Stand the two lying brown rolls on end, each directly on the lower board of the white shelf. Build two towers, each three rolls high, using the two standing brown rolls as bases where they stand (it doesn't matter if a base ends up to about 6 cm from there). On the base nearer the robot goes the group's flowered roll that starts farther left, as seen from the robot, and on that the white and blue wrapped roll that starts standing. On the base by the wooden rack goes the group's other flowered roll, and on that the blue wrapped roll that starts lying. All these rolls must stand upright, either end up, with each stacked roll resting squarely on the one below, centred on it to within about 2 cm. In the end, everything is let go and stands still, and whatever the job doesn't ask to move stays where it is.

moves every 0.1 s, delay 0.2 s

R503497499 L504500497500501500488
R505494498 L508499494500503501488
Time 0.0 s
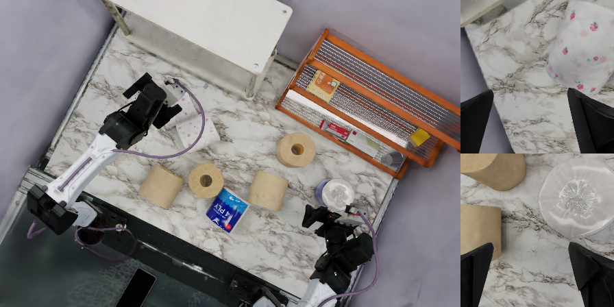C586 R570770227506563578592527471090 L441763310514576563563542435090

R513485495 L519498486501507502491
R522476493 L529496478502510502500
R528468493 L535495472503513503500
R525467494502497498500 L535494470504514504500
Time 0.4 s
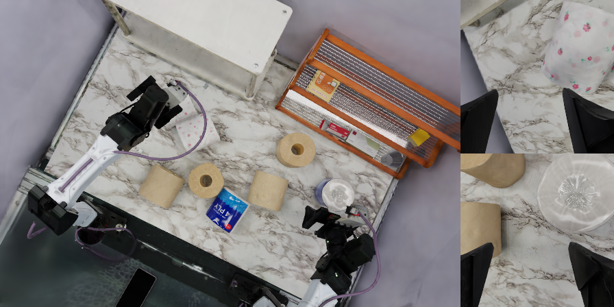C586 R571770225506564576591528469090 L444763308516576562561542433078

R518471493502496499500 L531492471504513504500
R512477494501495500500 L530489472505513504500
R510479495502495501500 L530488472506513504500
R509481496502495501500 L530488471507513504500
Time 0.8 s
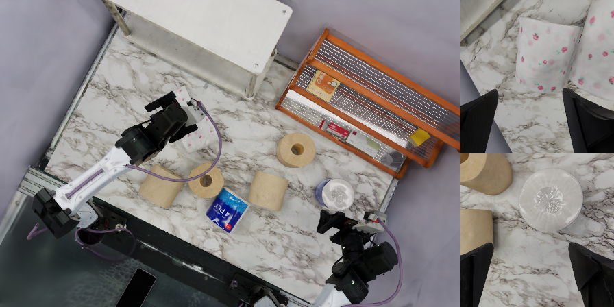C586 R581761223510564576591526467090 L457764297524577560548544424078

R507483497502496500500 L531487471507513503500
R505485498502496500500 L531488471507513503500
R503487500503496500500 L531488472507513503500
R503488501503496499500 L532488472507514503500
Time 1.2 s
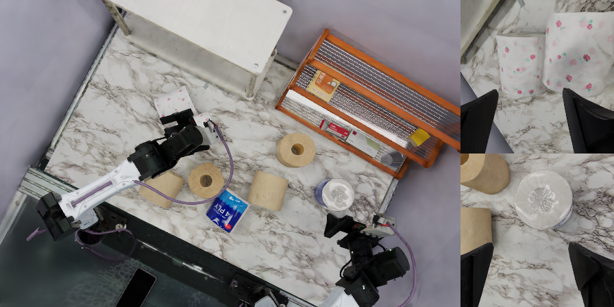C586 R583759221508565576591527467090 L466763288530576558536548420078

R503490502503497499500 L534489472507514502500
R502490503503497499500 L535489473507514502500
R502490504503497499500 L537488473508514501500
R502490504504497499500 L538486473508514500500
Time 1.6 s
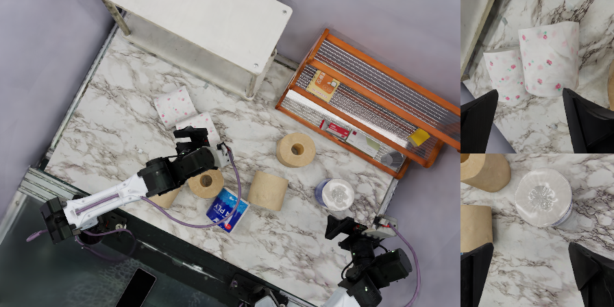C586 R583758220507565576591527468090 L474763277536575555521551417078

R503490504504497498500 L539485472509514499500
R502491503503498498500 L540484472509514498500
R502494502 L540484471509514498500
R501497501 L541483471509514497500
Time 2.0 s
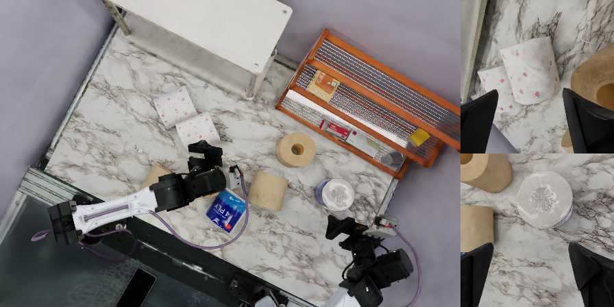C586 R584757221506564577591527470090 L483764266541575552506555416078

L541482470508514496500
L541482469508514496500
L540482469508514496500
L540483467509514495500
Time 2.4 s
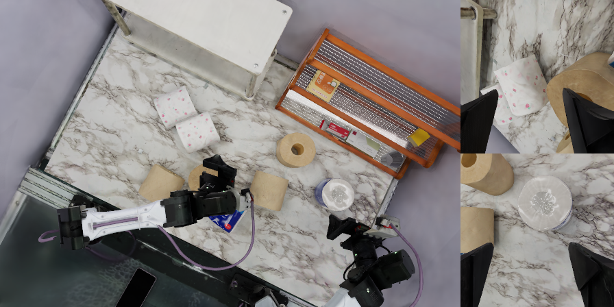C586 R584755221506562578592527471090 L492764255547574548492558419078

L540485466509515495500
L539485466508515495500
L541487466509515496500
L541488466509516496500
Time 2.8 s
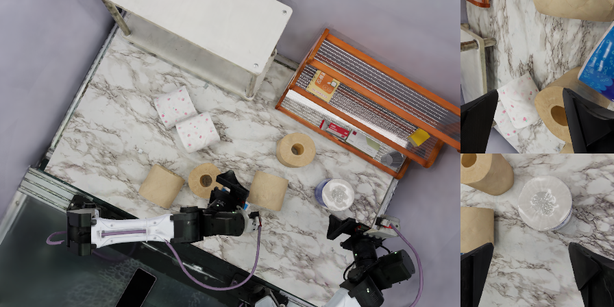C586 R584755221506562578592527471090 L501764244554572544479562424078

L539490468509516496500
L538496469509517497500
L540499471510518498500
L536497477508516497500
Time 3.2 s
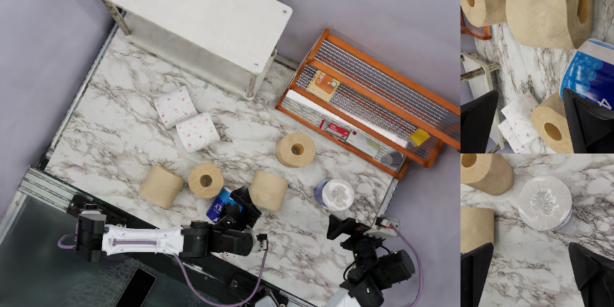C586 R584755221506562578592527471090 L509766233559571538466565432078

L537503478509517498500
L537507479509519499500
L535503482507516498500
L535506483507516498500
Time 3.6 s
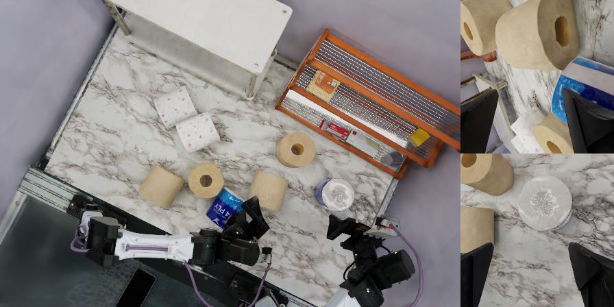C586 R584755221506562578592527471090 L516772227561571535453568444078

L532504485506514498500
L532502487505514497500
L528497488504511496500
L526496491502509495500
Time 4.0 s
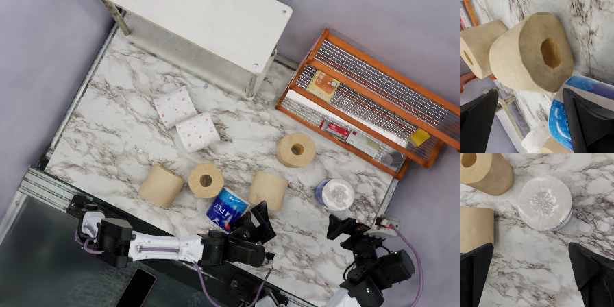C586 R584755221506562578592527471090 L522779225562572532443569455078

L525493493501506494500
L525492494501505493500
L523493495500504494500
L521494496500504494500
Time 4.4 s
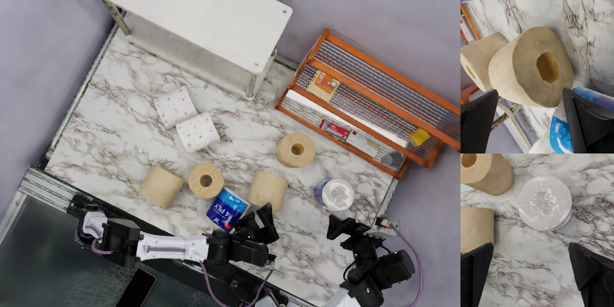C586 R584755221506562578592527471090 L525782224563572530439569461078

L520491497500503494500
L520491498500503494500
L520491499500502494500
L519490499499502494500
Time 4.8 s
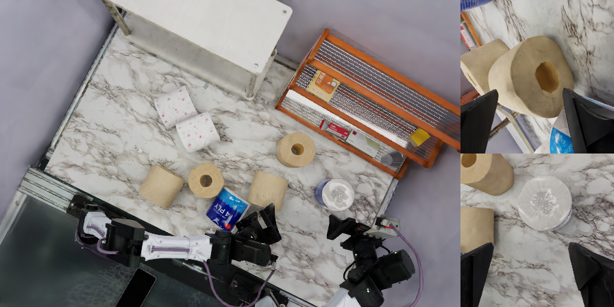C586 R584755221506563578592527471090 L527784223563572529438569463078

L517490498499502494500
L515488498499502494500
L515487498499502494500
L514487499499501494500
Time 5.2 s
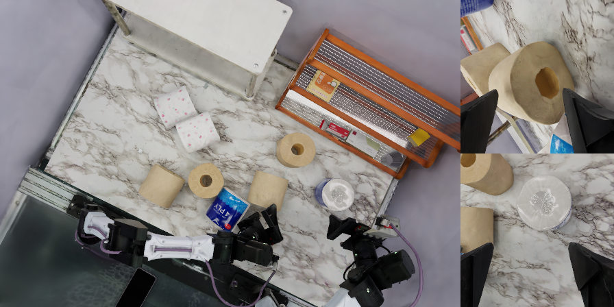C586 R584755221506563578592527471090 L529785223563572528438569463078

L514487499500501494500
L512488499500501494500
L508492500500501496500
L504497501
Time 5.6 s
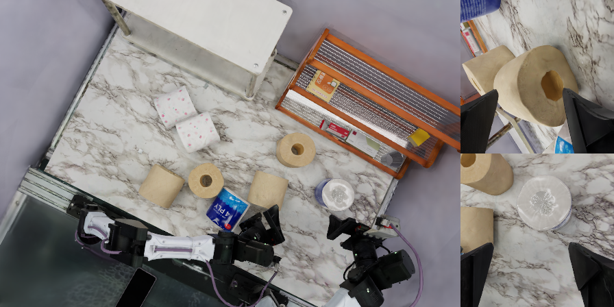C586 R584755221506563578592526471090 L531784222566570528440571464078

hold
hold
hold
hold
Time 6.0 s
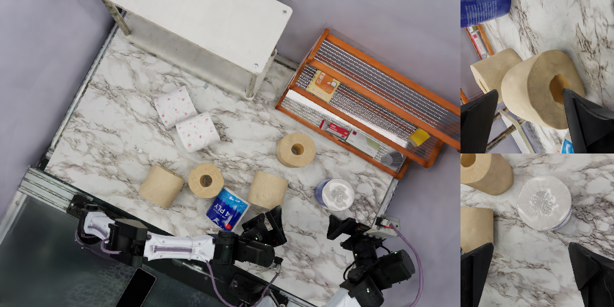C586 R584755221506563578592527471090 L533782222568568527441573464078

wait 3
L502502501
L504504502
L506507506500499501500
L506510509
L503510513
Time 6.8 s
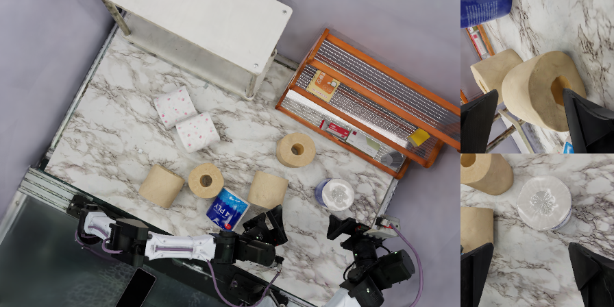C586 R584755221506563578592527471090 L534783223568568527442573464078

L500509514
L500505510
L500505507
L499508505
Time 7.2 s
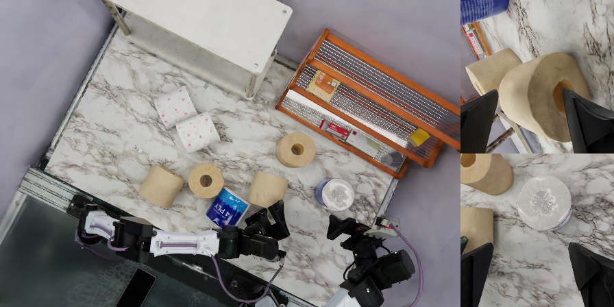C586 R584755221506563578592527471090 L535785227567569528442572463078

L499511505
L498512505
L498514505
L499515504501500503500
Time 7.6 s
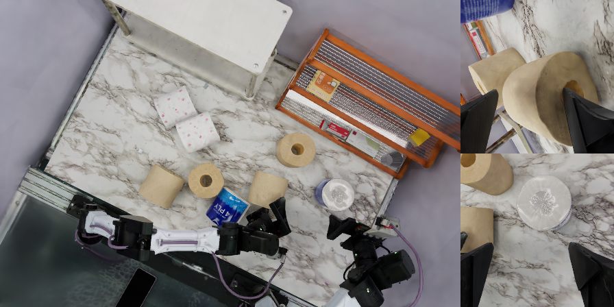C586 R584755221506563578592527471090 L536785229568567528443573463078

L498513502501500503500
L498511501
L498504500
L499500500
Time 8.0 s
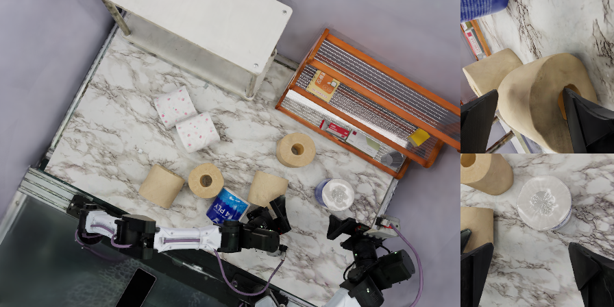C586 R584755221506563578592527471090 L536788230567569528441572463078

hold
L499499500500500500476
L499500500500500500476
L499499500500500500483
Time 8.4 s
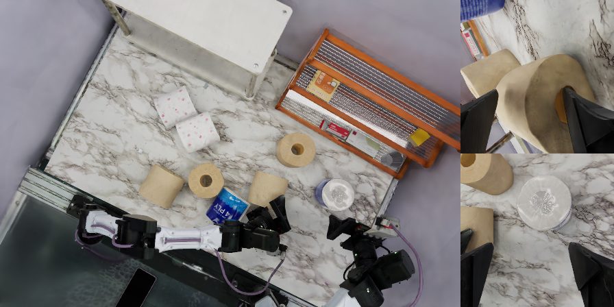C586 R584755221506563578592527471090 L536789230567569528441572463075

hold
hold
hold
hold
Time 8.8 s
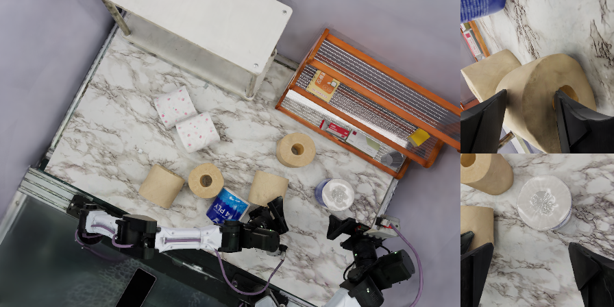C586 R584755221506563578592527471090 L536788230567569528441572464056

L498500500500500501488
L498500500500500501488
L498500500500500501489
L498501500500500501493
L498501500500499501494
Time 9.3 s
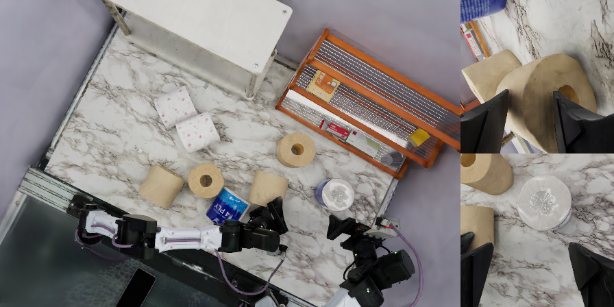C586 R584755221506563578592527471090 L537788230567569528441572464050

L498501500499499501495
L498501500499499501505
L498501500499500501490
L498501500
L498501500
L498501500
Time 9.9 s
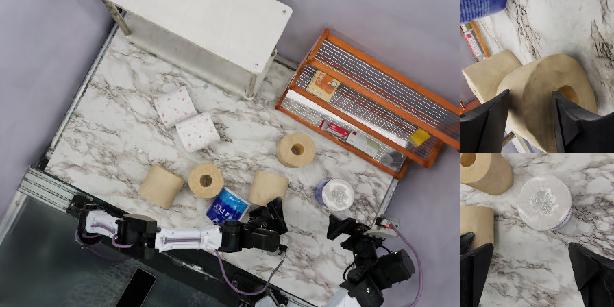C586 R584755221506563578592527471090 L537788230567568528441572464049

L498501500
L498497500
L498493500
L498485500
L498477500
L500469500
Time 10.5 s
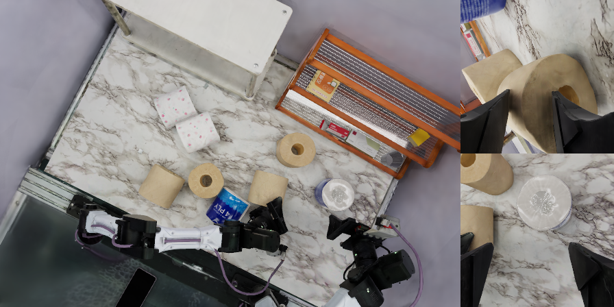C586 R584755221506563578592527471090 L536788230566569528440572464048

L501463500499500498460
L502457500499500496490
L503454499500500495460
L503452498500500495462
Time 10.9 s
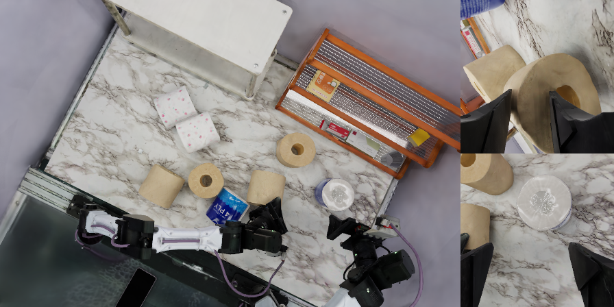C586 R584755221506563578592527471090 L535784230563572528438569464041

L505447497500501494463
L507449498500501492465
L507454498501501492466
L506463499502501492467
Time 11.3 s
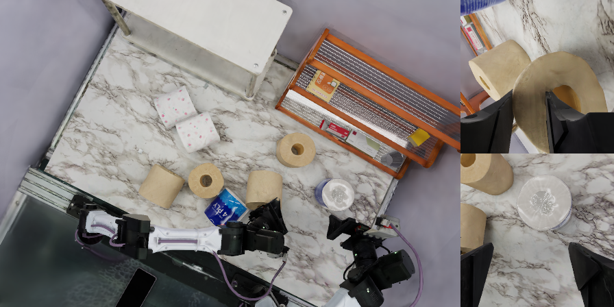C586 R584755221506563578592527471090 L535778230561574527436567462034

L507466499502501492467
L509467499502501491490
L509467499502501490490
L510467499502501490490
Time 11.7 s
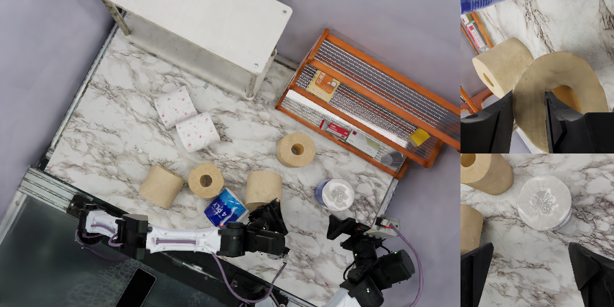C586 R584755221506563578592527471090 L534776230560575527435566462034

L511467499502501490490
L510467499502501490490
L510469500502501490490
L508475501501500492490
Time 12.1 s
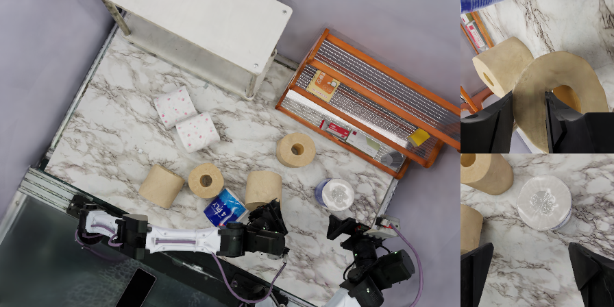C586 R584755221506563578592527471090 L534775230560575527435566462033

L506485502502500495490
L504498501
L501508501
L499511501
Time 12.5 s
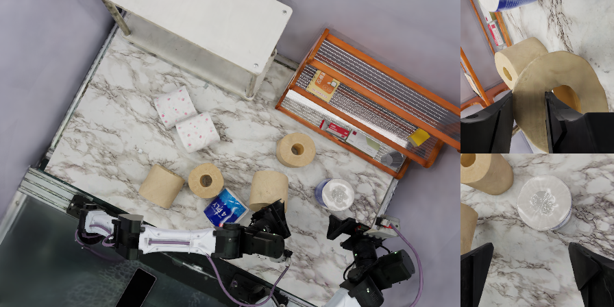C586 R584755221506563578592527471090 L536766230567569527442572462033

L499511501
L499511500
L499511500
L499511500
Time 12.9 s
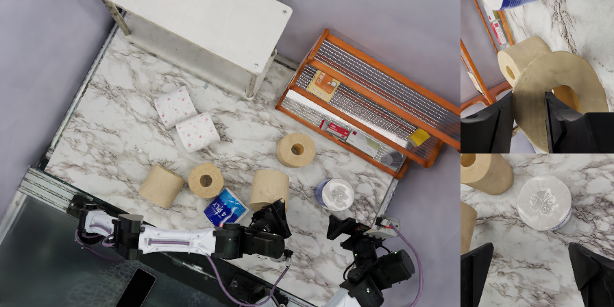C586 R584755221506563578592527471090 L537766231568568528442573463033

L499511500
L499510500
L499510500
L500505500
L500500500
L498489504499498501490
L495475509498495499490
L490468518496490496490
L485468525495485493490
L479473536493479492490
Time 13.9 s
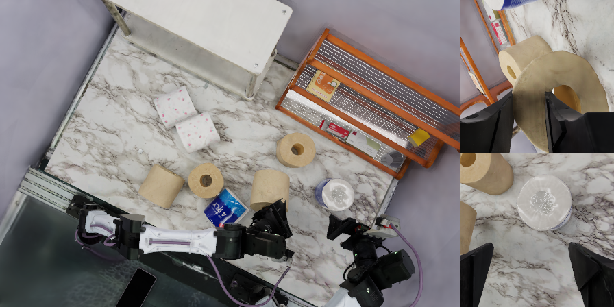C586 R584755221506563578592527471090 L537763231568568528442573463033

L473471542491475490490
L470465544491473487490
L467460542491473484490
L465458540491473483490
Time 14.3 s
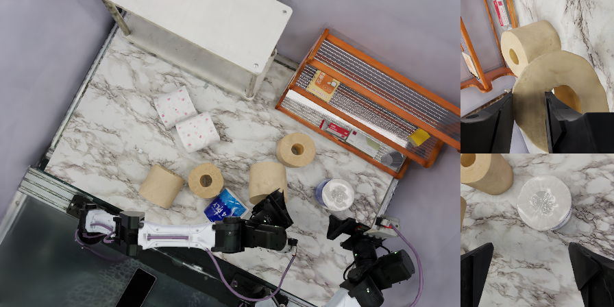C586 R584755221506563578592527471090 L535761240566566536453573451033

L466460539491473481490
L468462540492473480490
L468466540492473479490
L468467540492474479490
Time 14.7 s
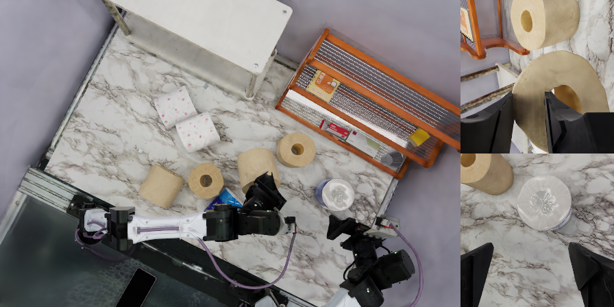C586 R584755221506563578592527471090 L527755251562562548474574438033

L468467540493474478490
L467466540493474477490
L466466540494474477490
L465467540494474477490
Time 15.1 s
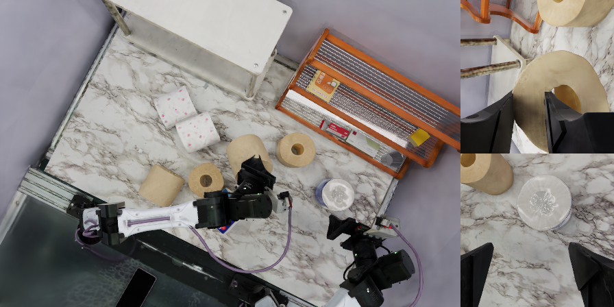C586 R584755221506563578592527471090 L519752263557558558499572430033

L465469539494474477490
L473474527496480481490
L472476526496481481490
L471477526496480481490
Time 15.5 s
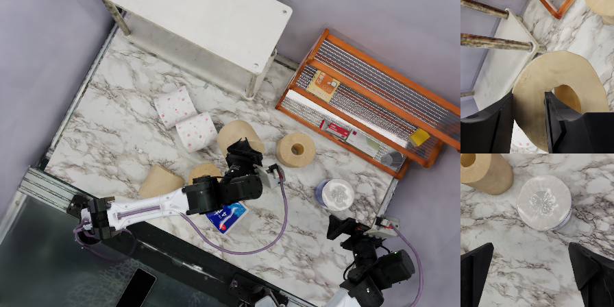C586 R584755221506563578592527471090 L511747275551552568526567430033

L475478521497484483490
L471476526497482481490
L467476529497480480490
L473477521498484482490
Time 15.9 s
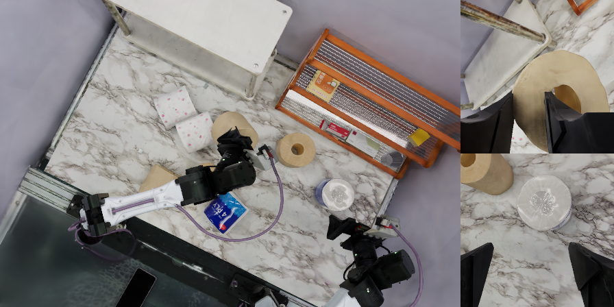C586 R584755221506563578592527471090 L505746282545550574543561433033

L471476525498482481490
L468477527498481480490
L474480520499485483490
L469480524499482482490
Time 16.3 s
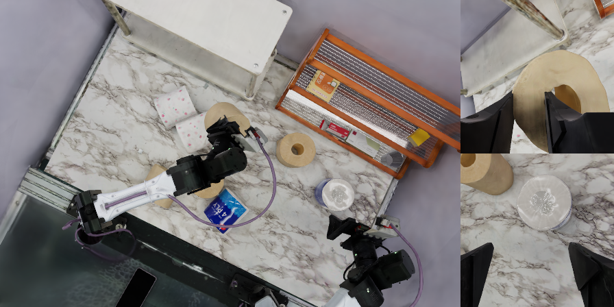C586 R584755221506563578592527471090 L498744291538547580561553440033

L467480526499481480490
L474480518499485482490
L469480522500482481490
L466480524500481479490
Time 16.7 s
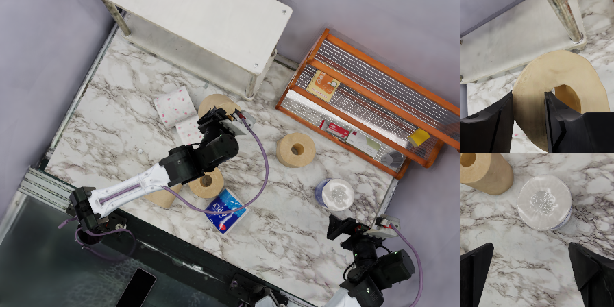C586 R584755221506563578592527471090 L491744299530546584574545450033

L472481518500484482490
L468482522500483481490
L466482524501481480490
L472483517501485482490
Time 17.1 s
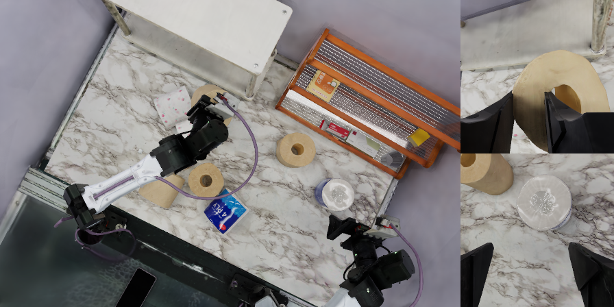C586 R584755221506563578592527471090 L484743305523544587584536460033

L468483521501483481490
L466484523502481479490
L473484517502484481490
L468486520502482480490
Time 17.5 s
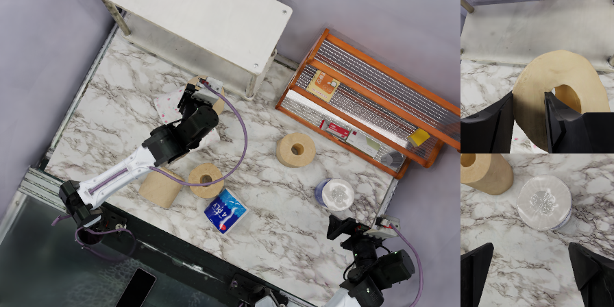C586 R584755221506563578592527471090 L476743313513543589593525474033

L466487521502482479490
L473488515502485482490
L469490519502483481490
L468492521502482480490
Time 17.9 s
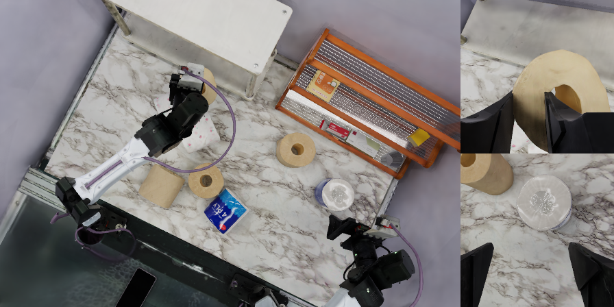C586 R584755221506563578592527471090 L469744320505543590598515487032

L475492515502485482490
L471497519502483481490
L470502520502482481490
L477502515502485483490
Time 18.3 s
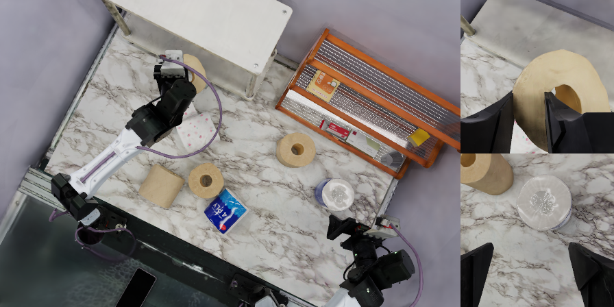C586 R584755221506563578592527471090 L461745327497543590600503502032

L474506520501484483490
L473510522501483482490
L479510518501485484490
L478517523500484483490
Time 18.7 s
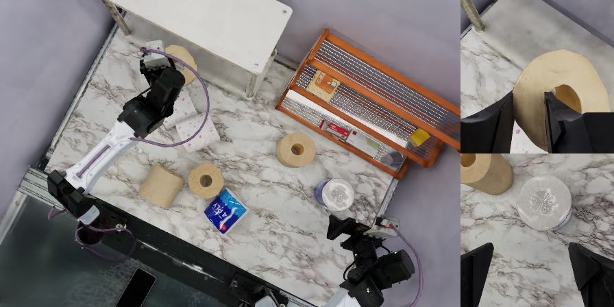C586 R584755221506563578592527471090 L453746332489543590598491516032

L480522524500484483490
L486520520500487485490
L488517523500488486490
L494511523502490487490
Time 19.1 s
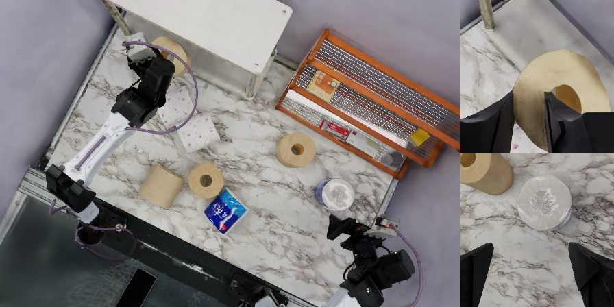C586 R584755221506563578592527471090 L445750339480545587593480531032

L498507524502491487490
L500502519502494489490
L503498517502496490490
L505496514502497492490
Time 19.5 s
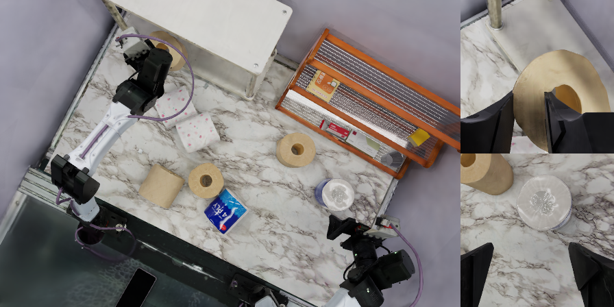C586 R584755221506563578592527471090 L442757346474547584587474541032

L508496514502498493490
L507499512501498494490
L505501510500499495490
L503500508500499495490
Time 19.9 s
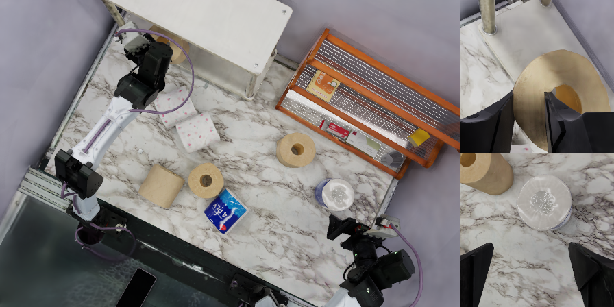C586 R584755221506563578592527471090 L443756349474546585586471542032

L503499508500499495490
L504498509500499495490
L504498508500499495490
L503499505499499496490
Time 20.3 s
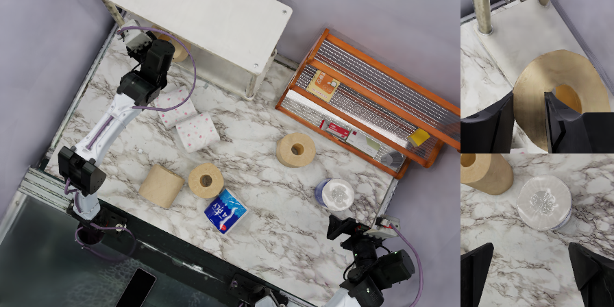C586 R584755221506563578592527471090 L444757351474546585586470542032

L501499502499499496490
L500498502499499496490
L500497502500499496490
L501497502500499496490
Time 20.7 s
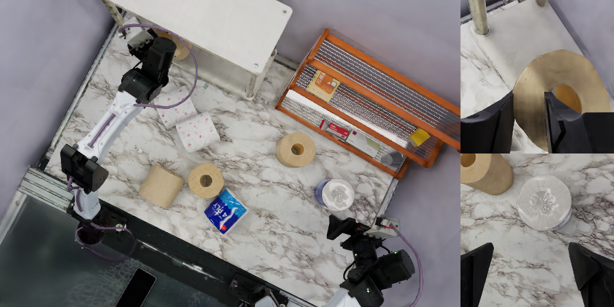C586 R584755221506563578592527471090 L445757352474546585586471542032

L501498502500499496490
L501499501500500497490
hold
L500502499
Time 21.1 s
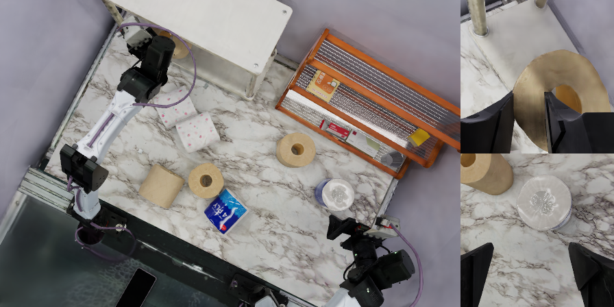C586 R584755221506563578592527471090 L445756353475547585584468543032

L500502499
hold
hold
hold
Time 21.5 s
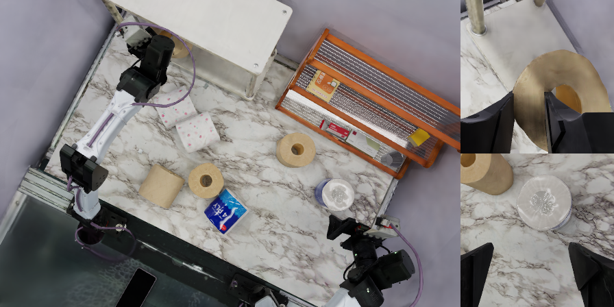C586 R584755221506563578592527471090 L445756353476547585584467543032

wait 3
L499506499499500500490
L499510499
L499514500498500499490
L500516501
L501513503
L501512503
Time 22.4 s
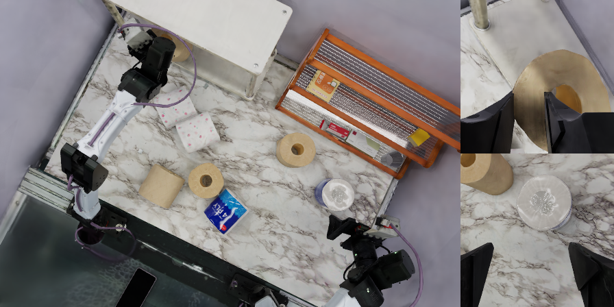C586 R584755221506563578592527471090 L444761352475550583585469544032

L502507503
L503500504503500497490
L504497506504500497537
L504497508505500496537
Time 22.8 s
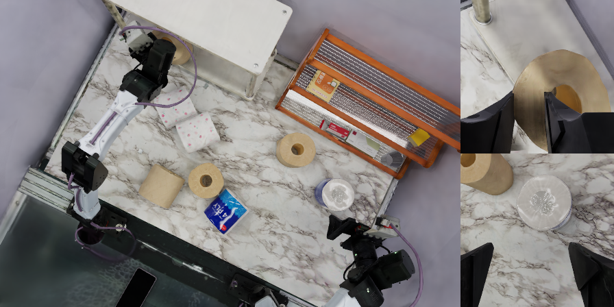C586 R584755221506563578592527471090 L444765352475551582585470544032

L506497511508500495535
L505501510508500495500
L505502510508500495500
L505498510509500495500
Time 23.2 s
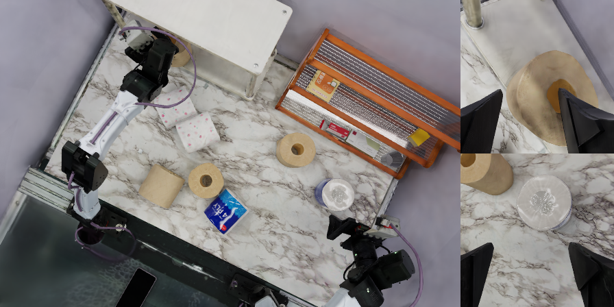C586 R584755221506563578592527471090 L445764354477547585583465542068

L505495511509500495500
L504496510509500496500
L503496508507500497500
L503497507506500497500
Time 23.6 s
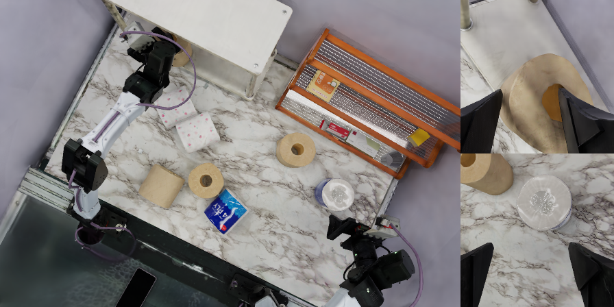C586 R584755221506563578592527471090 L447765357479542588582458539068

L502497504504500499500
L501498503
hold
hold
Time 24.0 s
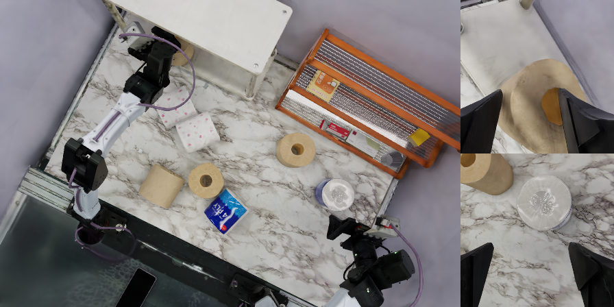C586 R584755221506563578592527471090 L448763359480538591580453537068

L499502500
L499502500
L499503499
L499503499
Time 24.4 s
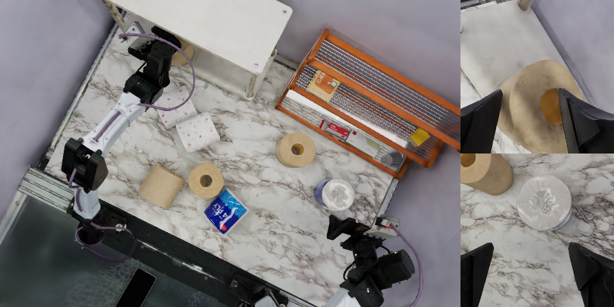C586 R584755221506563578592527471090 L448763359480537591580452537068

L499503499
L499502499
L499502499
L499502499
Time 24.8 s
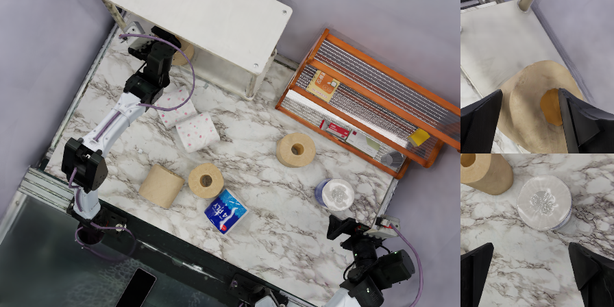C586 R584755221506563578592527471090 L448763359480536591580452537068

L499502499
hold
hold
hold
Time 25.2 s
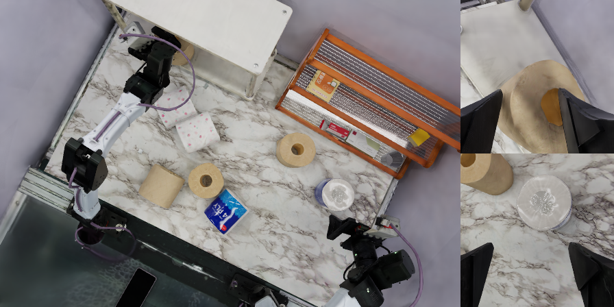C586 R584755221506563578592527471090 L448763359480537591580453537068

hold
R496499503500499500489 L499496498
R491499506499498499489 L498492496
R479497515498495496492 L497481493
R469496522497492493500 L495471489
R472495518497493493500 L495470489
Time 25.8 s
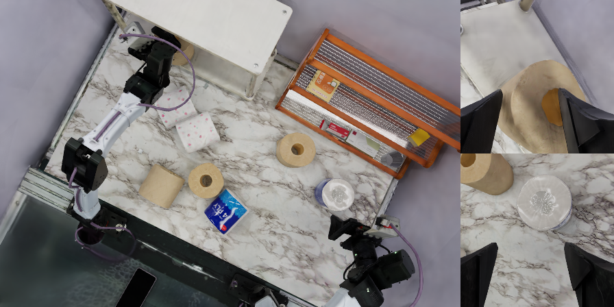C586 R584756221506563577592526471080 L448764359480537591580453537068

R471492516498494492500 L492464485
R472491516498495490500 L490461482502501499500
R467492519497494489500 L488463478501502499500
R472493516498495491500 L489472481
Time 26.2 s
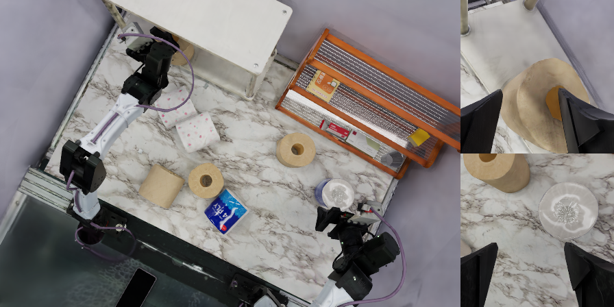C586 R574755229501565576596521480080 L446760356479538590581455538068

R474494515498496491500 L486481477498504502500
R475494514498497490500 L481489473496506504500
R468494518498495488500 L476494467494507505500
R472493515499495490500 L481488475496507503500
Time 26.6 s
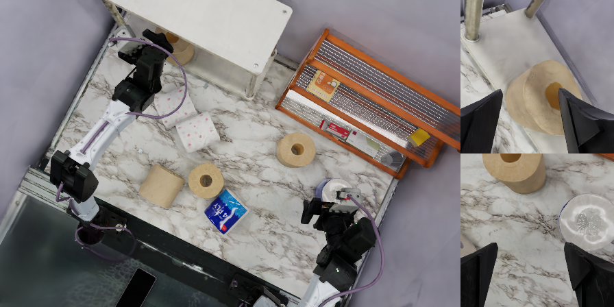C586 R564755234499568574598514488080 L442755351480538590582456537068

R475492514500496490500 L484478481497508502500
R475491514500497489500 L485474485496510503500
R468490518500496488500 L482476483493511505500
R473489516501496490500 L485482484493510505500
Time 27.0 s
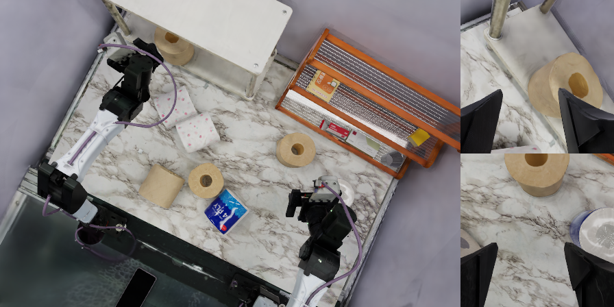C586 R554755239498570571600507497080 L436754345481540590585461535068

R476487516503497490500 L484477485492511506500
R478486518503498489500 L485472487492513506500
R470485523504496488500 L481465489491515507500
R474485521504496490500 L485462492495512505500
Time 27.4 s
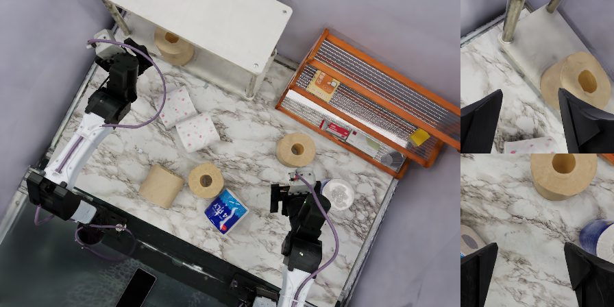C586 R543756243497573569600499505080 L429750342484545588590469532068

R476488521504498490500 L487461490496513504500
R476490521503498490500 L490465488495513504500
R469489524504497488500 L489467488494514505500
R473488521504497491500 L490470490496511503500
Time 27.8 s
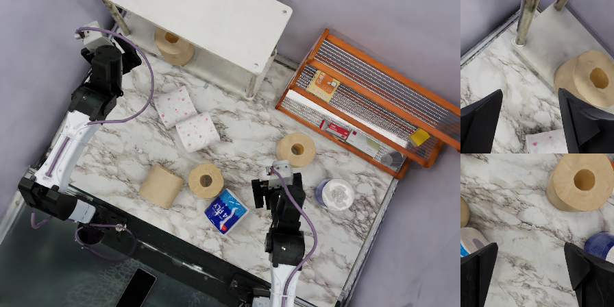C586 R532755247497573568599491513080 L423745341488550586594478526068

R474489519505498490500 L492475490497510503500
R474488519505499490500 L495479489496510502500
R467488522506497489500 L494474489497510502500
R472488520506498491500 L496472492499508500500
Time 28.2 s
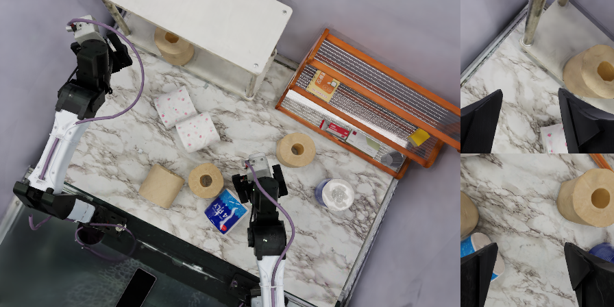C586 R522756252498574568596483521080 L418741340491554583597485520068

R473490519506498491500 L497476493500507500500
R473490519506499490500 L500482493499507499500
R466488522507498489500 L501482493500506499500
R470489518506498491500 L501480495501505498500
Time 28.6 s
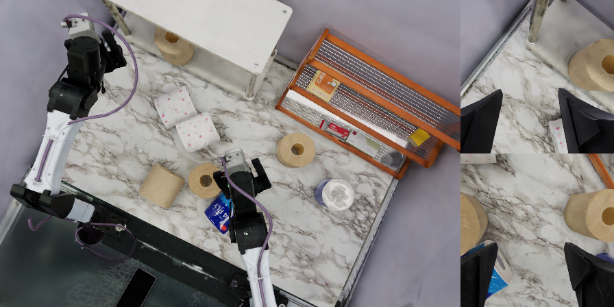C586 R511757255499573568593476528080 L416738338493557582598489515068

R471490517507498491500 L502481496502504498500
R472491517507498490500 L503482497502503497500
R466490521508497488500 L503482497502503497500
R470490518507497490500 L503482497502503497500
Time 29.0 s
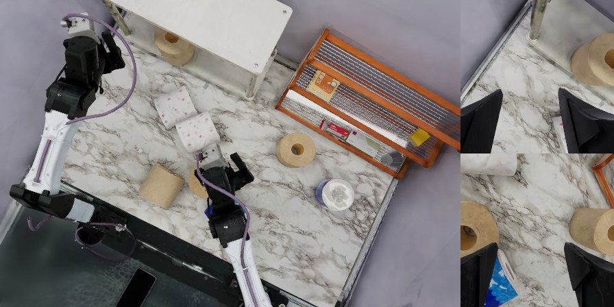C586 R500758259500573569589468534080 L415737338495558581599491513068

R469493517507497490500 L503482498503503497500
R472493517508497488500 L503485498503502497500
R466492521509496487500 L502490498502501498500
R472492518508497489500 L501492498
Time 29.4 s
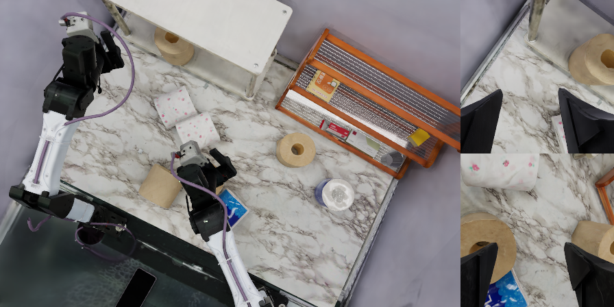C586 R488760263502571570583460538080 L415735338497557582599489511068

R470495518508496488500 L501493498
R473496519508496487500 L500495499
R468497523509495485500 L500498499
R474496520508497487500
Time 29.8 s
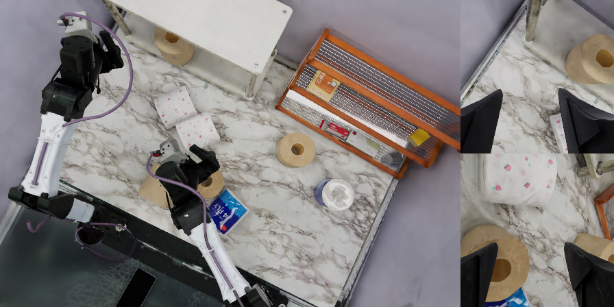C586 R478762266503570572577452542080 L416733337498557582599488510068

R473501519508496485500 L500502501
R476503521509496484500 L500502501
R474505525510496482500 L500503501
R478510527509496482500 L501503501
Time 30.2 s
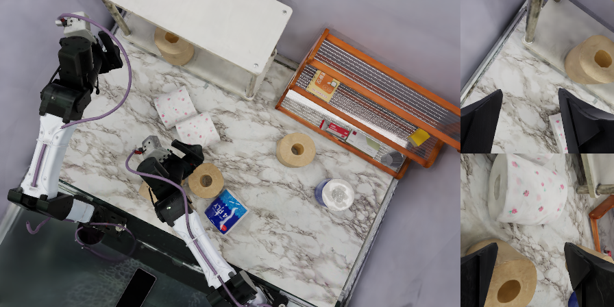C586 R468766271506567574568443546080 L416732337498556583599488510068

R481510524508497482500 L501503501
R488506521508498484500 L501502501
R493498518508499487500 L501503501
R496494515508500489500 L501503501
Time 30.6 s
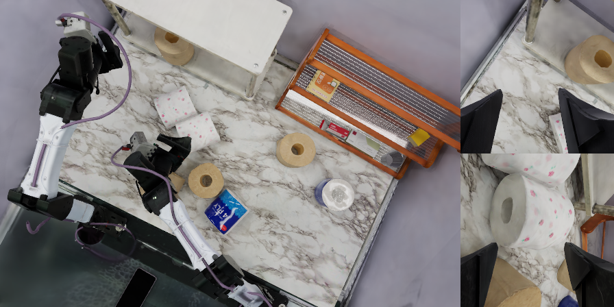C586 R461775277511564576556433548080 L416732337498556583599488510068

R496491513508500491500 L501503501
R496492512507500492500 L501502501
R496494510506500492500 L501502501
R496494509506500493500 L501502501
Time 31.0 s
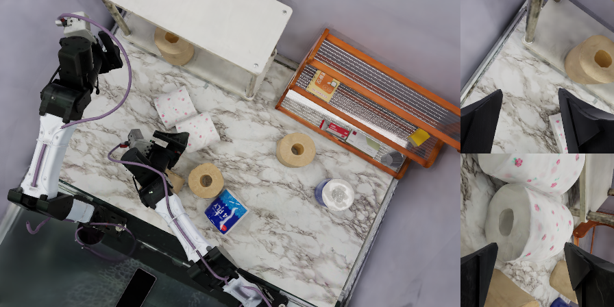C586 R460778281515561578549427548080 L416732337498556583599488510068

R497492507506501494500 L501502501
R497492507506501494500 L500502501
R497493507506501494500 L500502501
R497492507505501495500 L500502501
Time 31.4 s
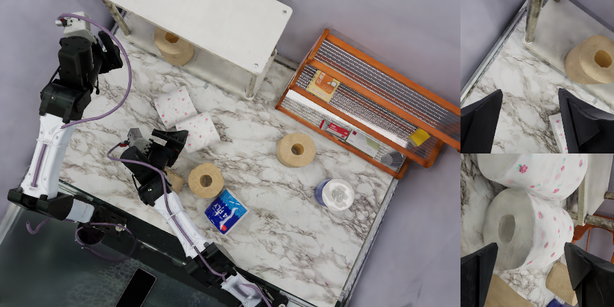C586 R460780283517560578545425548080 L416732337498556583599488510068

R498491505505501495500 L500502501
R498488504505501496500 L500502501
R499487503505501497500 L500502501
R498487503505502497500 L501502500
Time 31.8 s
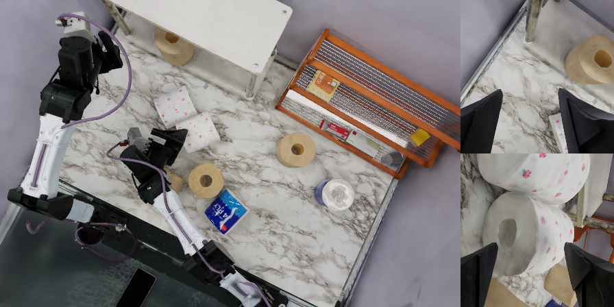C586 R460782284518559579543423548080 L416732337498556583599488510068

R498487503505502498500 L501502500
R498488502504502498500 L500502501
R499494500502501498500 L500502501
R501498500
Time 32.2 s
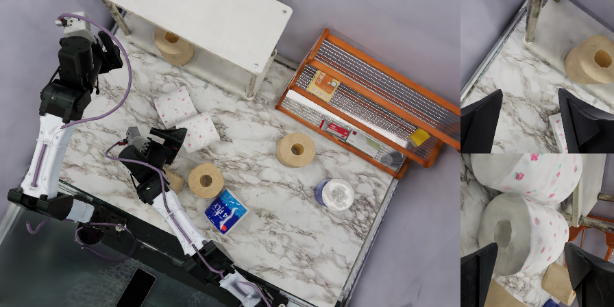C586 R459779284519556581542421545080 L416732337498556583599488510068

R502502500 L501502500
R502503500 L500502501
R501502500
hold
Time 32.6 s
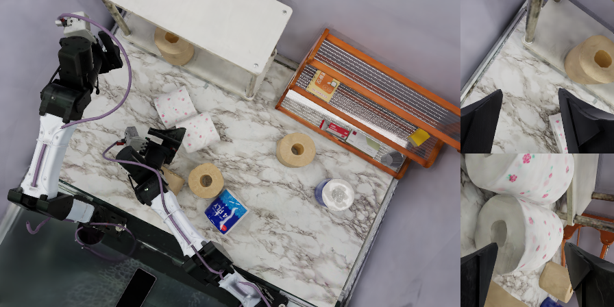C586 R459778285521555581541420543080 L416732337498556583599488510068

hold
hold
R501502498
R500501498
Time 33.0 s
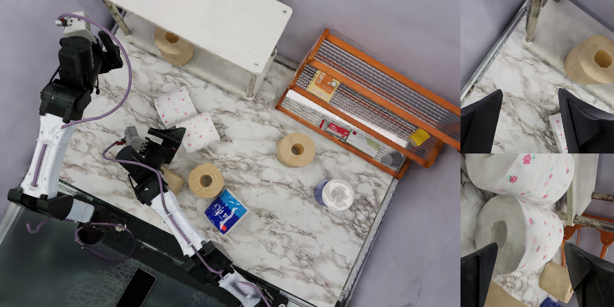C586 R459778285521555581541420543080 L416732337498556583599488510068

R500502499
hold
hold
hold
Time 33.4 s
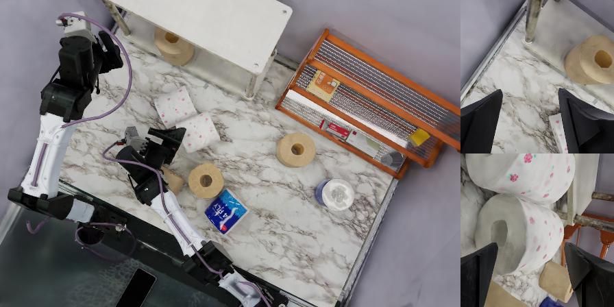C586 R459778284521555581541420544080 L416733337498556583599488510068

R499503503
R499505506
R501509510501500501500
R503511513
R508512513
R512511513502500503500
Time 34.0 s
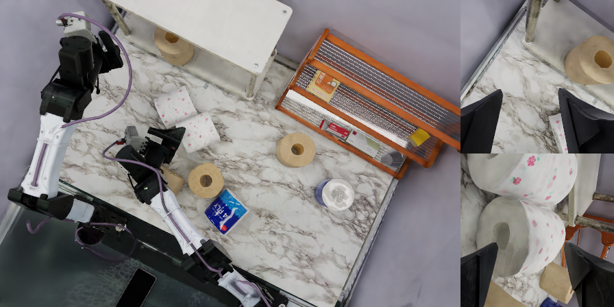C586 R458780285521555581541420544080 L416733337498556583599488510068

R511508511502500503500
R510509509
R506502509502499503500
R504501509503499503500
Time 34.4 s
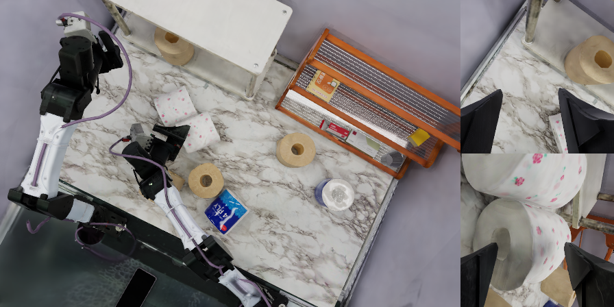C586 R462784287522556580541420544080 L416733337498556583599488510068

R505503508502499502500
R506504509
R506504510
R505504509
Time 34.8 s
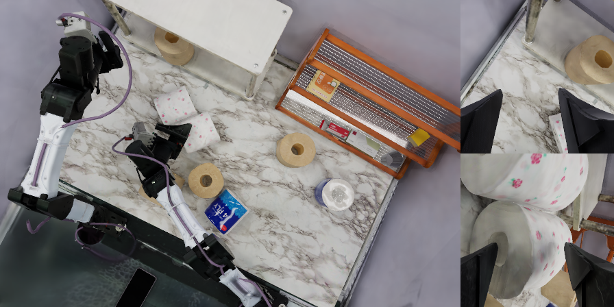C586 R463785289521555581541420544080 L416733337498556583599488510068

R504505507
R502505505
R501505504
R501505503
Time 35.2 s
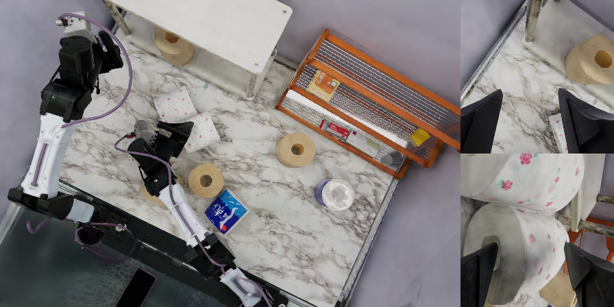C586 R464784290521554581541420543080 L416733337498556583599488510068

R501505503
R501505503
R502505502
R502504501
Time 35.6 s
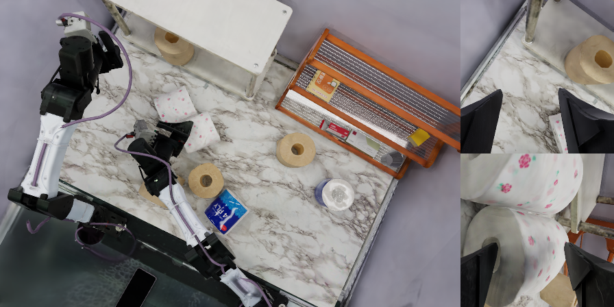C586 R464784291520554582542420543080 L416733337498556583599488510068

R501503500
hold
hold
R499499499500500500476
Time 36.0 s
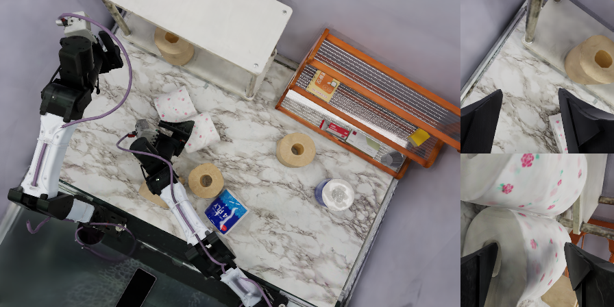C586 R464786291520554582542420543080 L416733337498556583599488510068

R499499499500500500476
R499499499500500500482
hold
hold
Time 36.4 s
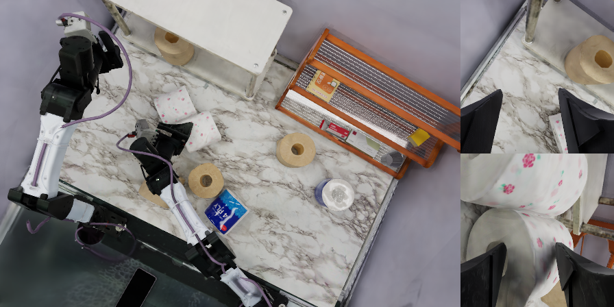C586 R464786292520554582542420543057 L416733337498556583599488510068

hold
hold
R500499499500500500488
R500499499500500500488
R500499499500500500490
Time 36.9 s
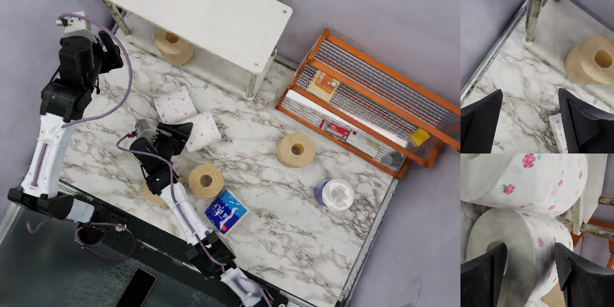C586 R464786292520554582542420543056 L416733337498556583599488510068

R500500499500500500494
R500500499500500501495
R500500499500500501495
R500500499500500501495
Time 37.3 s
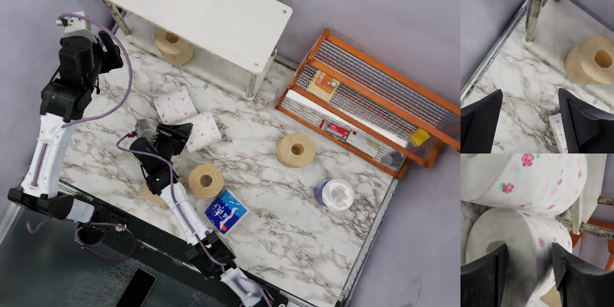C586 R464786292520554582541420543049 L416733337498556583599488510068

R500499499500500501460
hold
R499500499499500501460
R499500498499500501460
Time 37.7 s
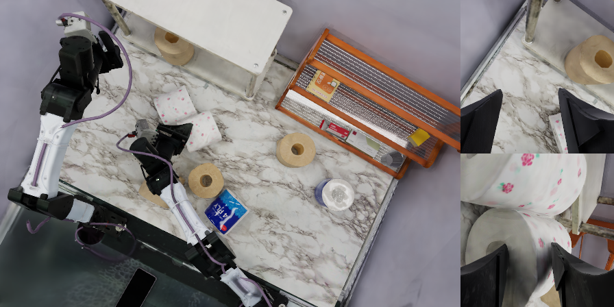C586 R464786292520553582542419542047 L416733337498556583599488510068

R499500498499500501460
hold
R500495499
R500491499
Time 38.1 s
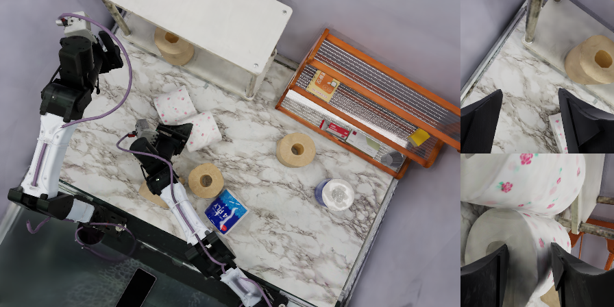C586 R465786292520553582542419542047 L416733337498556583599488511068

R500481499
R500472499
R499464499
R499457500501500501460
R498452501502500502460
R499448503503500502460
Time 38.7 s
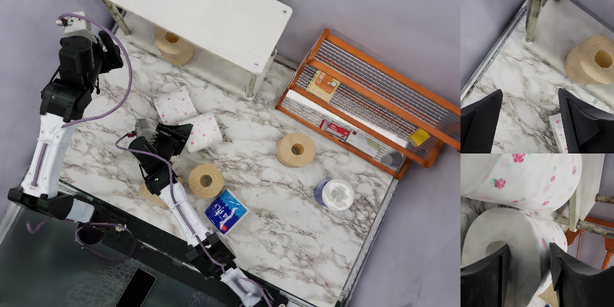C586 R465783291521556580541420545043 L416733337498556583599488511068

R499446504504500502461
R500445505505500501463
R501452505506501500466
R502460504506501499466
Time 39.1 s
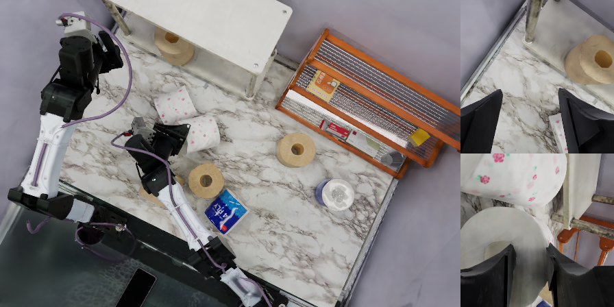C586 R464775290519559579542423547034 L416733337498556583599488511068

R502472504505501499466
R503478504505501498490
R502478506506501499490
R500477508507501499490
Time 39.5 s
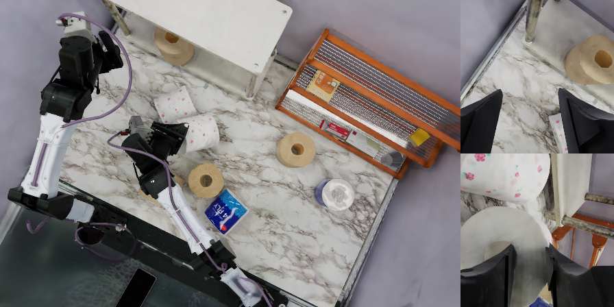C586 R464770290519559578542423548034 L416733337498556583599488511068

R500476508507501500490
R500476508507501500490
R501480508507501499490
R502489506505501498490
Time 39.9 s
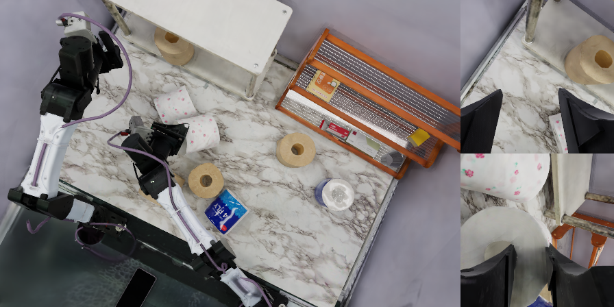C586 R464768290519559579543423547033 L416733337498556583599488511068

R503494504503501497490
R502496504503501498490
R501497503
R500498502
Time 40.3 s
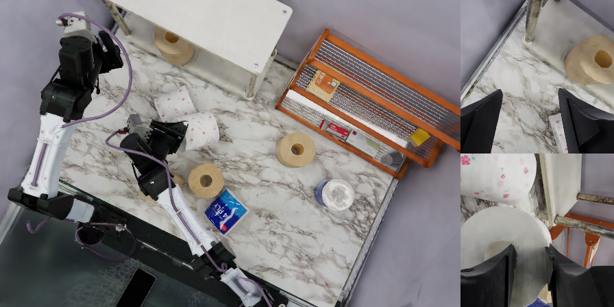C586 R464765291520556581543421544033 L416733337498556583599488511068

R499500501
hold
R499502500
R500503500
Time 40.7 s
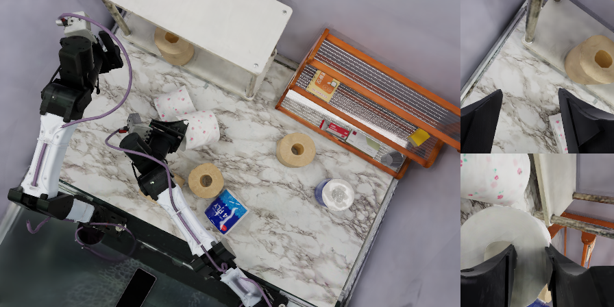C586 R465763292520554582542420542033 L416733337498556583599488511068

R500503500
R499502500
R499503499
R499502500
R500502500
R500499500
R500495500
R511488500498501504490
R523482500496502507490
R535482499493503510490
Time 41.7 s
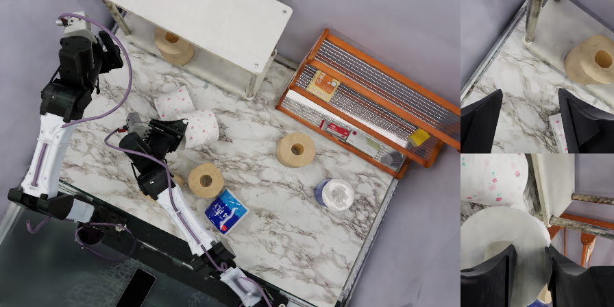C586 R464762292520553582543420541033 L416733337498556583599488511068

R546477499493505514490
R550471498494506517490
R548465494495505519490
R544461490497504521490
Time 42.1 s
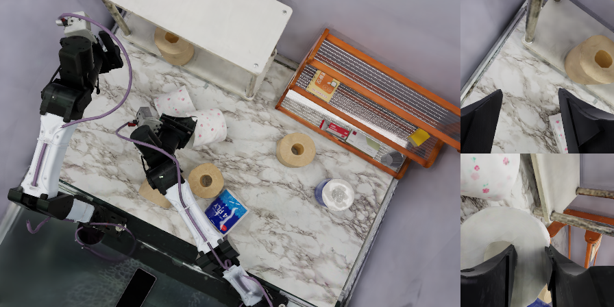C586 R473763294521559578548425544033 L416733337498556583599488511068

R541461488497504522490
R527470487498502517490
R527477486496502517490
R528483486495502517490
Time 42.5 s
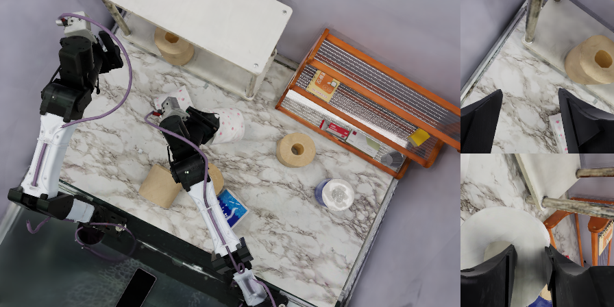C586 R489755295517564575562434542033 L416733337498556583599488511068

R535484485494502519490
R527483485496502516490
R532478484497503516490
R530477482498503517490
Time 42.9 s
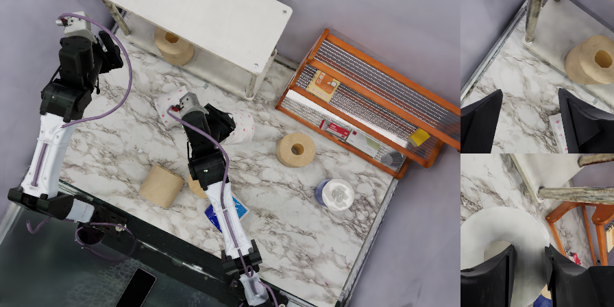C586 R499754295512568572571443541032 L416733337498556583599488511068

R532478482497502520490
R522481483498501517490
R527481482498502517490
R527480481498502518490
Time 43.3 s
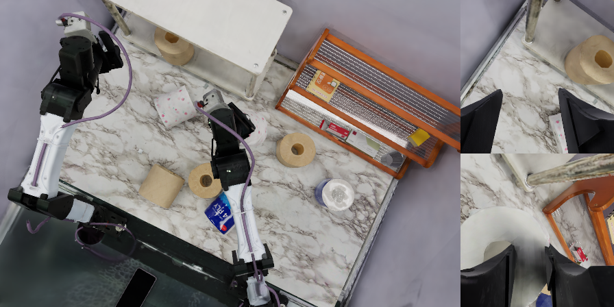C586 R512750293508571570581454538032 L416733337498556583599488511068

R531479479498502520490
R521481481499501517490
R524479480500502517490
R523477480501502518490
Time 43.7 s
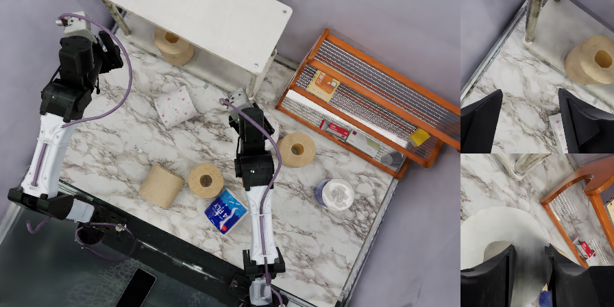C586 R524749291504574568587465534032 L416733337498556583599488511068

R526477478501502521490
R516480480500500518490
R521482479500501518490
R520482479501501519490
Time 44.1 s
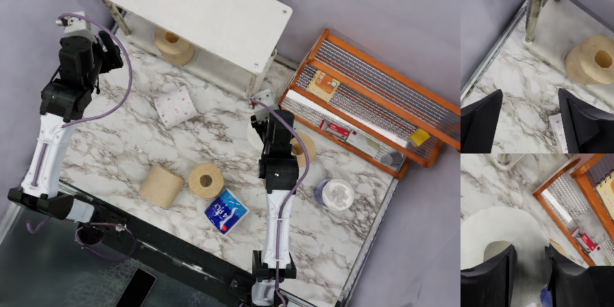C586 R534747289499573568592473529032 L416733337498556583599488511068

R523480480502501521490
R513478483503500518490
R518479482503501518490
R515481483504500519490
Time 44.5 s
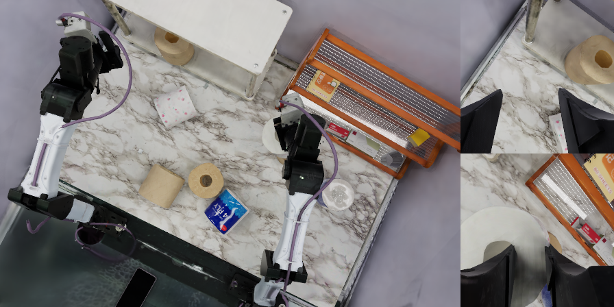C586 R545748286495574567596485525032 L416733337498556583599488511068

R515484483503500520490
R508485485503499517490
R507487487503499516490
R500492490502498516490
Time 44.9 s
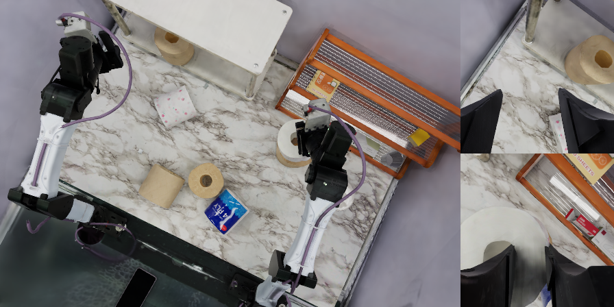C586 R556746283491572569598494519032 L416733337498556583599488511068

R498494490502498516490
R497495491502498515490
R498497491501498514490
R495501493501498512490
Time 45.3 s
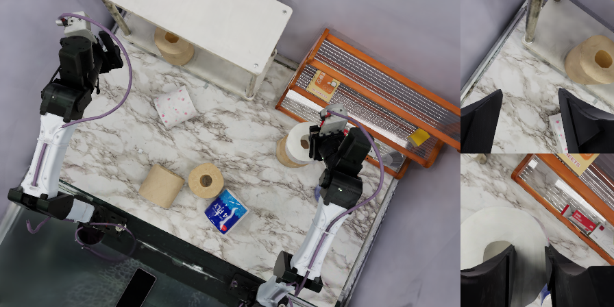C586 R561744280488570570599500517032 L416733337498556583599488511068

R491504494501497512490
R489507495500497511490
R489502495502497510490
R489493497504497509490
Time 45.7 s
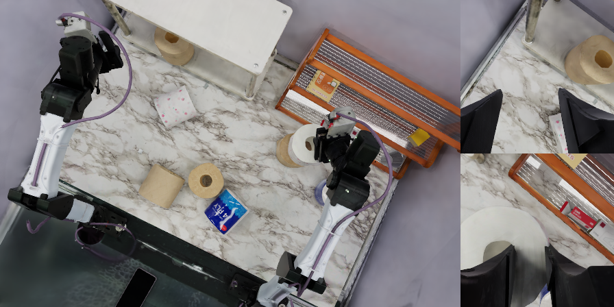C586 R564747279486570570599505515032 L416733337498556583599488511068

R489491497505497508490
R488485496505497507490
R487484496505497507490
R487481495505497507490
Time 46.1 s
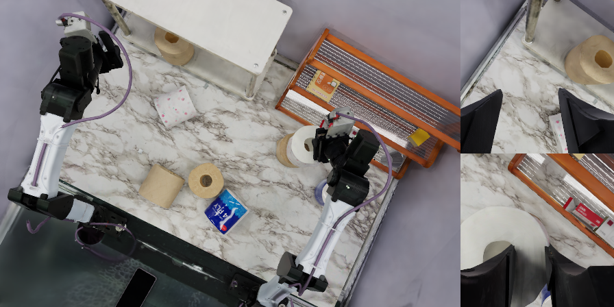C586 R564752279484572568599507515032 L416733337498556583599488511068

R487481495505497507490
R487481495505497507490
R487481495505497507490
R488482495505497507490
R490485496504498505490
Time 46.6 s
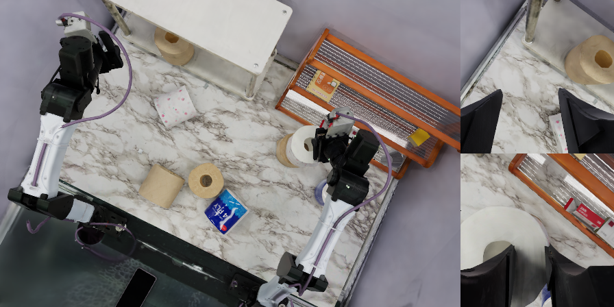C586 R564751279483571569598508516032 L416733337498556583599488511068

R493491499503498504490
R495499501501499503490
R498505502
R500508501
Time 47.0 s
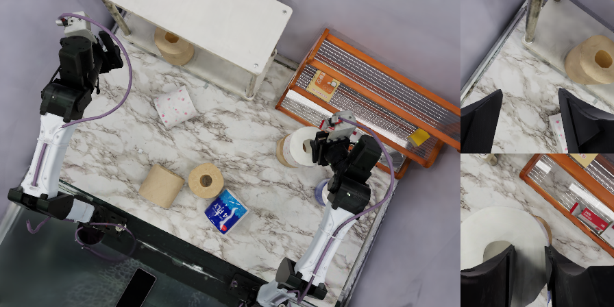C586 R561746278479567572598511518032 L416733337498556583599488511068

R501507501
R502506501
R502505501
R502504501
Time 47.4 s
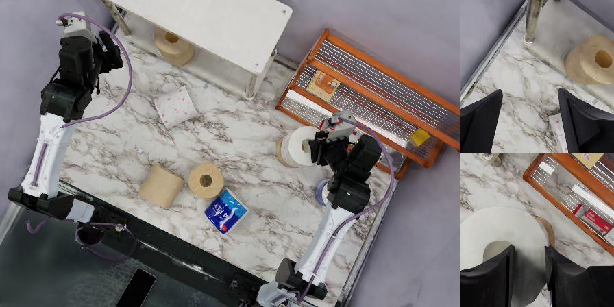C586 R561746278478566572598513518032 L416733337498556583599488511068

R502504501
R502504501
R502504501
R502506501
R502507501499500498490
R502513501499501497490
R502517501499502496490
R502514500500502496490
R501502500502501495490
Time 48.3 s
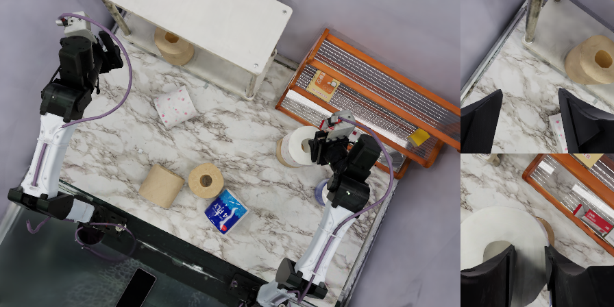C586 R561749278478567571598513518032 L416733337498556583599488511068

R501492501504501495490
R500494500503501495490
R500496499503501495490
R499498499502501496490
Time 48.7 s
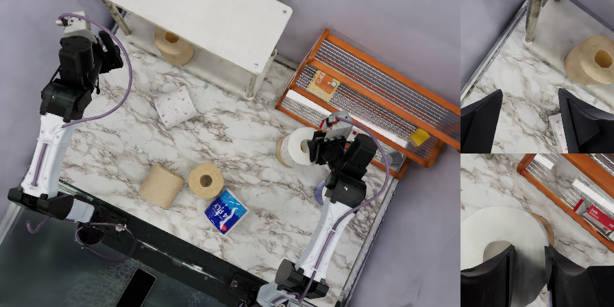C586 R562755278479568570598513517032 L416733337498556583599488511068

R500500499502501496490
R500499500501501496490
R500499499501501496490
R501499500500501497528
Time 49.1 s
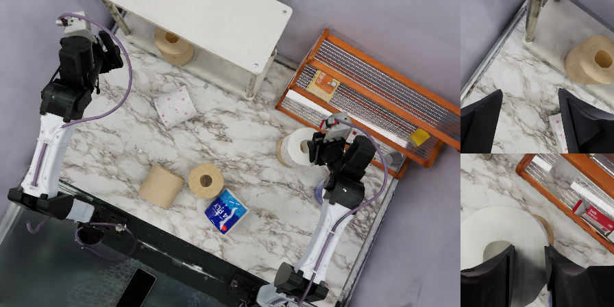C586 R562755278480567571598512516032 L416733337498556583599488511068

R501499500500501497528
R501499499500501497527
hold
R500500498
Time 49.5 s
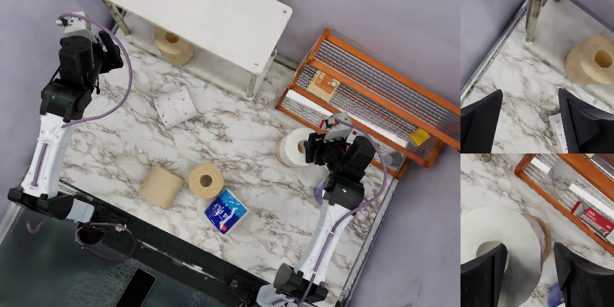C586 R562755279481567572598511516057 L416733337498556583599488511068

R499500497
R499499497
R499499497
R499499498
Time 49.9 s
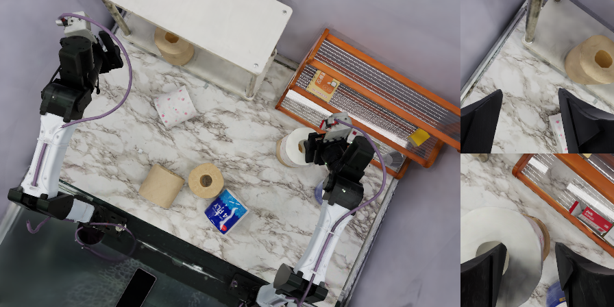C586 R562755279482567572598509515059 L416733337498556583599488511068

R499499498
R499499498
R499499498
R499499498
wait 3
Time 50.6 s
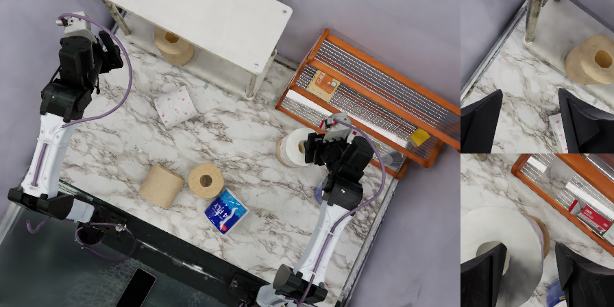C586 R562755278483567572599509515059 L416733337498556583599488511068

hold
hold
hold
hold
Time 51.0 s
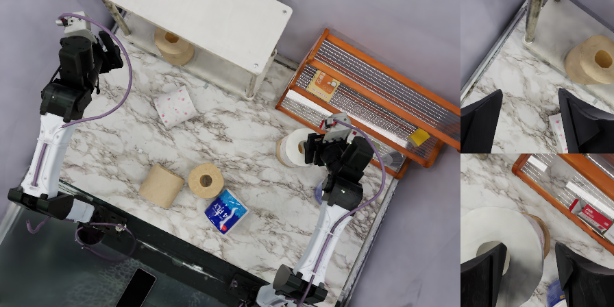C586 R562755278483568572598509515059 L416733337498556583599488511068

R499495501 L502501498499502500512
R499491501 L503502496498503500512
R499480501 L508506489495507500509
R500470502 L512510483492511500500
R501466504 L517516474488517500500
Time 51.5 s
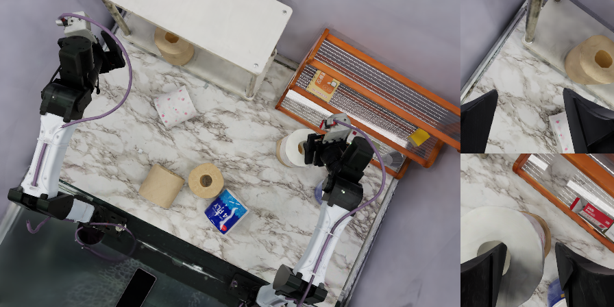C586 R562754277483568571598509515059 L416733337498556583599488510079

R501476503 L520519467485521500500
R497495497494501502500 L523521461483525500500
R492508491490503502500 L525519457483527500500
R484511480488506502500 L525517457484526499500
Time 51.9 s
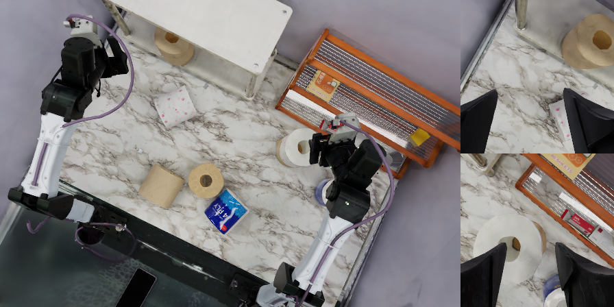C586 R562737278485562577599504515059 L419737333507564577599488500080

R479503474490509500500 L524515458485525499500
R478494469492512498500 L522512460487522499500
R477489464494514497500 L520510462488521499500
R479489465495515496500 L520510463489520499500
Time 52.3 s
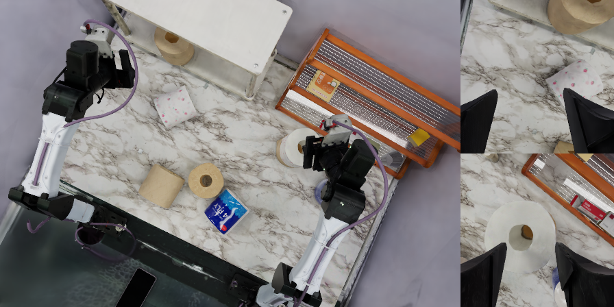C586 R557740272486570570599507512059 L424743325522574564598487483080

R479500465493516497500 L519510463488520498500
R488505480494513498500 L515507469491516498500
R489514482493514498500 L516509467490518498500
R488520481492515498500 L517512464489519498500
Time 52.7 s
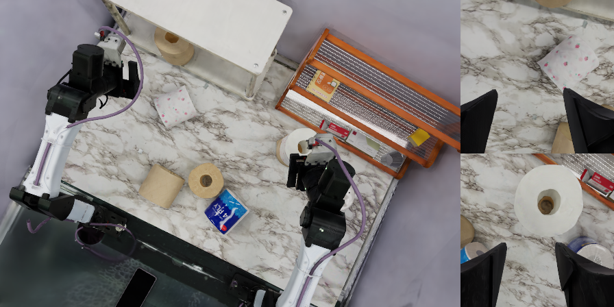C586 R547734259495574567600504503059 L428746318531579553594484470080

R487523480492514499500 L518511464489519498500
R486517482495513498500 L520513459486522498500
R489513485497513498500 L521515456485524497500
R494512490498512498500 L523519452482526497500
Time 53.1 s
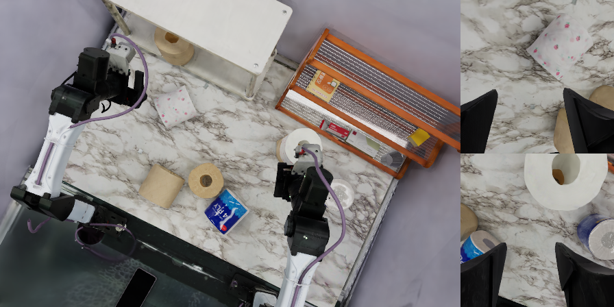C586 R541740251501580560600502495059 L431749312537582543589481459080

R497511496499510498500 L524523450481527497500
R501507504500508498500 L524526448479528497500
R504506507501506499500 L522527447478528497500
R504504509501505499500 L521525446478528496500
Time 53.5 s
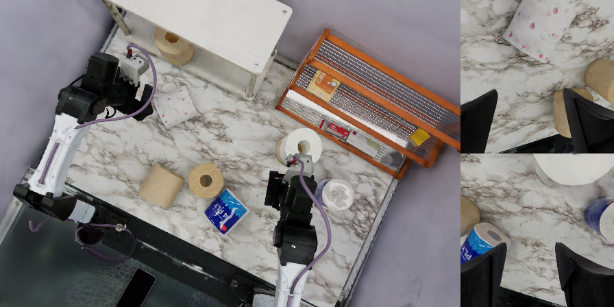C586 R537742245506582556599501488059 L437752302545585525579475444080

R504504509501504499500 L520523446478528496500
R504504509501504499500 L520521445478528496500
R504504509501504499500 L520520445478527495500
R503504509501503499500 L519520444477527495500
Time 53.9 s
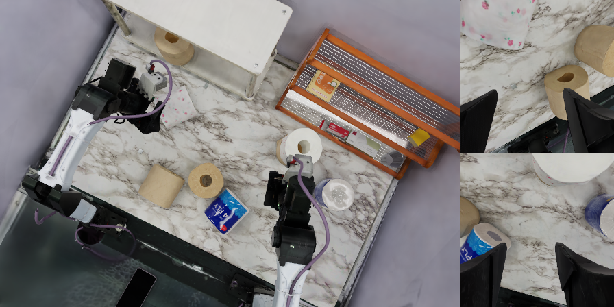C586 R537742244508582556599500486059 L442759292549587501564465432080

R502505507 L518519444477527495500
R501505505 L518518444477527496500
R501506503 L518517443477526496500
R500506502 L516515442477526496500
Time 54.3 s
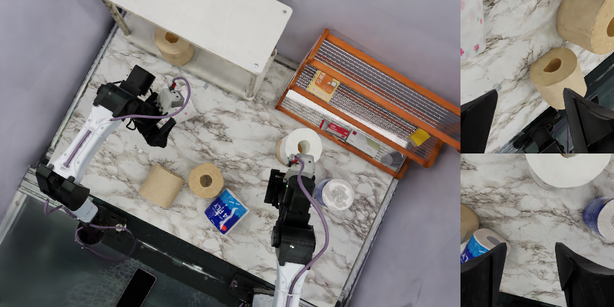C586 R538742246510581558599500483059 L447766281548585477546454424080

R500504500 L514513444477524496500
L509507455480518496500
L507505458481515497500
L505502461482513497500
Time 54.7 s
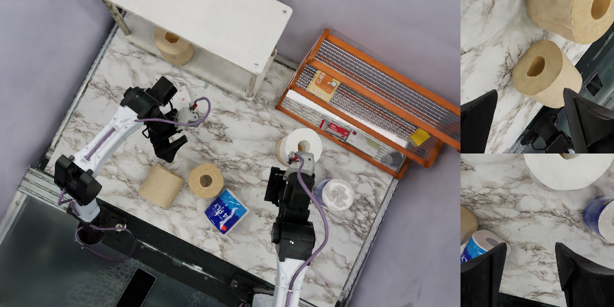C586 R538743247510582557598499483059 L453773270540580455526443422080

L505502461483512498500
L504502463483510499500
L502500466484508499500
L501498470485505499500
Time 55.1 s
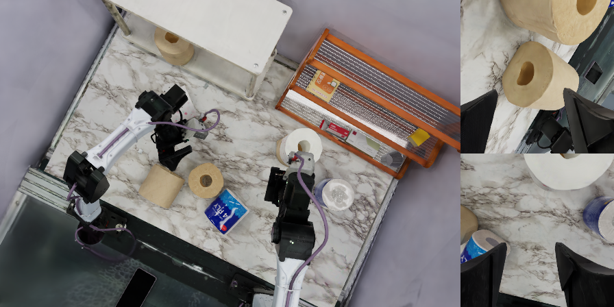C586 R538743247510582557598499483059 L456776264535575444515437424080

L500497472486504500500
L500497474486504500500
L501497474487503501500
L500498475488502501500
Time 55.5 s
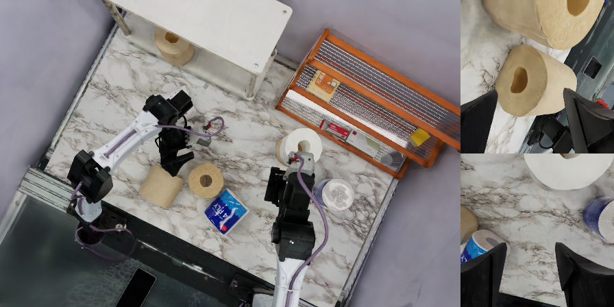C586 R538743247510582557598499483059 L457778260532573439510434426080

L500497476488501501500
L500495479489500500500
L501493483490499499500
L501493485491499499500
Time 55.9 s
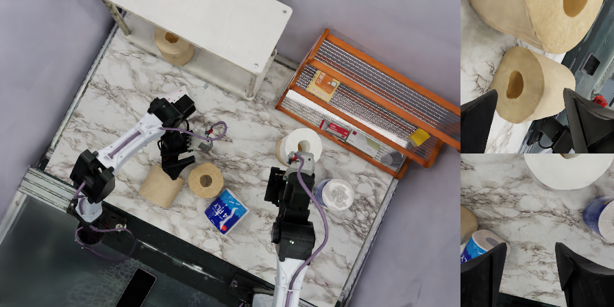C586 R538743247510582557598499483059 L457780257529571437508432427080

L501492486491499499500
L501492486491499499500
L500493487492500500500
L499494488493500501500
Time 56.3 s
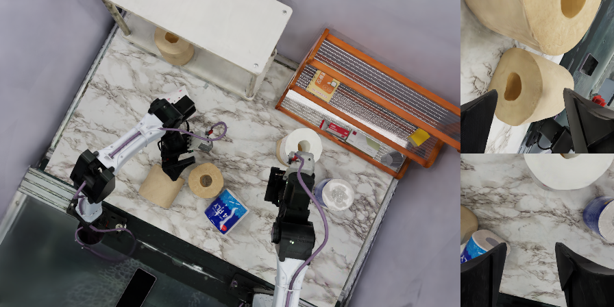C586 R538743247510582557598499483059 L457780256530570435508431429080

L498496491495500501500
L498498495497500501500
L498500498
hold
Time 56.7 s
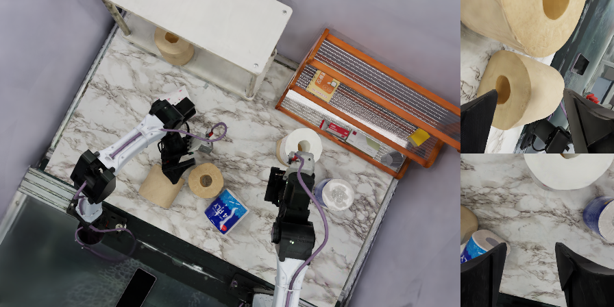C586 R538743247510582557598499483059 L457778253531566432508426433080

L499501502
L500501502
L500501502
L500501502
L500501502
L500501502
L500501502
hold
L501503500
L503505498
L502509494501501501500
L501512491
L498512489
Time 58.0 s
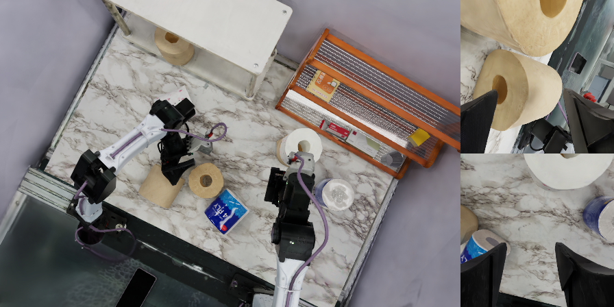C586 R538743247510582557598499483059 L457778253530565430508425434080

L496510491
L497506495503500499500
L499502497504499498500
L501499497505499497500
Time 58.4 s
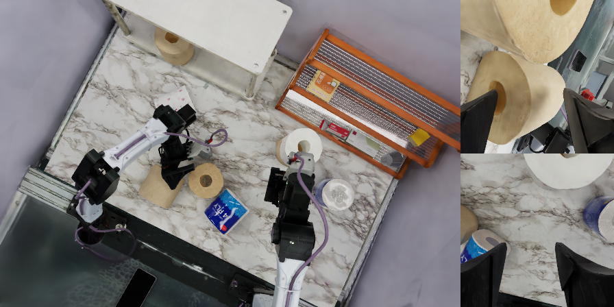C586 R538743247510582557598499483059 L455784248527564428510424436080

L500499495505499497500
L501496496505499497500
L503496497505499497500
L504496497505499497500
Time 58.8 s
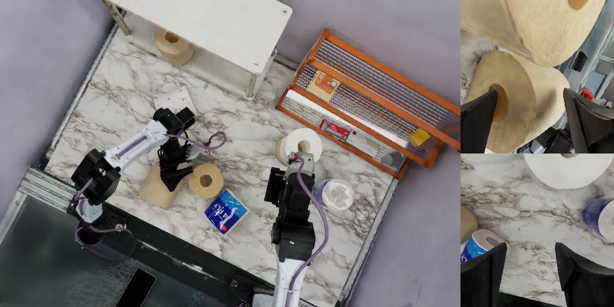C586 R538743247510582557598499483059 L454786247526564428510423436080

L504496498505499497500
L504494499505499497500
L504492501505499497500
L504492501505499497500
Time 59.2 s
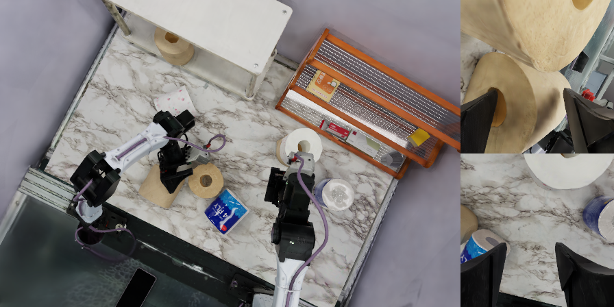C586 R538743247510582557599499483059 L453787246526564428510424436080

L504492501504499497500
L503493501504500497500
L502495501
hold
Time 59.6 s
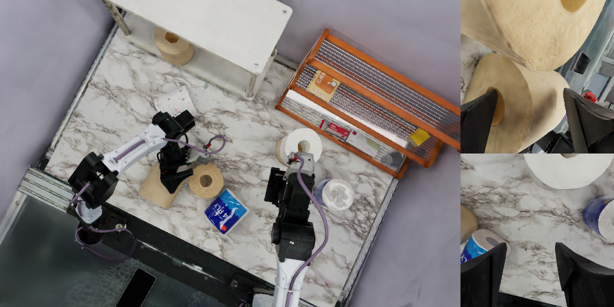C586 R538743247510582557599499483059 L454786246528565430509425434080

hold
L499502500
L499502500
hold
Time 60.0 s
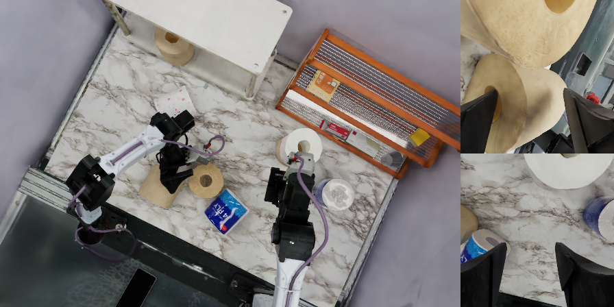C586 R538743247510582557599499483059 L455784246529566431508426433080

L499502500
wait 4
L499502500500500501477
L499501500500500501477
L500501500499500501483
hold
hold
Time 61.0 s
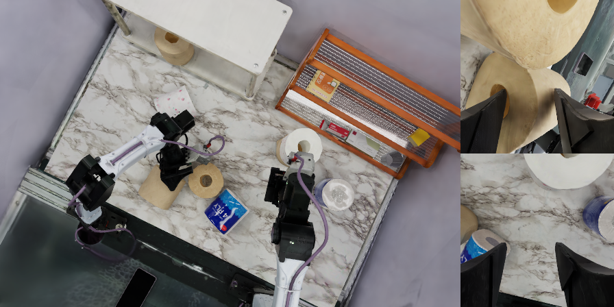C586 R538743247510582557599499483059 L455785246529567431508427432058

hold
hold
L500500499499499501489
L500500499499499500489
L500499499499500500492
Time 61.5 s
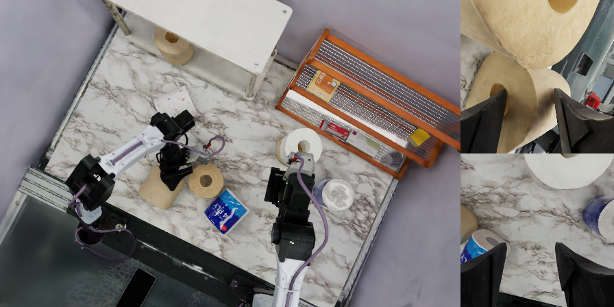C586 R538743247510582557599499483059 L455785246529567431508427432056

hold
hold
hold
hold
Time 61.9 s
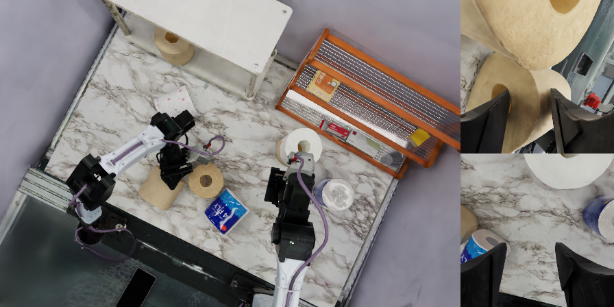C586 R538743247510582557599499483059 L455785246529567431508427433048

L500499499499500500460
L500499499500500500460
L500500500500500500460
L501502502502500499460
L501502503502500499460
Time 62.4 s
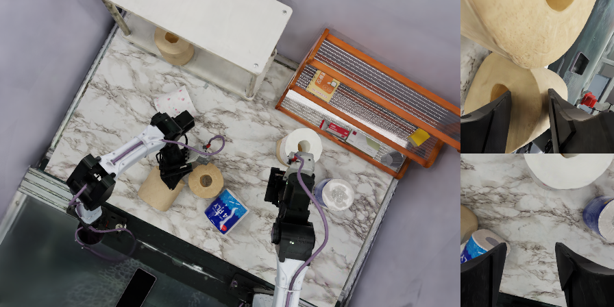C586 R538743247510582557599499483059 L454784245528565430509425434041

L502502503502500499460
L502499503
L502495503
L502487503
L502479503
L502471503
L501466503502501498462
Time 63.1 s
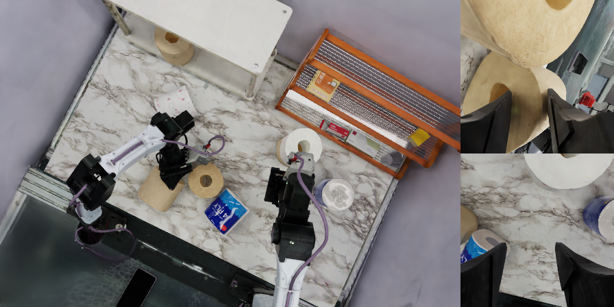C586 R538743247510582557599499483059 L454783245528565429510425435040

L499464501502501499463
L497461499501501499465
L495465496500500500466
L494468494500500500467
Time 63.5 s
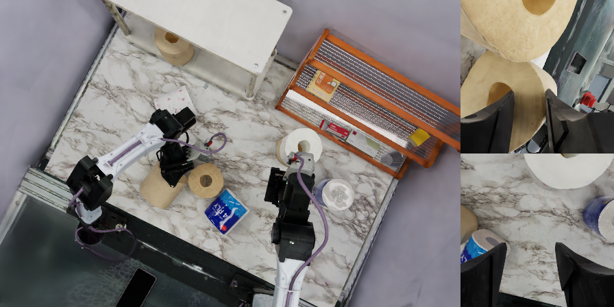C586 R538743247510582557599499483059 L456778247529566431508426433034

L493473494500500500467
L494476495
L495477496
L496479496
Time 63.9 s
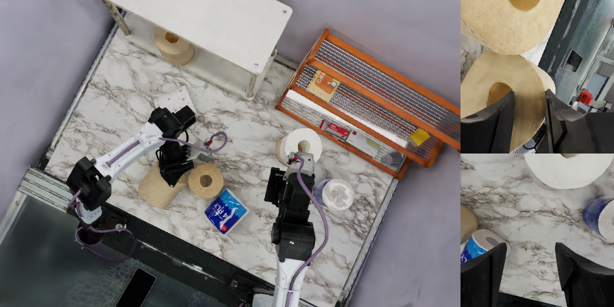C586 R538743247510582557599499483059 L456775247528566430509426434034

L496479497
L496479497
L497481497
L497487497
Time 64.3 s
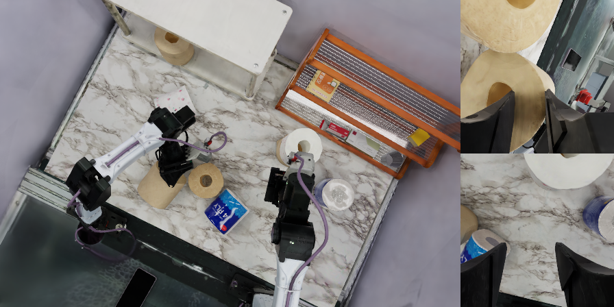C586 R538743247510582557599499483059 L455774247528566430509426434033

L498496498
L499503499
L501505501
L501505501
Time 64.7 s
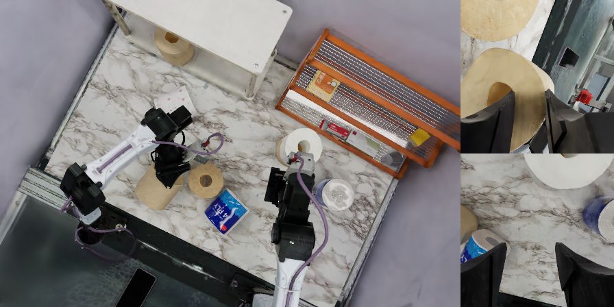C586 R538743247510582557599499483059 L454768246529567431508427432033

L501505501
L501505501
L501505501
L501504501
L501504501
L501504501
L501504501
L501503501
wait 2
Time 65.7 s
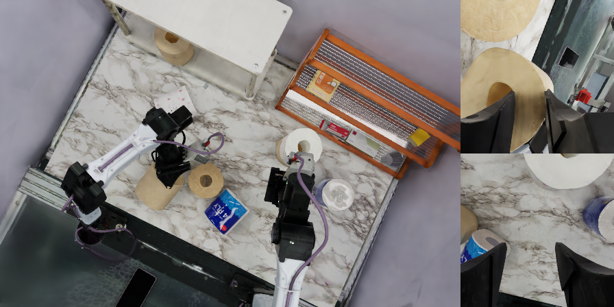C586 R538743247510582557599499483059 L455769246528566431508426433033

hold
hold
hold
hold
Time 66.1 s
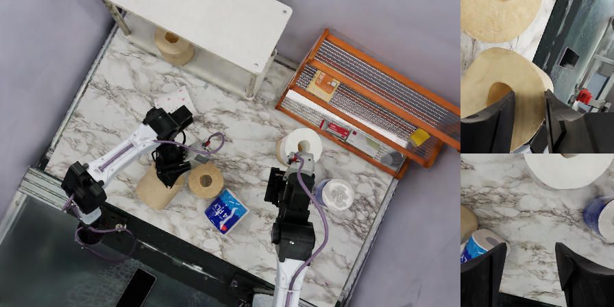C586 R538743247510582557599499483059 L455769246529566431508426433033

hold
L499499502501499500490
L497497504503499499490
L496494510507498497490
L494490515512497495490
L493483524518495492490
L493476531523494489490
L497470535526494487490
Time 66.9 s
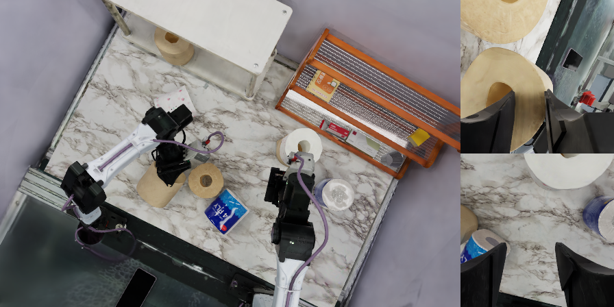C586 R538743247510582557599499483059 L455770248530568434507429430033

L501469537527494486490
L509468540528495486490
L516465544529495484490
L523460547531496482490
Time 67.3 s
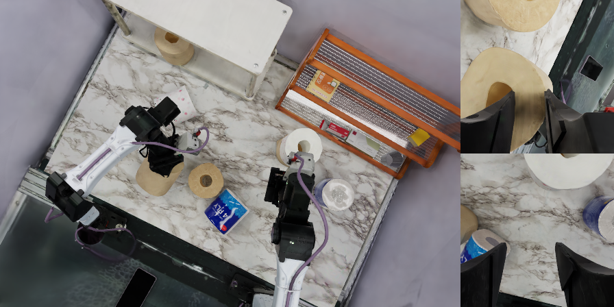C586 R538743247510582557599499483059 L453764256541576449504443418033

L526457548531496481490
L528456549530496481490
L530456549529496481490
L526461543525496484490
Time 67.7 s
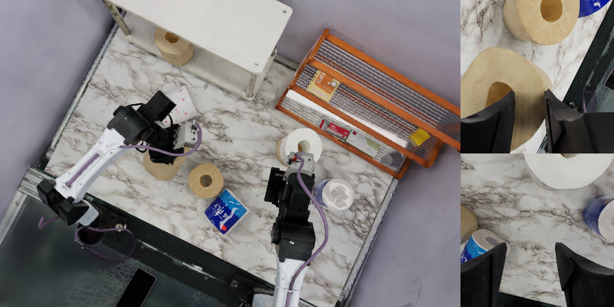C586 R538743247510582557599499483059 L458758266551579466499461408033

L527463544524497484490
L529465546524497484490
L531467547523498484490
L534472552523498484490
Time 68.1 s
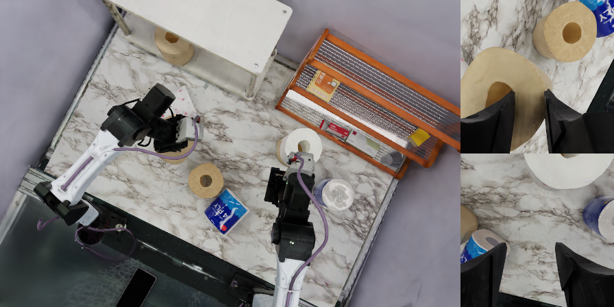C586 R538743247510582557599499483059 L464752274560577480496478403033

L536478555523499485490
L537480559524499485490
L537482562525499485490
L537482564526499484490
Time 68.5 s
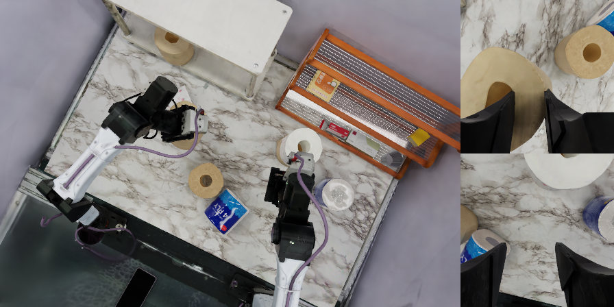C586 R538743247510582557599499483059 L473749284568573490494492401032

L537482564526500484490
L529480553523500486490
L530480553523500486490
L530481553523500486490
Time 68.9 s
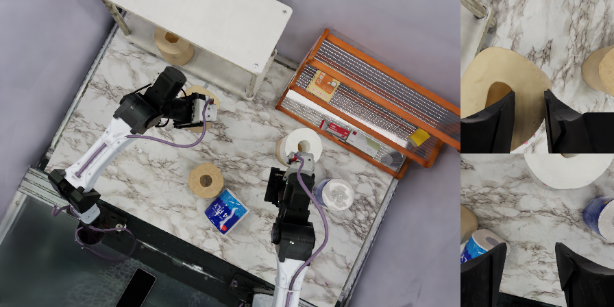C586 R538743247510582557599499483059 L480753295572569497493502400032

L534483558524500485490
L529482551522500486490
L529482548521500486490
L529482545520501486490
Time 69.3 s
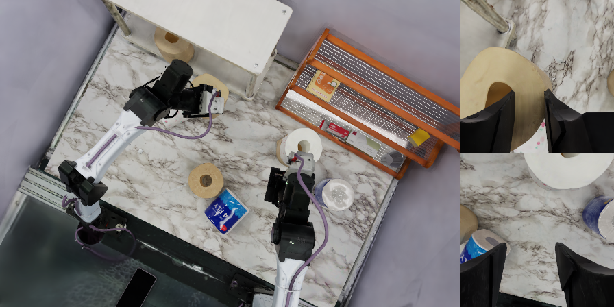C586 R538743247510582557599499483059 L486757304576565501492511401032

L530484544520501487490
L527480540519501487490
L525474536518501487490
L524468532518501486490
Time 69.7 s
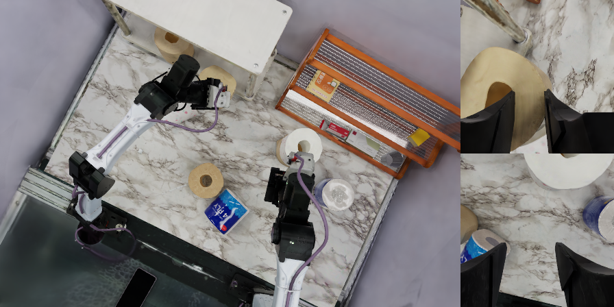C586 R538743247510582557599499483059 L491763311578562504491517402032

L523467530517501486490
L521470528516501487490
L520471525515501488490
L519469524515501488490
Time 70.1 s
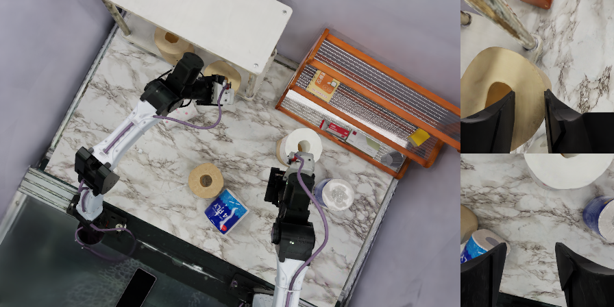C586 R538743247510582557599499483059 L495765315580559506491522403032

L519470523514501488490
L519472522514501488490
L519472521514501489490
L517472519513501490490
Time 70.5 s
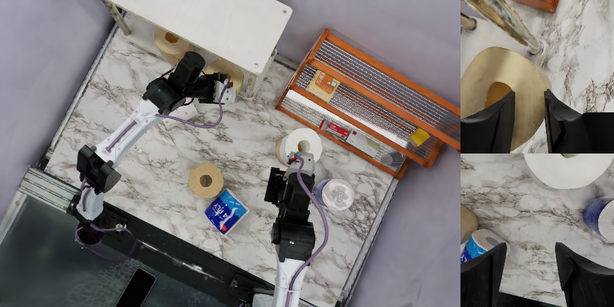C586 R538743247510582557599499483059 L497765317582557507491525404032

L515472517512501491490
L513472517512501491490
L513472516512501491490
L512472515512501491490
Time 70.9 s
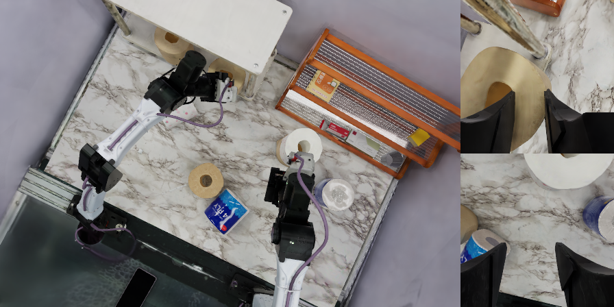C586 R538743247510582557599499483059 L498765318583556508492526404032

L512472515512501491490
L512473514511501491490
L510475512509500492490
L508479509507500494490
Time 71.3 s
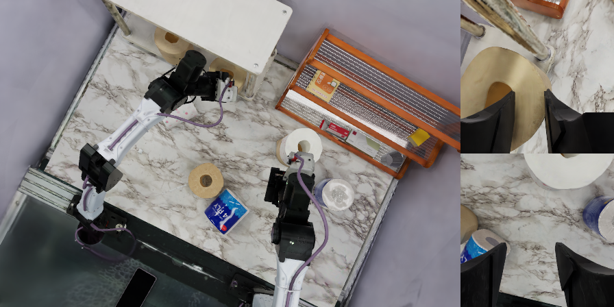C586 R538743247510582557599499483059 L499764319584554509492529405032

L505486506505500496490
L503492503503500498490
L501497501
hold
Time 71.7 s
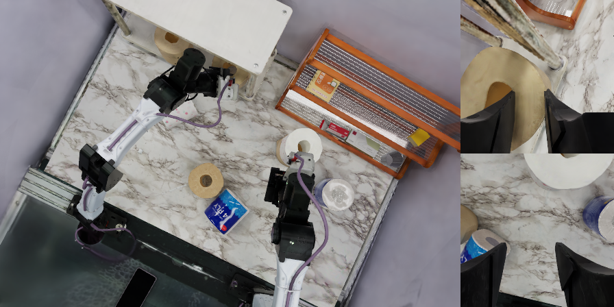C586 R538743247510582557599499483059 L502759322587549512493536407032

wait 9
L499502499499499500490
L499504499498498499490
L500508499498495498490
L500512499497493497490
L500516499497492497490
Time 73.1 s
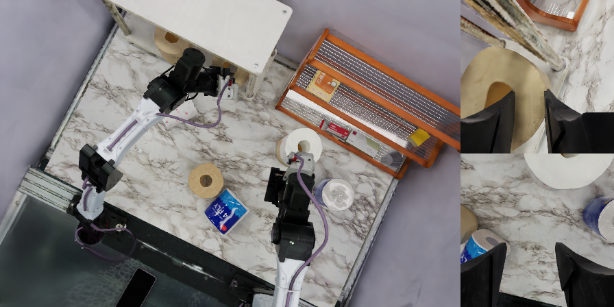C586 R538743247510582557599499483059 L502758322587548513493537407032

L499510500498492496490
L500501500500493496490
L499504499500495497490
L498504498499496499490
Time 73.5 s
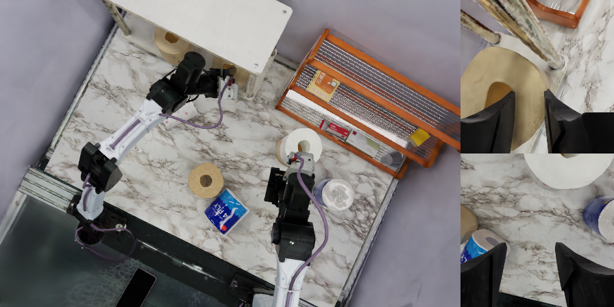C586 R538743247510582557599499483059 L502764323587547515498535406032

L498504496499496500490
L498504497499496500537
L499504499501496499537
L500503503504497498535
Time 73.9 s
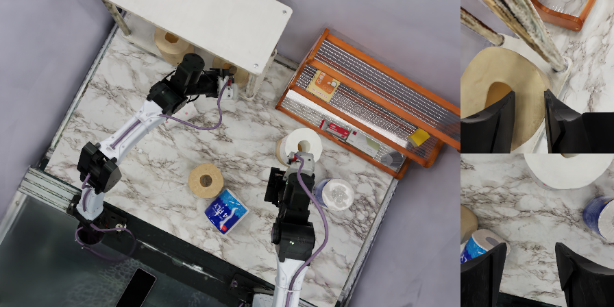C586 R538743247510582557599499483059 L502764324588544517500536407032

L500505504505497497500
L501504504506497497500
L501505505506497497500
L501504506507497497500
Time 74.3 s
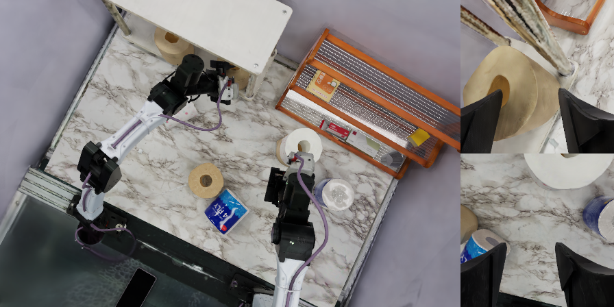C586 R538743247510582557599499483059 L504764326589540520502540409068

L501504506507498497500
L500507504505498498500
L499509503503498499500
L498512501
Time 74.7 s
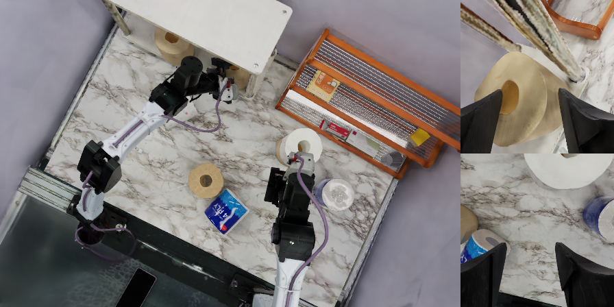C586 R538743247510582557599499483059 L505763328591534523505547412068

L497514500500498502500
L496516499499498502500
L496517499498497503500
L496517499498497503500
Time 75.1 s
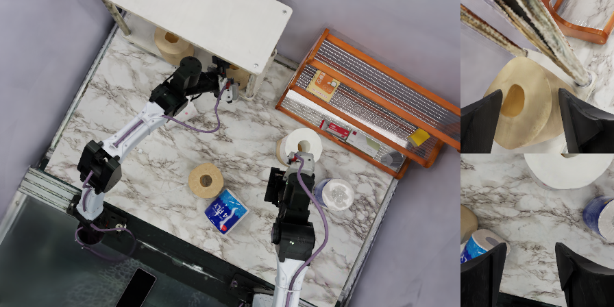C586 R538743247510582557599499483059 L506761329592531524506551414068

L496518499497497503500
L496516498497498503500
L496512499498498502500
L498507499
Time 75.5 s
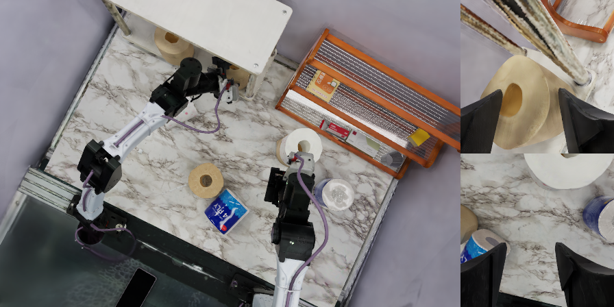C586 R538743247510582557599499483059 L505763329592532525506551414068

L499502499
L501498499
L501497499
L501497499
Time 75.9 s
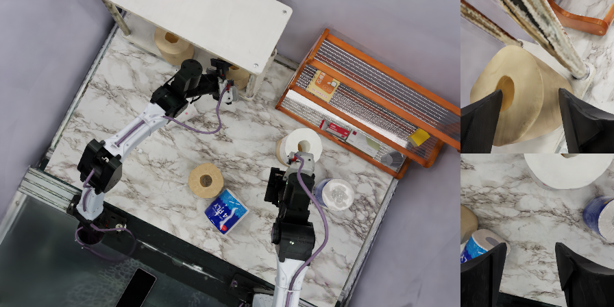C586 R538743247510582557599499483059 L504766329590534526506550413068

L501497499
L501497499
L501497499
L501497499
L501497499
L501497499
R497501499499501501530 L500493497
R493503497499502501530 L499489496
R484508492497506502522 L497479492
R476513487495510503500 L495469489
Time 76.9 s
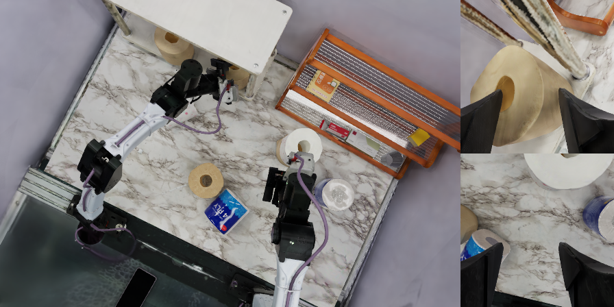C586 R538743247510582557599499483077 L504766329590534526506550413068

R469518480493514504500 L492464485
R468518476492518504500 L490464482
R472516475493519503500 L490472482
R473516474493520503500 L490493485499499502500
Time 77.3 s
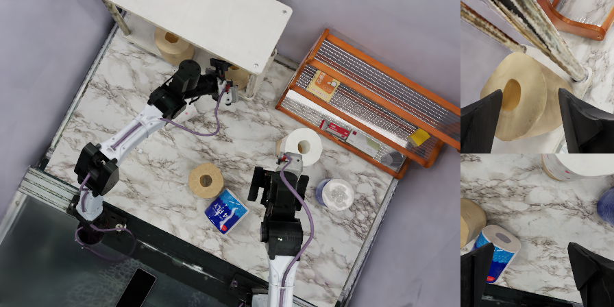C586 R529748244510585552598501479088 L504759327591532526507551414068

R474518472493521502500 L490511488500498503500
R474519472493521502500 L491522491500497504500
R473520471493522502500 L491511489502497502500
R474520471493522501500 L491491487504498500500
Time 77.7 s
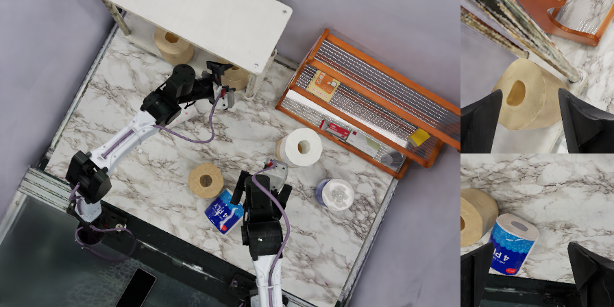C586 R518753238514589544594503466088 L502755322591532526506552415068

R475520471493522501500 L490474485506498498500
R475520470493522501500 L489465479506499497500
R475522470493522500500 L487467474504499497500
R478522471493521500500 L486477471
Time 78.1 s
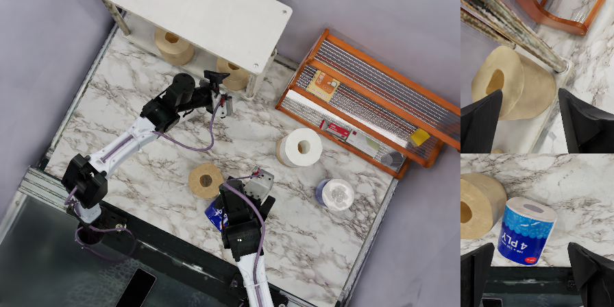C586 R507759232517592536588503452088 L499758317590534527506551414068

R481522474494520499500 L486490470499499500500
R486522477494518498500 L486500472498499501500
R491521481494516497500 L487506476496499501500
R495518484495513497500 L489506482497499501500
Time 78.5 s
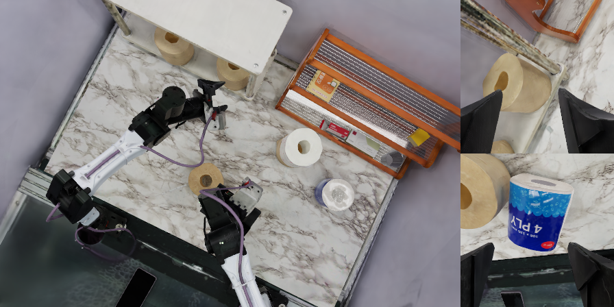C586 R497765225518594530580504440088 L496750308591531527506554416068

R501519488495511496500 L491503486
R504519490495508495500 L492501488498498500500
R506519493496506495500 L493500489
R505518495497505495500 L494499491
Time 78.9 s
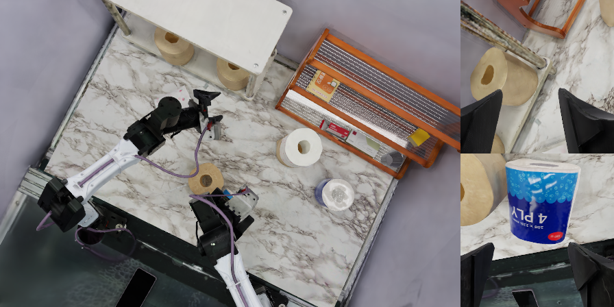C586 R493768221519595526574503432088 L493752301591534526505552415068

R505517496498504495500 L494500492498499499500
R504514498498503496500 L495501495
R505513499498502496500 L495501494
R506514499498502496500 L495501493
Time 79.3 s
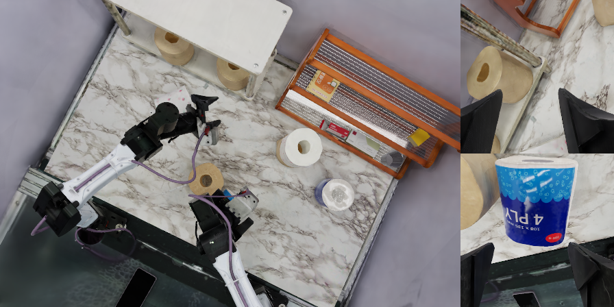C586 R493772220520595523571502430088 L491752298591534526505551414068

R506514498498502495500 L496501493
R506512498498502495500 L497499495
R506509498498502495500 L499499499
R506508498498502496500
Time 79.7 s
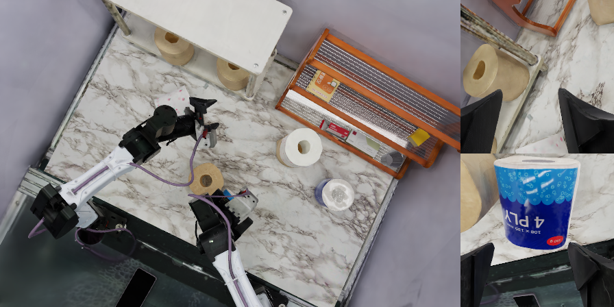C586 R493774220520595523571502430088 L490752296591534525505550414068

R507508498498502495500 L498501500
R507508497498502495500 L498501500
R506507497498501496500 L498501500
R505504497498501497500
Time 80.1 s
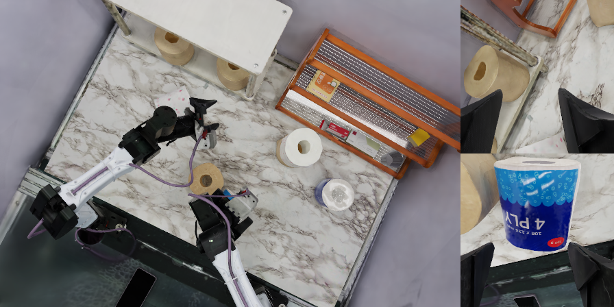C586 R493774221521595523571502429088 L490752296591533525505550414068

R503501498
R502500498
hold
hold
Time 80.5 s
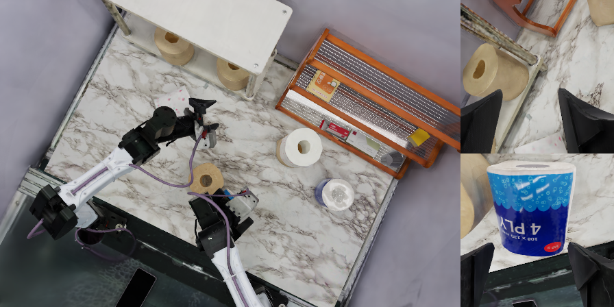C586 R494776220524595522570499428088 L490752296591533526506550414068

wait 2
R500503499
R500506500
R500513500
R499520501
R498524502
R497524506
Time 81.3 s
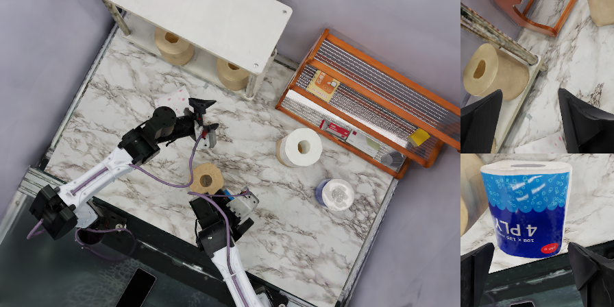C586 R495778219525595520570497428088 L490752296591533526506550414068

R496519507503500502500
R496515507503500502500
R498511503501500501491
R500508500499499500491
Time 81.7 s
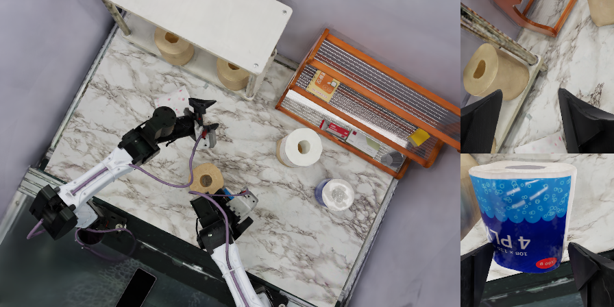C586 R495783220524595522570498428088 L490752296591533526506550414068

R501507499498499499493
R501506498
R501505498
R501505498
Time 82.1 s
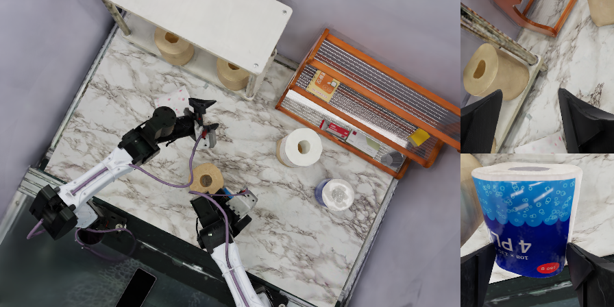C586 R494784221524594523570500428082 L490752296591533526506550414068

R501505498
R501504494
R502503490
R500503479499495500500
R499503469499492500500
R494502460498486500500
R490503455495481499500
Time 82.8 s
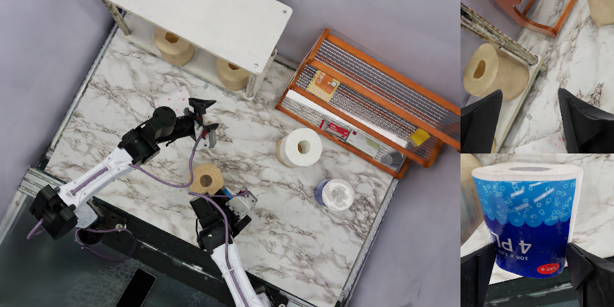C586 R494785220524594525570501429081 L490752296591533526506550414068

R486504458493478499500
R485504463492478499500
R487504469492480499500
R489504473492483500500
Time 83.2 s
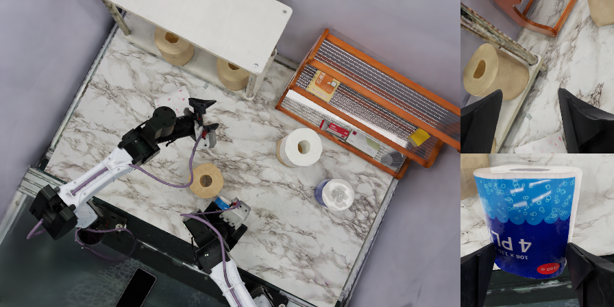C586 R491784212521592532580503440081 L490752296591533526506550414068

R492504477493486500500
R494504479493489501500
R496503481493492501500
R497503483493494502500
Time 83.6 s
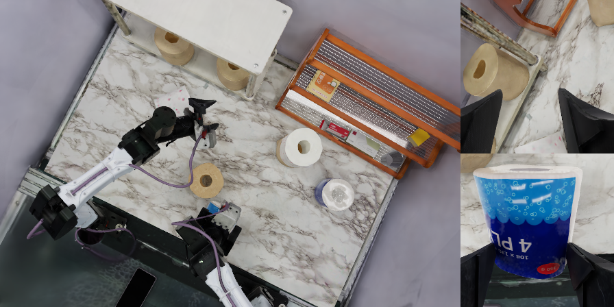C586 R488785209519592534587500451081 L490752296591533526506550414068

R498500483493495502508
R498497484493496502508
R498488484493496502506
R498479485494496502500
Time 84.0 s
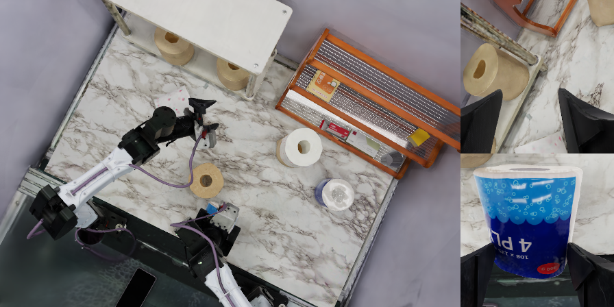C586 R487785208518593533589500454088 L490752296591533526506550414068

R498472487495497502500
R497467491497497502500
R495470495499497503500
R494473498500498504500
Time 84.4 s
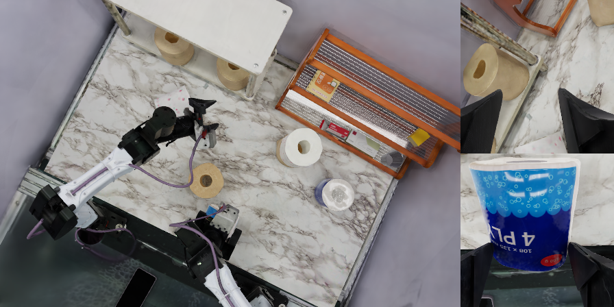C586 R488783205519594529589496455089 L490752296591533526506550414068

R495479498501498505500
R494482499501498505500
R493484501502498505500
R493484502502498506500
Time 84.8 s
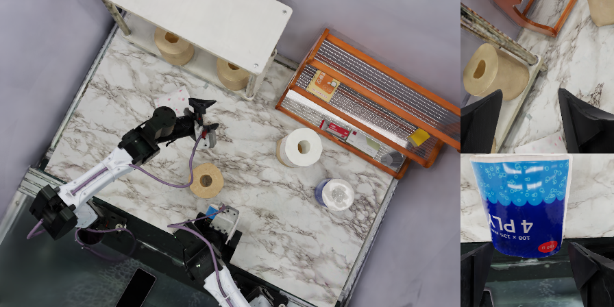C586 R488779204520594526589493455089 L490752296591533526506550414068

R492484503503498506500
R492484503503498506500
R492485503503499505500
R495489502503500504500
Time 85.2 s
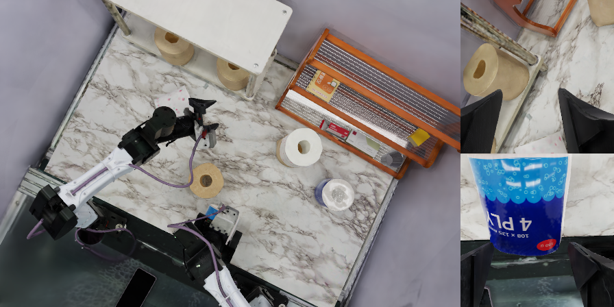C586 R488779204519595526590494456089 L490752296591533526506550414068

R498495501
hold
hold
R500502500
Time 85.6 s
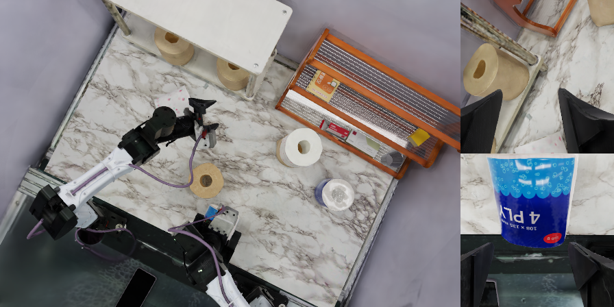C586 R486775204515594529590499457089 L490752296591533526506550414068

R500502500
R500502500
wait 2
R501502500
R501502500
R501502500
R502501500499500501500 L499501496499501500484
R504500500499499502500 L498502491499501501484
R508500500499498507500 L495504478498503502488
R512499500498497511500 L493503466497504502500
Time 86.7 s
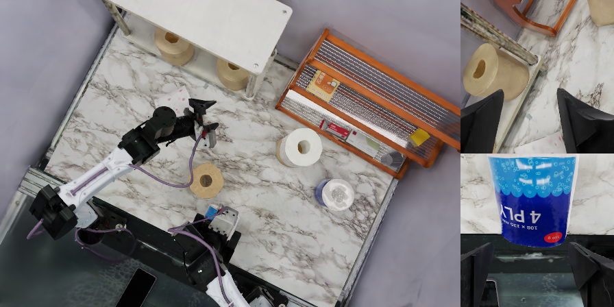C586 R486775204515595529590499457089 L490753296591534526506550413053

R515497501499496516500 L491502456497505502500
R511493503501495519500 L490503453496505502500
R507493504502493520500 L489506456495505503500
R504494504503492520483 L488510457494504504500
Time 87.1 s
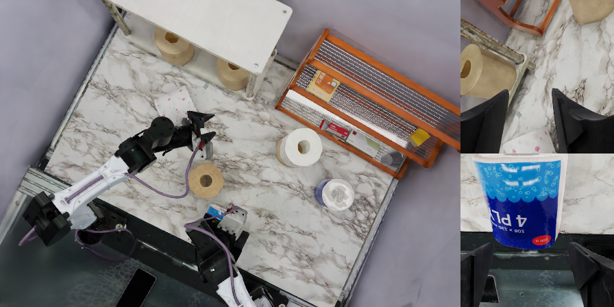C586 R491775204507596526589505455089 L488754286591535521501549413053

R503495505503491520483 L487513457493504504500
R502495505504491520487 L487515456493503505500
R502495506505491521500 L486514455492504505500
R502495507506491521500 L486514456493503505500
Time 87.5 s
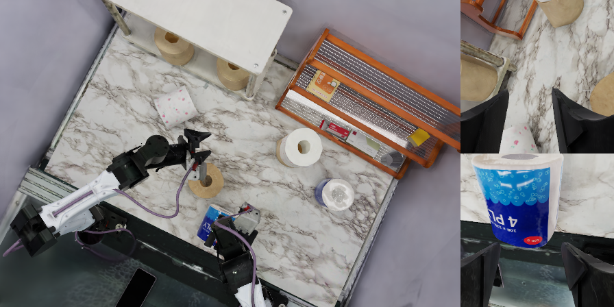C586 R496774204491596526588520456073 L485754272592537514494547412053

R502495507506491522500 L484515458493503505500
R501495508507490522500 L483517457492503505500
R501496507508490522500 L483517458492503505500
R500496507509490522500 L484517458492503505500
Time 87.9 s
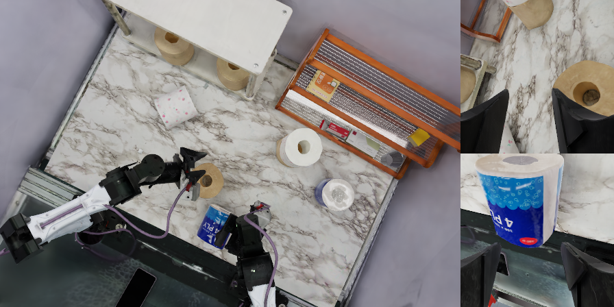C586 R500774205472593526583537458072 L480757256592540505486543411053

R500498506509491522500 L484519458493504506500
R500499506510491522500 L484520458493504506500
R501501505510492522500 L483521460493504506500
R500502505510492522500 L482523461492503506500
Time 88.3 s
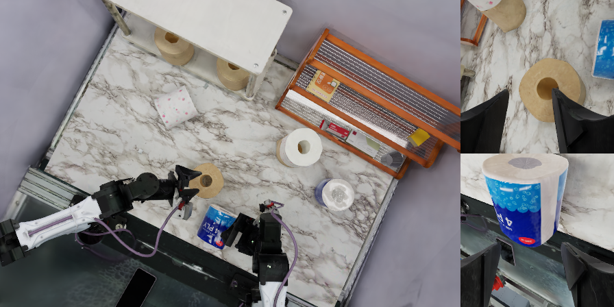C586 R503775206458586528577550461072 L476759244591541497480539410053

R500502505510492522500 L482523461492503506500
R500502505511492522500 L483524462492503507500
R500503504512493523500 L484528464492504507500
R500503503513495525500 L484532466492504508500
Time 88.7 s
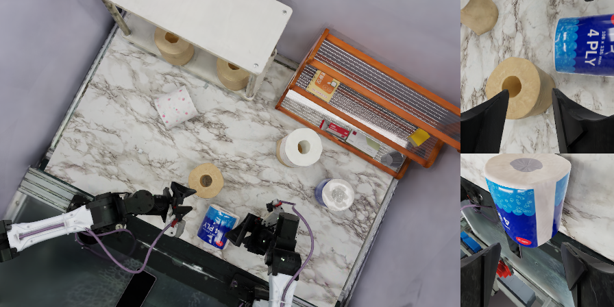C586 R505777206443577529568564464072 L471764231589543488472534410053

R499501503513496522500 L487530475494503508500
R497501505514497521500 L493534483494503507500
R497500506515498520500 L499537492495502507500
R496499506513499516500 L501534496495501506500
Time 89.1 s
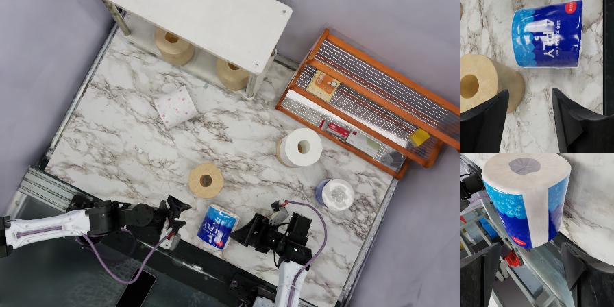C586 R507781205430564530555576467072 L466772220585548479463527411053

R495501507511500513500 L505533499495502505500
R493500507511500510500 L509525502495502502500
R493501508510500508500 L511522503495502501500
R493502507508500508500 L510521504496501501500
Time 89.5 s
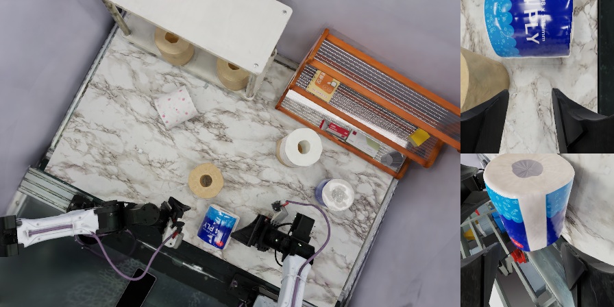C586 R506783206423554533546584471072 L465782219581554477460522411053

R493500507507500507500 L509516502497502499500
R494498506506500507500 L509512500498502498500
R494496505505500506500 L508511500
R494496504504500506500 L508510500
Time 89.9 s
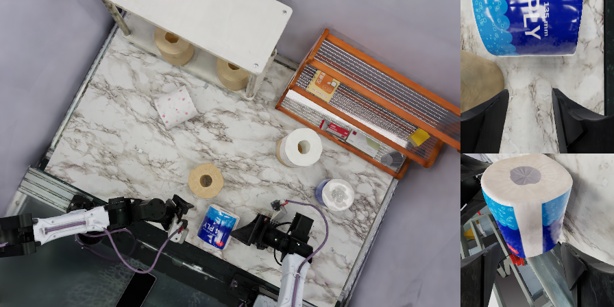C586 R506786207422551536545586475072 L467789220580555475459519411053

R493496503503500506500 L507510500
R493495502503500506500 L507510500
R494495502502500506500 L506510499
R495494502503501506500 L505508499
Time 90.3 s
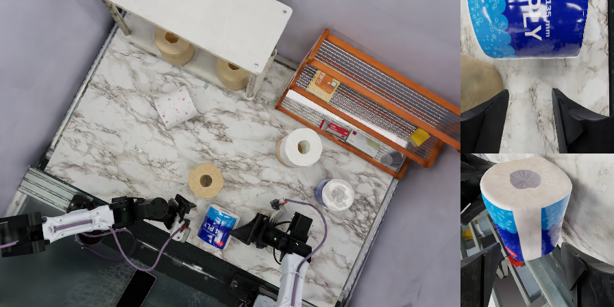C586 R506786207422551536545586476072 L468791220580554475459519411053

R495494502503501506500 L503506499
R495494501503500506500 L503504499
R496493502503500506500 L502504498
R497494502502500504500 L501505498
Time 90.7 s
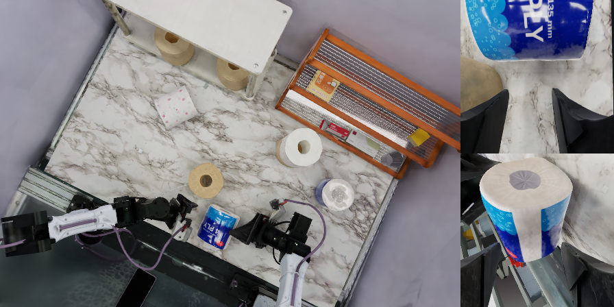C586 R505787207422550537544586476072 L470792220581553475459519411053

R498496501501500503500 L500505498
L500503499
hold
hold
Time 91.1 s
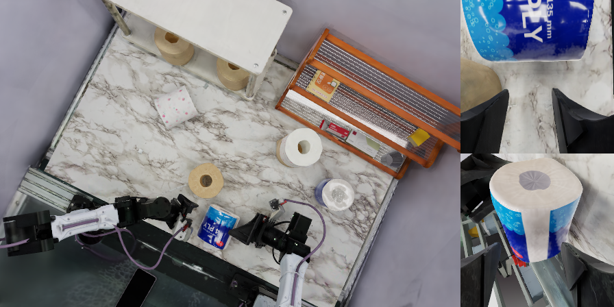C586 R504785208420546538540589478072 L470793220580554474459519411053

hold
hold
hold
hold
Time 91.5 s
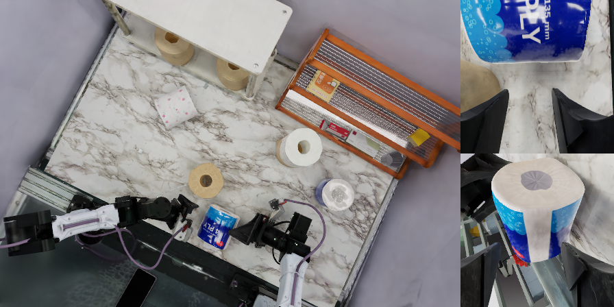C586 R504785208419545538540589478072 L470794220580553473458518411053

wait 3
R500503501 L503501499
R498504502 L506501499
R495508505500500498500 L512501497
R493510507 L519499496
R492512509501502497500 L526494496501500496500
R494513512501503497500 L532488496501500494500
R496511512502503497500 L532484497502500493500
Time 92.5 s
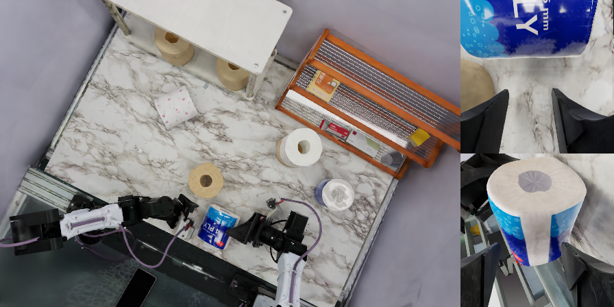C586 R502786208419545537539589477072 L470798219577557472457515411053

R499508513502503496500 L528482499502499493500
R501505511503502497500 L524480499501499492500
R502504507502502497500 L522478499501499492500
R501502505502501498500 L524473497501500489500
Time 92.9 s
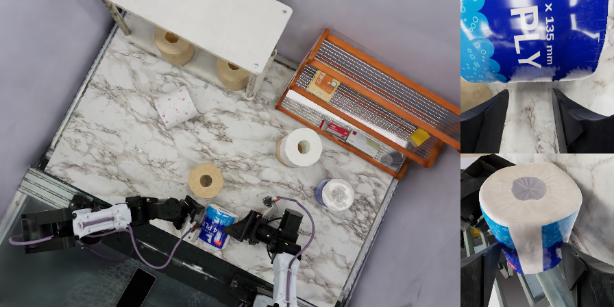C586 R499788210419545537539589477072 L475798218578556471456516412053

R500500504502500499500 L527468495501501487500
R500500503 L525468495501502488500
R500499503 L525468495500502488500
R500496503 L524466495500502488500
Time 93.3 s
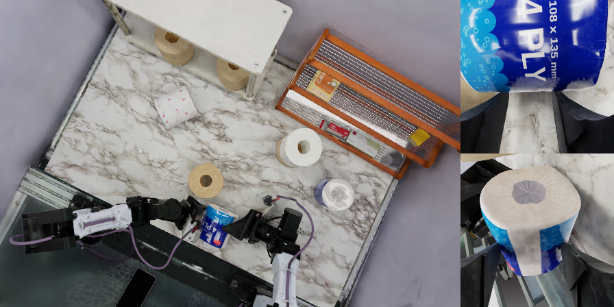C586 R499789211419545538539589477072 L477796218580553471456518412053

R500492504502500500500 L524463495500502488500
R499487504 L524457495500502488500
R499481504 L524451495501502487500
R499475504 L524444495501502487500
R499470505503499501500 L524439495501502486500
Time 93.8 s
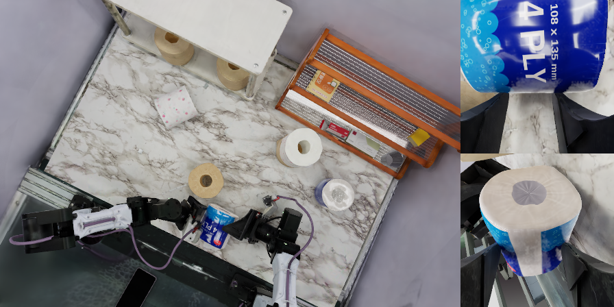C586 R499788210419545538539589477072 L477796218580553471456518412053

R500463505506500500500 L524431495503503484500
R500457504509500498500 L524426494506503483500
R499464504509500498500 L523432494506503483500
R501457505513501497500 L525425495511504481500
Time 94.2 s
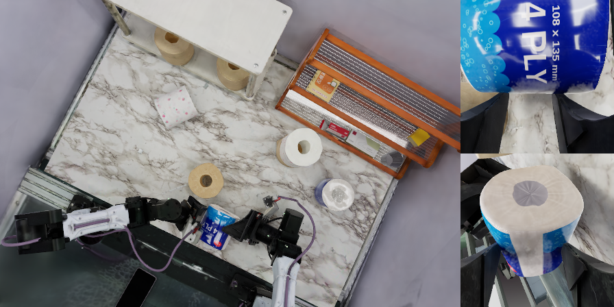C586 R499783211419545539539589478072 L478790218580552471456518412053

R501453505515501496500 L526420496514505479500
R501459505513501497500 L525427495513505480500
R503451507516502496500 L527418496515506477500
R502463507512501498500 L525429494512506479500
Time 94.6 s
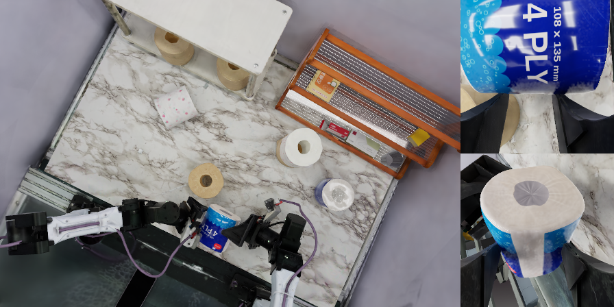C586 R499774210422545544544589486072 L479781219582551474456526414053

R503456508514501497500 L527422494514508477500
R501463507512500499500 L524429492511507478500
R503453508515500497500 L527418492514509476500
R501461507513500499500 L524425490511508477500
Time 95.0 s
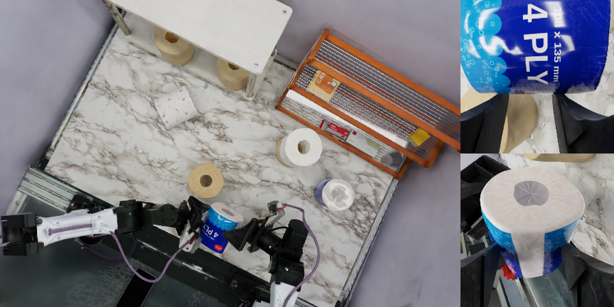C586 R501766211426545550549587494072 L481774221584550478456536418053

R500467506511499500500 L523432489509508479500
R501460507515499499500 L524424488511509477500
R500464506513498499500 L523429487509509479500
R500466506512498500500 L522430486508509479500
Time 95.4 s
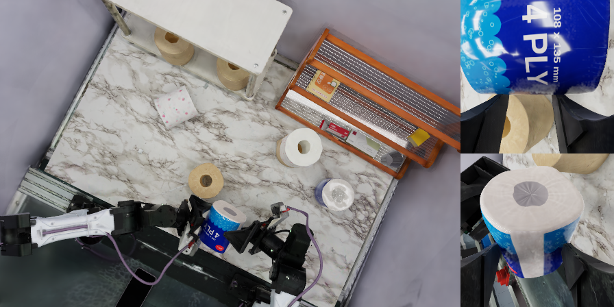C586 R502760212428545554552586498072 L483768222586548480457545422053

R501457507516498498500 L525422487510510477500
R499463506514498499500 L523428485508510478500
R499465506514497499500 L522430484507510478500
R501457508518498497500 L524423485510512476500
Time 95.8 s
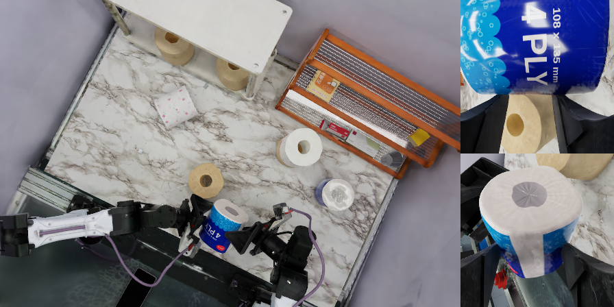C586 R504755213430544557554584501072 L485763224587547482457551426053

R499461507516497498500 L522427484508512477500
R499463507515497499500 L522429483507511478500
R502455509519497497500 L525423485510512476500
R500461508516496498500 L523429482508512478500
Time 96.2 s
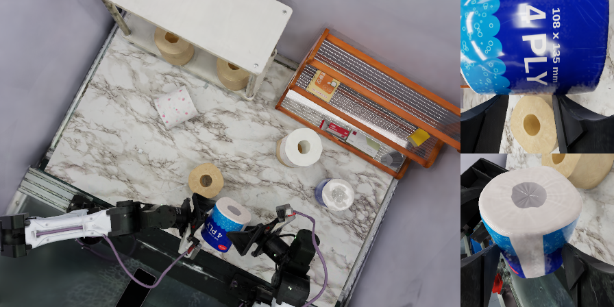C586 R505750215433543560557582505072 L486757226588545484458558430053

R499464507516496498500 L522432482506512479500
R501457509518496496500 L524427483509513478500
R500464507516496498500 L522434480507514479500
R505452512521497495500 L528424485512515477500
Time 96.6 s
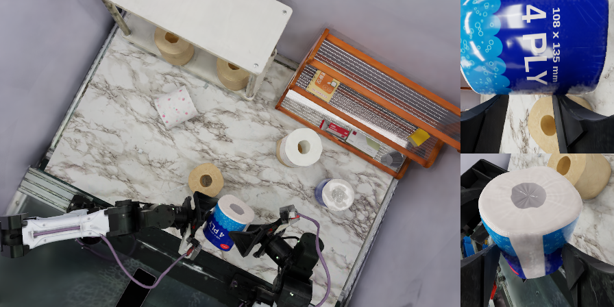C586 R506745216435541564559580509072 L488752228590542486460564434053

R502461510518497496500 L525433482509515479500
R506453513521497494500 L529428485512516478500
R508450517523497492500 L532426487515517477500
R506455515521496494500 L528432484512517478500
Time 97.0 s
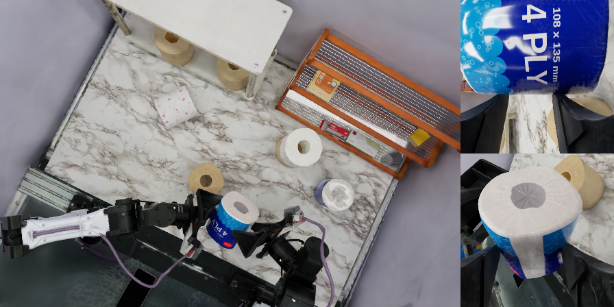C586 R509738218438539568563576515072 L492745231592538488463571441053

R507453517523496492500 L530432485514518478500
R509454519524496491500 L532435486515519478500
R515449524527496489500 L538431490518520476500
R510454519525495491500 L532438484515519478500
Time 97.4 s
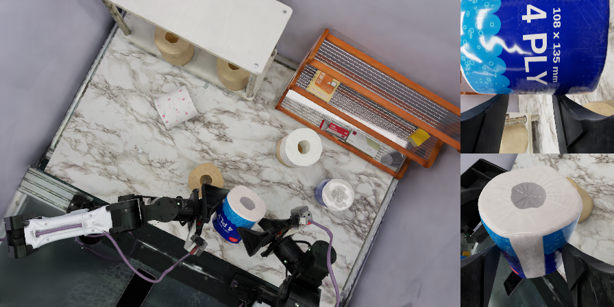C586 R513731222442535573569569521073 L497738236594534490466580450053

R510456520525495490500 L532441484516519478500
R510456522526495489500 L533443485517520478500
R517453528529496487500 L539441491519520477500
R520452532531496485500 L543442494521520476500
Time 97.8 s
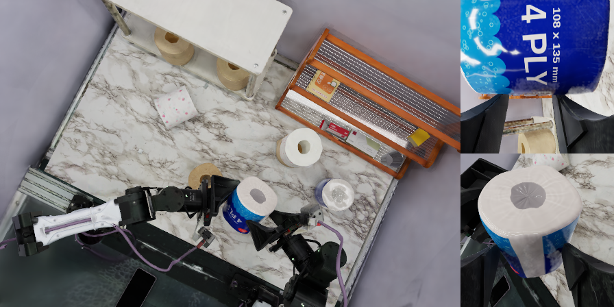C586 R520725229448530580576560527073 L505731244596527491472589463053

R520454532531496484500 L543446494521520477500
R520455533531495483500 L542447493521520477500
R512458524527494485500 L532452483517519480500
R511459524527494485500 L532455483517519480500
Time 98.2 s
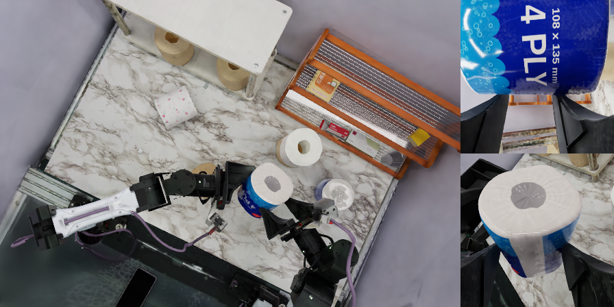C586 R529721237453524585582548532073 L514726254598519491480595477053

R512460525527495484500 L533457483518519480500
R510461522525495485500 L531458481516519482500
R513464526525495484500 L534463483516519482500
R513466527525495484500 L534466484517518483500
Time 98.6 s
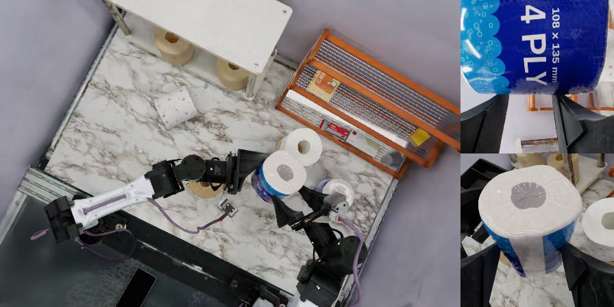C586 R537718245458516589587534535073 L524723263599509490490599491053

R511464524525495484500 L532465482516518483500
R513468526525495483500 L534470483517517483500
R513470527525495483500 L534473484517517484500
R511470525524495484500 L532473481516517485500
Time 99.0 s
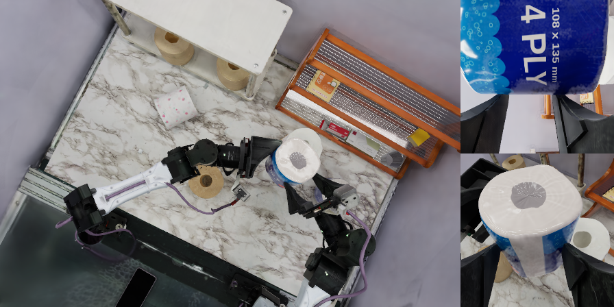C586 R544718252460511591590525537073 L531722271599502488498600501053

R512478526520495486500 L533482482512516488500
R511483526516494489500 L532488481509515491500
R506489520514494490500 L526495474507514492500
R499494514513493491500 L519501468506514493500
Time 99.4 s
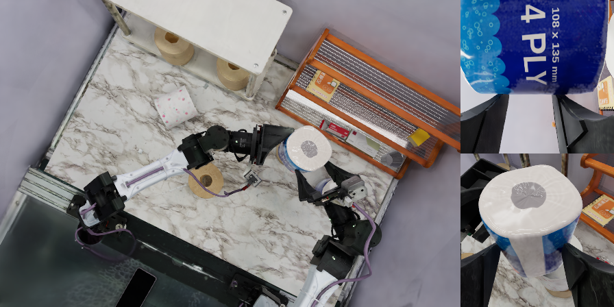C586 R552720260462505592592514537073 L540723279599496486506599510053

R492494506513493491500 L512501460506514494500
R489495502513494492500 L510501456506514495500
R489500501511494493500 L509507455505514496500
R489503501509495494500 L509510456504514496500
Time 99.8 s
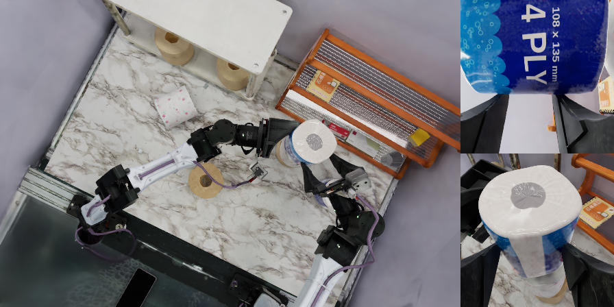C586 R555725264461503592592511538073 L543728283599493486508599512053

R489503501509495494500 L510511456504514496500
R489503502509495494500 L510511456504514496500
R490500502508495494500 L510508457504514497500
R490496503508495494500 L510504457504514497500
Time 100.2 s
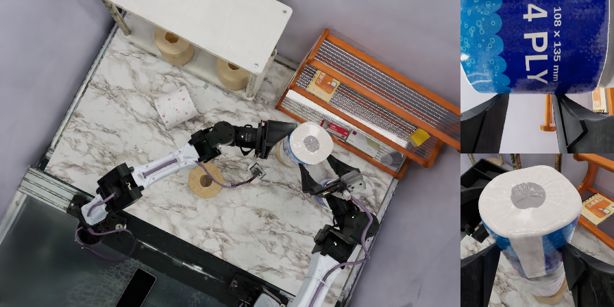C586 R555731264461502592592509539073 L543733283599493486509599513053

R490493502508495495500 L510499457504514497500
R490493502507495495500 L511499457503514498500
R491493502506496496500 L510500460503513499500
R493493501505496497500 L509500464502512500500
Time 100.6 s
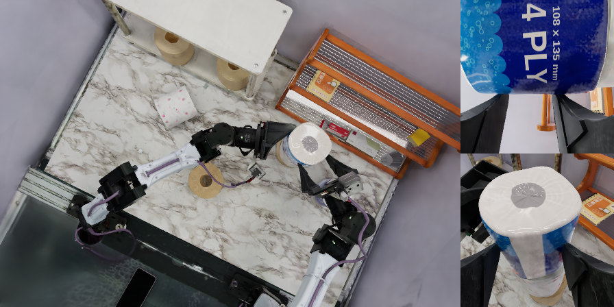C586 R555733264461501592592507539073 L543735283599491485511598514053

R496493500504498497500 L507500469502510500500
R499493499504499497500 L505501475501509501500
R501494499504500497500 L504502481501507501500
R503494498503500497500 L503502485501506501500
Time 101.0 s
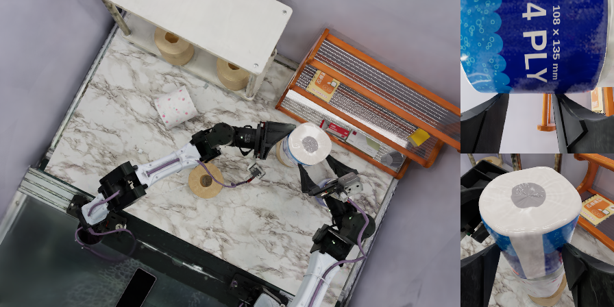C586 R555733264460500592592506539073 L543735283598490485512598514053

R503493499504501497500 L503501486501505501500
R505493499503502497500 L502501490500503501500
R506493499503502497500 L502501493
R507493498503503497500 L501502496500501501500
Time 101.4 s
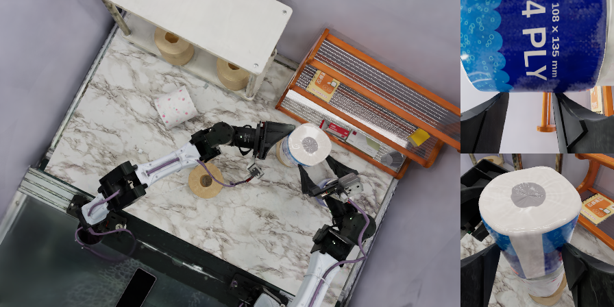C586 R555733263460500592591506540073 L542736283598491484512598514053

R507493498503503497500 L500502497
R508493498503503497517 L500502499500500501500
R509494498503504497517 L500501501500499501500
R508494498503504497513
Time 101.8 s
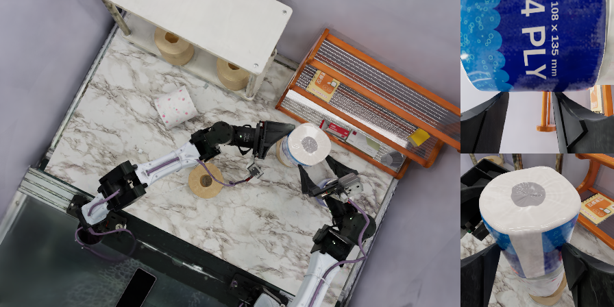C586 R555733263460500591591506540076 L542736283598491484512598514053

R509494499503504497500 L501501498
R509493499503504497500 L501501498
R509492499503504497500 L501501498
R509492499503504497500 L501500498
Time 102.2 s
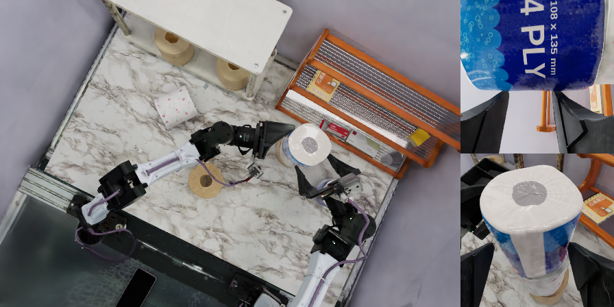C586 R555734263459501591591507541088 L542736283598491483511598514053

R508492500503504497500 L501500498
R506492500503503497500
R504492500503503497500
R502492500503502498500
R501493500503501498500
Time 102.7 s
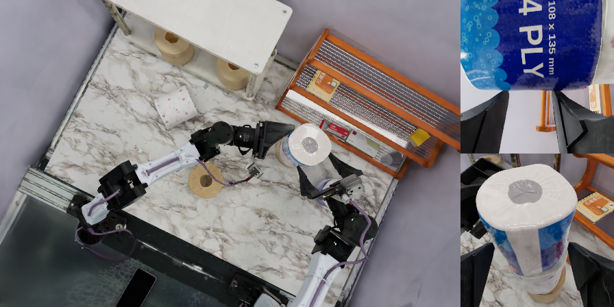C586 R556734263461501592592506539088 L542736283598491483511598514053

R500494500
R500497499
hold
L500498501
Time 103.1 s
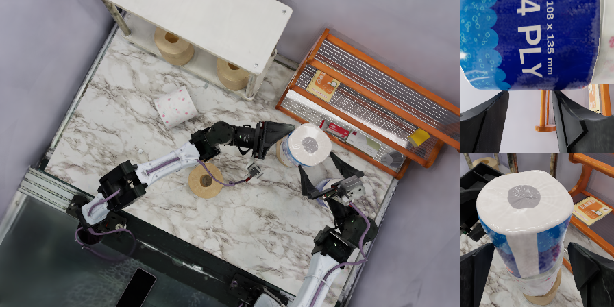C586 R557732263462499592592503538088 L542737283598492483511598514053

L500497501
R499501500 L500497500
R499502500 L500497500
R499501500 L500496500
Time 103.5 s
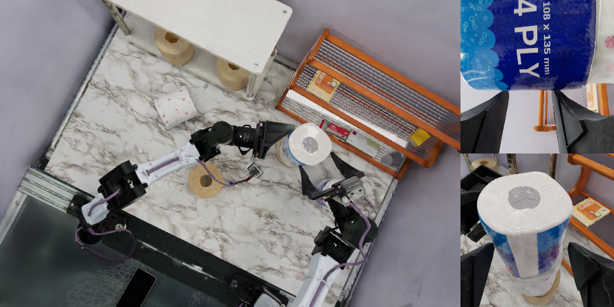C586 R557731263462499593593502538088 L542737283598492484510599514053

L500496500
L500496500
L500496499
L496496503
L493496507
L485496514
L478496519
L471490519496500501500
L467477513493499501500
R501501496 L467459494488499501500
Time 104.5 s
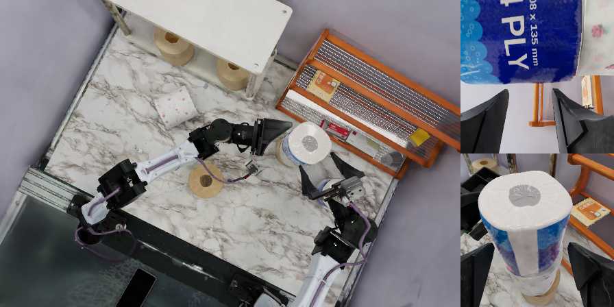C586 R557731263462499593593502538088 L540741287599495485507599513053

R503501491 L467450479482499502500
R507501482 L467453472478498504500
R509501474 L468464469475497507500
R506499477 L478483476478497507500
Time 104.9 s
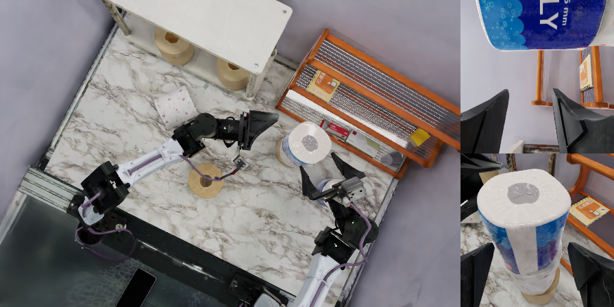C586 R558732262463499593593502537088 L529732288599496489505600504053

R497499477500499499500 L478495477477496509500
R488500476500499498500 L477501478475495510500
R486503478 L478505481477496510500
R478504478500502496492 L475495477478496508500
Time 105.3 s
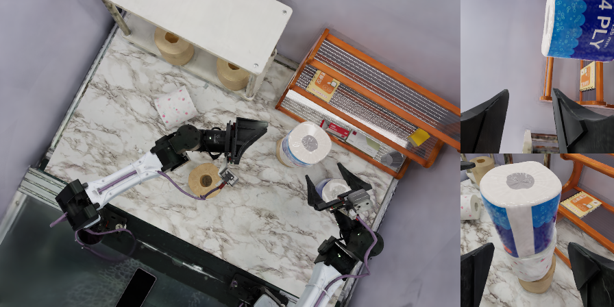C586 R560732254465499594594502535088 L520721279600500493499599485053

R471508480500504494492 L472489476478495507500
R468514482499505494493 L472494477478495507500
R464516488500506492500 L472495475478495507500
R465519495500507491500 L471497475478495507500
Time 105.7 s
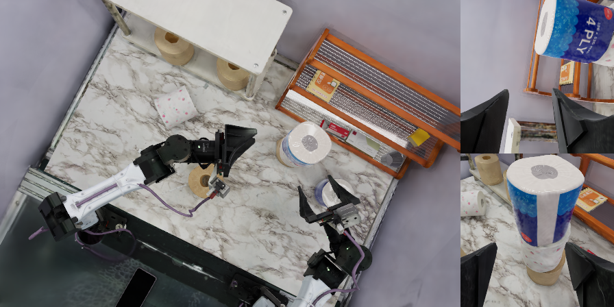C586 R552732246467499594594499533081 L512716272600505497495595468053

R465527498498509491500 L471500475477495508500
R466527504497509490500 L470500474477495508500
R469524510497509489500 L469499473477495508500
R471523514498509489500 L468499473477495508500
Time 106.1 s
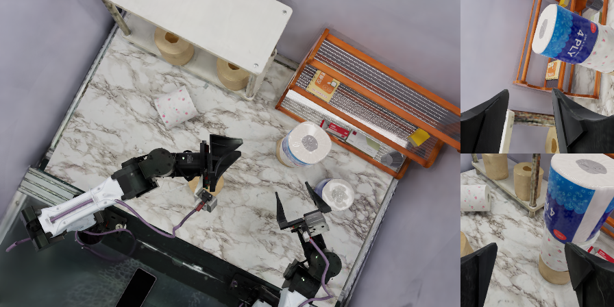C586 R539736244469500595595493531081 L504712266600508500493589455053

R472524518497510489500 L467499472477495507500
R472524520497510489500 L466497472477495506500
R472517522499510488500 L466494472477495506500
R474517524499510488500 L465492471477495505500
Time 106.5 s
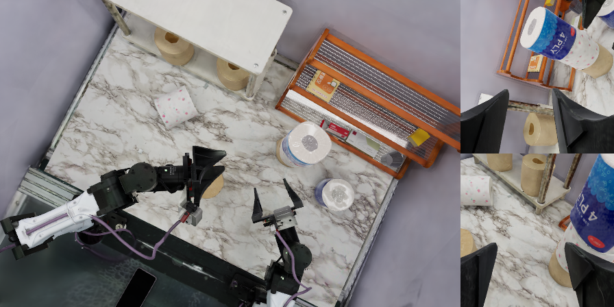C586 R525741247471505596594485529081 L494709257599515503490579440053

R475516526499510487500 L465491472478494505500
R474512527501510487500 L465489471478494504500
R485501522503509490500 L475490480483495502500
R484493524506509490500 L474490481483495502500
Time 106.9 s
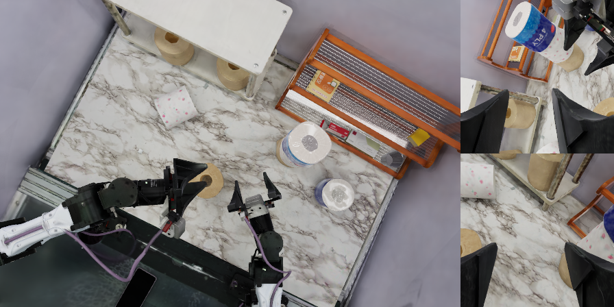C586 R513749252475513596593478528081 L483707249598521504489566426053

R481486526508509490500 L472492480482495502500
R471488530508508490500 L468491475480495503500
R463493530507507489500 L463487471480495502500
R466495529507508489500 L460484471479494501500
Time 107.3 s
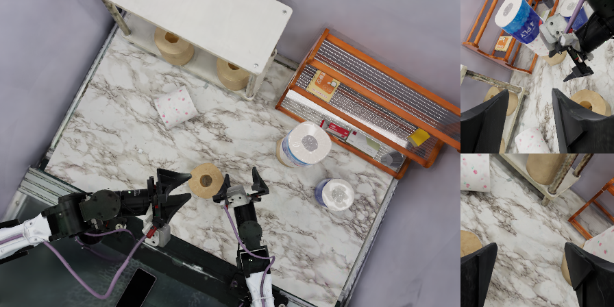C586 R505754256481518597592470524081 L475706243597525505490555417053

R468494528508509490500 L460487472479494502500
R466494527508510490500 L460492474478494503500
R465494527508510491500 L461494476478494504500
R464495526508510491500 L461496477478494504500
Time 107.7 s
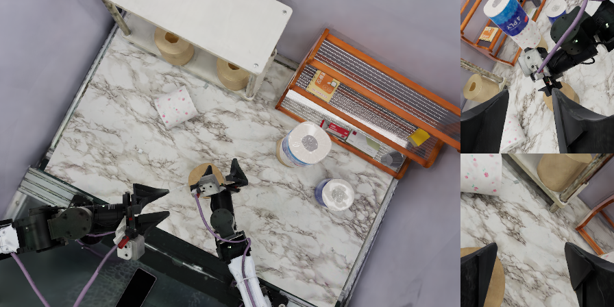C586 R492758263485520597589460522081 L462701233596527504493540409053

R464497525508510491500 L463496479479494504500
R464499523508510491500 L466497480480495503500
R463500522508509491500 L468497482481495503500
R462502522508509491500 L473498486483495503500
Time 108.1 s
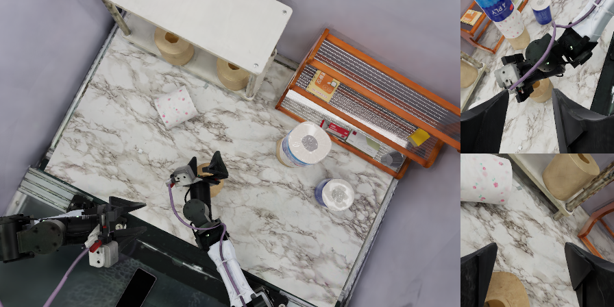C586 R480762269493519598586451516081 L450699226595531503495524403053

R463503522508510491500 L478497488485496502500
R462504522508510491500 L481496491486496502500
R463507522508510491500 L487496492489497501500
R464509522508510491500 L492496494491497501500
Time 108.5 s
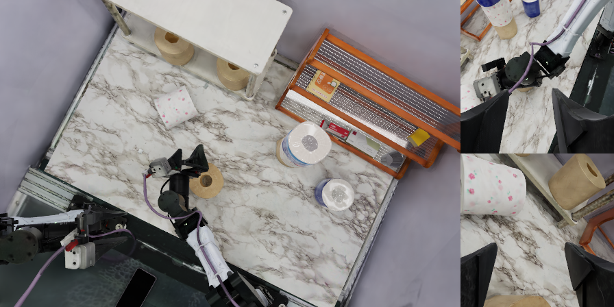C586 R467766275500516599582443509081 L440698222595533502498511401053

R466510521507510491500 L496497495493498500500
R468513521507510490500 L499496497495498499500
R469516521506510490500 L500494499496498498500
R473515518506509491500 L502493498497499498500
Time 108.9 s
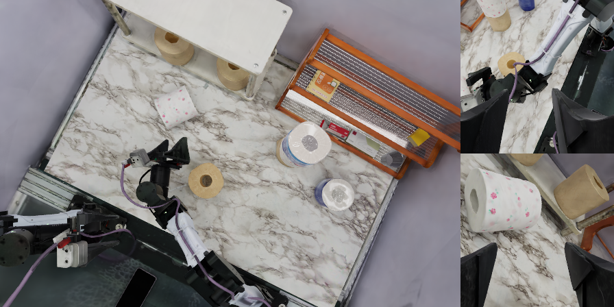C586 R455771282508511599577436501081 L436698220594535501500504400053

R479517517505508491500 L504494499497499499500
R484515514504508492500 L505494499497500499500
R487511513504507494500 L505493498497500498500
R490507508503505496500 L506494498
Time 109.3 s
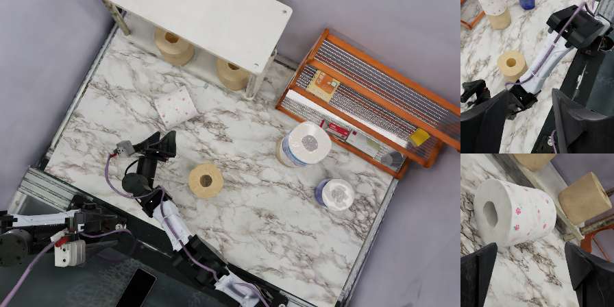C586 R447777288516506599570429493081 L435698220594535502501503400053

R493505507502503496500 L506497497
R495503508502502497500 L506497498
R494502510502502498500 L504497498
R496505510 L502496499
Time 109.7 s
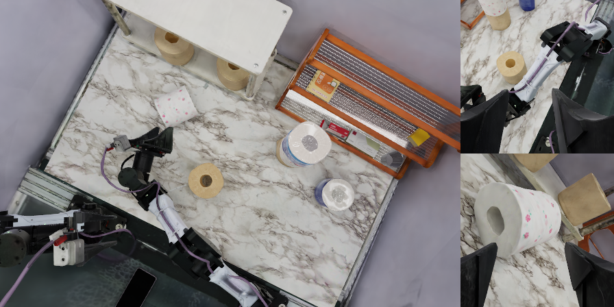C586 R445779292521503598567427488081 L436698220594535502501501400053

R496508508 L500496499
R498509508499501497500 L500496500
R501509509499501497500 L500497500
R502508509499501497500 L499498501
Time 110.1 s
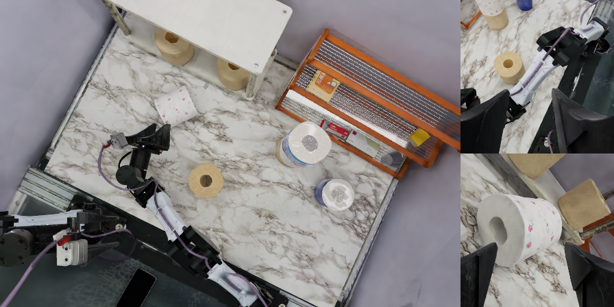C586 R444779294521501598568428487081 L437698219594535501500500400053

R503508507499501497500 L499499500
R501508505499500497500 L498500500
R500508503498500497500
R499508502498500497500
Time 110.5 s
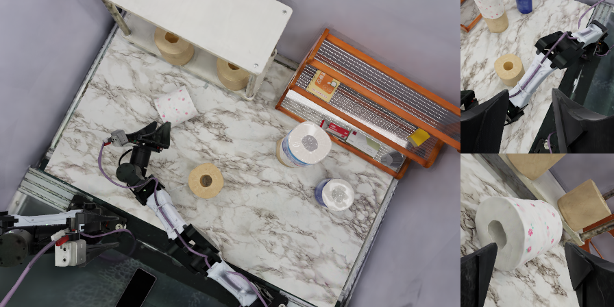C586 R444779295522501598567428486081 L437697219594533500500500400053

R499508502499500497500
R499507502 L500502501
R499506502
R500502501 L501502501
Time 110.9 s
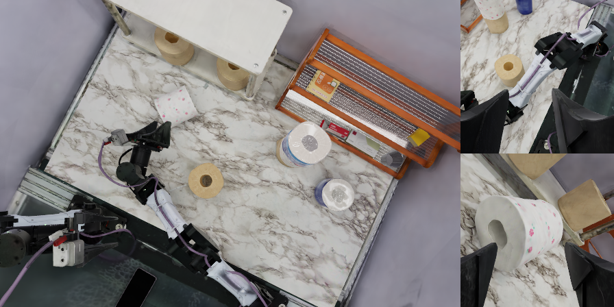C586 R444780296522502598566426486081 L436696219594533500500500400053

R500497501
R500495501
R500495501
R500495501
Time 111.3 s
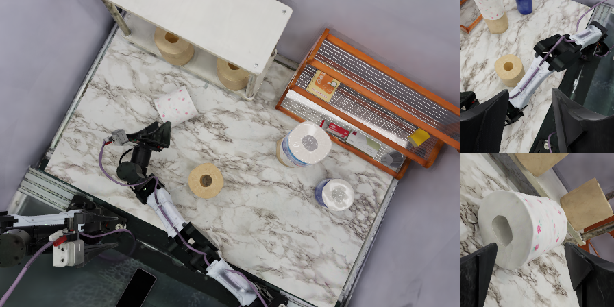C586 R444782296522502598564425487081 L436696219594533500500500400053

R500496500
R500497500
R500497500
R500497500
R500497500
R500497500
R500498500
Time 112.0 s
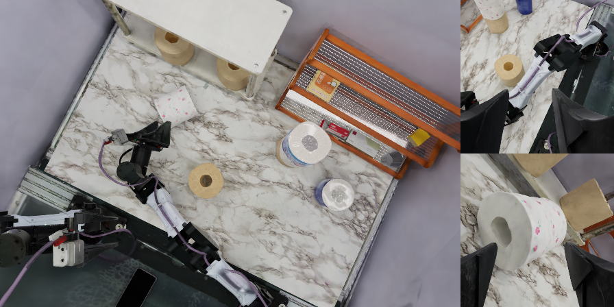C586 R444782296522502598565425487081 L436696219594533500500500400053

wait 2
R500498502
R500497505
R501497510499501500500
R501499515
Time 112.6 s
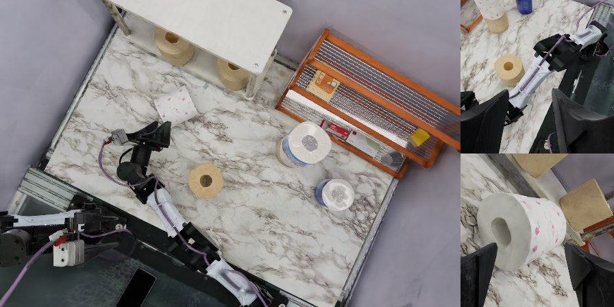C586 R444781296522501598565425486081 L437697219594533500500500400053

R505509516497501498500
R508523514494501496500
R509534512493500495500
R507534511493499495500
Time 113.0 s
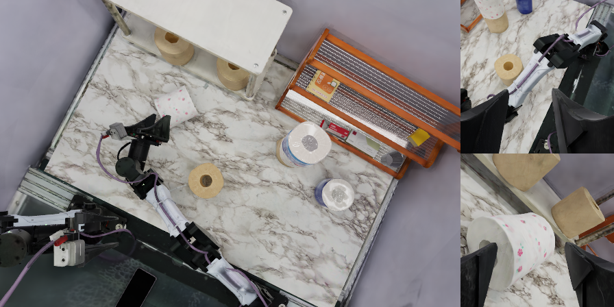C586 R445774301524498597568429481081 L437697219594533500500500400053

R503528508494498497500
R504524507495499497500
R506523508495499497500
R507523509496500497500
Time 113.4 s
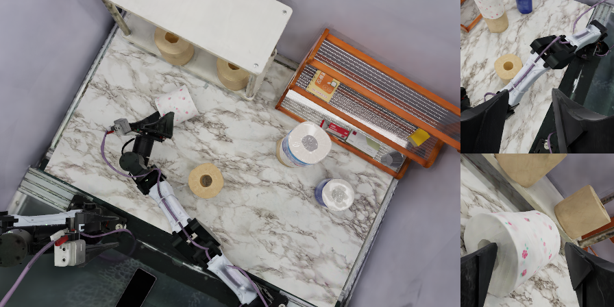C586 R447778304524500597567427484081 L437697219594533500500500400053

R507523509495500497500
R507523509495500497500
R507524508495500497500
R505523506495500497500
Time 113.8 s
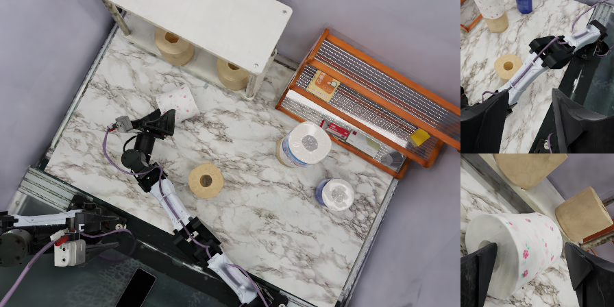C586 R448778306523499597567428483081 L437697219594533500500500400053

R504523504495500497500
R503523502495500497500
R503522501495500497500
R503522501495500497500
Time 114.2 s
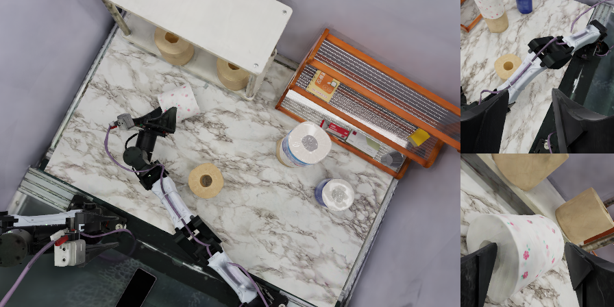C586 R449779307523499597567428484081 L437697219594533501500500400053

R503522501495500497500
R503520500495501497500
R502514500497501498500
R499504499
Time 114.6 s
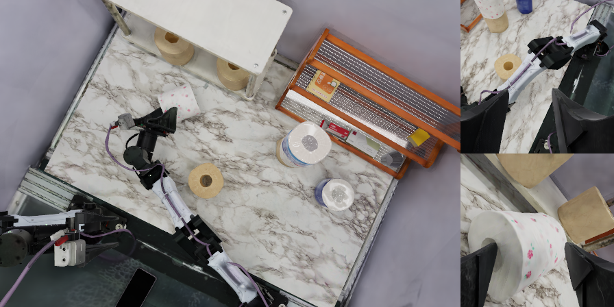C586 R449782308523501597566426485081 L437697219594533501500500400053

R496495499
R495491499502499502500
R495492499
R495494498
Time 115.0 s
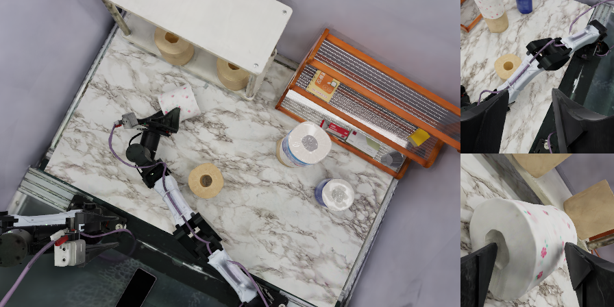C586 R451786308524504597564424487081 L437697219594533501500500400053

R497494499
R498494499
R499494500
R499494500
R499494500
R499494500501500501477
R499494500501500501477
R499495500501500501483
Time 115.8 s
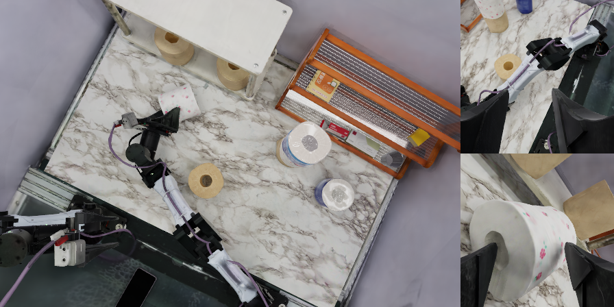C586 R451786308524504597564424487078 L437697219594533501500500400053

R500497499
R500497499
R500497499
R500497499
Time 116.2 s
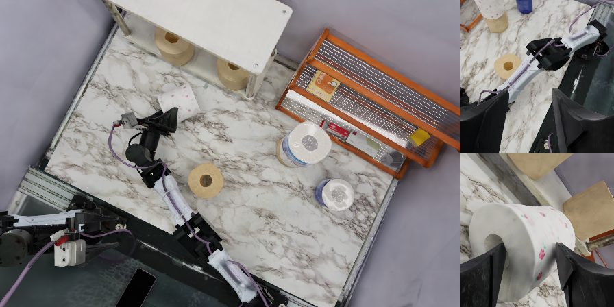C586 R450785308524503597565425487058 L437697219594533501500500400053

R500497499500500500488
R500497499500500500488
R500498499500500500491
hold
hold
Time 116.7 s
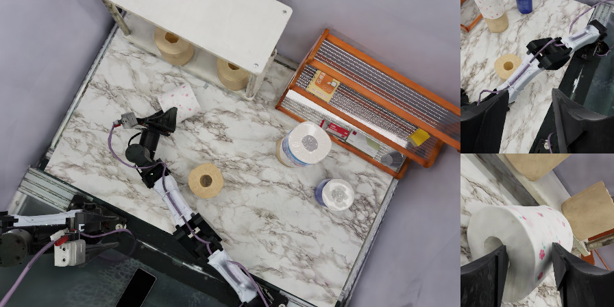C586 R450784308524503597565425486049 L437697219594533501500500400053

hold
hold
R500500500500500500460
R500500500500500500460
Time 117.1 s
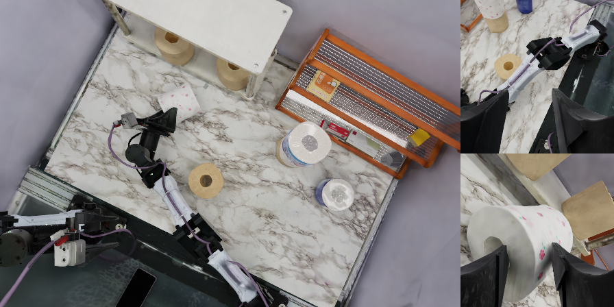C586 R450784308524503597565425486049 L437697219594533501500500400053

R499501501500499500460
R498505501499498500460
R498507501499498499460
R498507501499498499460
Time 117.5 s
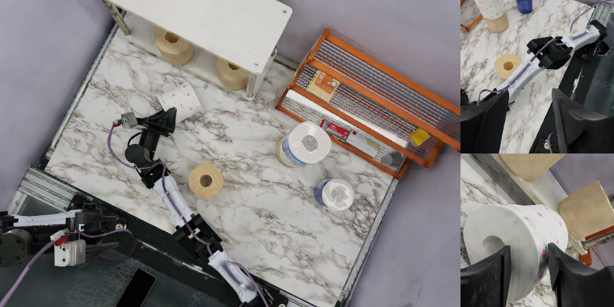C586 R451783308525502597565426485040 L437697219594533501500500400053

R498506501499499499460
R498502501
R498497501
R498488501
R498480501
R498471501
R499463501
R500456501
R500450501502501502462
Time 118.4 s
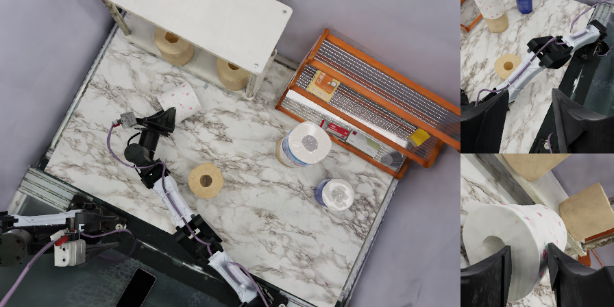C586 R450782308524504597564424488039 L437697219594533501500500400053

R500446501503501503463
R501444501504502503465
R502446500505502503467
R504447500506503503468
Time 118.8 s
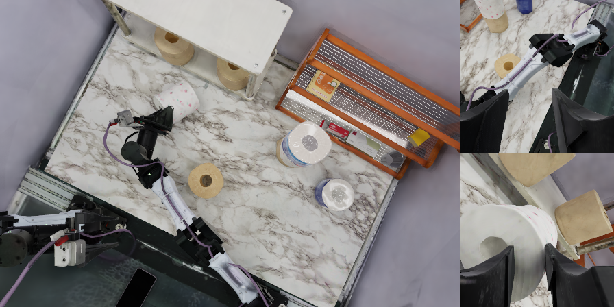C586 R450778308522507597563423492033 L437697219594533501500500400053

R505453499506503504469
R505457500506504504469
R505460500506504504490
R505461500507504504490
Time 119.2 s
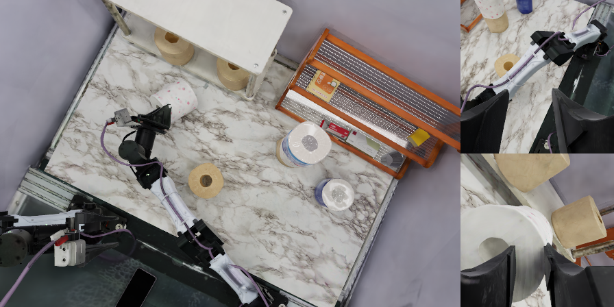C586 R449774308520508598563422494031 L437697219594533501500500400053

R505463500507504504490
R505464500507504504490
R506465500506504503490
R506469499505504503490
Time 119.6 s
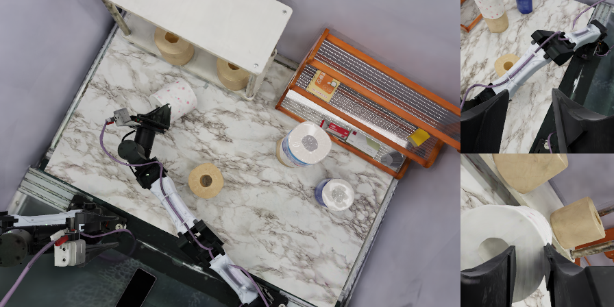C586 R449772308520508598563423493030 L437697219594533501500500400053

R505479499504503501490
R503493499
R501506500
R500513501
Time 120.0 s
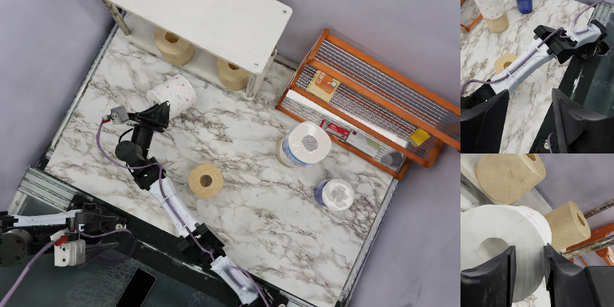C586 R450760308524502597566427485030 L437697219594533501500500400053

R498514501
R498514501
R498514501
R498514501
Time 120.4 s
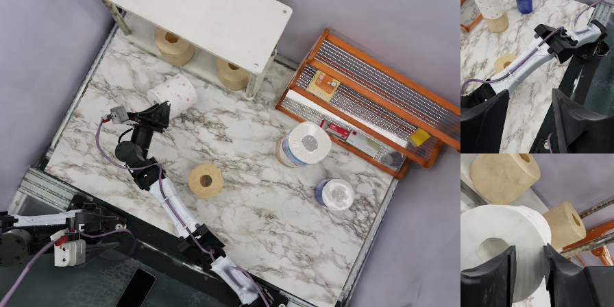C586 R450760308524502597566426485030 L437697219594533501500500400053

R498515501
R499515501
R499515501497499499490
R499510501497499499490
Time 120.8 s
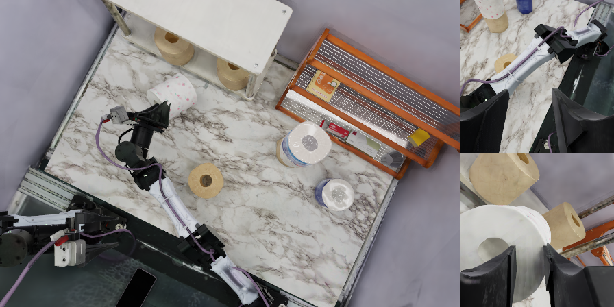C586 R450760308524501597566426484030 L437697219594533501500500400053

R499505501
R501491499497500500490
R503477498496499502490
R508467492494499507490
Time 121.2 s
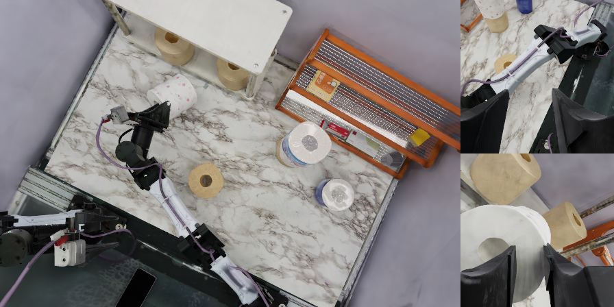C586 R450761308524502597565426485030 L437697219594533501500500400053

R514457487492499513490
R523449477490499518490
R530440469490499523490
R529446474493500520490
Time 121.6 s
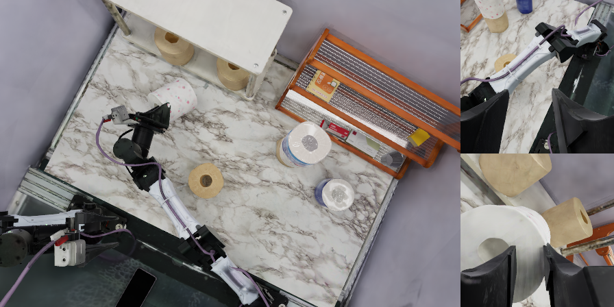C586 R450763307522512597566425494029 L437697219594533501500500400053

R532453473492501521490
R533468472490501521490
R527487474488500515490
R529486469487500516490
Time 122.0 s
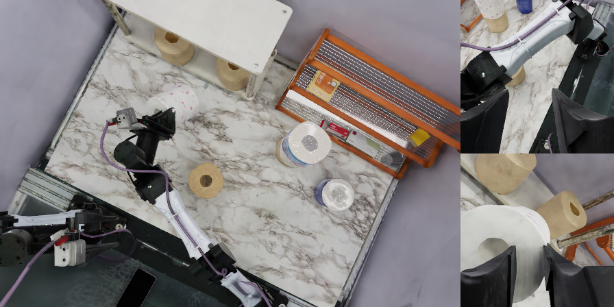C586 R456748299517521596579438499029 L437697219594533501500500400053

R530478466488501519490
R527478468490501517490
R531471465490502519490
R532470463490502520490
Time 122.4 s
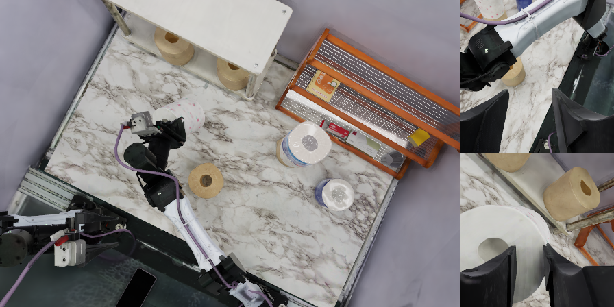C586 R463749292513537592585449509029 L437697219594533501500500400053

R528478465490502517490
R530480462489502517490
R529482459488502519490
R525487462489502516490
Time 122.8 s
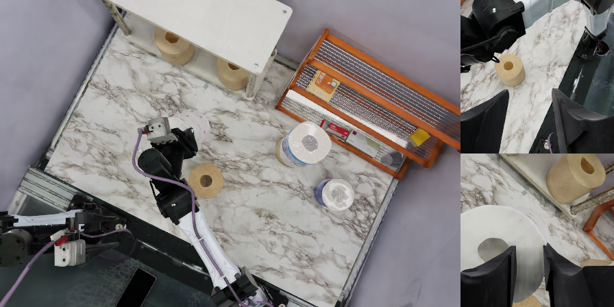C586 R470744284507546588592463512029 L437697219594533501500500400053

R528486459488502517490
R528486457488503518490
R524490461489502516490
R526493458487503517490
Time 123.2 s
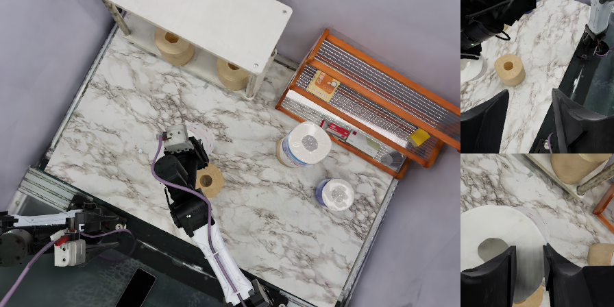C586 R476742275500556583596477515029 L437697219594533501500500400053

R524496458486503517490
R520499461487503515490
R519501462487503514490
R515501465489502513490
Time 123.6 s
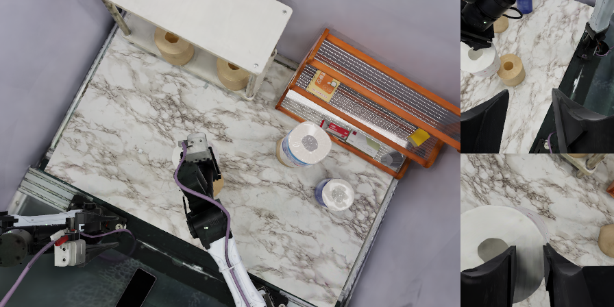C586 R483742266493564576599492515029 L437697219594533501500500400053

R513502467490502512490
R511499473492502509490
R508499478494503508490
R506499482495502507490
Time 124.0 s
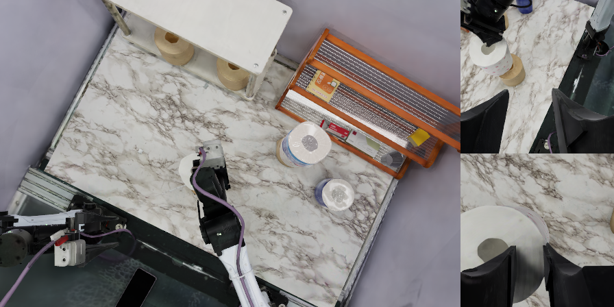C586 R487744258488571570599503514029 L437697219594533501500500400053

R507502482495503506490
R508500484496503506490
R508498485497503506490
R506497487498503505490
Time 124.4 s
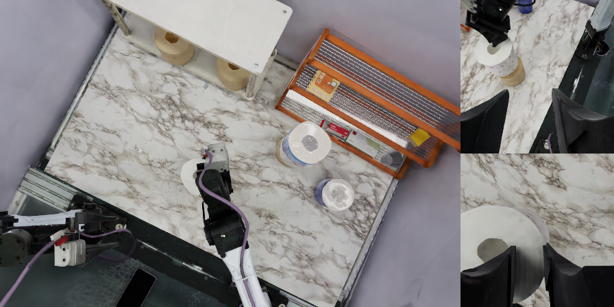C586 R488747255486573566599507514029 L437697219594533501500500400053

R505497490500503505490
R504496492500503504490
R503493494501502504490
R503489496502502504490
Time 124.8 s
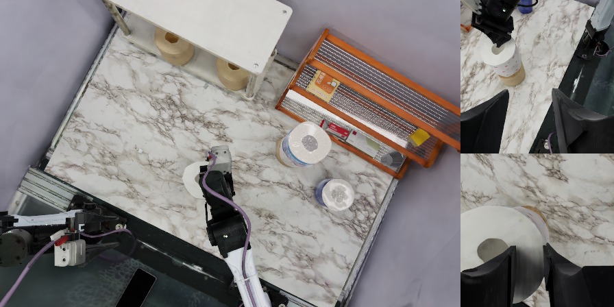C586 R489750253485575564599509513029 L437697219594533501500500400053

R503488497502503504490
R503488496502503504490
R503488496502503504490
R503489496502502503490
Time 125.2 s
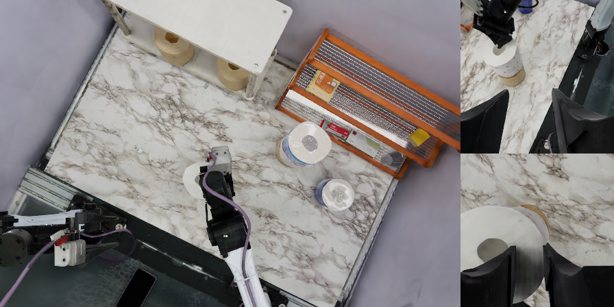C586 R489750253485575564599509513029 L437697219594533501500500400053

R502493497
R501499498
R500504499
R500505500
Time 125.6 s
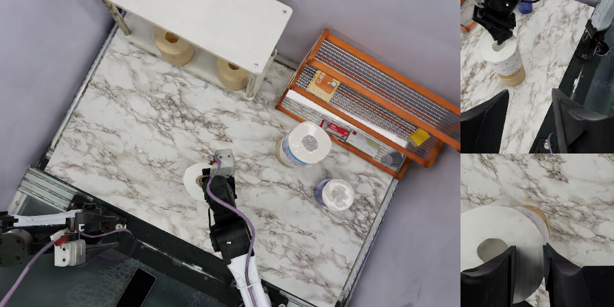C586 R490746252484573566599512511029 L437697219594533501500500400053

R500503501
R500502501
R500502501
R500502501
R500502501
R500502501
R500502501
R500505501
R500507501
R500511501501500499490
R500515500
R500513500
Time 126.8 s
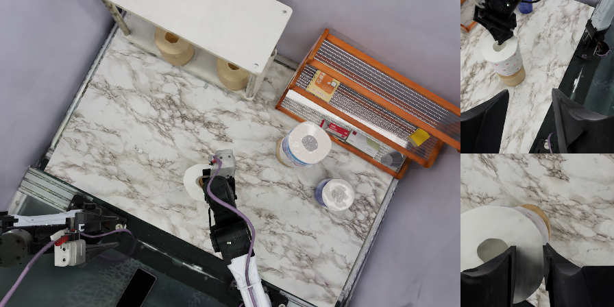C586 R490747251484573566599512511029 L437697219594533501500500400053

R500507501503500499490
R499501503505500500490
R499501503505500500490
R499499502505500500490
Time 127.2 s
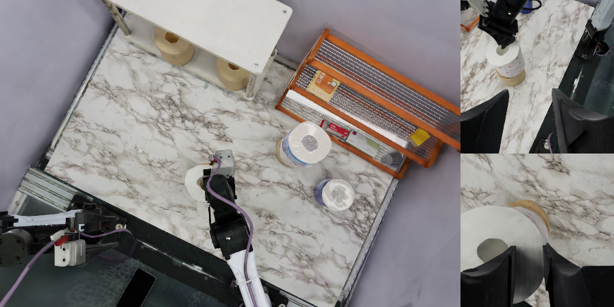C586 R490753251484575564599511511029 L437697219594533501500500400053

R499499500504500500490
R499501500504500500490
R499501500503500499490
R499500500503500499490
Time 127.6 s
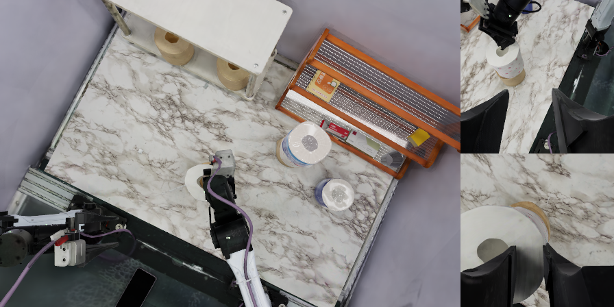C586 R490755251484574565599512511029 L437697219594533501500500400053

R499500501502500499532
R499500501502500499532
R499500500502500499530
R499501499
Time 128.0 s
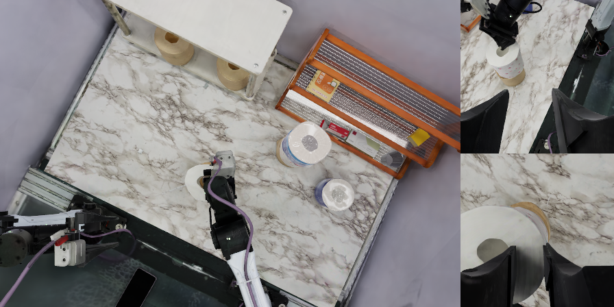C586 R490755251484573566599512511043 L437697219594533501500500400053

R499501498
hold
hold
hold
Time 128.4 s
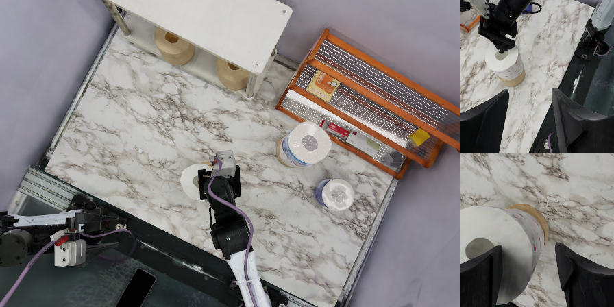C586 R490755252484573567599511510059 L437697219594533501500500400053

hold
hold
hold
hold
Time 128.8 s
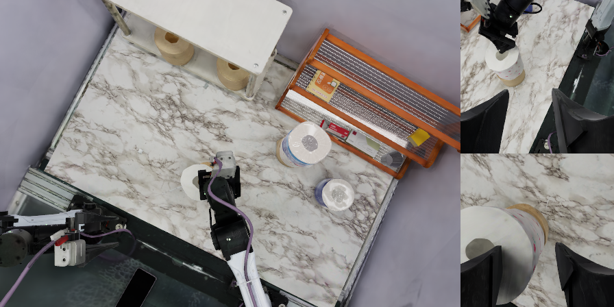C586 R490755252485572567599511510059 L437697219594533501500500400053

hold
R501498499
R501495499
R501491498
R501487498
R501485498
R501483498
R500484500
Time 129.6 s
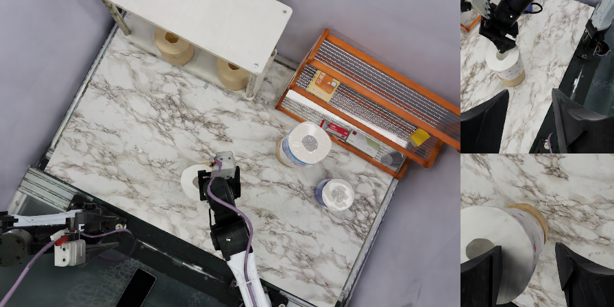C586 R490755251485573567599511510059 L437697219594533501500500400053

R500485501
R500489501
R501490500
R501490500
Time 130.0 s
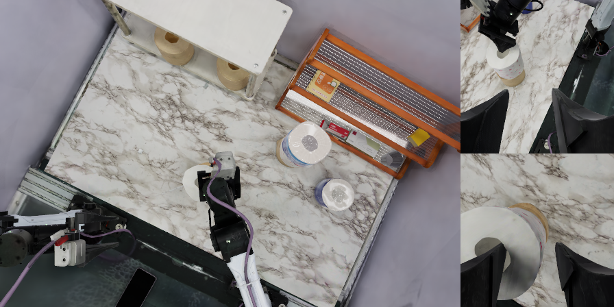C586 R490753251485573567599511510059 L437697219594533501500500400053

R501490500
R501492501
R501496500
hold
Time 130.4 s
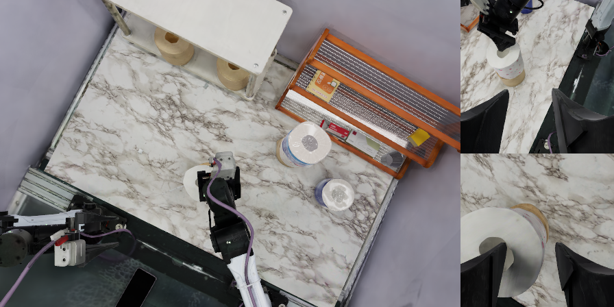C586 R490751251485572567599511511059 L437697219594533501500500400053

hold
hold
hold
hold
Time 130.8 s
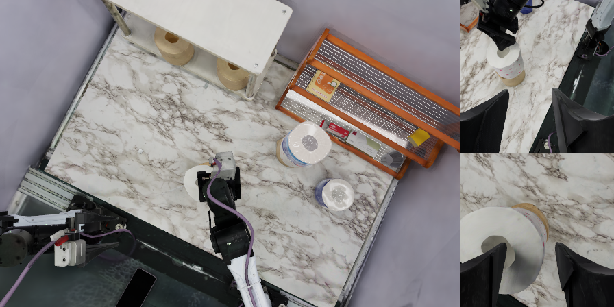C586 R490750251485573567599511510059 L437697219594533501500500400053

R499496501
R499491501
R499481501
R500475501
R502474500
R505478498496501499500
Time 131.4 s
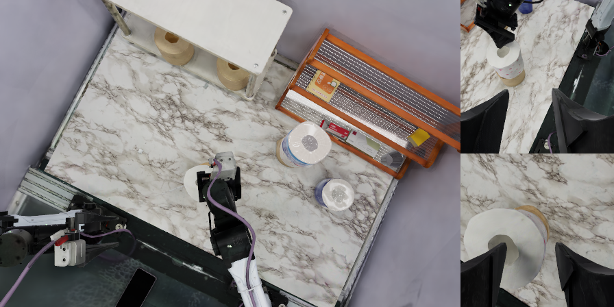C586 R490745251484571569599511511059 L437697219594533501500500400053

R519490494493505499492
R534499491491509499492
R534507492491510499494
R538509491492512500500
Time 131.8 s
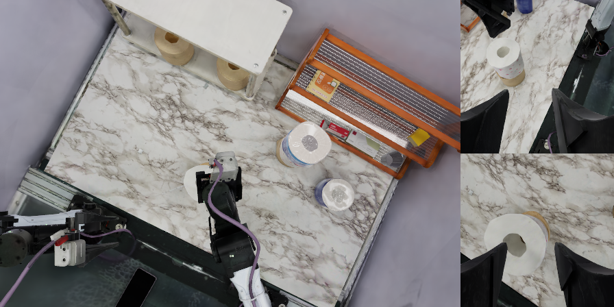C586 R492733252485569571599512510055 L437697219594533501500500400053

R537505489493512501500
R543503489494514502500
R549501487495516502500
R548499485496516502500
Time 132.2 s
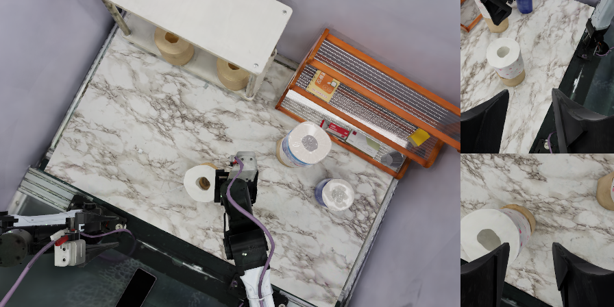C586 R503735250494574567599511498052 L437697219594533501500500400053

R545499484496516503500
R545503484496516503500
R545506484495517503500
R545508485495516503500
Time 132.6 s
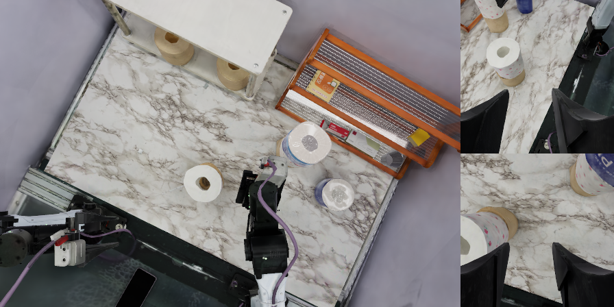C586 R519734247504576565598511481052 L437697219594533501500500400053

R545511485494516503500
R545513485494516503500
R544513485494516503500
R543515487494516503500
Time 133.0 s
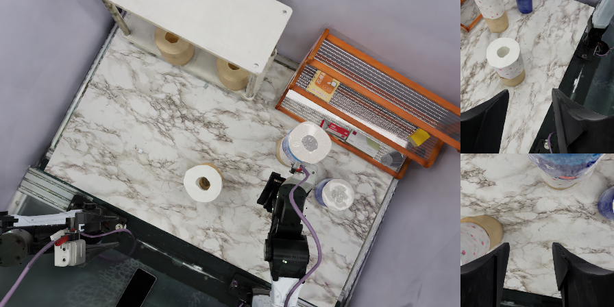C586 R534734244514577562593511465052 L437697219594533501500500400053

R542518488494516503500
R543520490494516503500
R543525493493517504500
R544530496492517504500
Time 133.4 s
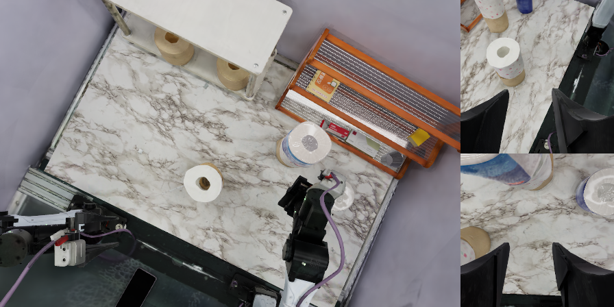C586 R550735240525579557585510448052 L437697219594533501500500400053

R543532498492517504500
R543533500492516503500
R544531502493516502500
R545530505494516501500
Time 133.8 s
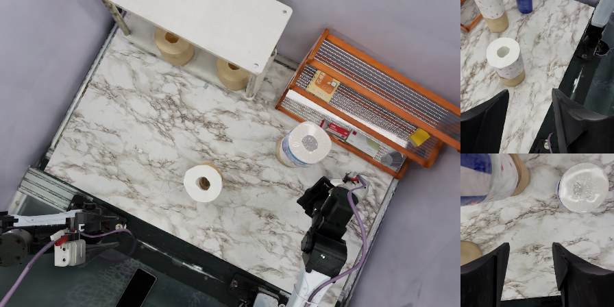C586 R561740238530582548577509437052 L437697219594533501500500400053

R546530508495517500500
R546529509497517500500
R546530509497517499500
R546531509497516499500
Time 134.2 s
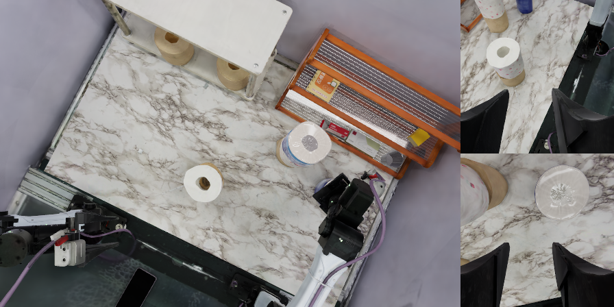C586 R573749239534587537567506426052 L437697219594533501500500400053

R545532510497516498500
R544532510497516498500
R540532508498515498500
R536530506498513498500
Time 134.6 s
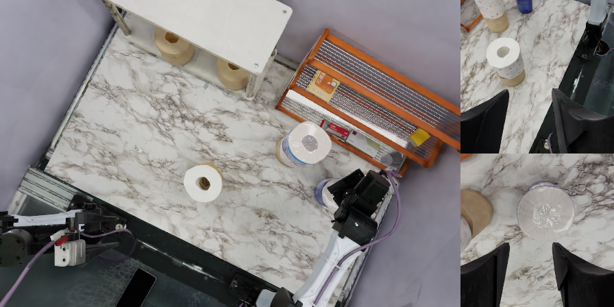C586 R584757241538588529557502418052 L437697219594533501500500400053

R531526504499512498500
R526521503499510498500
R521519503500508498500
R517517502500507499500
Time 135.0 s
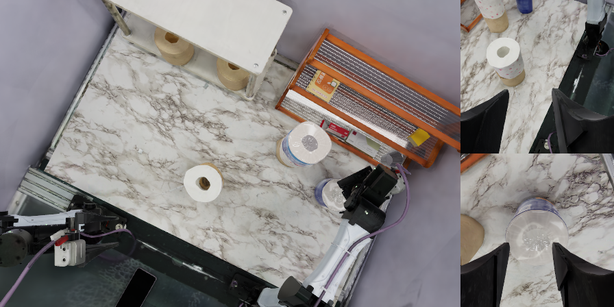C586 R593765242541589522548500413052 L437697219594533501500500400053

R515517502500506499500
R513519501499505499500
R513520500498505499500
R511519499498504500500
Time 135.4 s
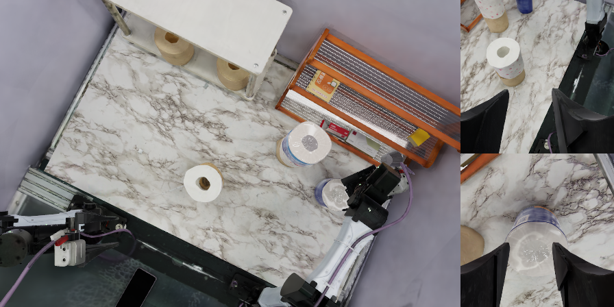C586 R596768243542588522545500411052 L437697219594533501500500400053

R510521498498504500500
R509522497498504500500
R508521497498504500500
R506521495497504501500
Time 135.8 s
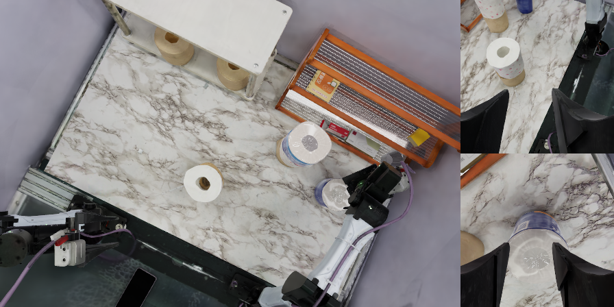C586 R598769244543587522545500411052 L437697219594533501500500400053

R505519495497504501500
R505518494497504501500
R504519494497504501500
R504519494497504502500
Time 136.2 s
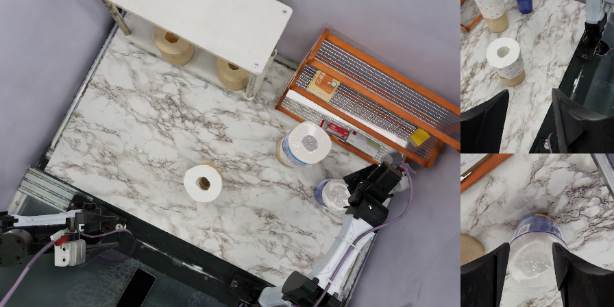C586 R598770245544587523545501411052 L437697219594533501500500400053

R504517494497503502500
R503511496498502501500
R501504498
hold
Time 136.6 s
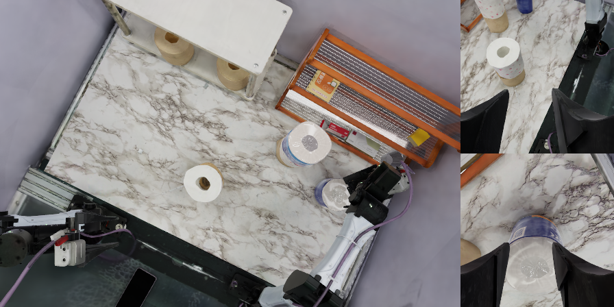C586 R599774244543588519542499409052 L437697219594533501500500400053

R499496501
R499496501
R499496501
R499497501
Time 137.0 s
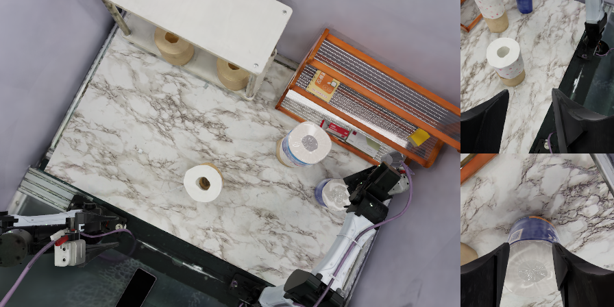C586 R600775243543588518541499409052 L437697219594533501500500400053

R499497501
R499497501
R499497501
R499497501
R499497501
R499502501
R500507500
R501515500
R501523500
R497523499499499501500
R494522497497499503500
R488521492495499506500
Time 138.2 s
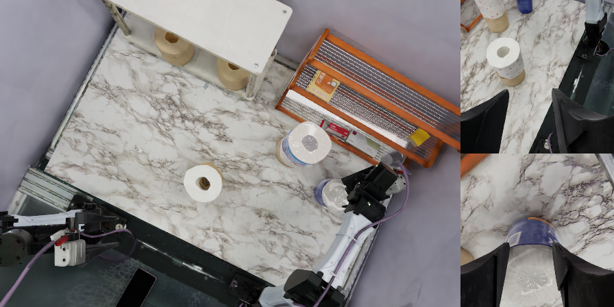C586 R600781243543588518541498409052 L437697219594533501500500400053

R484524487492499509500
R483525486491498509500
R483524486491498509500
R481523485492498509500
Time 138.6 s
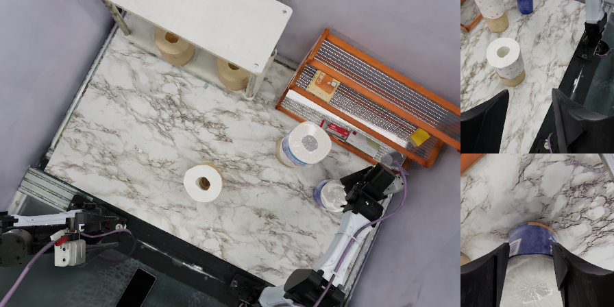C586 R599782242543589517541498409052 L437697219594533501500500400053

R478522485493499509500
R473520483493499508500
R471514483495499507500
R466506483497499505500
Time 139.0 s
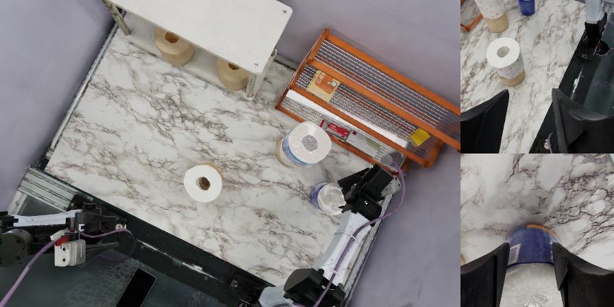C586 R597786240540591514541496409052 L437697219594533501500500400053

R465498483499499503500
R465492484
R467492486
R472493488
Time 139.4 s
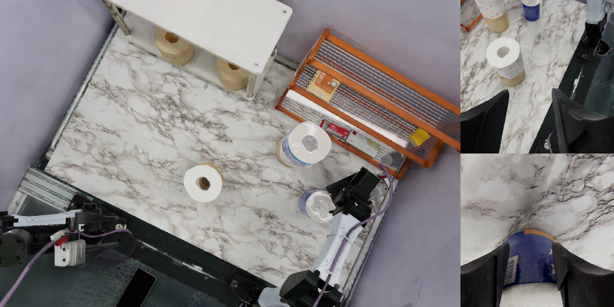C586 R588790234535593509543493410052 L437697219594533501500500400053

R476496489
R482497491
R486498492
R491498495
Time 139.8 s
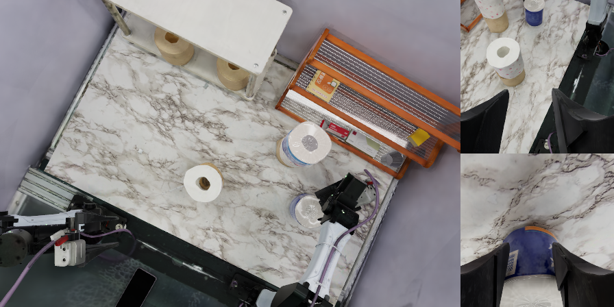C586 R580788231535593511544494410052 L437697219594533501500500400053

R494499496
R498495499500501499500
R500491500501501498500
R504481504503501496500
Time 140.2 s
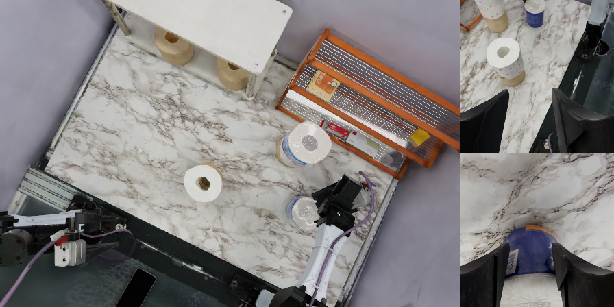C586 R578788230535593511543494410052 L437697219594533501500500400053

R508470508506501495500
R511463511507502493500
R513458513508502493500
R510466508506502494500
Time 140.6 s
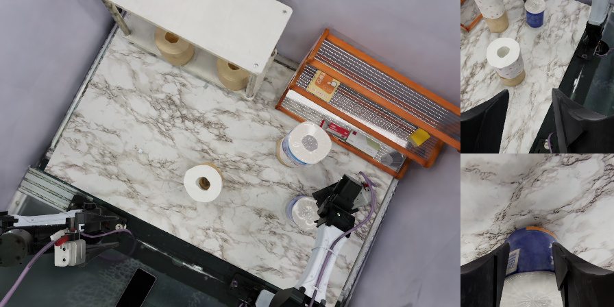C586 R579785231537592513543495410052 L437697219594533501500500400053

R506475503503502496500
R502485499
R500489498
R501490498
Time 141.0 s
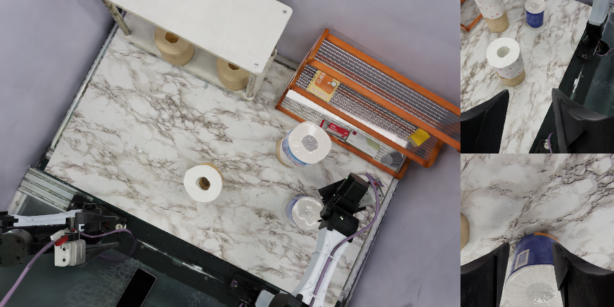C586 R582777235543589519542499409052 L437697219594533501500500400053

R501491498
R501491499
R500491499
R500492500
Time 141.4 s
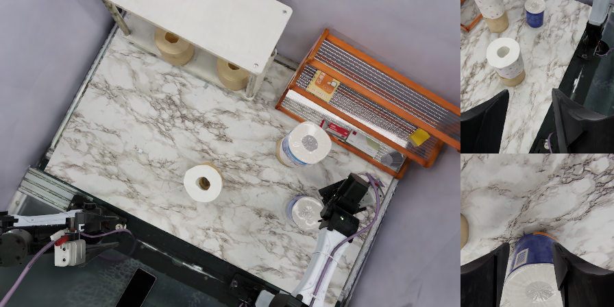C586 R582777234543589518542498409052 L437697219594533501500500400053

R500494499
R500497499
R500498499
hold
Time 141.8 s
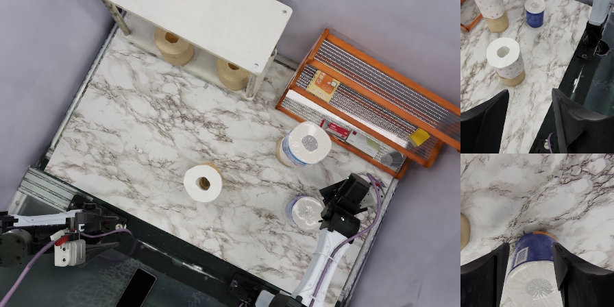C586 R582775234544588518541498409052 L437697219594533501500500400053

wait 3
R500495501 L504502500502500501500
R500490501 L509504501503501501500
R501481499500497500500 L522511502506502502500
R502476497500495501500 L535518503509503503500
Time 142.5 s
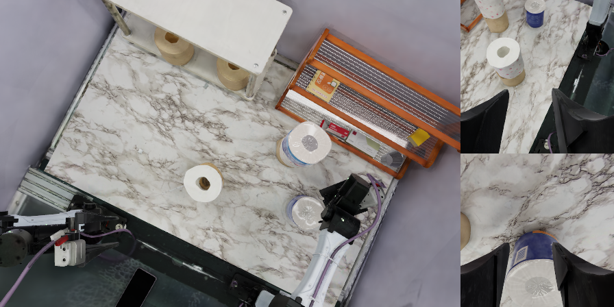C586 R582774234544588518541498409052 L437697219594533501501501400053

R501482495499495502500 L534515502509503502500
R500488492498490503520 L539514502511503500500
R501496489498487504520 L540512502512504498500
R502499488497484504515 L544513502513505498500
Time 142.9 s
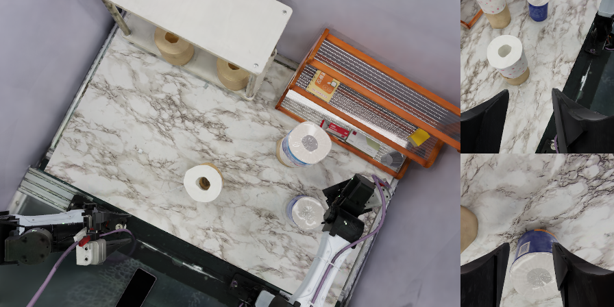C586 R583767235545587520543499410054 L443703220592539502499506400053

R501500492498487504500 L536507503511503497500
R501502492499484504500 L538508502511504497500
R501503491499482504500 L539511501512504497500
R503503489499479504500 L542515501513505497500
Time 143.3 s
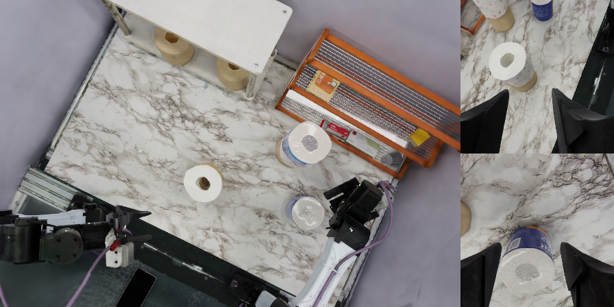C586 R584765232541588523551499414071 L454709221591542503496515401053

R501504491499483503500 L535509500511504496500
R500508491499481503500 L537511500512504496500
R499511491499480504500 L538511500512504496500
R500513488499478504500 L543515500514505496500
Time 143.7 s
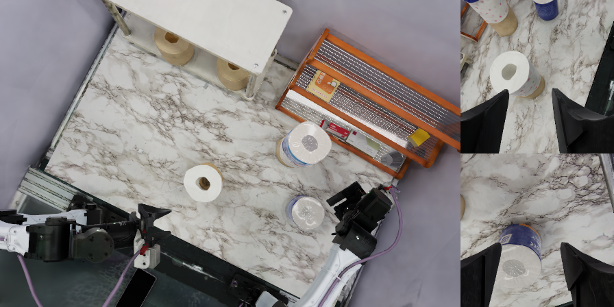C586 R586763229537589528562499422071 L465717222590543504492526404053

R501510492500482503500 L536512500511504497500
R500510492501481503500 L536514500511504497500
R499510493502480503500 L536512500512504496500
R501511491502478503500 L541516499513505495500
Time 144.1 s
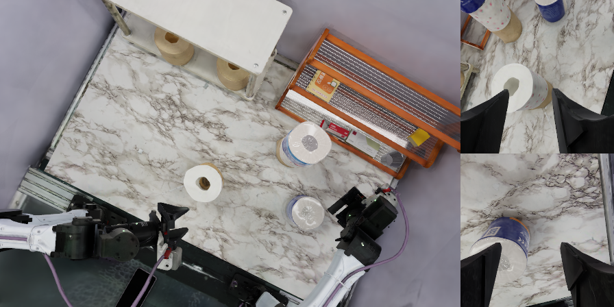C586 R587764225532590531571499430071 L473723223590544505489534407053

R501510493502482503500 L534514498511504497500
R500511495503481503500 L534516498512504496500
R498512494503479503500 L535514499512504495500
R498513491503477503500 L540518499514505495500
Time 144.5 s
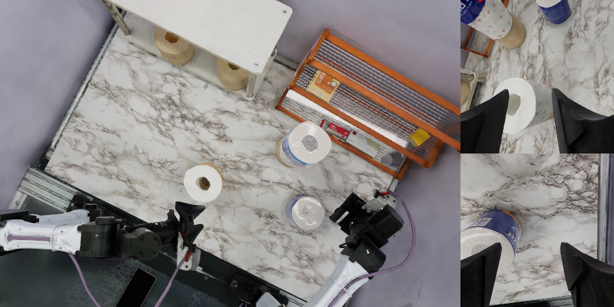C586 R589765222526590535580500440071 L483730223589544507486543411053

R499511494503481503500 L533515499511504496500
R497511494504481503500 L533517498512504496500
R495513493504479503500 L533516497512504495500
R494515490504478504500 L538519497514505495500
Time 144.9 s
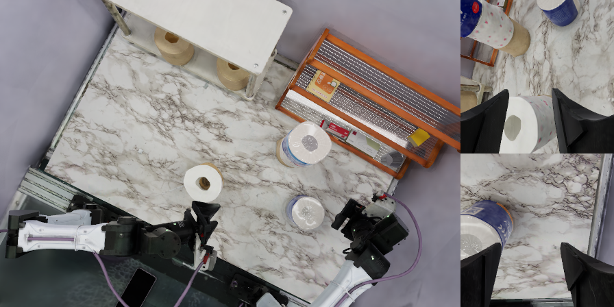C586 R590766218520590539588501452071 L492738224589544508483551416053

R495513493504481504500 L531517497511504496500
R493513494504480504500 L530519497512504496500
R490514493505479504500 L531517497512504494500
R489517490505478505500 L536520497514505494500
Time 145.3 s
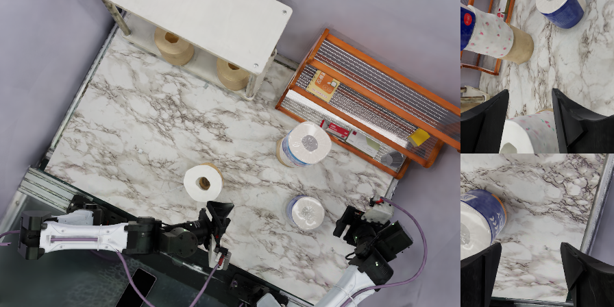C586 R591768215514589544594501467071 L501747225590543510479560423053

R489515491504482505500 L529518496511504495500
R488514493505481504500 L529519497512504496500
R486514494506479504500 L530517497512504494500
R485517492507478505500 L536519498514505493500
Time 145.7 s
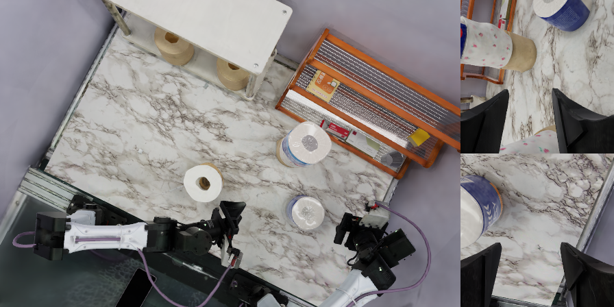C586 R591770212508588546598502479071 L509755225590542511478567430053

R487514494506482505500 L528517497512504495500
R485515495507482505500 L528517498512505495500
R482516496508480505500 L529513500512505493500
R480519495508478506500 L535517502514506492500
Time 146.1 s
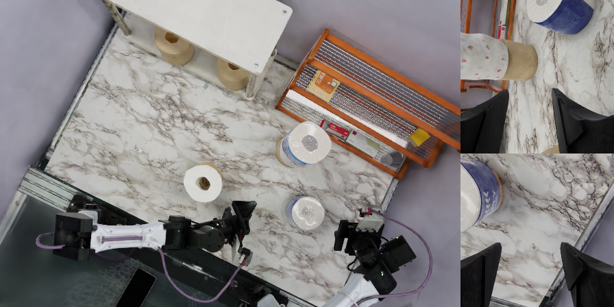C586 R591772209502587549600502493071 L517764226591540512475575438053

R482516496507482506500 L529514501511505494500
R481515499508482506500 L529512502512505493500
R479518500509481507500 L532505505512505490500
R476521499510480507500 L539505508513506488500
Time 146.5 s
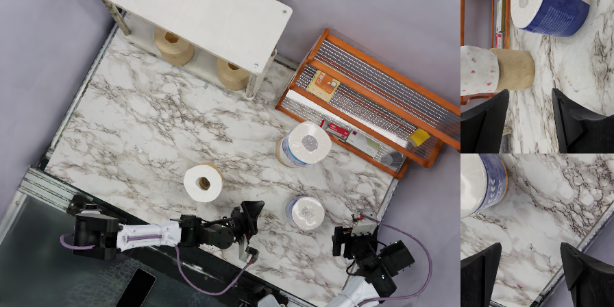C586 R589775207494586551600502508071 L523775226591540512472580448053

R479518499509484508500 L533502507510505490500
R477520501509482508500 L531505507511506491500
R475521504511480508500 L531503506511507490500
R474523504510480509500 L532500504510507489500
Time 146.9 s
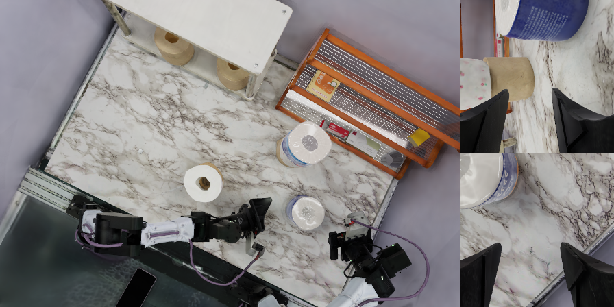C586 R586778206487583553597501522071 L530785229592537513471586458053

R470529506512478511500 L530507505509506491500
R469531508513476512500 L527509504507506492500
R466534510515475512500 L526500501505505491500
R466532510515477512500 L522494499503504492500
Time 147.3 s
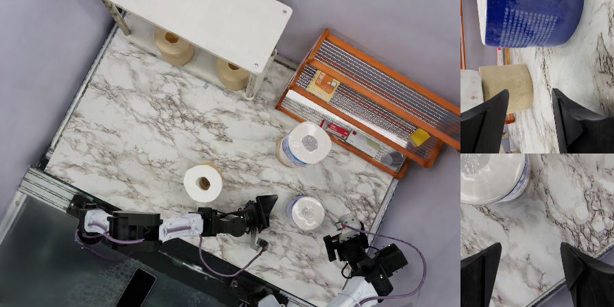C586 R583781206478580555592499539071 L536792231593534513472590466053

R470524509513483511500 L516488498502503492500
R473520509511488511500 L513483497501503493500
R475518509509491510500 L511483497501503493500
R475519509508493511500 L510486497500503494500
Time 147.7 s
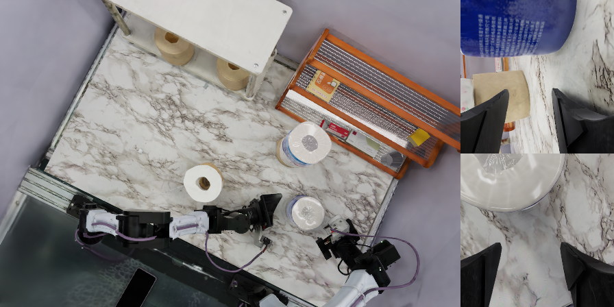C586 R579789208465575556583497556071 L540796232594532512473591469053

R477520508507495511500 L510487497500503494500
R479518509507496510500 L510487497500503495500
R481515508506497510500 L508489498500502495500
R482515508506497509500 L505493499500501497500
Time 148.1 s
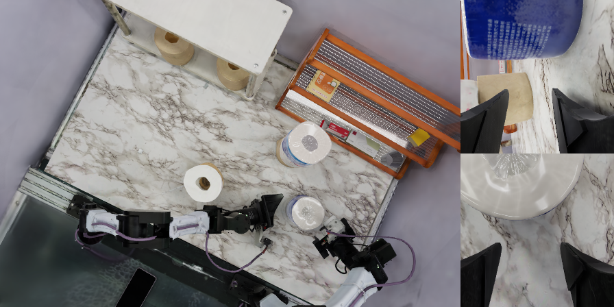C586 R576792209460573556580497560071 L541795232595529511475592470053

R482516509505498509500 L502498500
R482516508505498510500
R482514507504499510500 L499502500
R483512505504499510500
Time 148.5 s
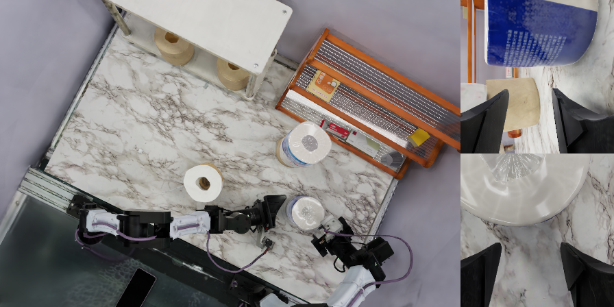C586 R576793210460572556578495562071 L543792231596526510478593470053

R483510504504500510500
R482509504504500511500
R482509504504500511500
R485507504503500509500
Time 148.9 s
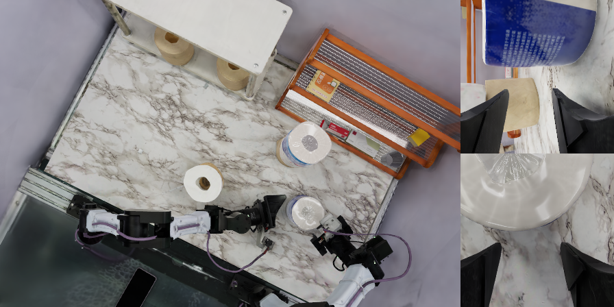C586 R575795210459572557578495562071 L543792231596526510478593470053

R489504504503499506500
R495499504503499503500
R498498503
hold
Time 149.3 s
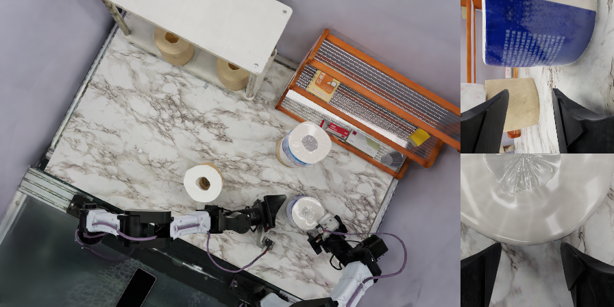C586 R572797211454568558578500562071 L543792231596526510478593470053

hold
hold
hold
R500500498
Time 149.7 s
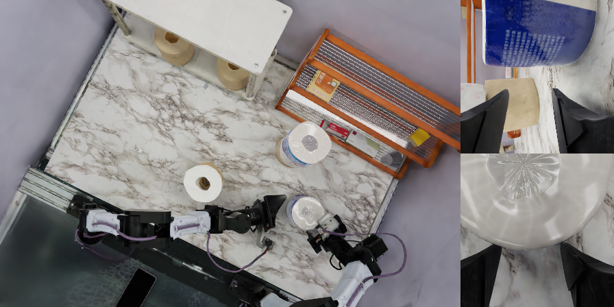C586 R571797212453566559578500563071 L543792231596526510478593470053

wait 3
R498499502 L504500498
R495499506499499500500 L508500495500499500500
R492498511498498500500 L515500491500498500500
R489498515 L520500489499497500500
R492497515498499499500 L518504488499497502500
R497497513 L514507486499498503500
R499496509500501499500 L508507486498500503500
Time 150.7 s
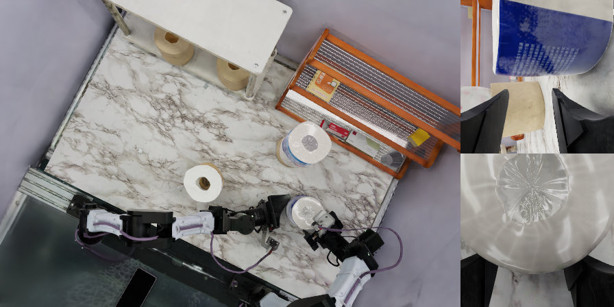C586 R568797214450566556575501566071 L547790231597523512481594470053

R498495506 L507504485497502501500
R493494505501500502500 L508500479497505500500
R489492505501500504500 L510496472496508498500
R487492505501500505500 L510495470496509497500
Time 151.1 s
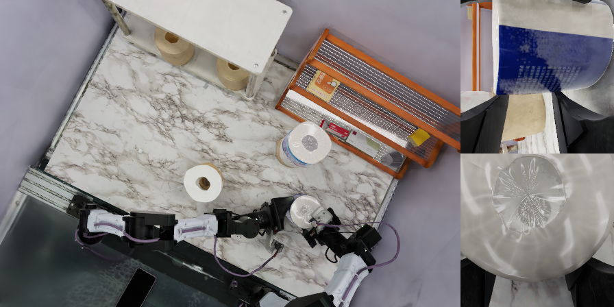C586 R566797216449566555575502566071 L549790230596524514481594471053

R486492505501500506500 L511494469496509497500
R486489505501500506500 L511491470496509497500
R486486505502500505500 L511487471496509496500
R486481506502500505500 L511481472496509496500
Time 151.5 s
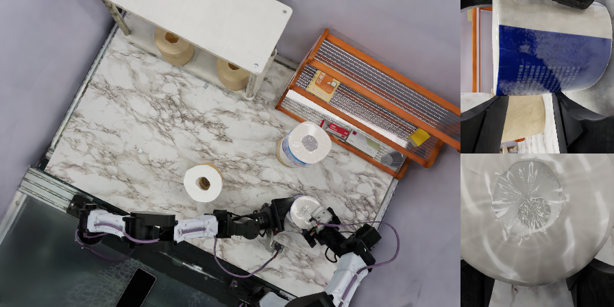C586 R566797216449566555575503566071 L549790229596524514481594471053

R486476506502500506500 L511475472496509495500
R486470506502500506500 L511467472496509494500
R486465506503500506500 L511461472496509494500
R484457506503500506500 L510451472496509494500
R483449506503500505500 L509441472496510494500
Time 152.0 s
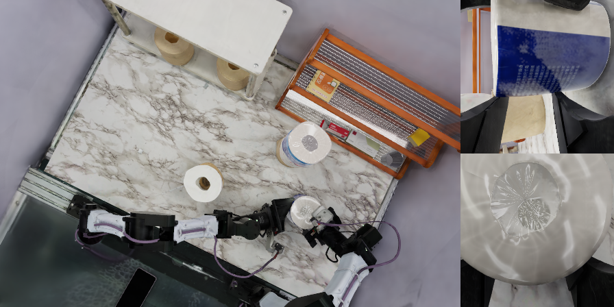C586 R566796216449566555575503566072 L549790229596524514481594471053

R479438507504501506500 L506429471496512494500
R475431507504502506500 L504421471496513494500
R476444506503502507500 L504434471496513494500
R471442507503503508500 L502432470496515494500
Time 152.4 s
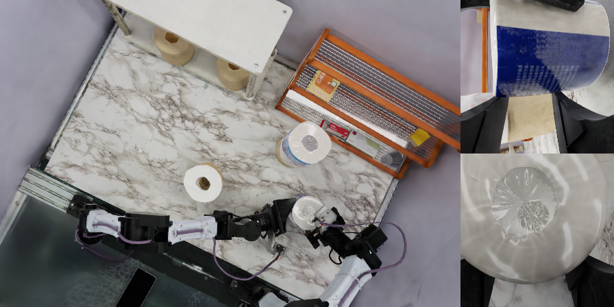C586 R567787217450566555575502566072 L549782229596524514481594471053

R468440508503503509500 L499432469496517494500
R462433510504503509500 L494425470496519495500
R465441509504502509500 L496434469496518494500
R461439508505502509500 L494433467496520494500
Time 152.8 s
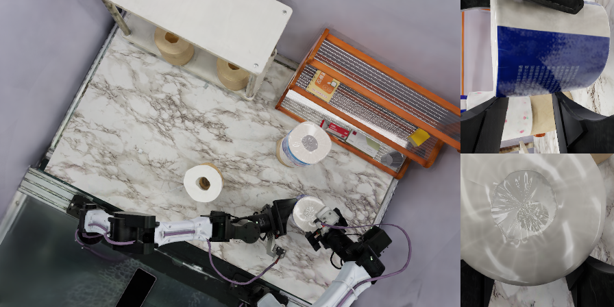C586 R564773218452567557577502564072 L547768230596524513481594471053

R458440508504502510500 L491435466497520495500
R453435510504502511500 L486432467497521495500
R457444508505501510500 L490440465497520495500
R453442507505501510500 L486439464497521494500
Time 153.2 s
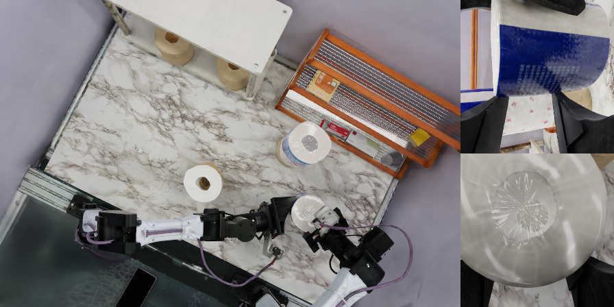C586 R561762220454567558579500562072 L544757232597524510480593470053

R451442507505501510500 L484442464497522495500
R444438511505501510500 L477438467497523495500
R450447509505500510500 L482447465497522494500
R447447507505500510500 L480448463497523494500
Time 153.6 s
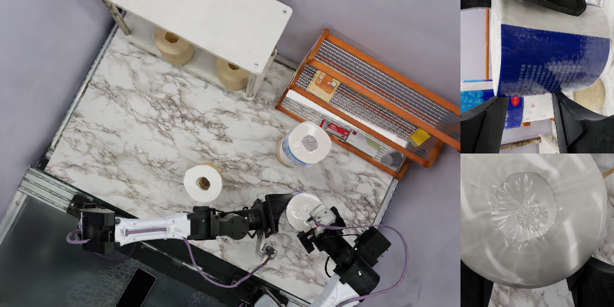C586 R554750222456567560580500560072 L538745235597525508479593471053

R444449508504500510500 L476452464497523494500
R437448512504499510500 L469451467498524495500
R445455510506499509500 L477458464498523494500
R446455509507499509500 L477459463498523493500
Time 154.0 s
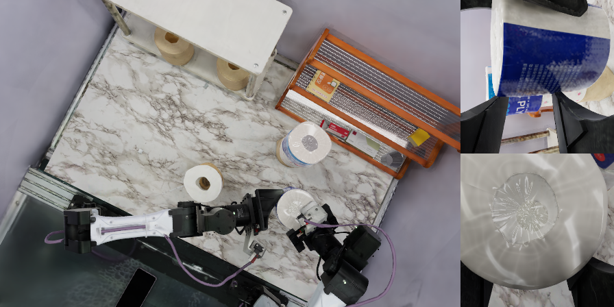C586 R544738225457567560582500558073 L528733239596526505476593470053

R446458510507499508500 L479462464498523493500
R449461513507498508500 L480466466498523493500
R444459517510498508500 L475464468498523493500
R442457518511498508500 L473464468498523491500
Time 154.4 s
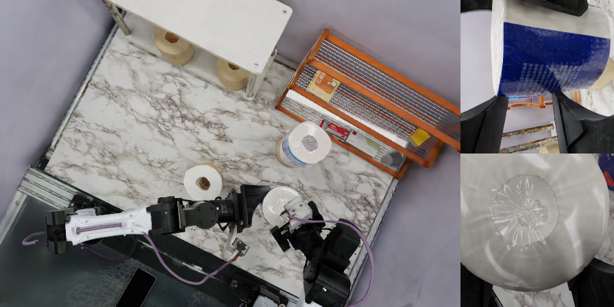C586 R536733227459569560583501555073 L520727240596527501474592471053

R446459518512498508500 L477466467498523491500
R444457521513498508500 L475465469499523490500
R443458523514498508500 L474466470499523491500
R447460523514498508500 L478469469499523491500
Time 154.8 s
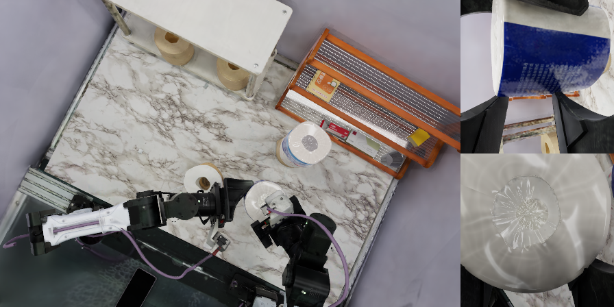C586 R525728229461570560585502553073 L510723243596529498472591471053

R444461526515498509500 L474470470499522491500
R442462528515499510500 L473472472500522491500
R446464529515499509500 L476476472500522491500
R442464532515499510500 L473476474500521491500
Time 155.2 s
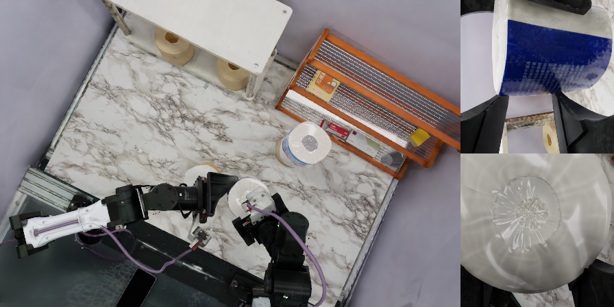C586 R514725231463570561586501551073 L500719246596529494471591471053

R441465535515500510500 L472479475500521491500
R445468534515500510500 L475482475500520492500
R442470535516500511500 L472484476500521492500
R441471536517501511500 L470486476500521493500
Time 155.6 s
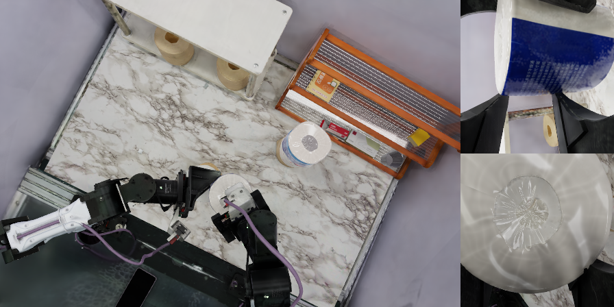C586 R502723233464571561587501549073 L489717249596527491471591471053

R444471536517501511500 L474487475500521493500
R444477536517501512500 L473495475500519493500
R445482536517501512500 L474502475500519493500
R454489533517501512500 L482510472500519493500
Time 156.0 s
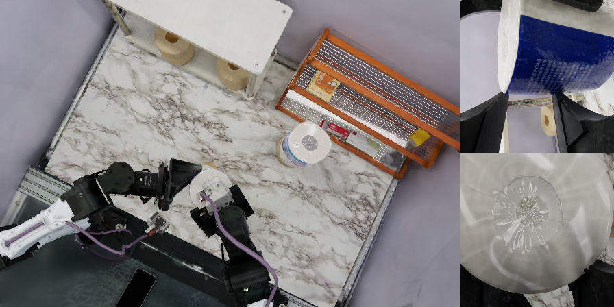C586 R491725236465571561587501548073 L478717253596527489471591471053

R463493533517501512500 L491514472500518493500
R474492532518501512500 L501513471501517493500
R478486531520501512500 L506508470501518492500
R479479530522501513500 L506501470502518490500
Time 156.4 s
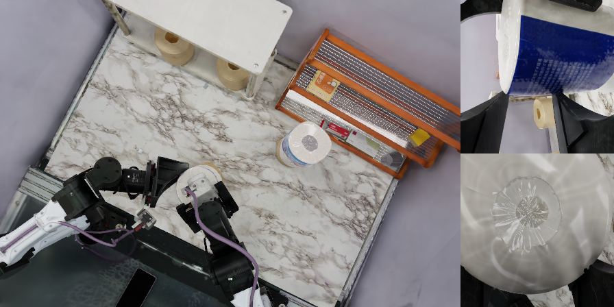C586 R484732237465573559587502549073 L471725254595528488470591471053

R479476530523501513500 L506497470502517489500
R479476530523500513500 L505498470502517490500
R479477531523500513500 L505499471502516490500
R479473531523500513500 L505496471501516491500
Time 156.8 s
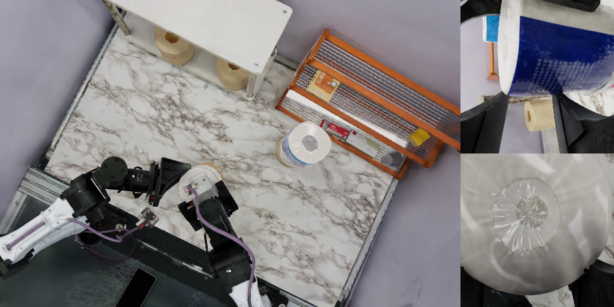C586 R484740237466573559588503548073 L471732254595528486469591471053

R479474530521500512500 L505497471500516492500
R479473530519500511500 L505496471499516494500
R479472529518500511500 L505496471499516495500
R480473527516500510500 L504496474498515496500
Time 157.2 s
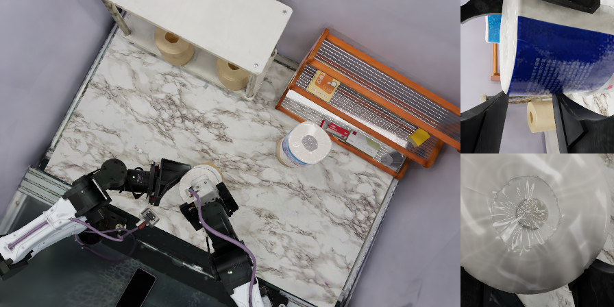C586 R484742237465570562588502548073 L471734253596525487472592474053

R483475525516500509500 L503497476498514496500
R487478521514501508500 L501498481498512497500
R491481517512502506500 L500499486498509498500
R495484514510503505500 L499501489499507499500
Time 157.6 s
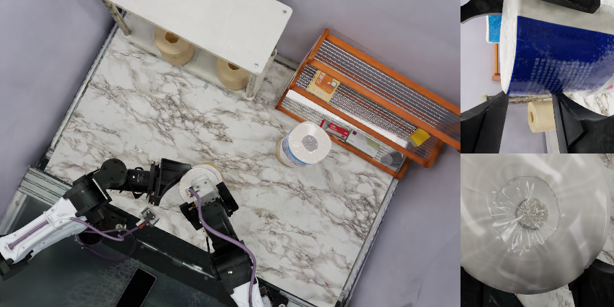C586 R484742237465570562588502547073 L471734254596525487473593474053

R498486511508504504500 L498502492499505499500
R500487509508504503500 L498502494499504500500
R502489508507504502500 L497503495498504500500
R504491506506505502500 L497504496498503500500
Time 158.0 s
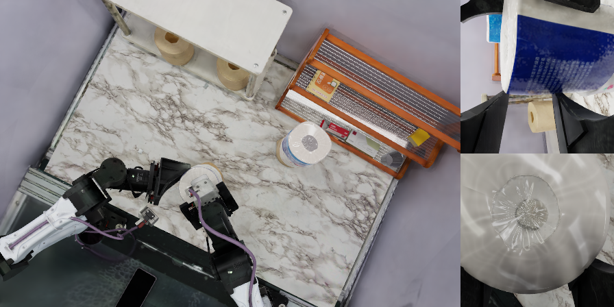C586 R484742238465570563588502547073 L471734254596524487473593474053

R505492505505505501500 L496504498498502501500
R507493503505506500500 L496505499499501501500
R508492503504506500516 L496505500
R509492503504506500516 L496506501499500502500
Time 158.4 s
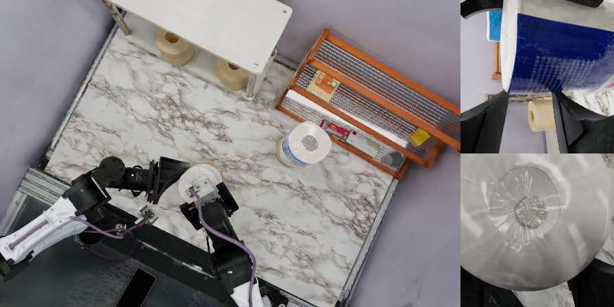C586 R484743237465570562588502547073 L470734255596524487473593474053

R508490504505506501513 L497506499
R506488506507506501500 L497506497
R505487507507505501500 L498506497498501502500
R504486508508505501500 L498506497498501502500
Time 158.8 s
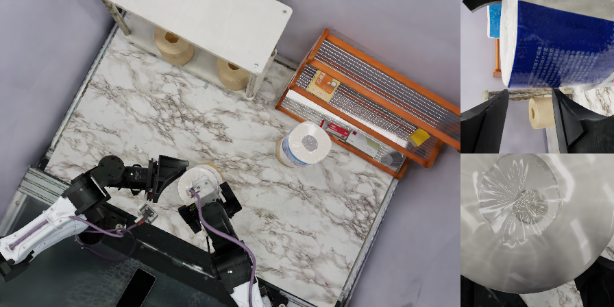C586 R485744236466573560588502547088 L470734256596524488474593474053

R504485508508505502500 L498506497498501502500
R504485508508505502500 L498506497498501502500
R504485508508505502500 L498506497498501502500
R502487508507504502500 L498506497
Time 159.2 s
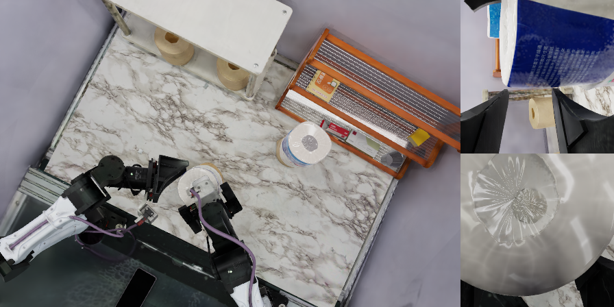C586 R485744235467572561589501546088 L470734256596524488473593474053

R500492508505503501500 L498505497
R499498506 L498503497
R499501503 L499502498
R499502502 L499502498
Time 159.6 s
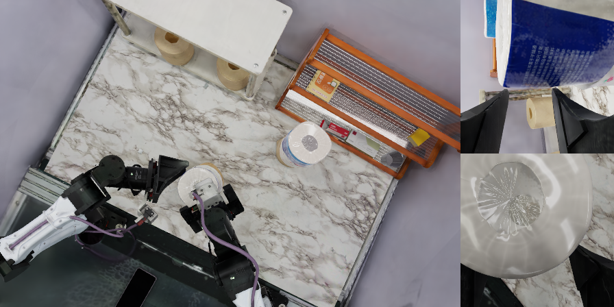C586 R486741237468568566590500543088 L470735256596525488472592473053

R499502501 L500502499
R499502501 L500502500
R499502501
R499502500
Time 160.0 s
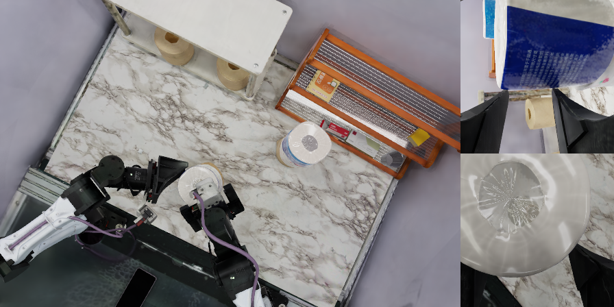C586 R486740237469567567591500542088 L469735255596526487472592473053

R499502500
R500502501
R500502500
hold
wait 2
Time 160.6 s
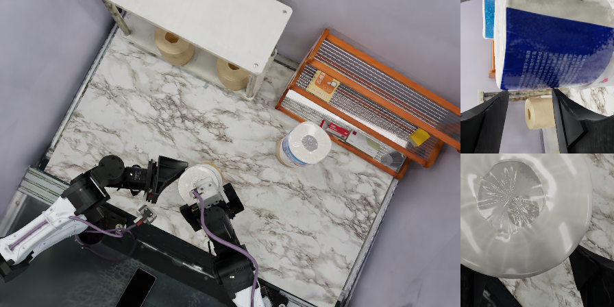C586 R486741238469568567591500542088 L469735255596526487472592473053

hold
R502500496 L497500503
R504500492 L493500506
R508500483 L485500513
R512499475 L479501517
R514496468 L474499517
R513493466501498501500 L474496512500504500500
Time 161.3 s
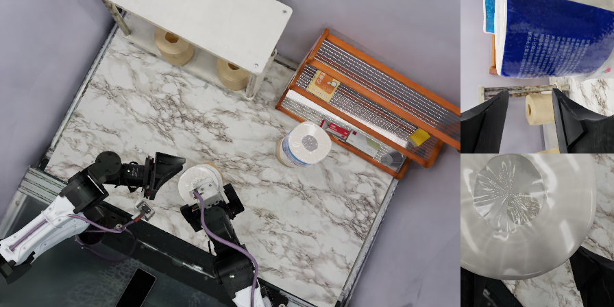C586 R487742236469569566591500542088 L466735259596525489473592473053

R512496468 L478492505500505500500
R509501475 L485489499500506499500
R505505478498498499500 L489484496501506498500
R501506480498497499500 L490483496501505498500
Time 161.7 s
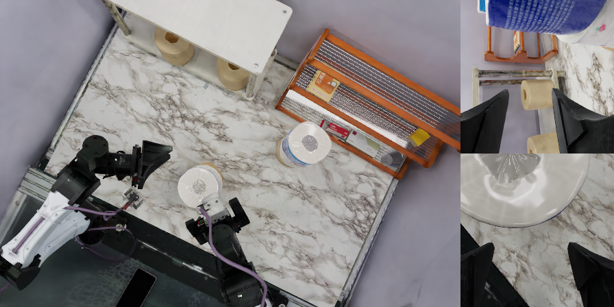C586 R490740228468566568591500542088 L457737266596527491472591471053

R500506480498497500500 L490484497501504499500
R500502482499497500500 L491483497501503499500
R500502483 L492485496501503499500
R500502485 L494487496
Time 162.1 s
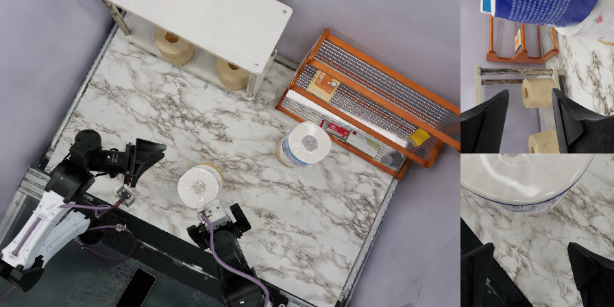C586 R490741225468566567590500543088 L454736266596526489472592472053

R499503484 L494487496
R500503485498498500500 L494485496
R501503486 L495485497
R502503488 L497486496
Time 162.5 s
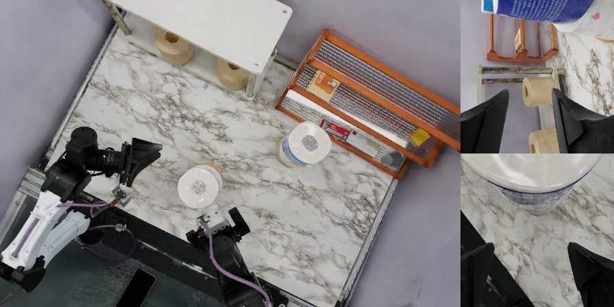C586 R489741223466566567589500545088 L452735267596526488471592472053

R502503490 L499488496
R502503491 L500488496
R502503491 L500488497
R502503491 L500487497
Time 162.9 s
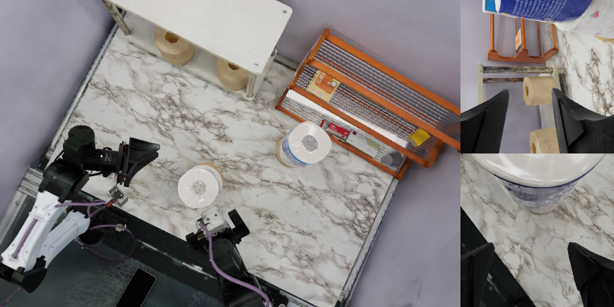C586 R489741222465566567589500546088 L451734266596526488471592472053

R502503492 L501489498
R501502494 L500495498
R501501497
hold
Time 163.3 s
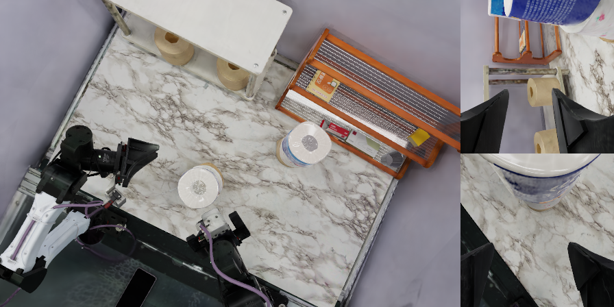C586 R490741220466567566589500546088 L451731266596525487472592473053

hold
hold
hold
hold
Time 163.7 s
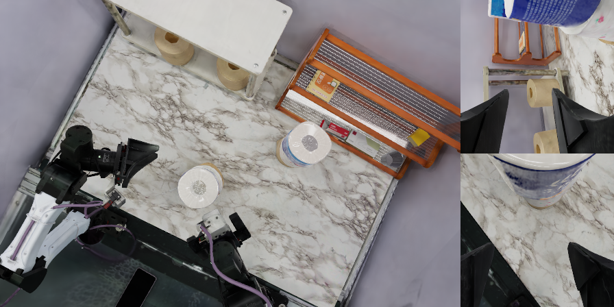C586 R490742219466567566589500546088 L451731266596525486472592473053

hold
hold
hold
hold
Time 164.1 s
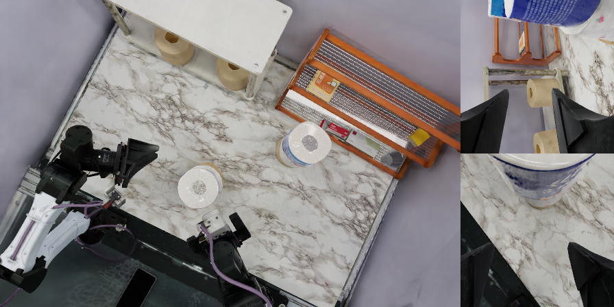C586 R490742219466567566589500546088 L451731266596525486472592473053

hold
hold
hold
hold
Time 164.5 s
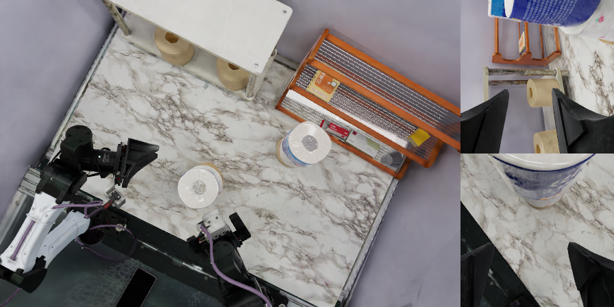C586 R490742219466567566589500546088 L451731266596525486472592473053

hold
hold
hold
hold
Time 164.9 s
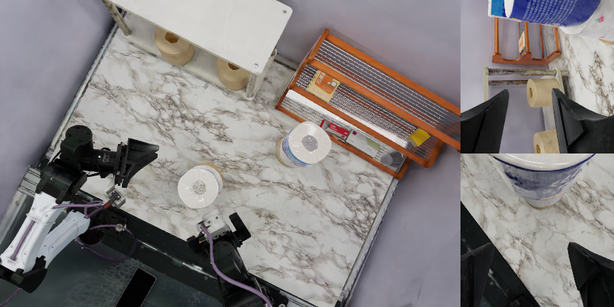C586 R490742219466567566589500546088 L451731266596525487472592473053

done
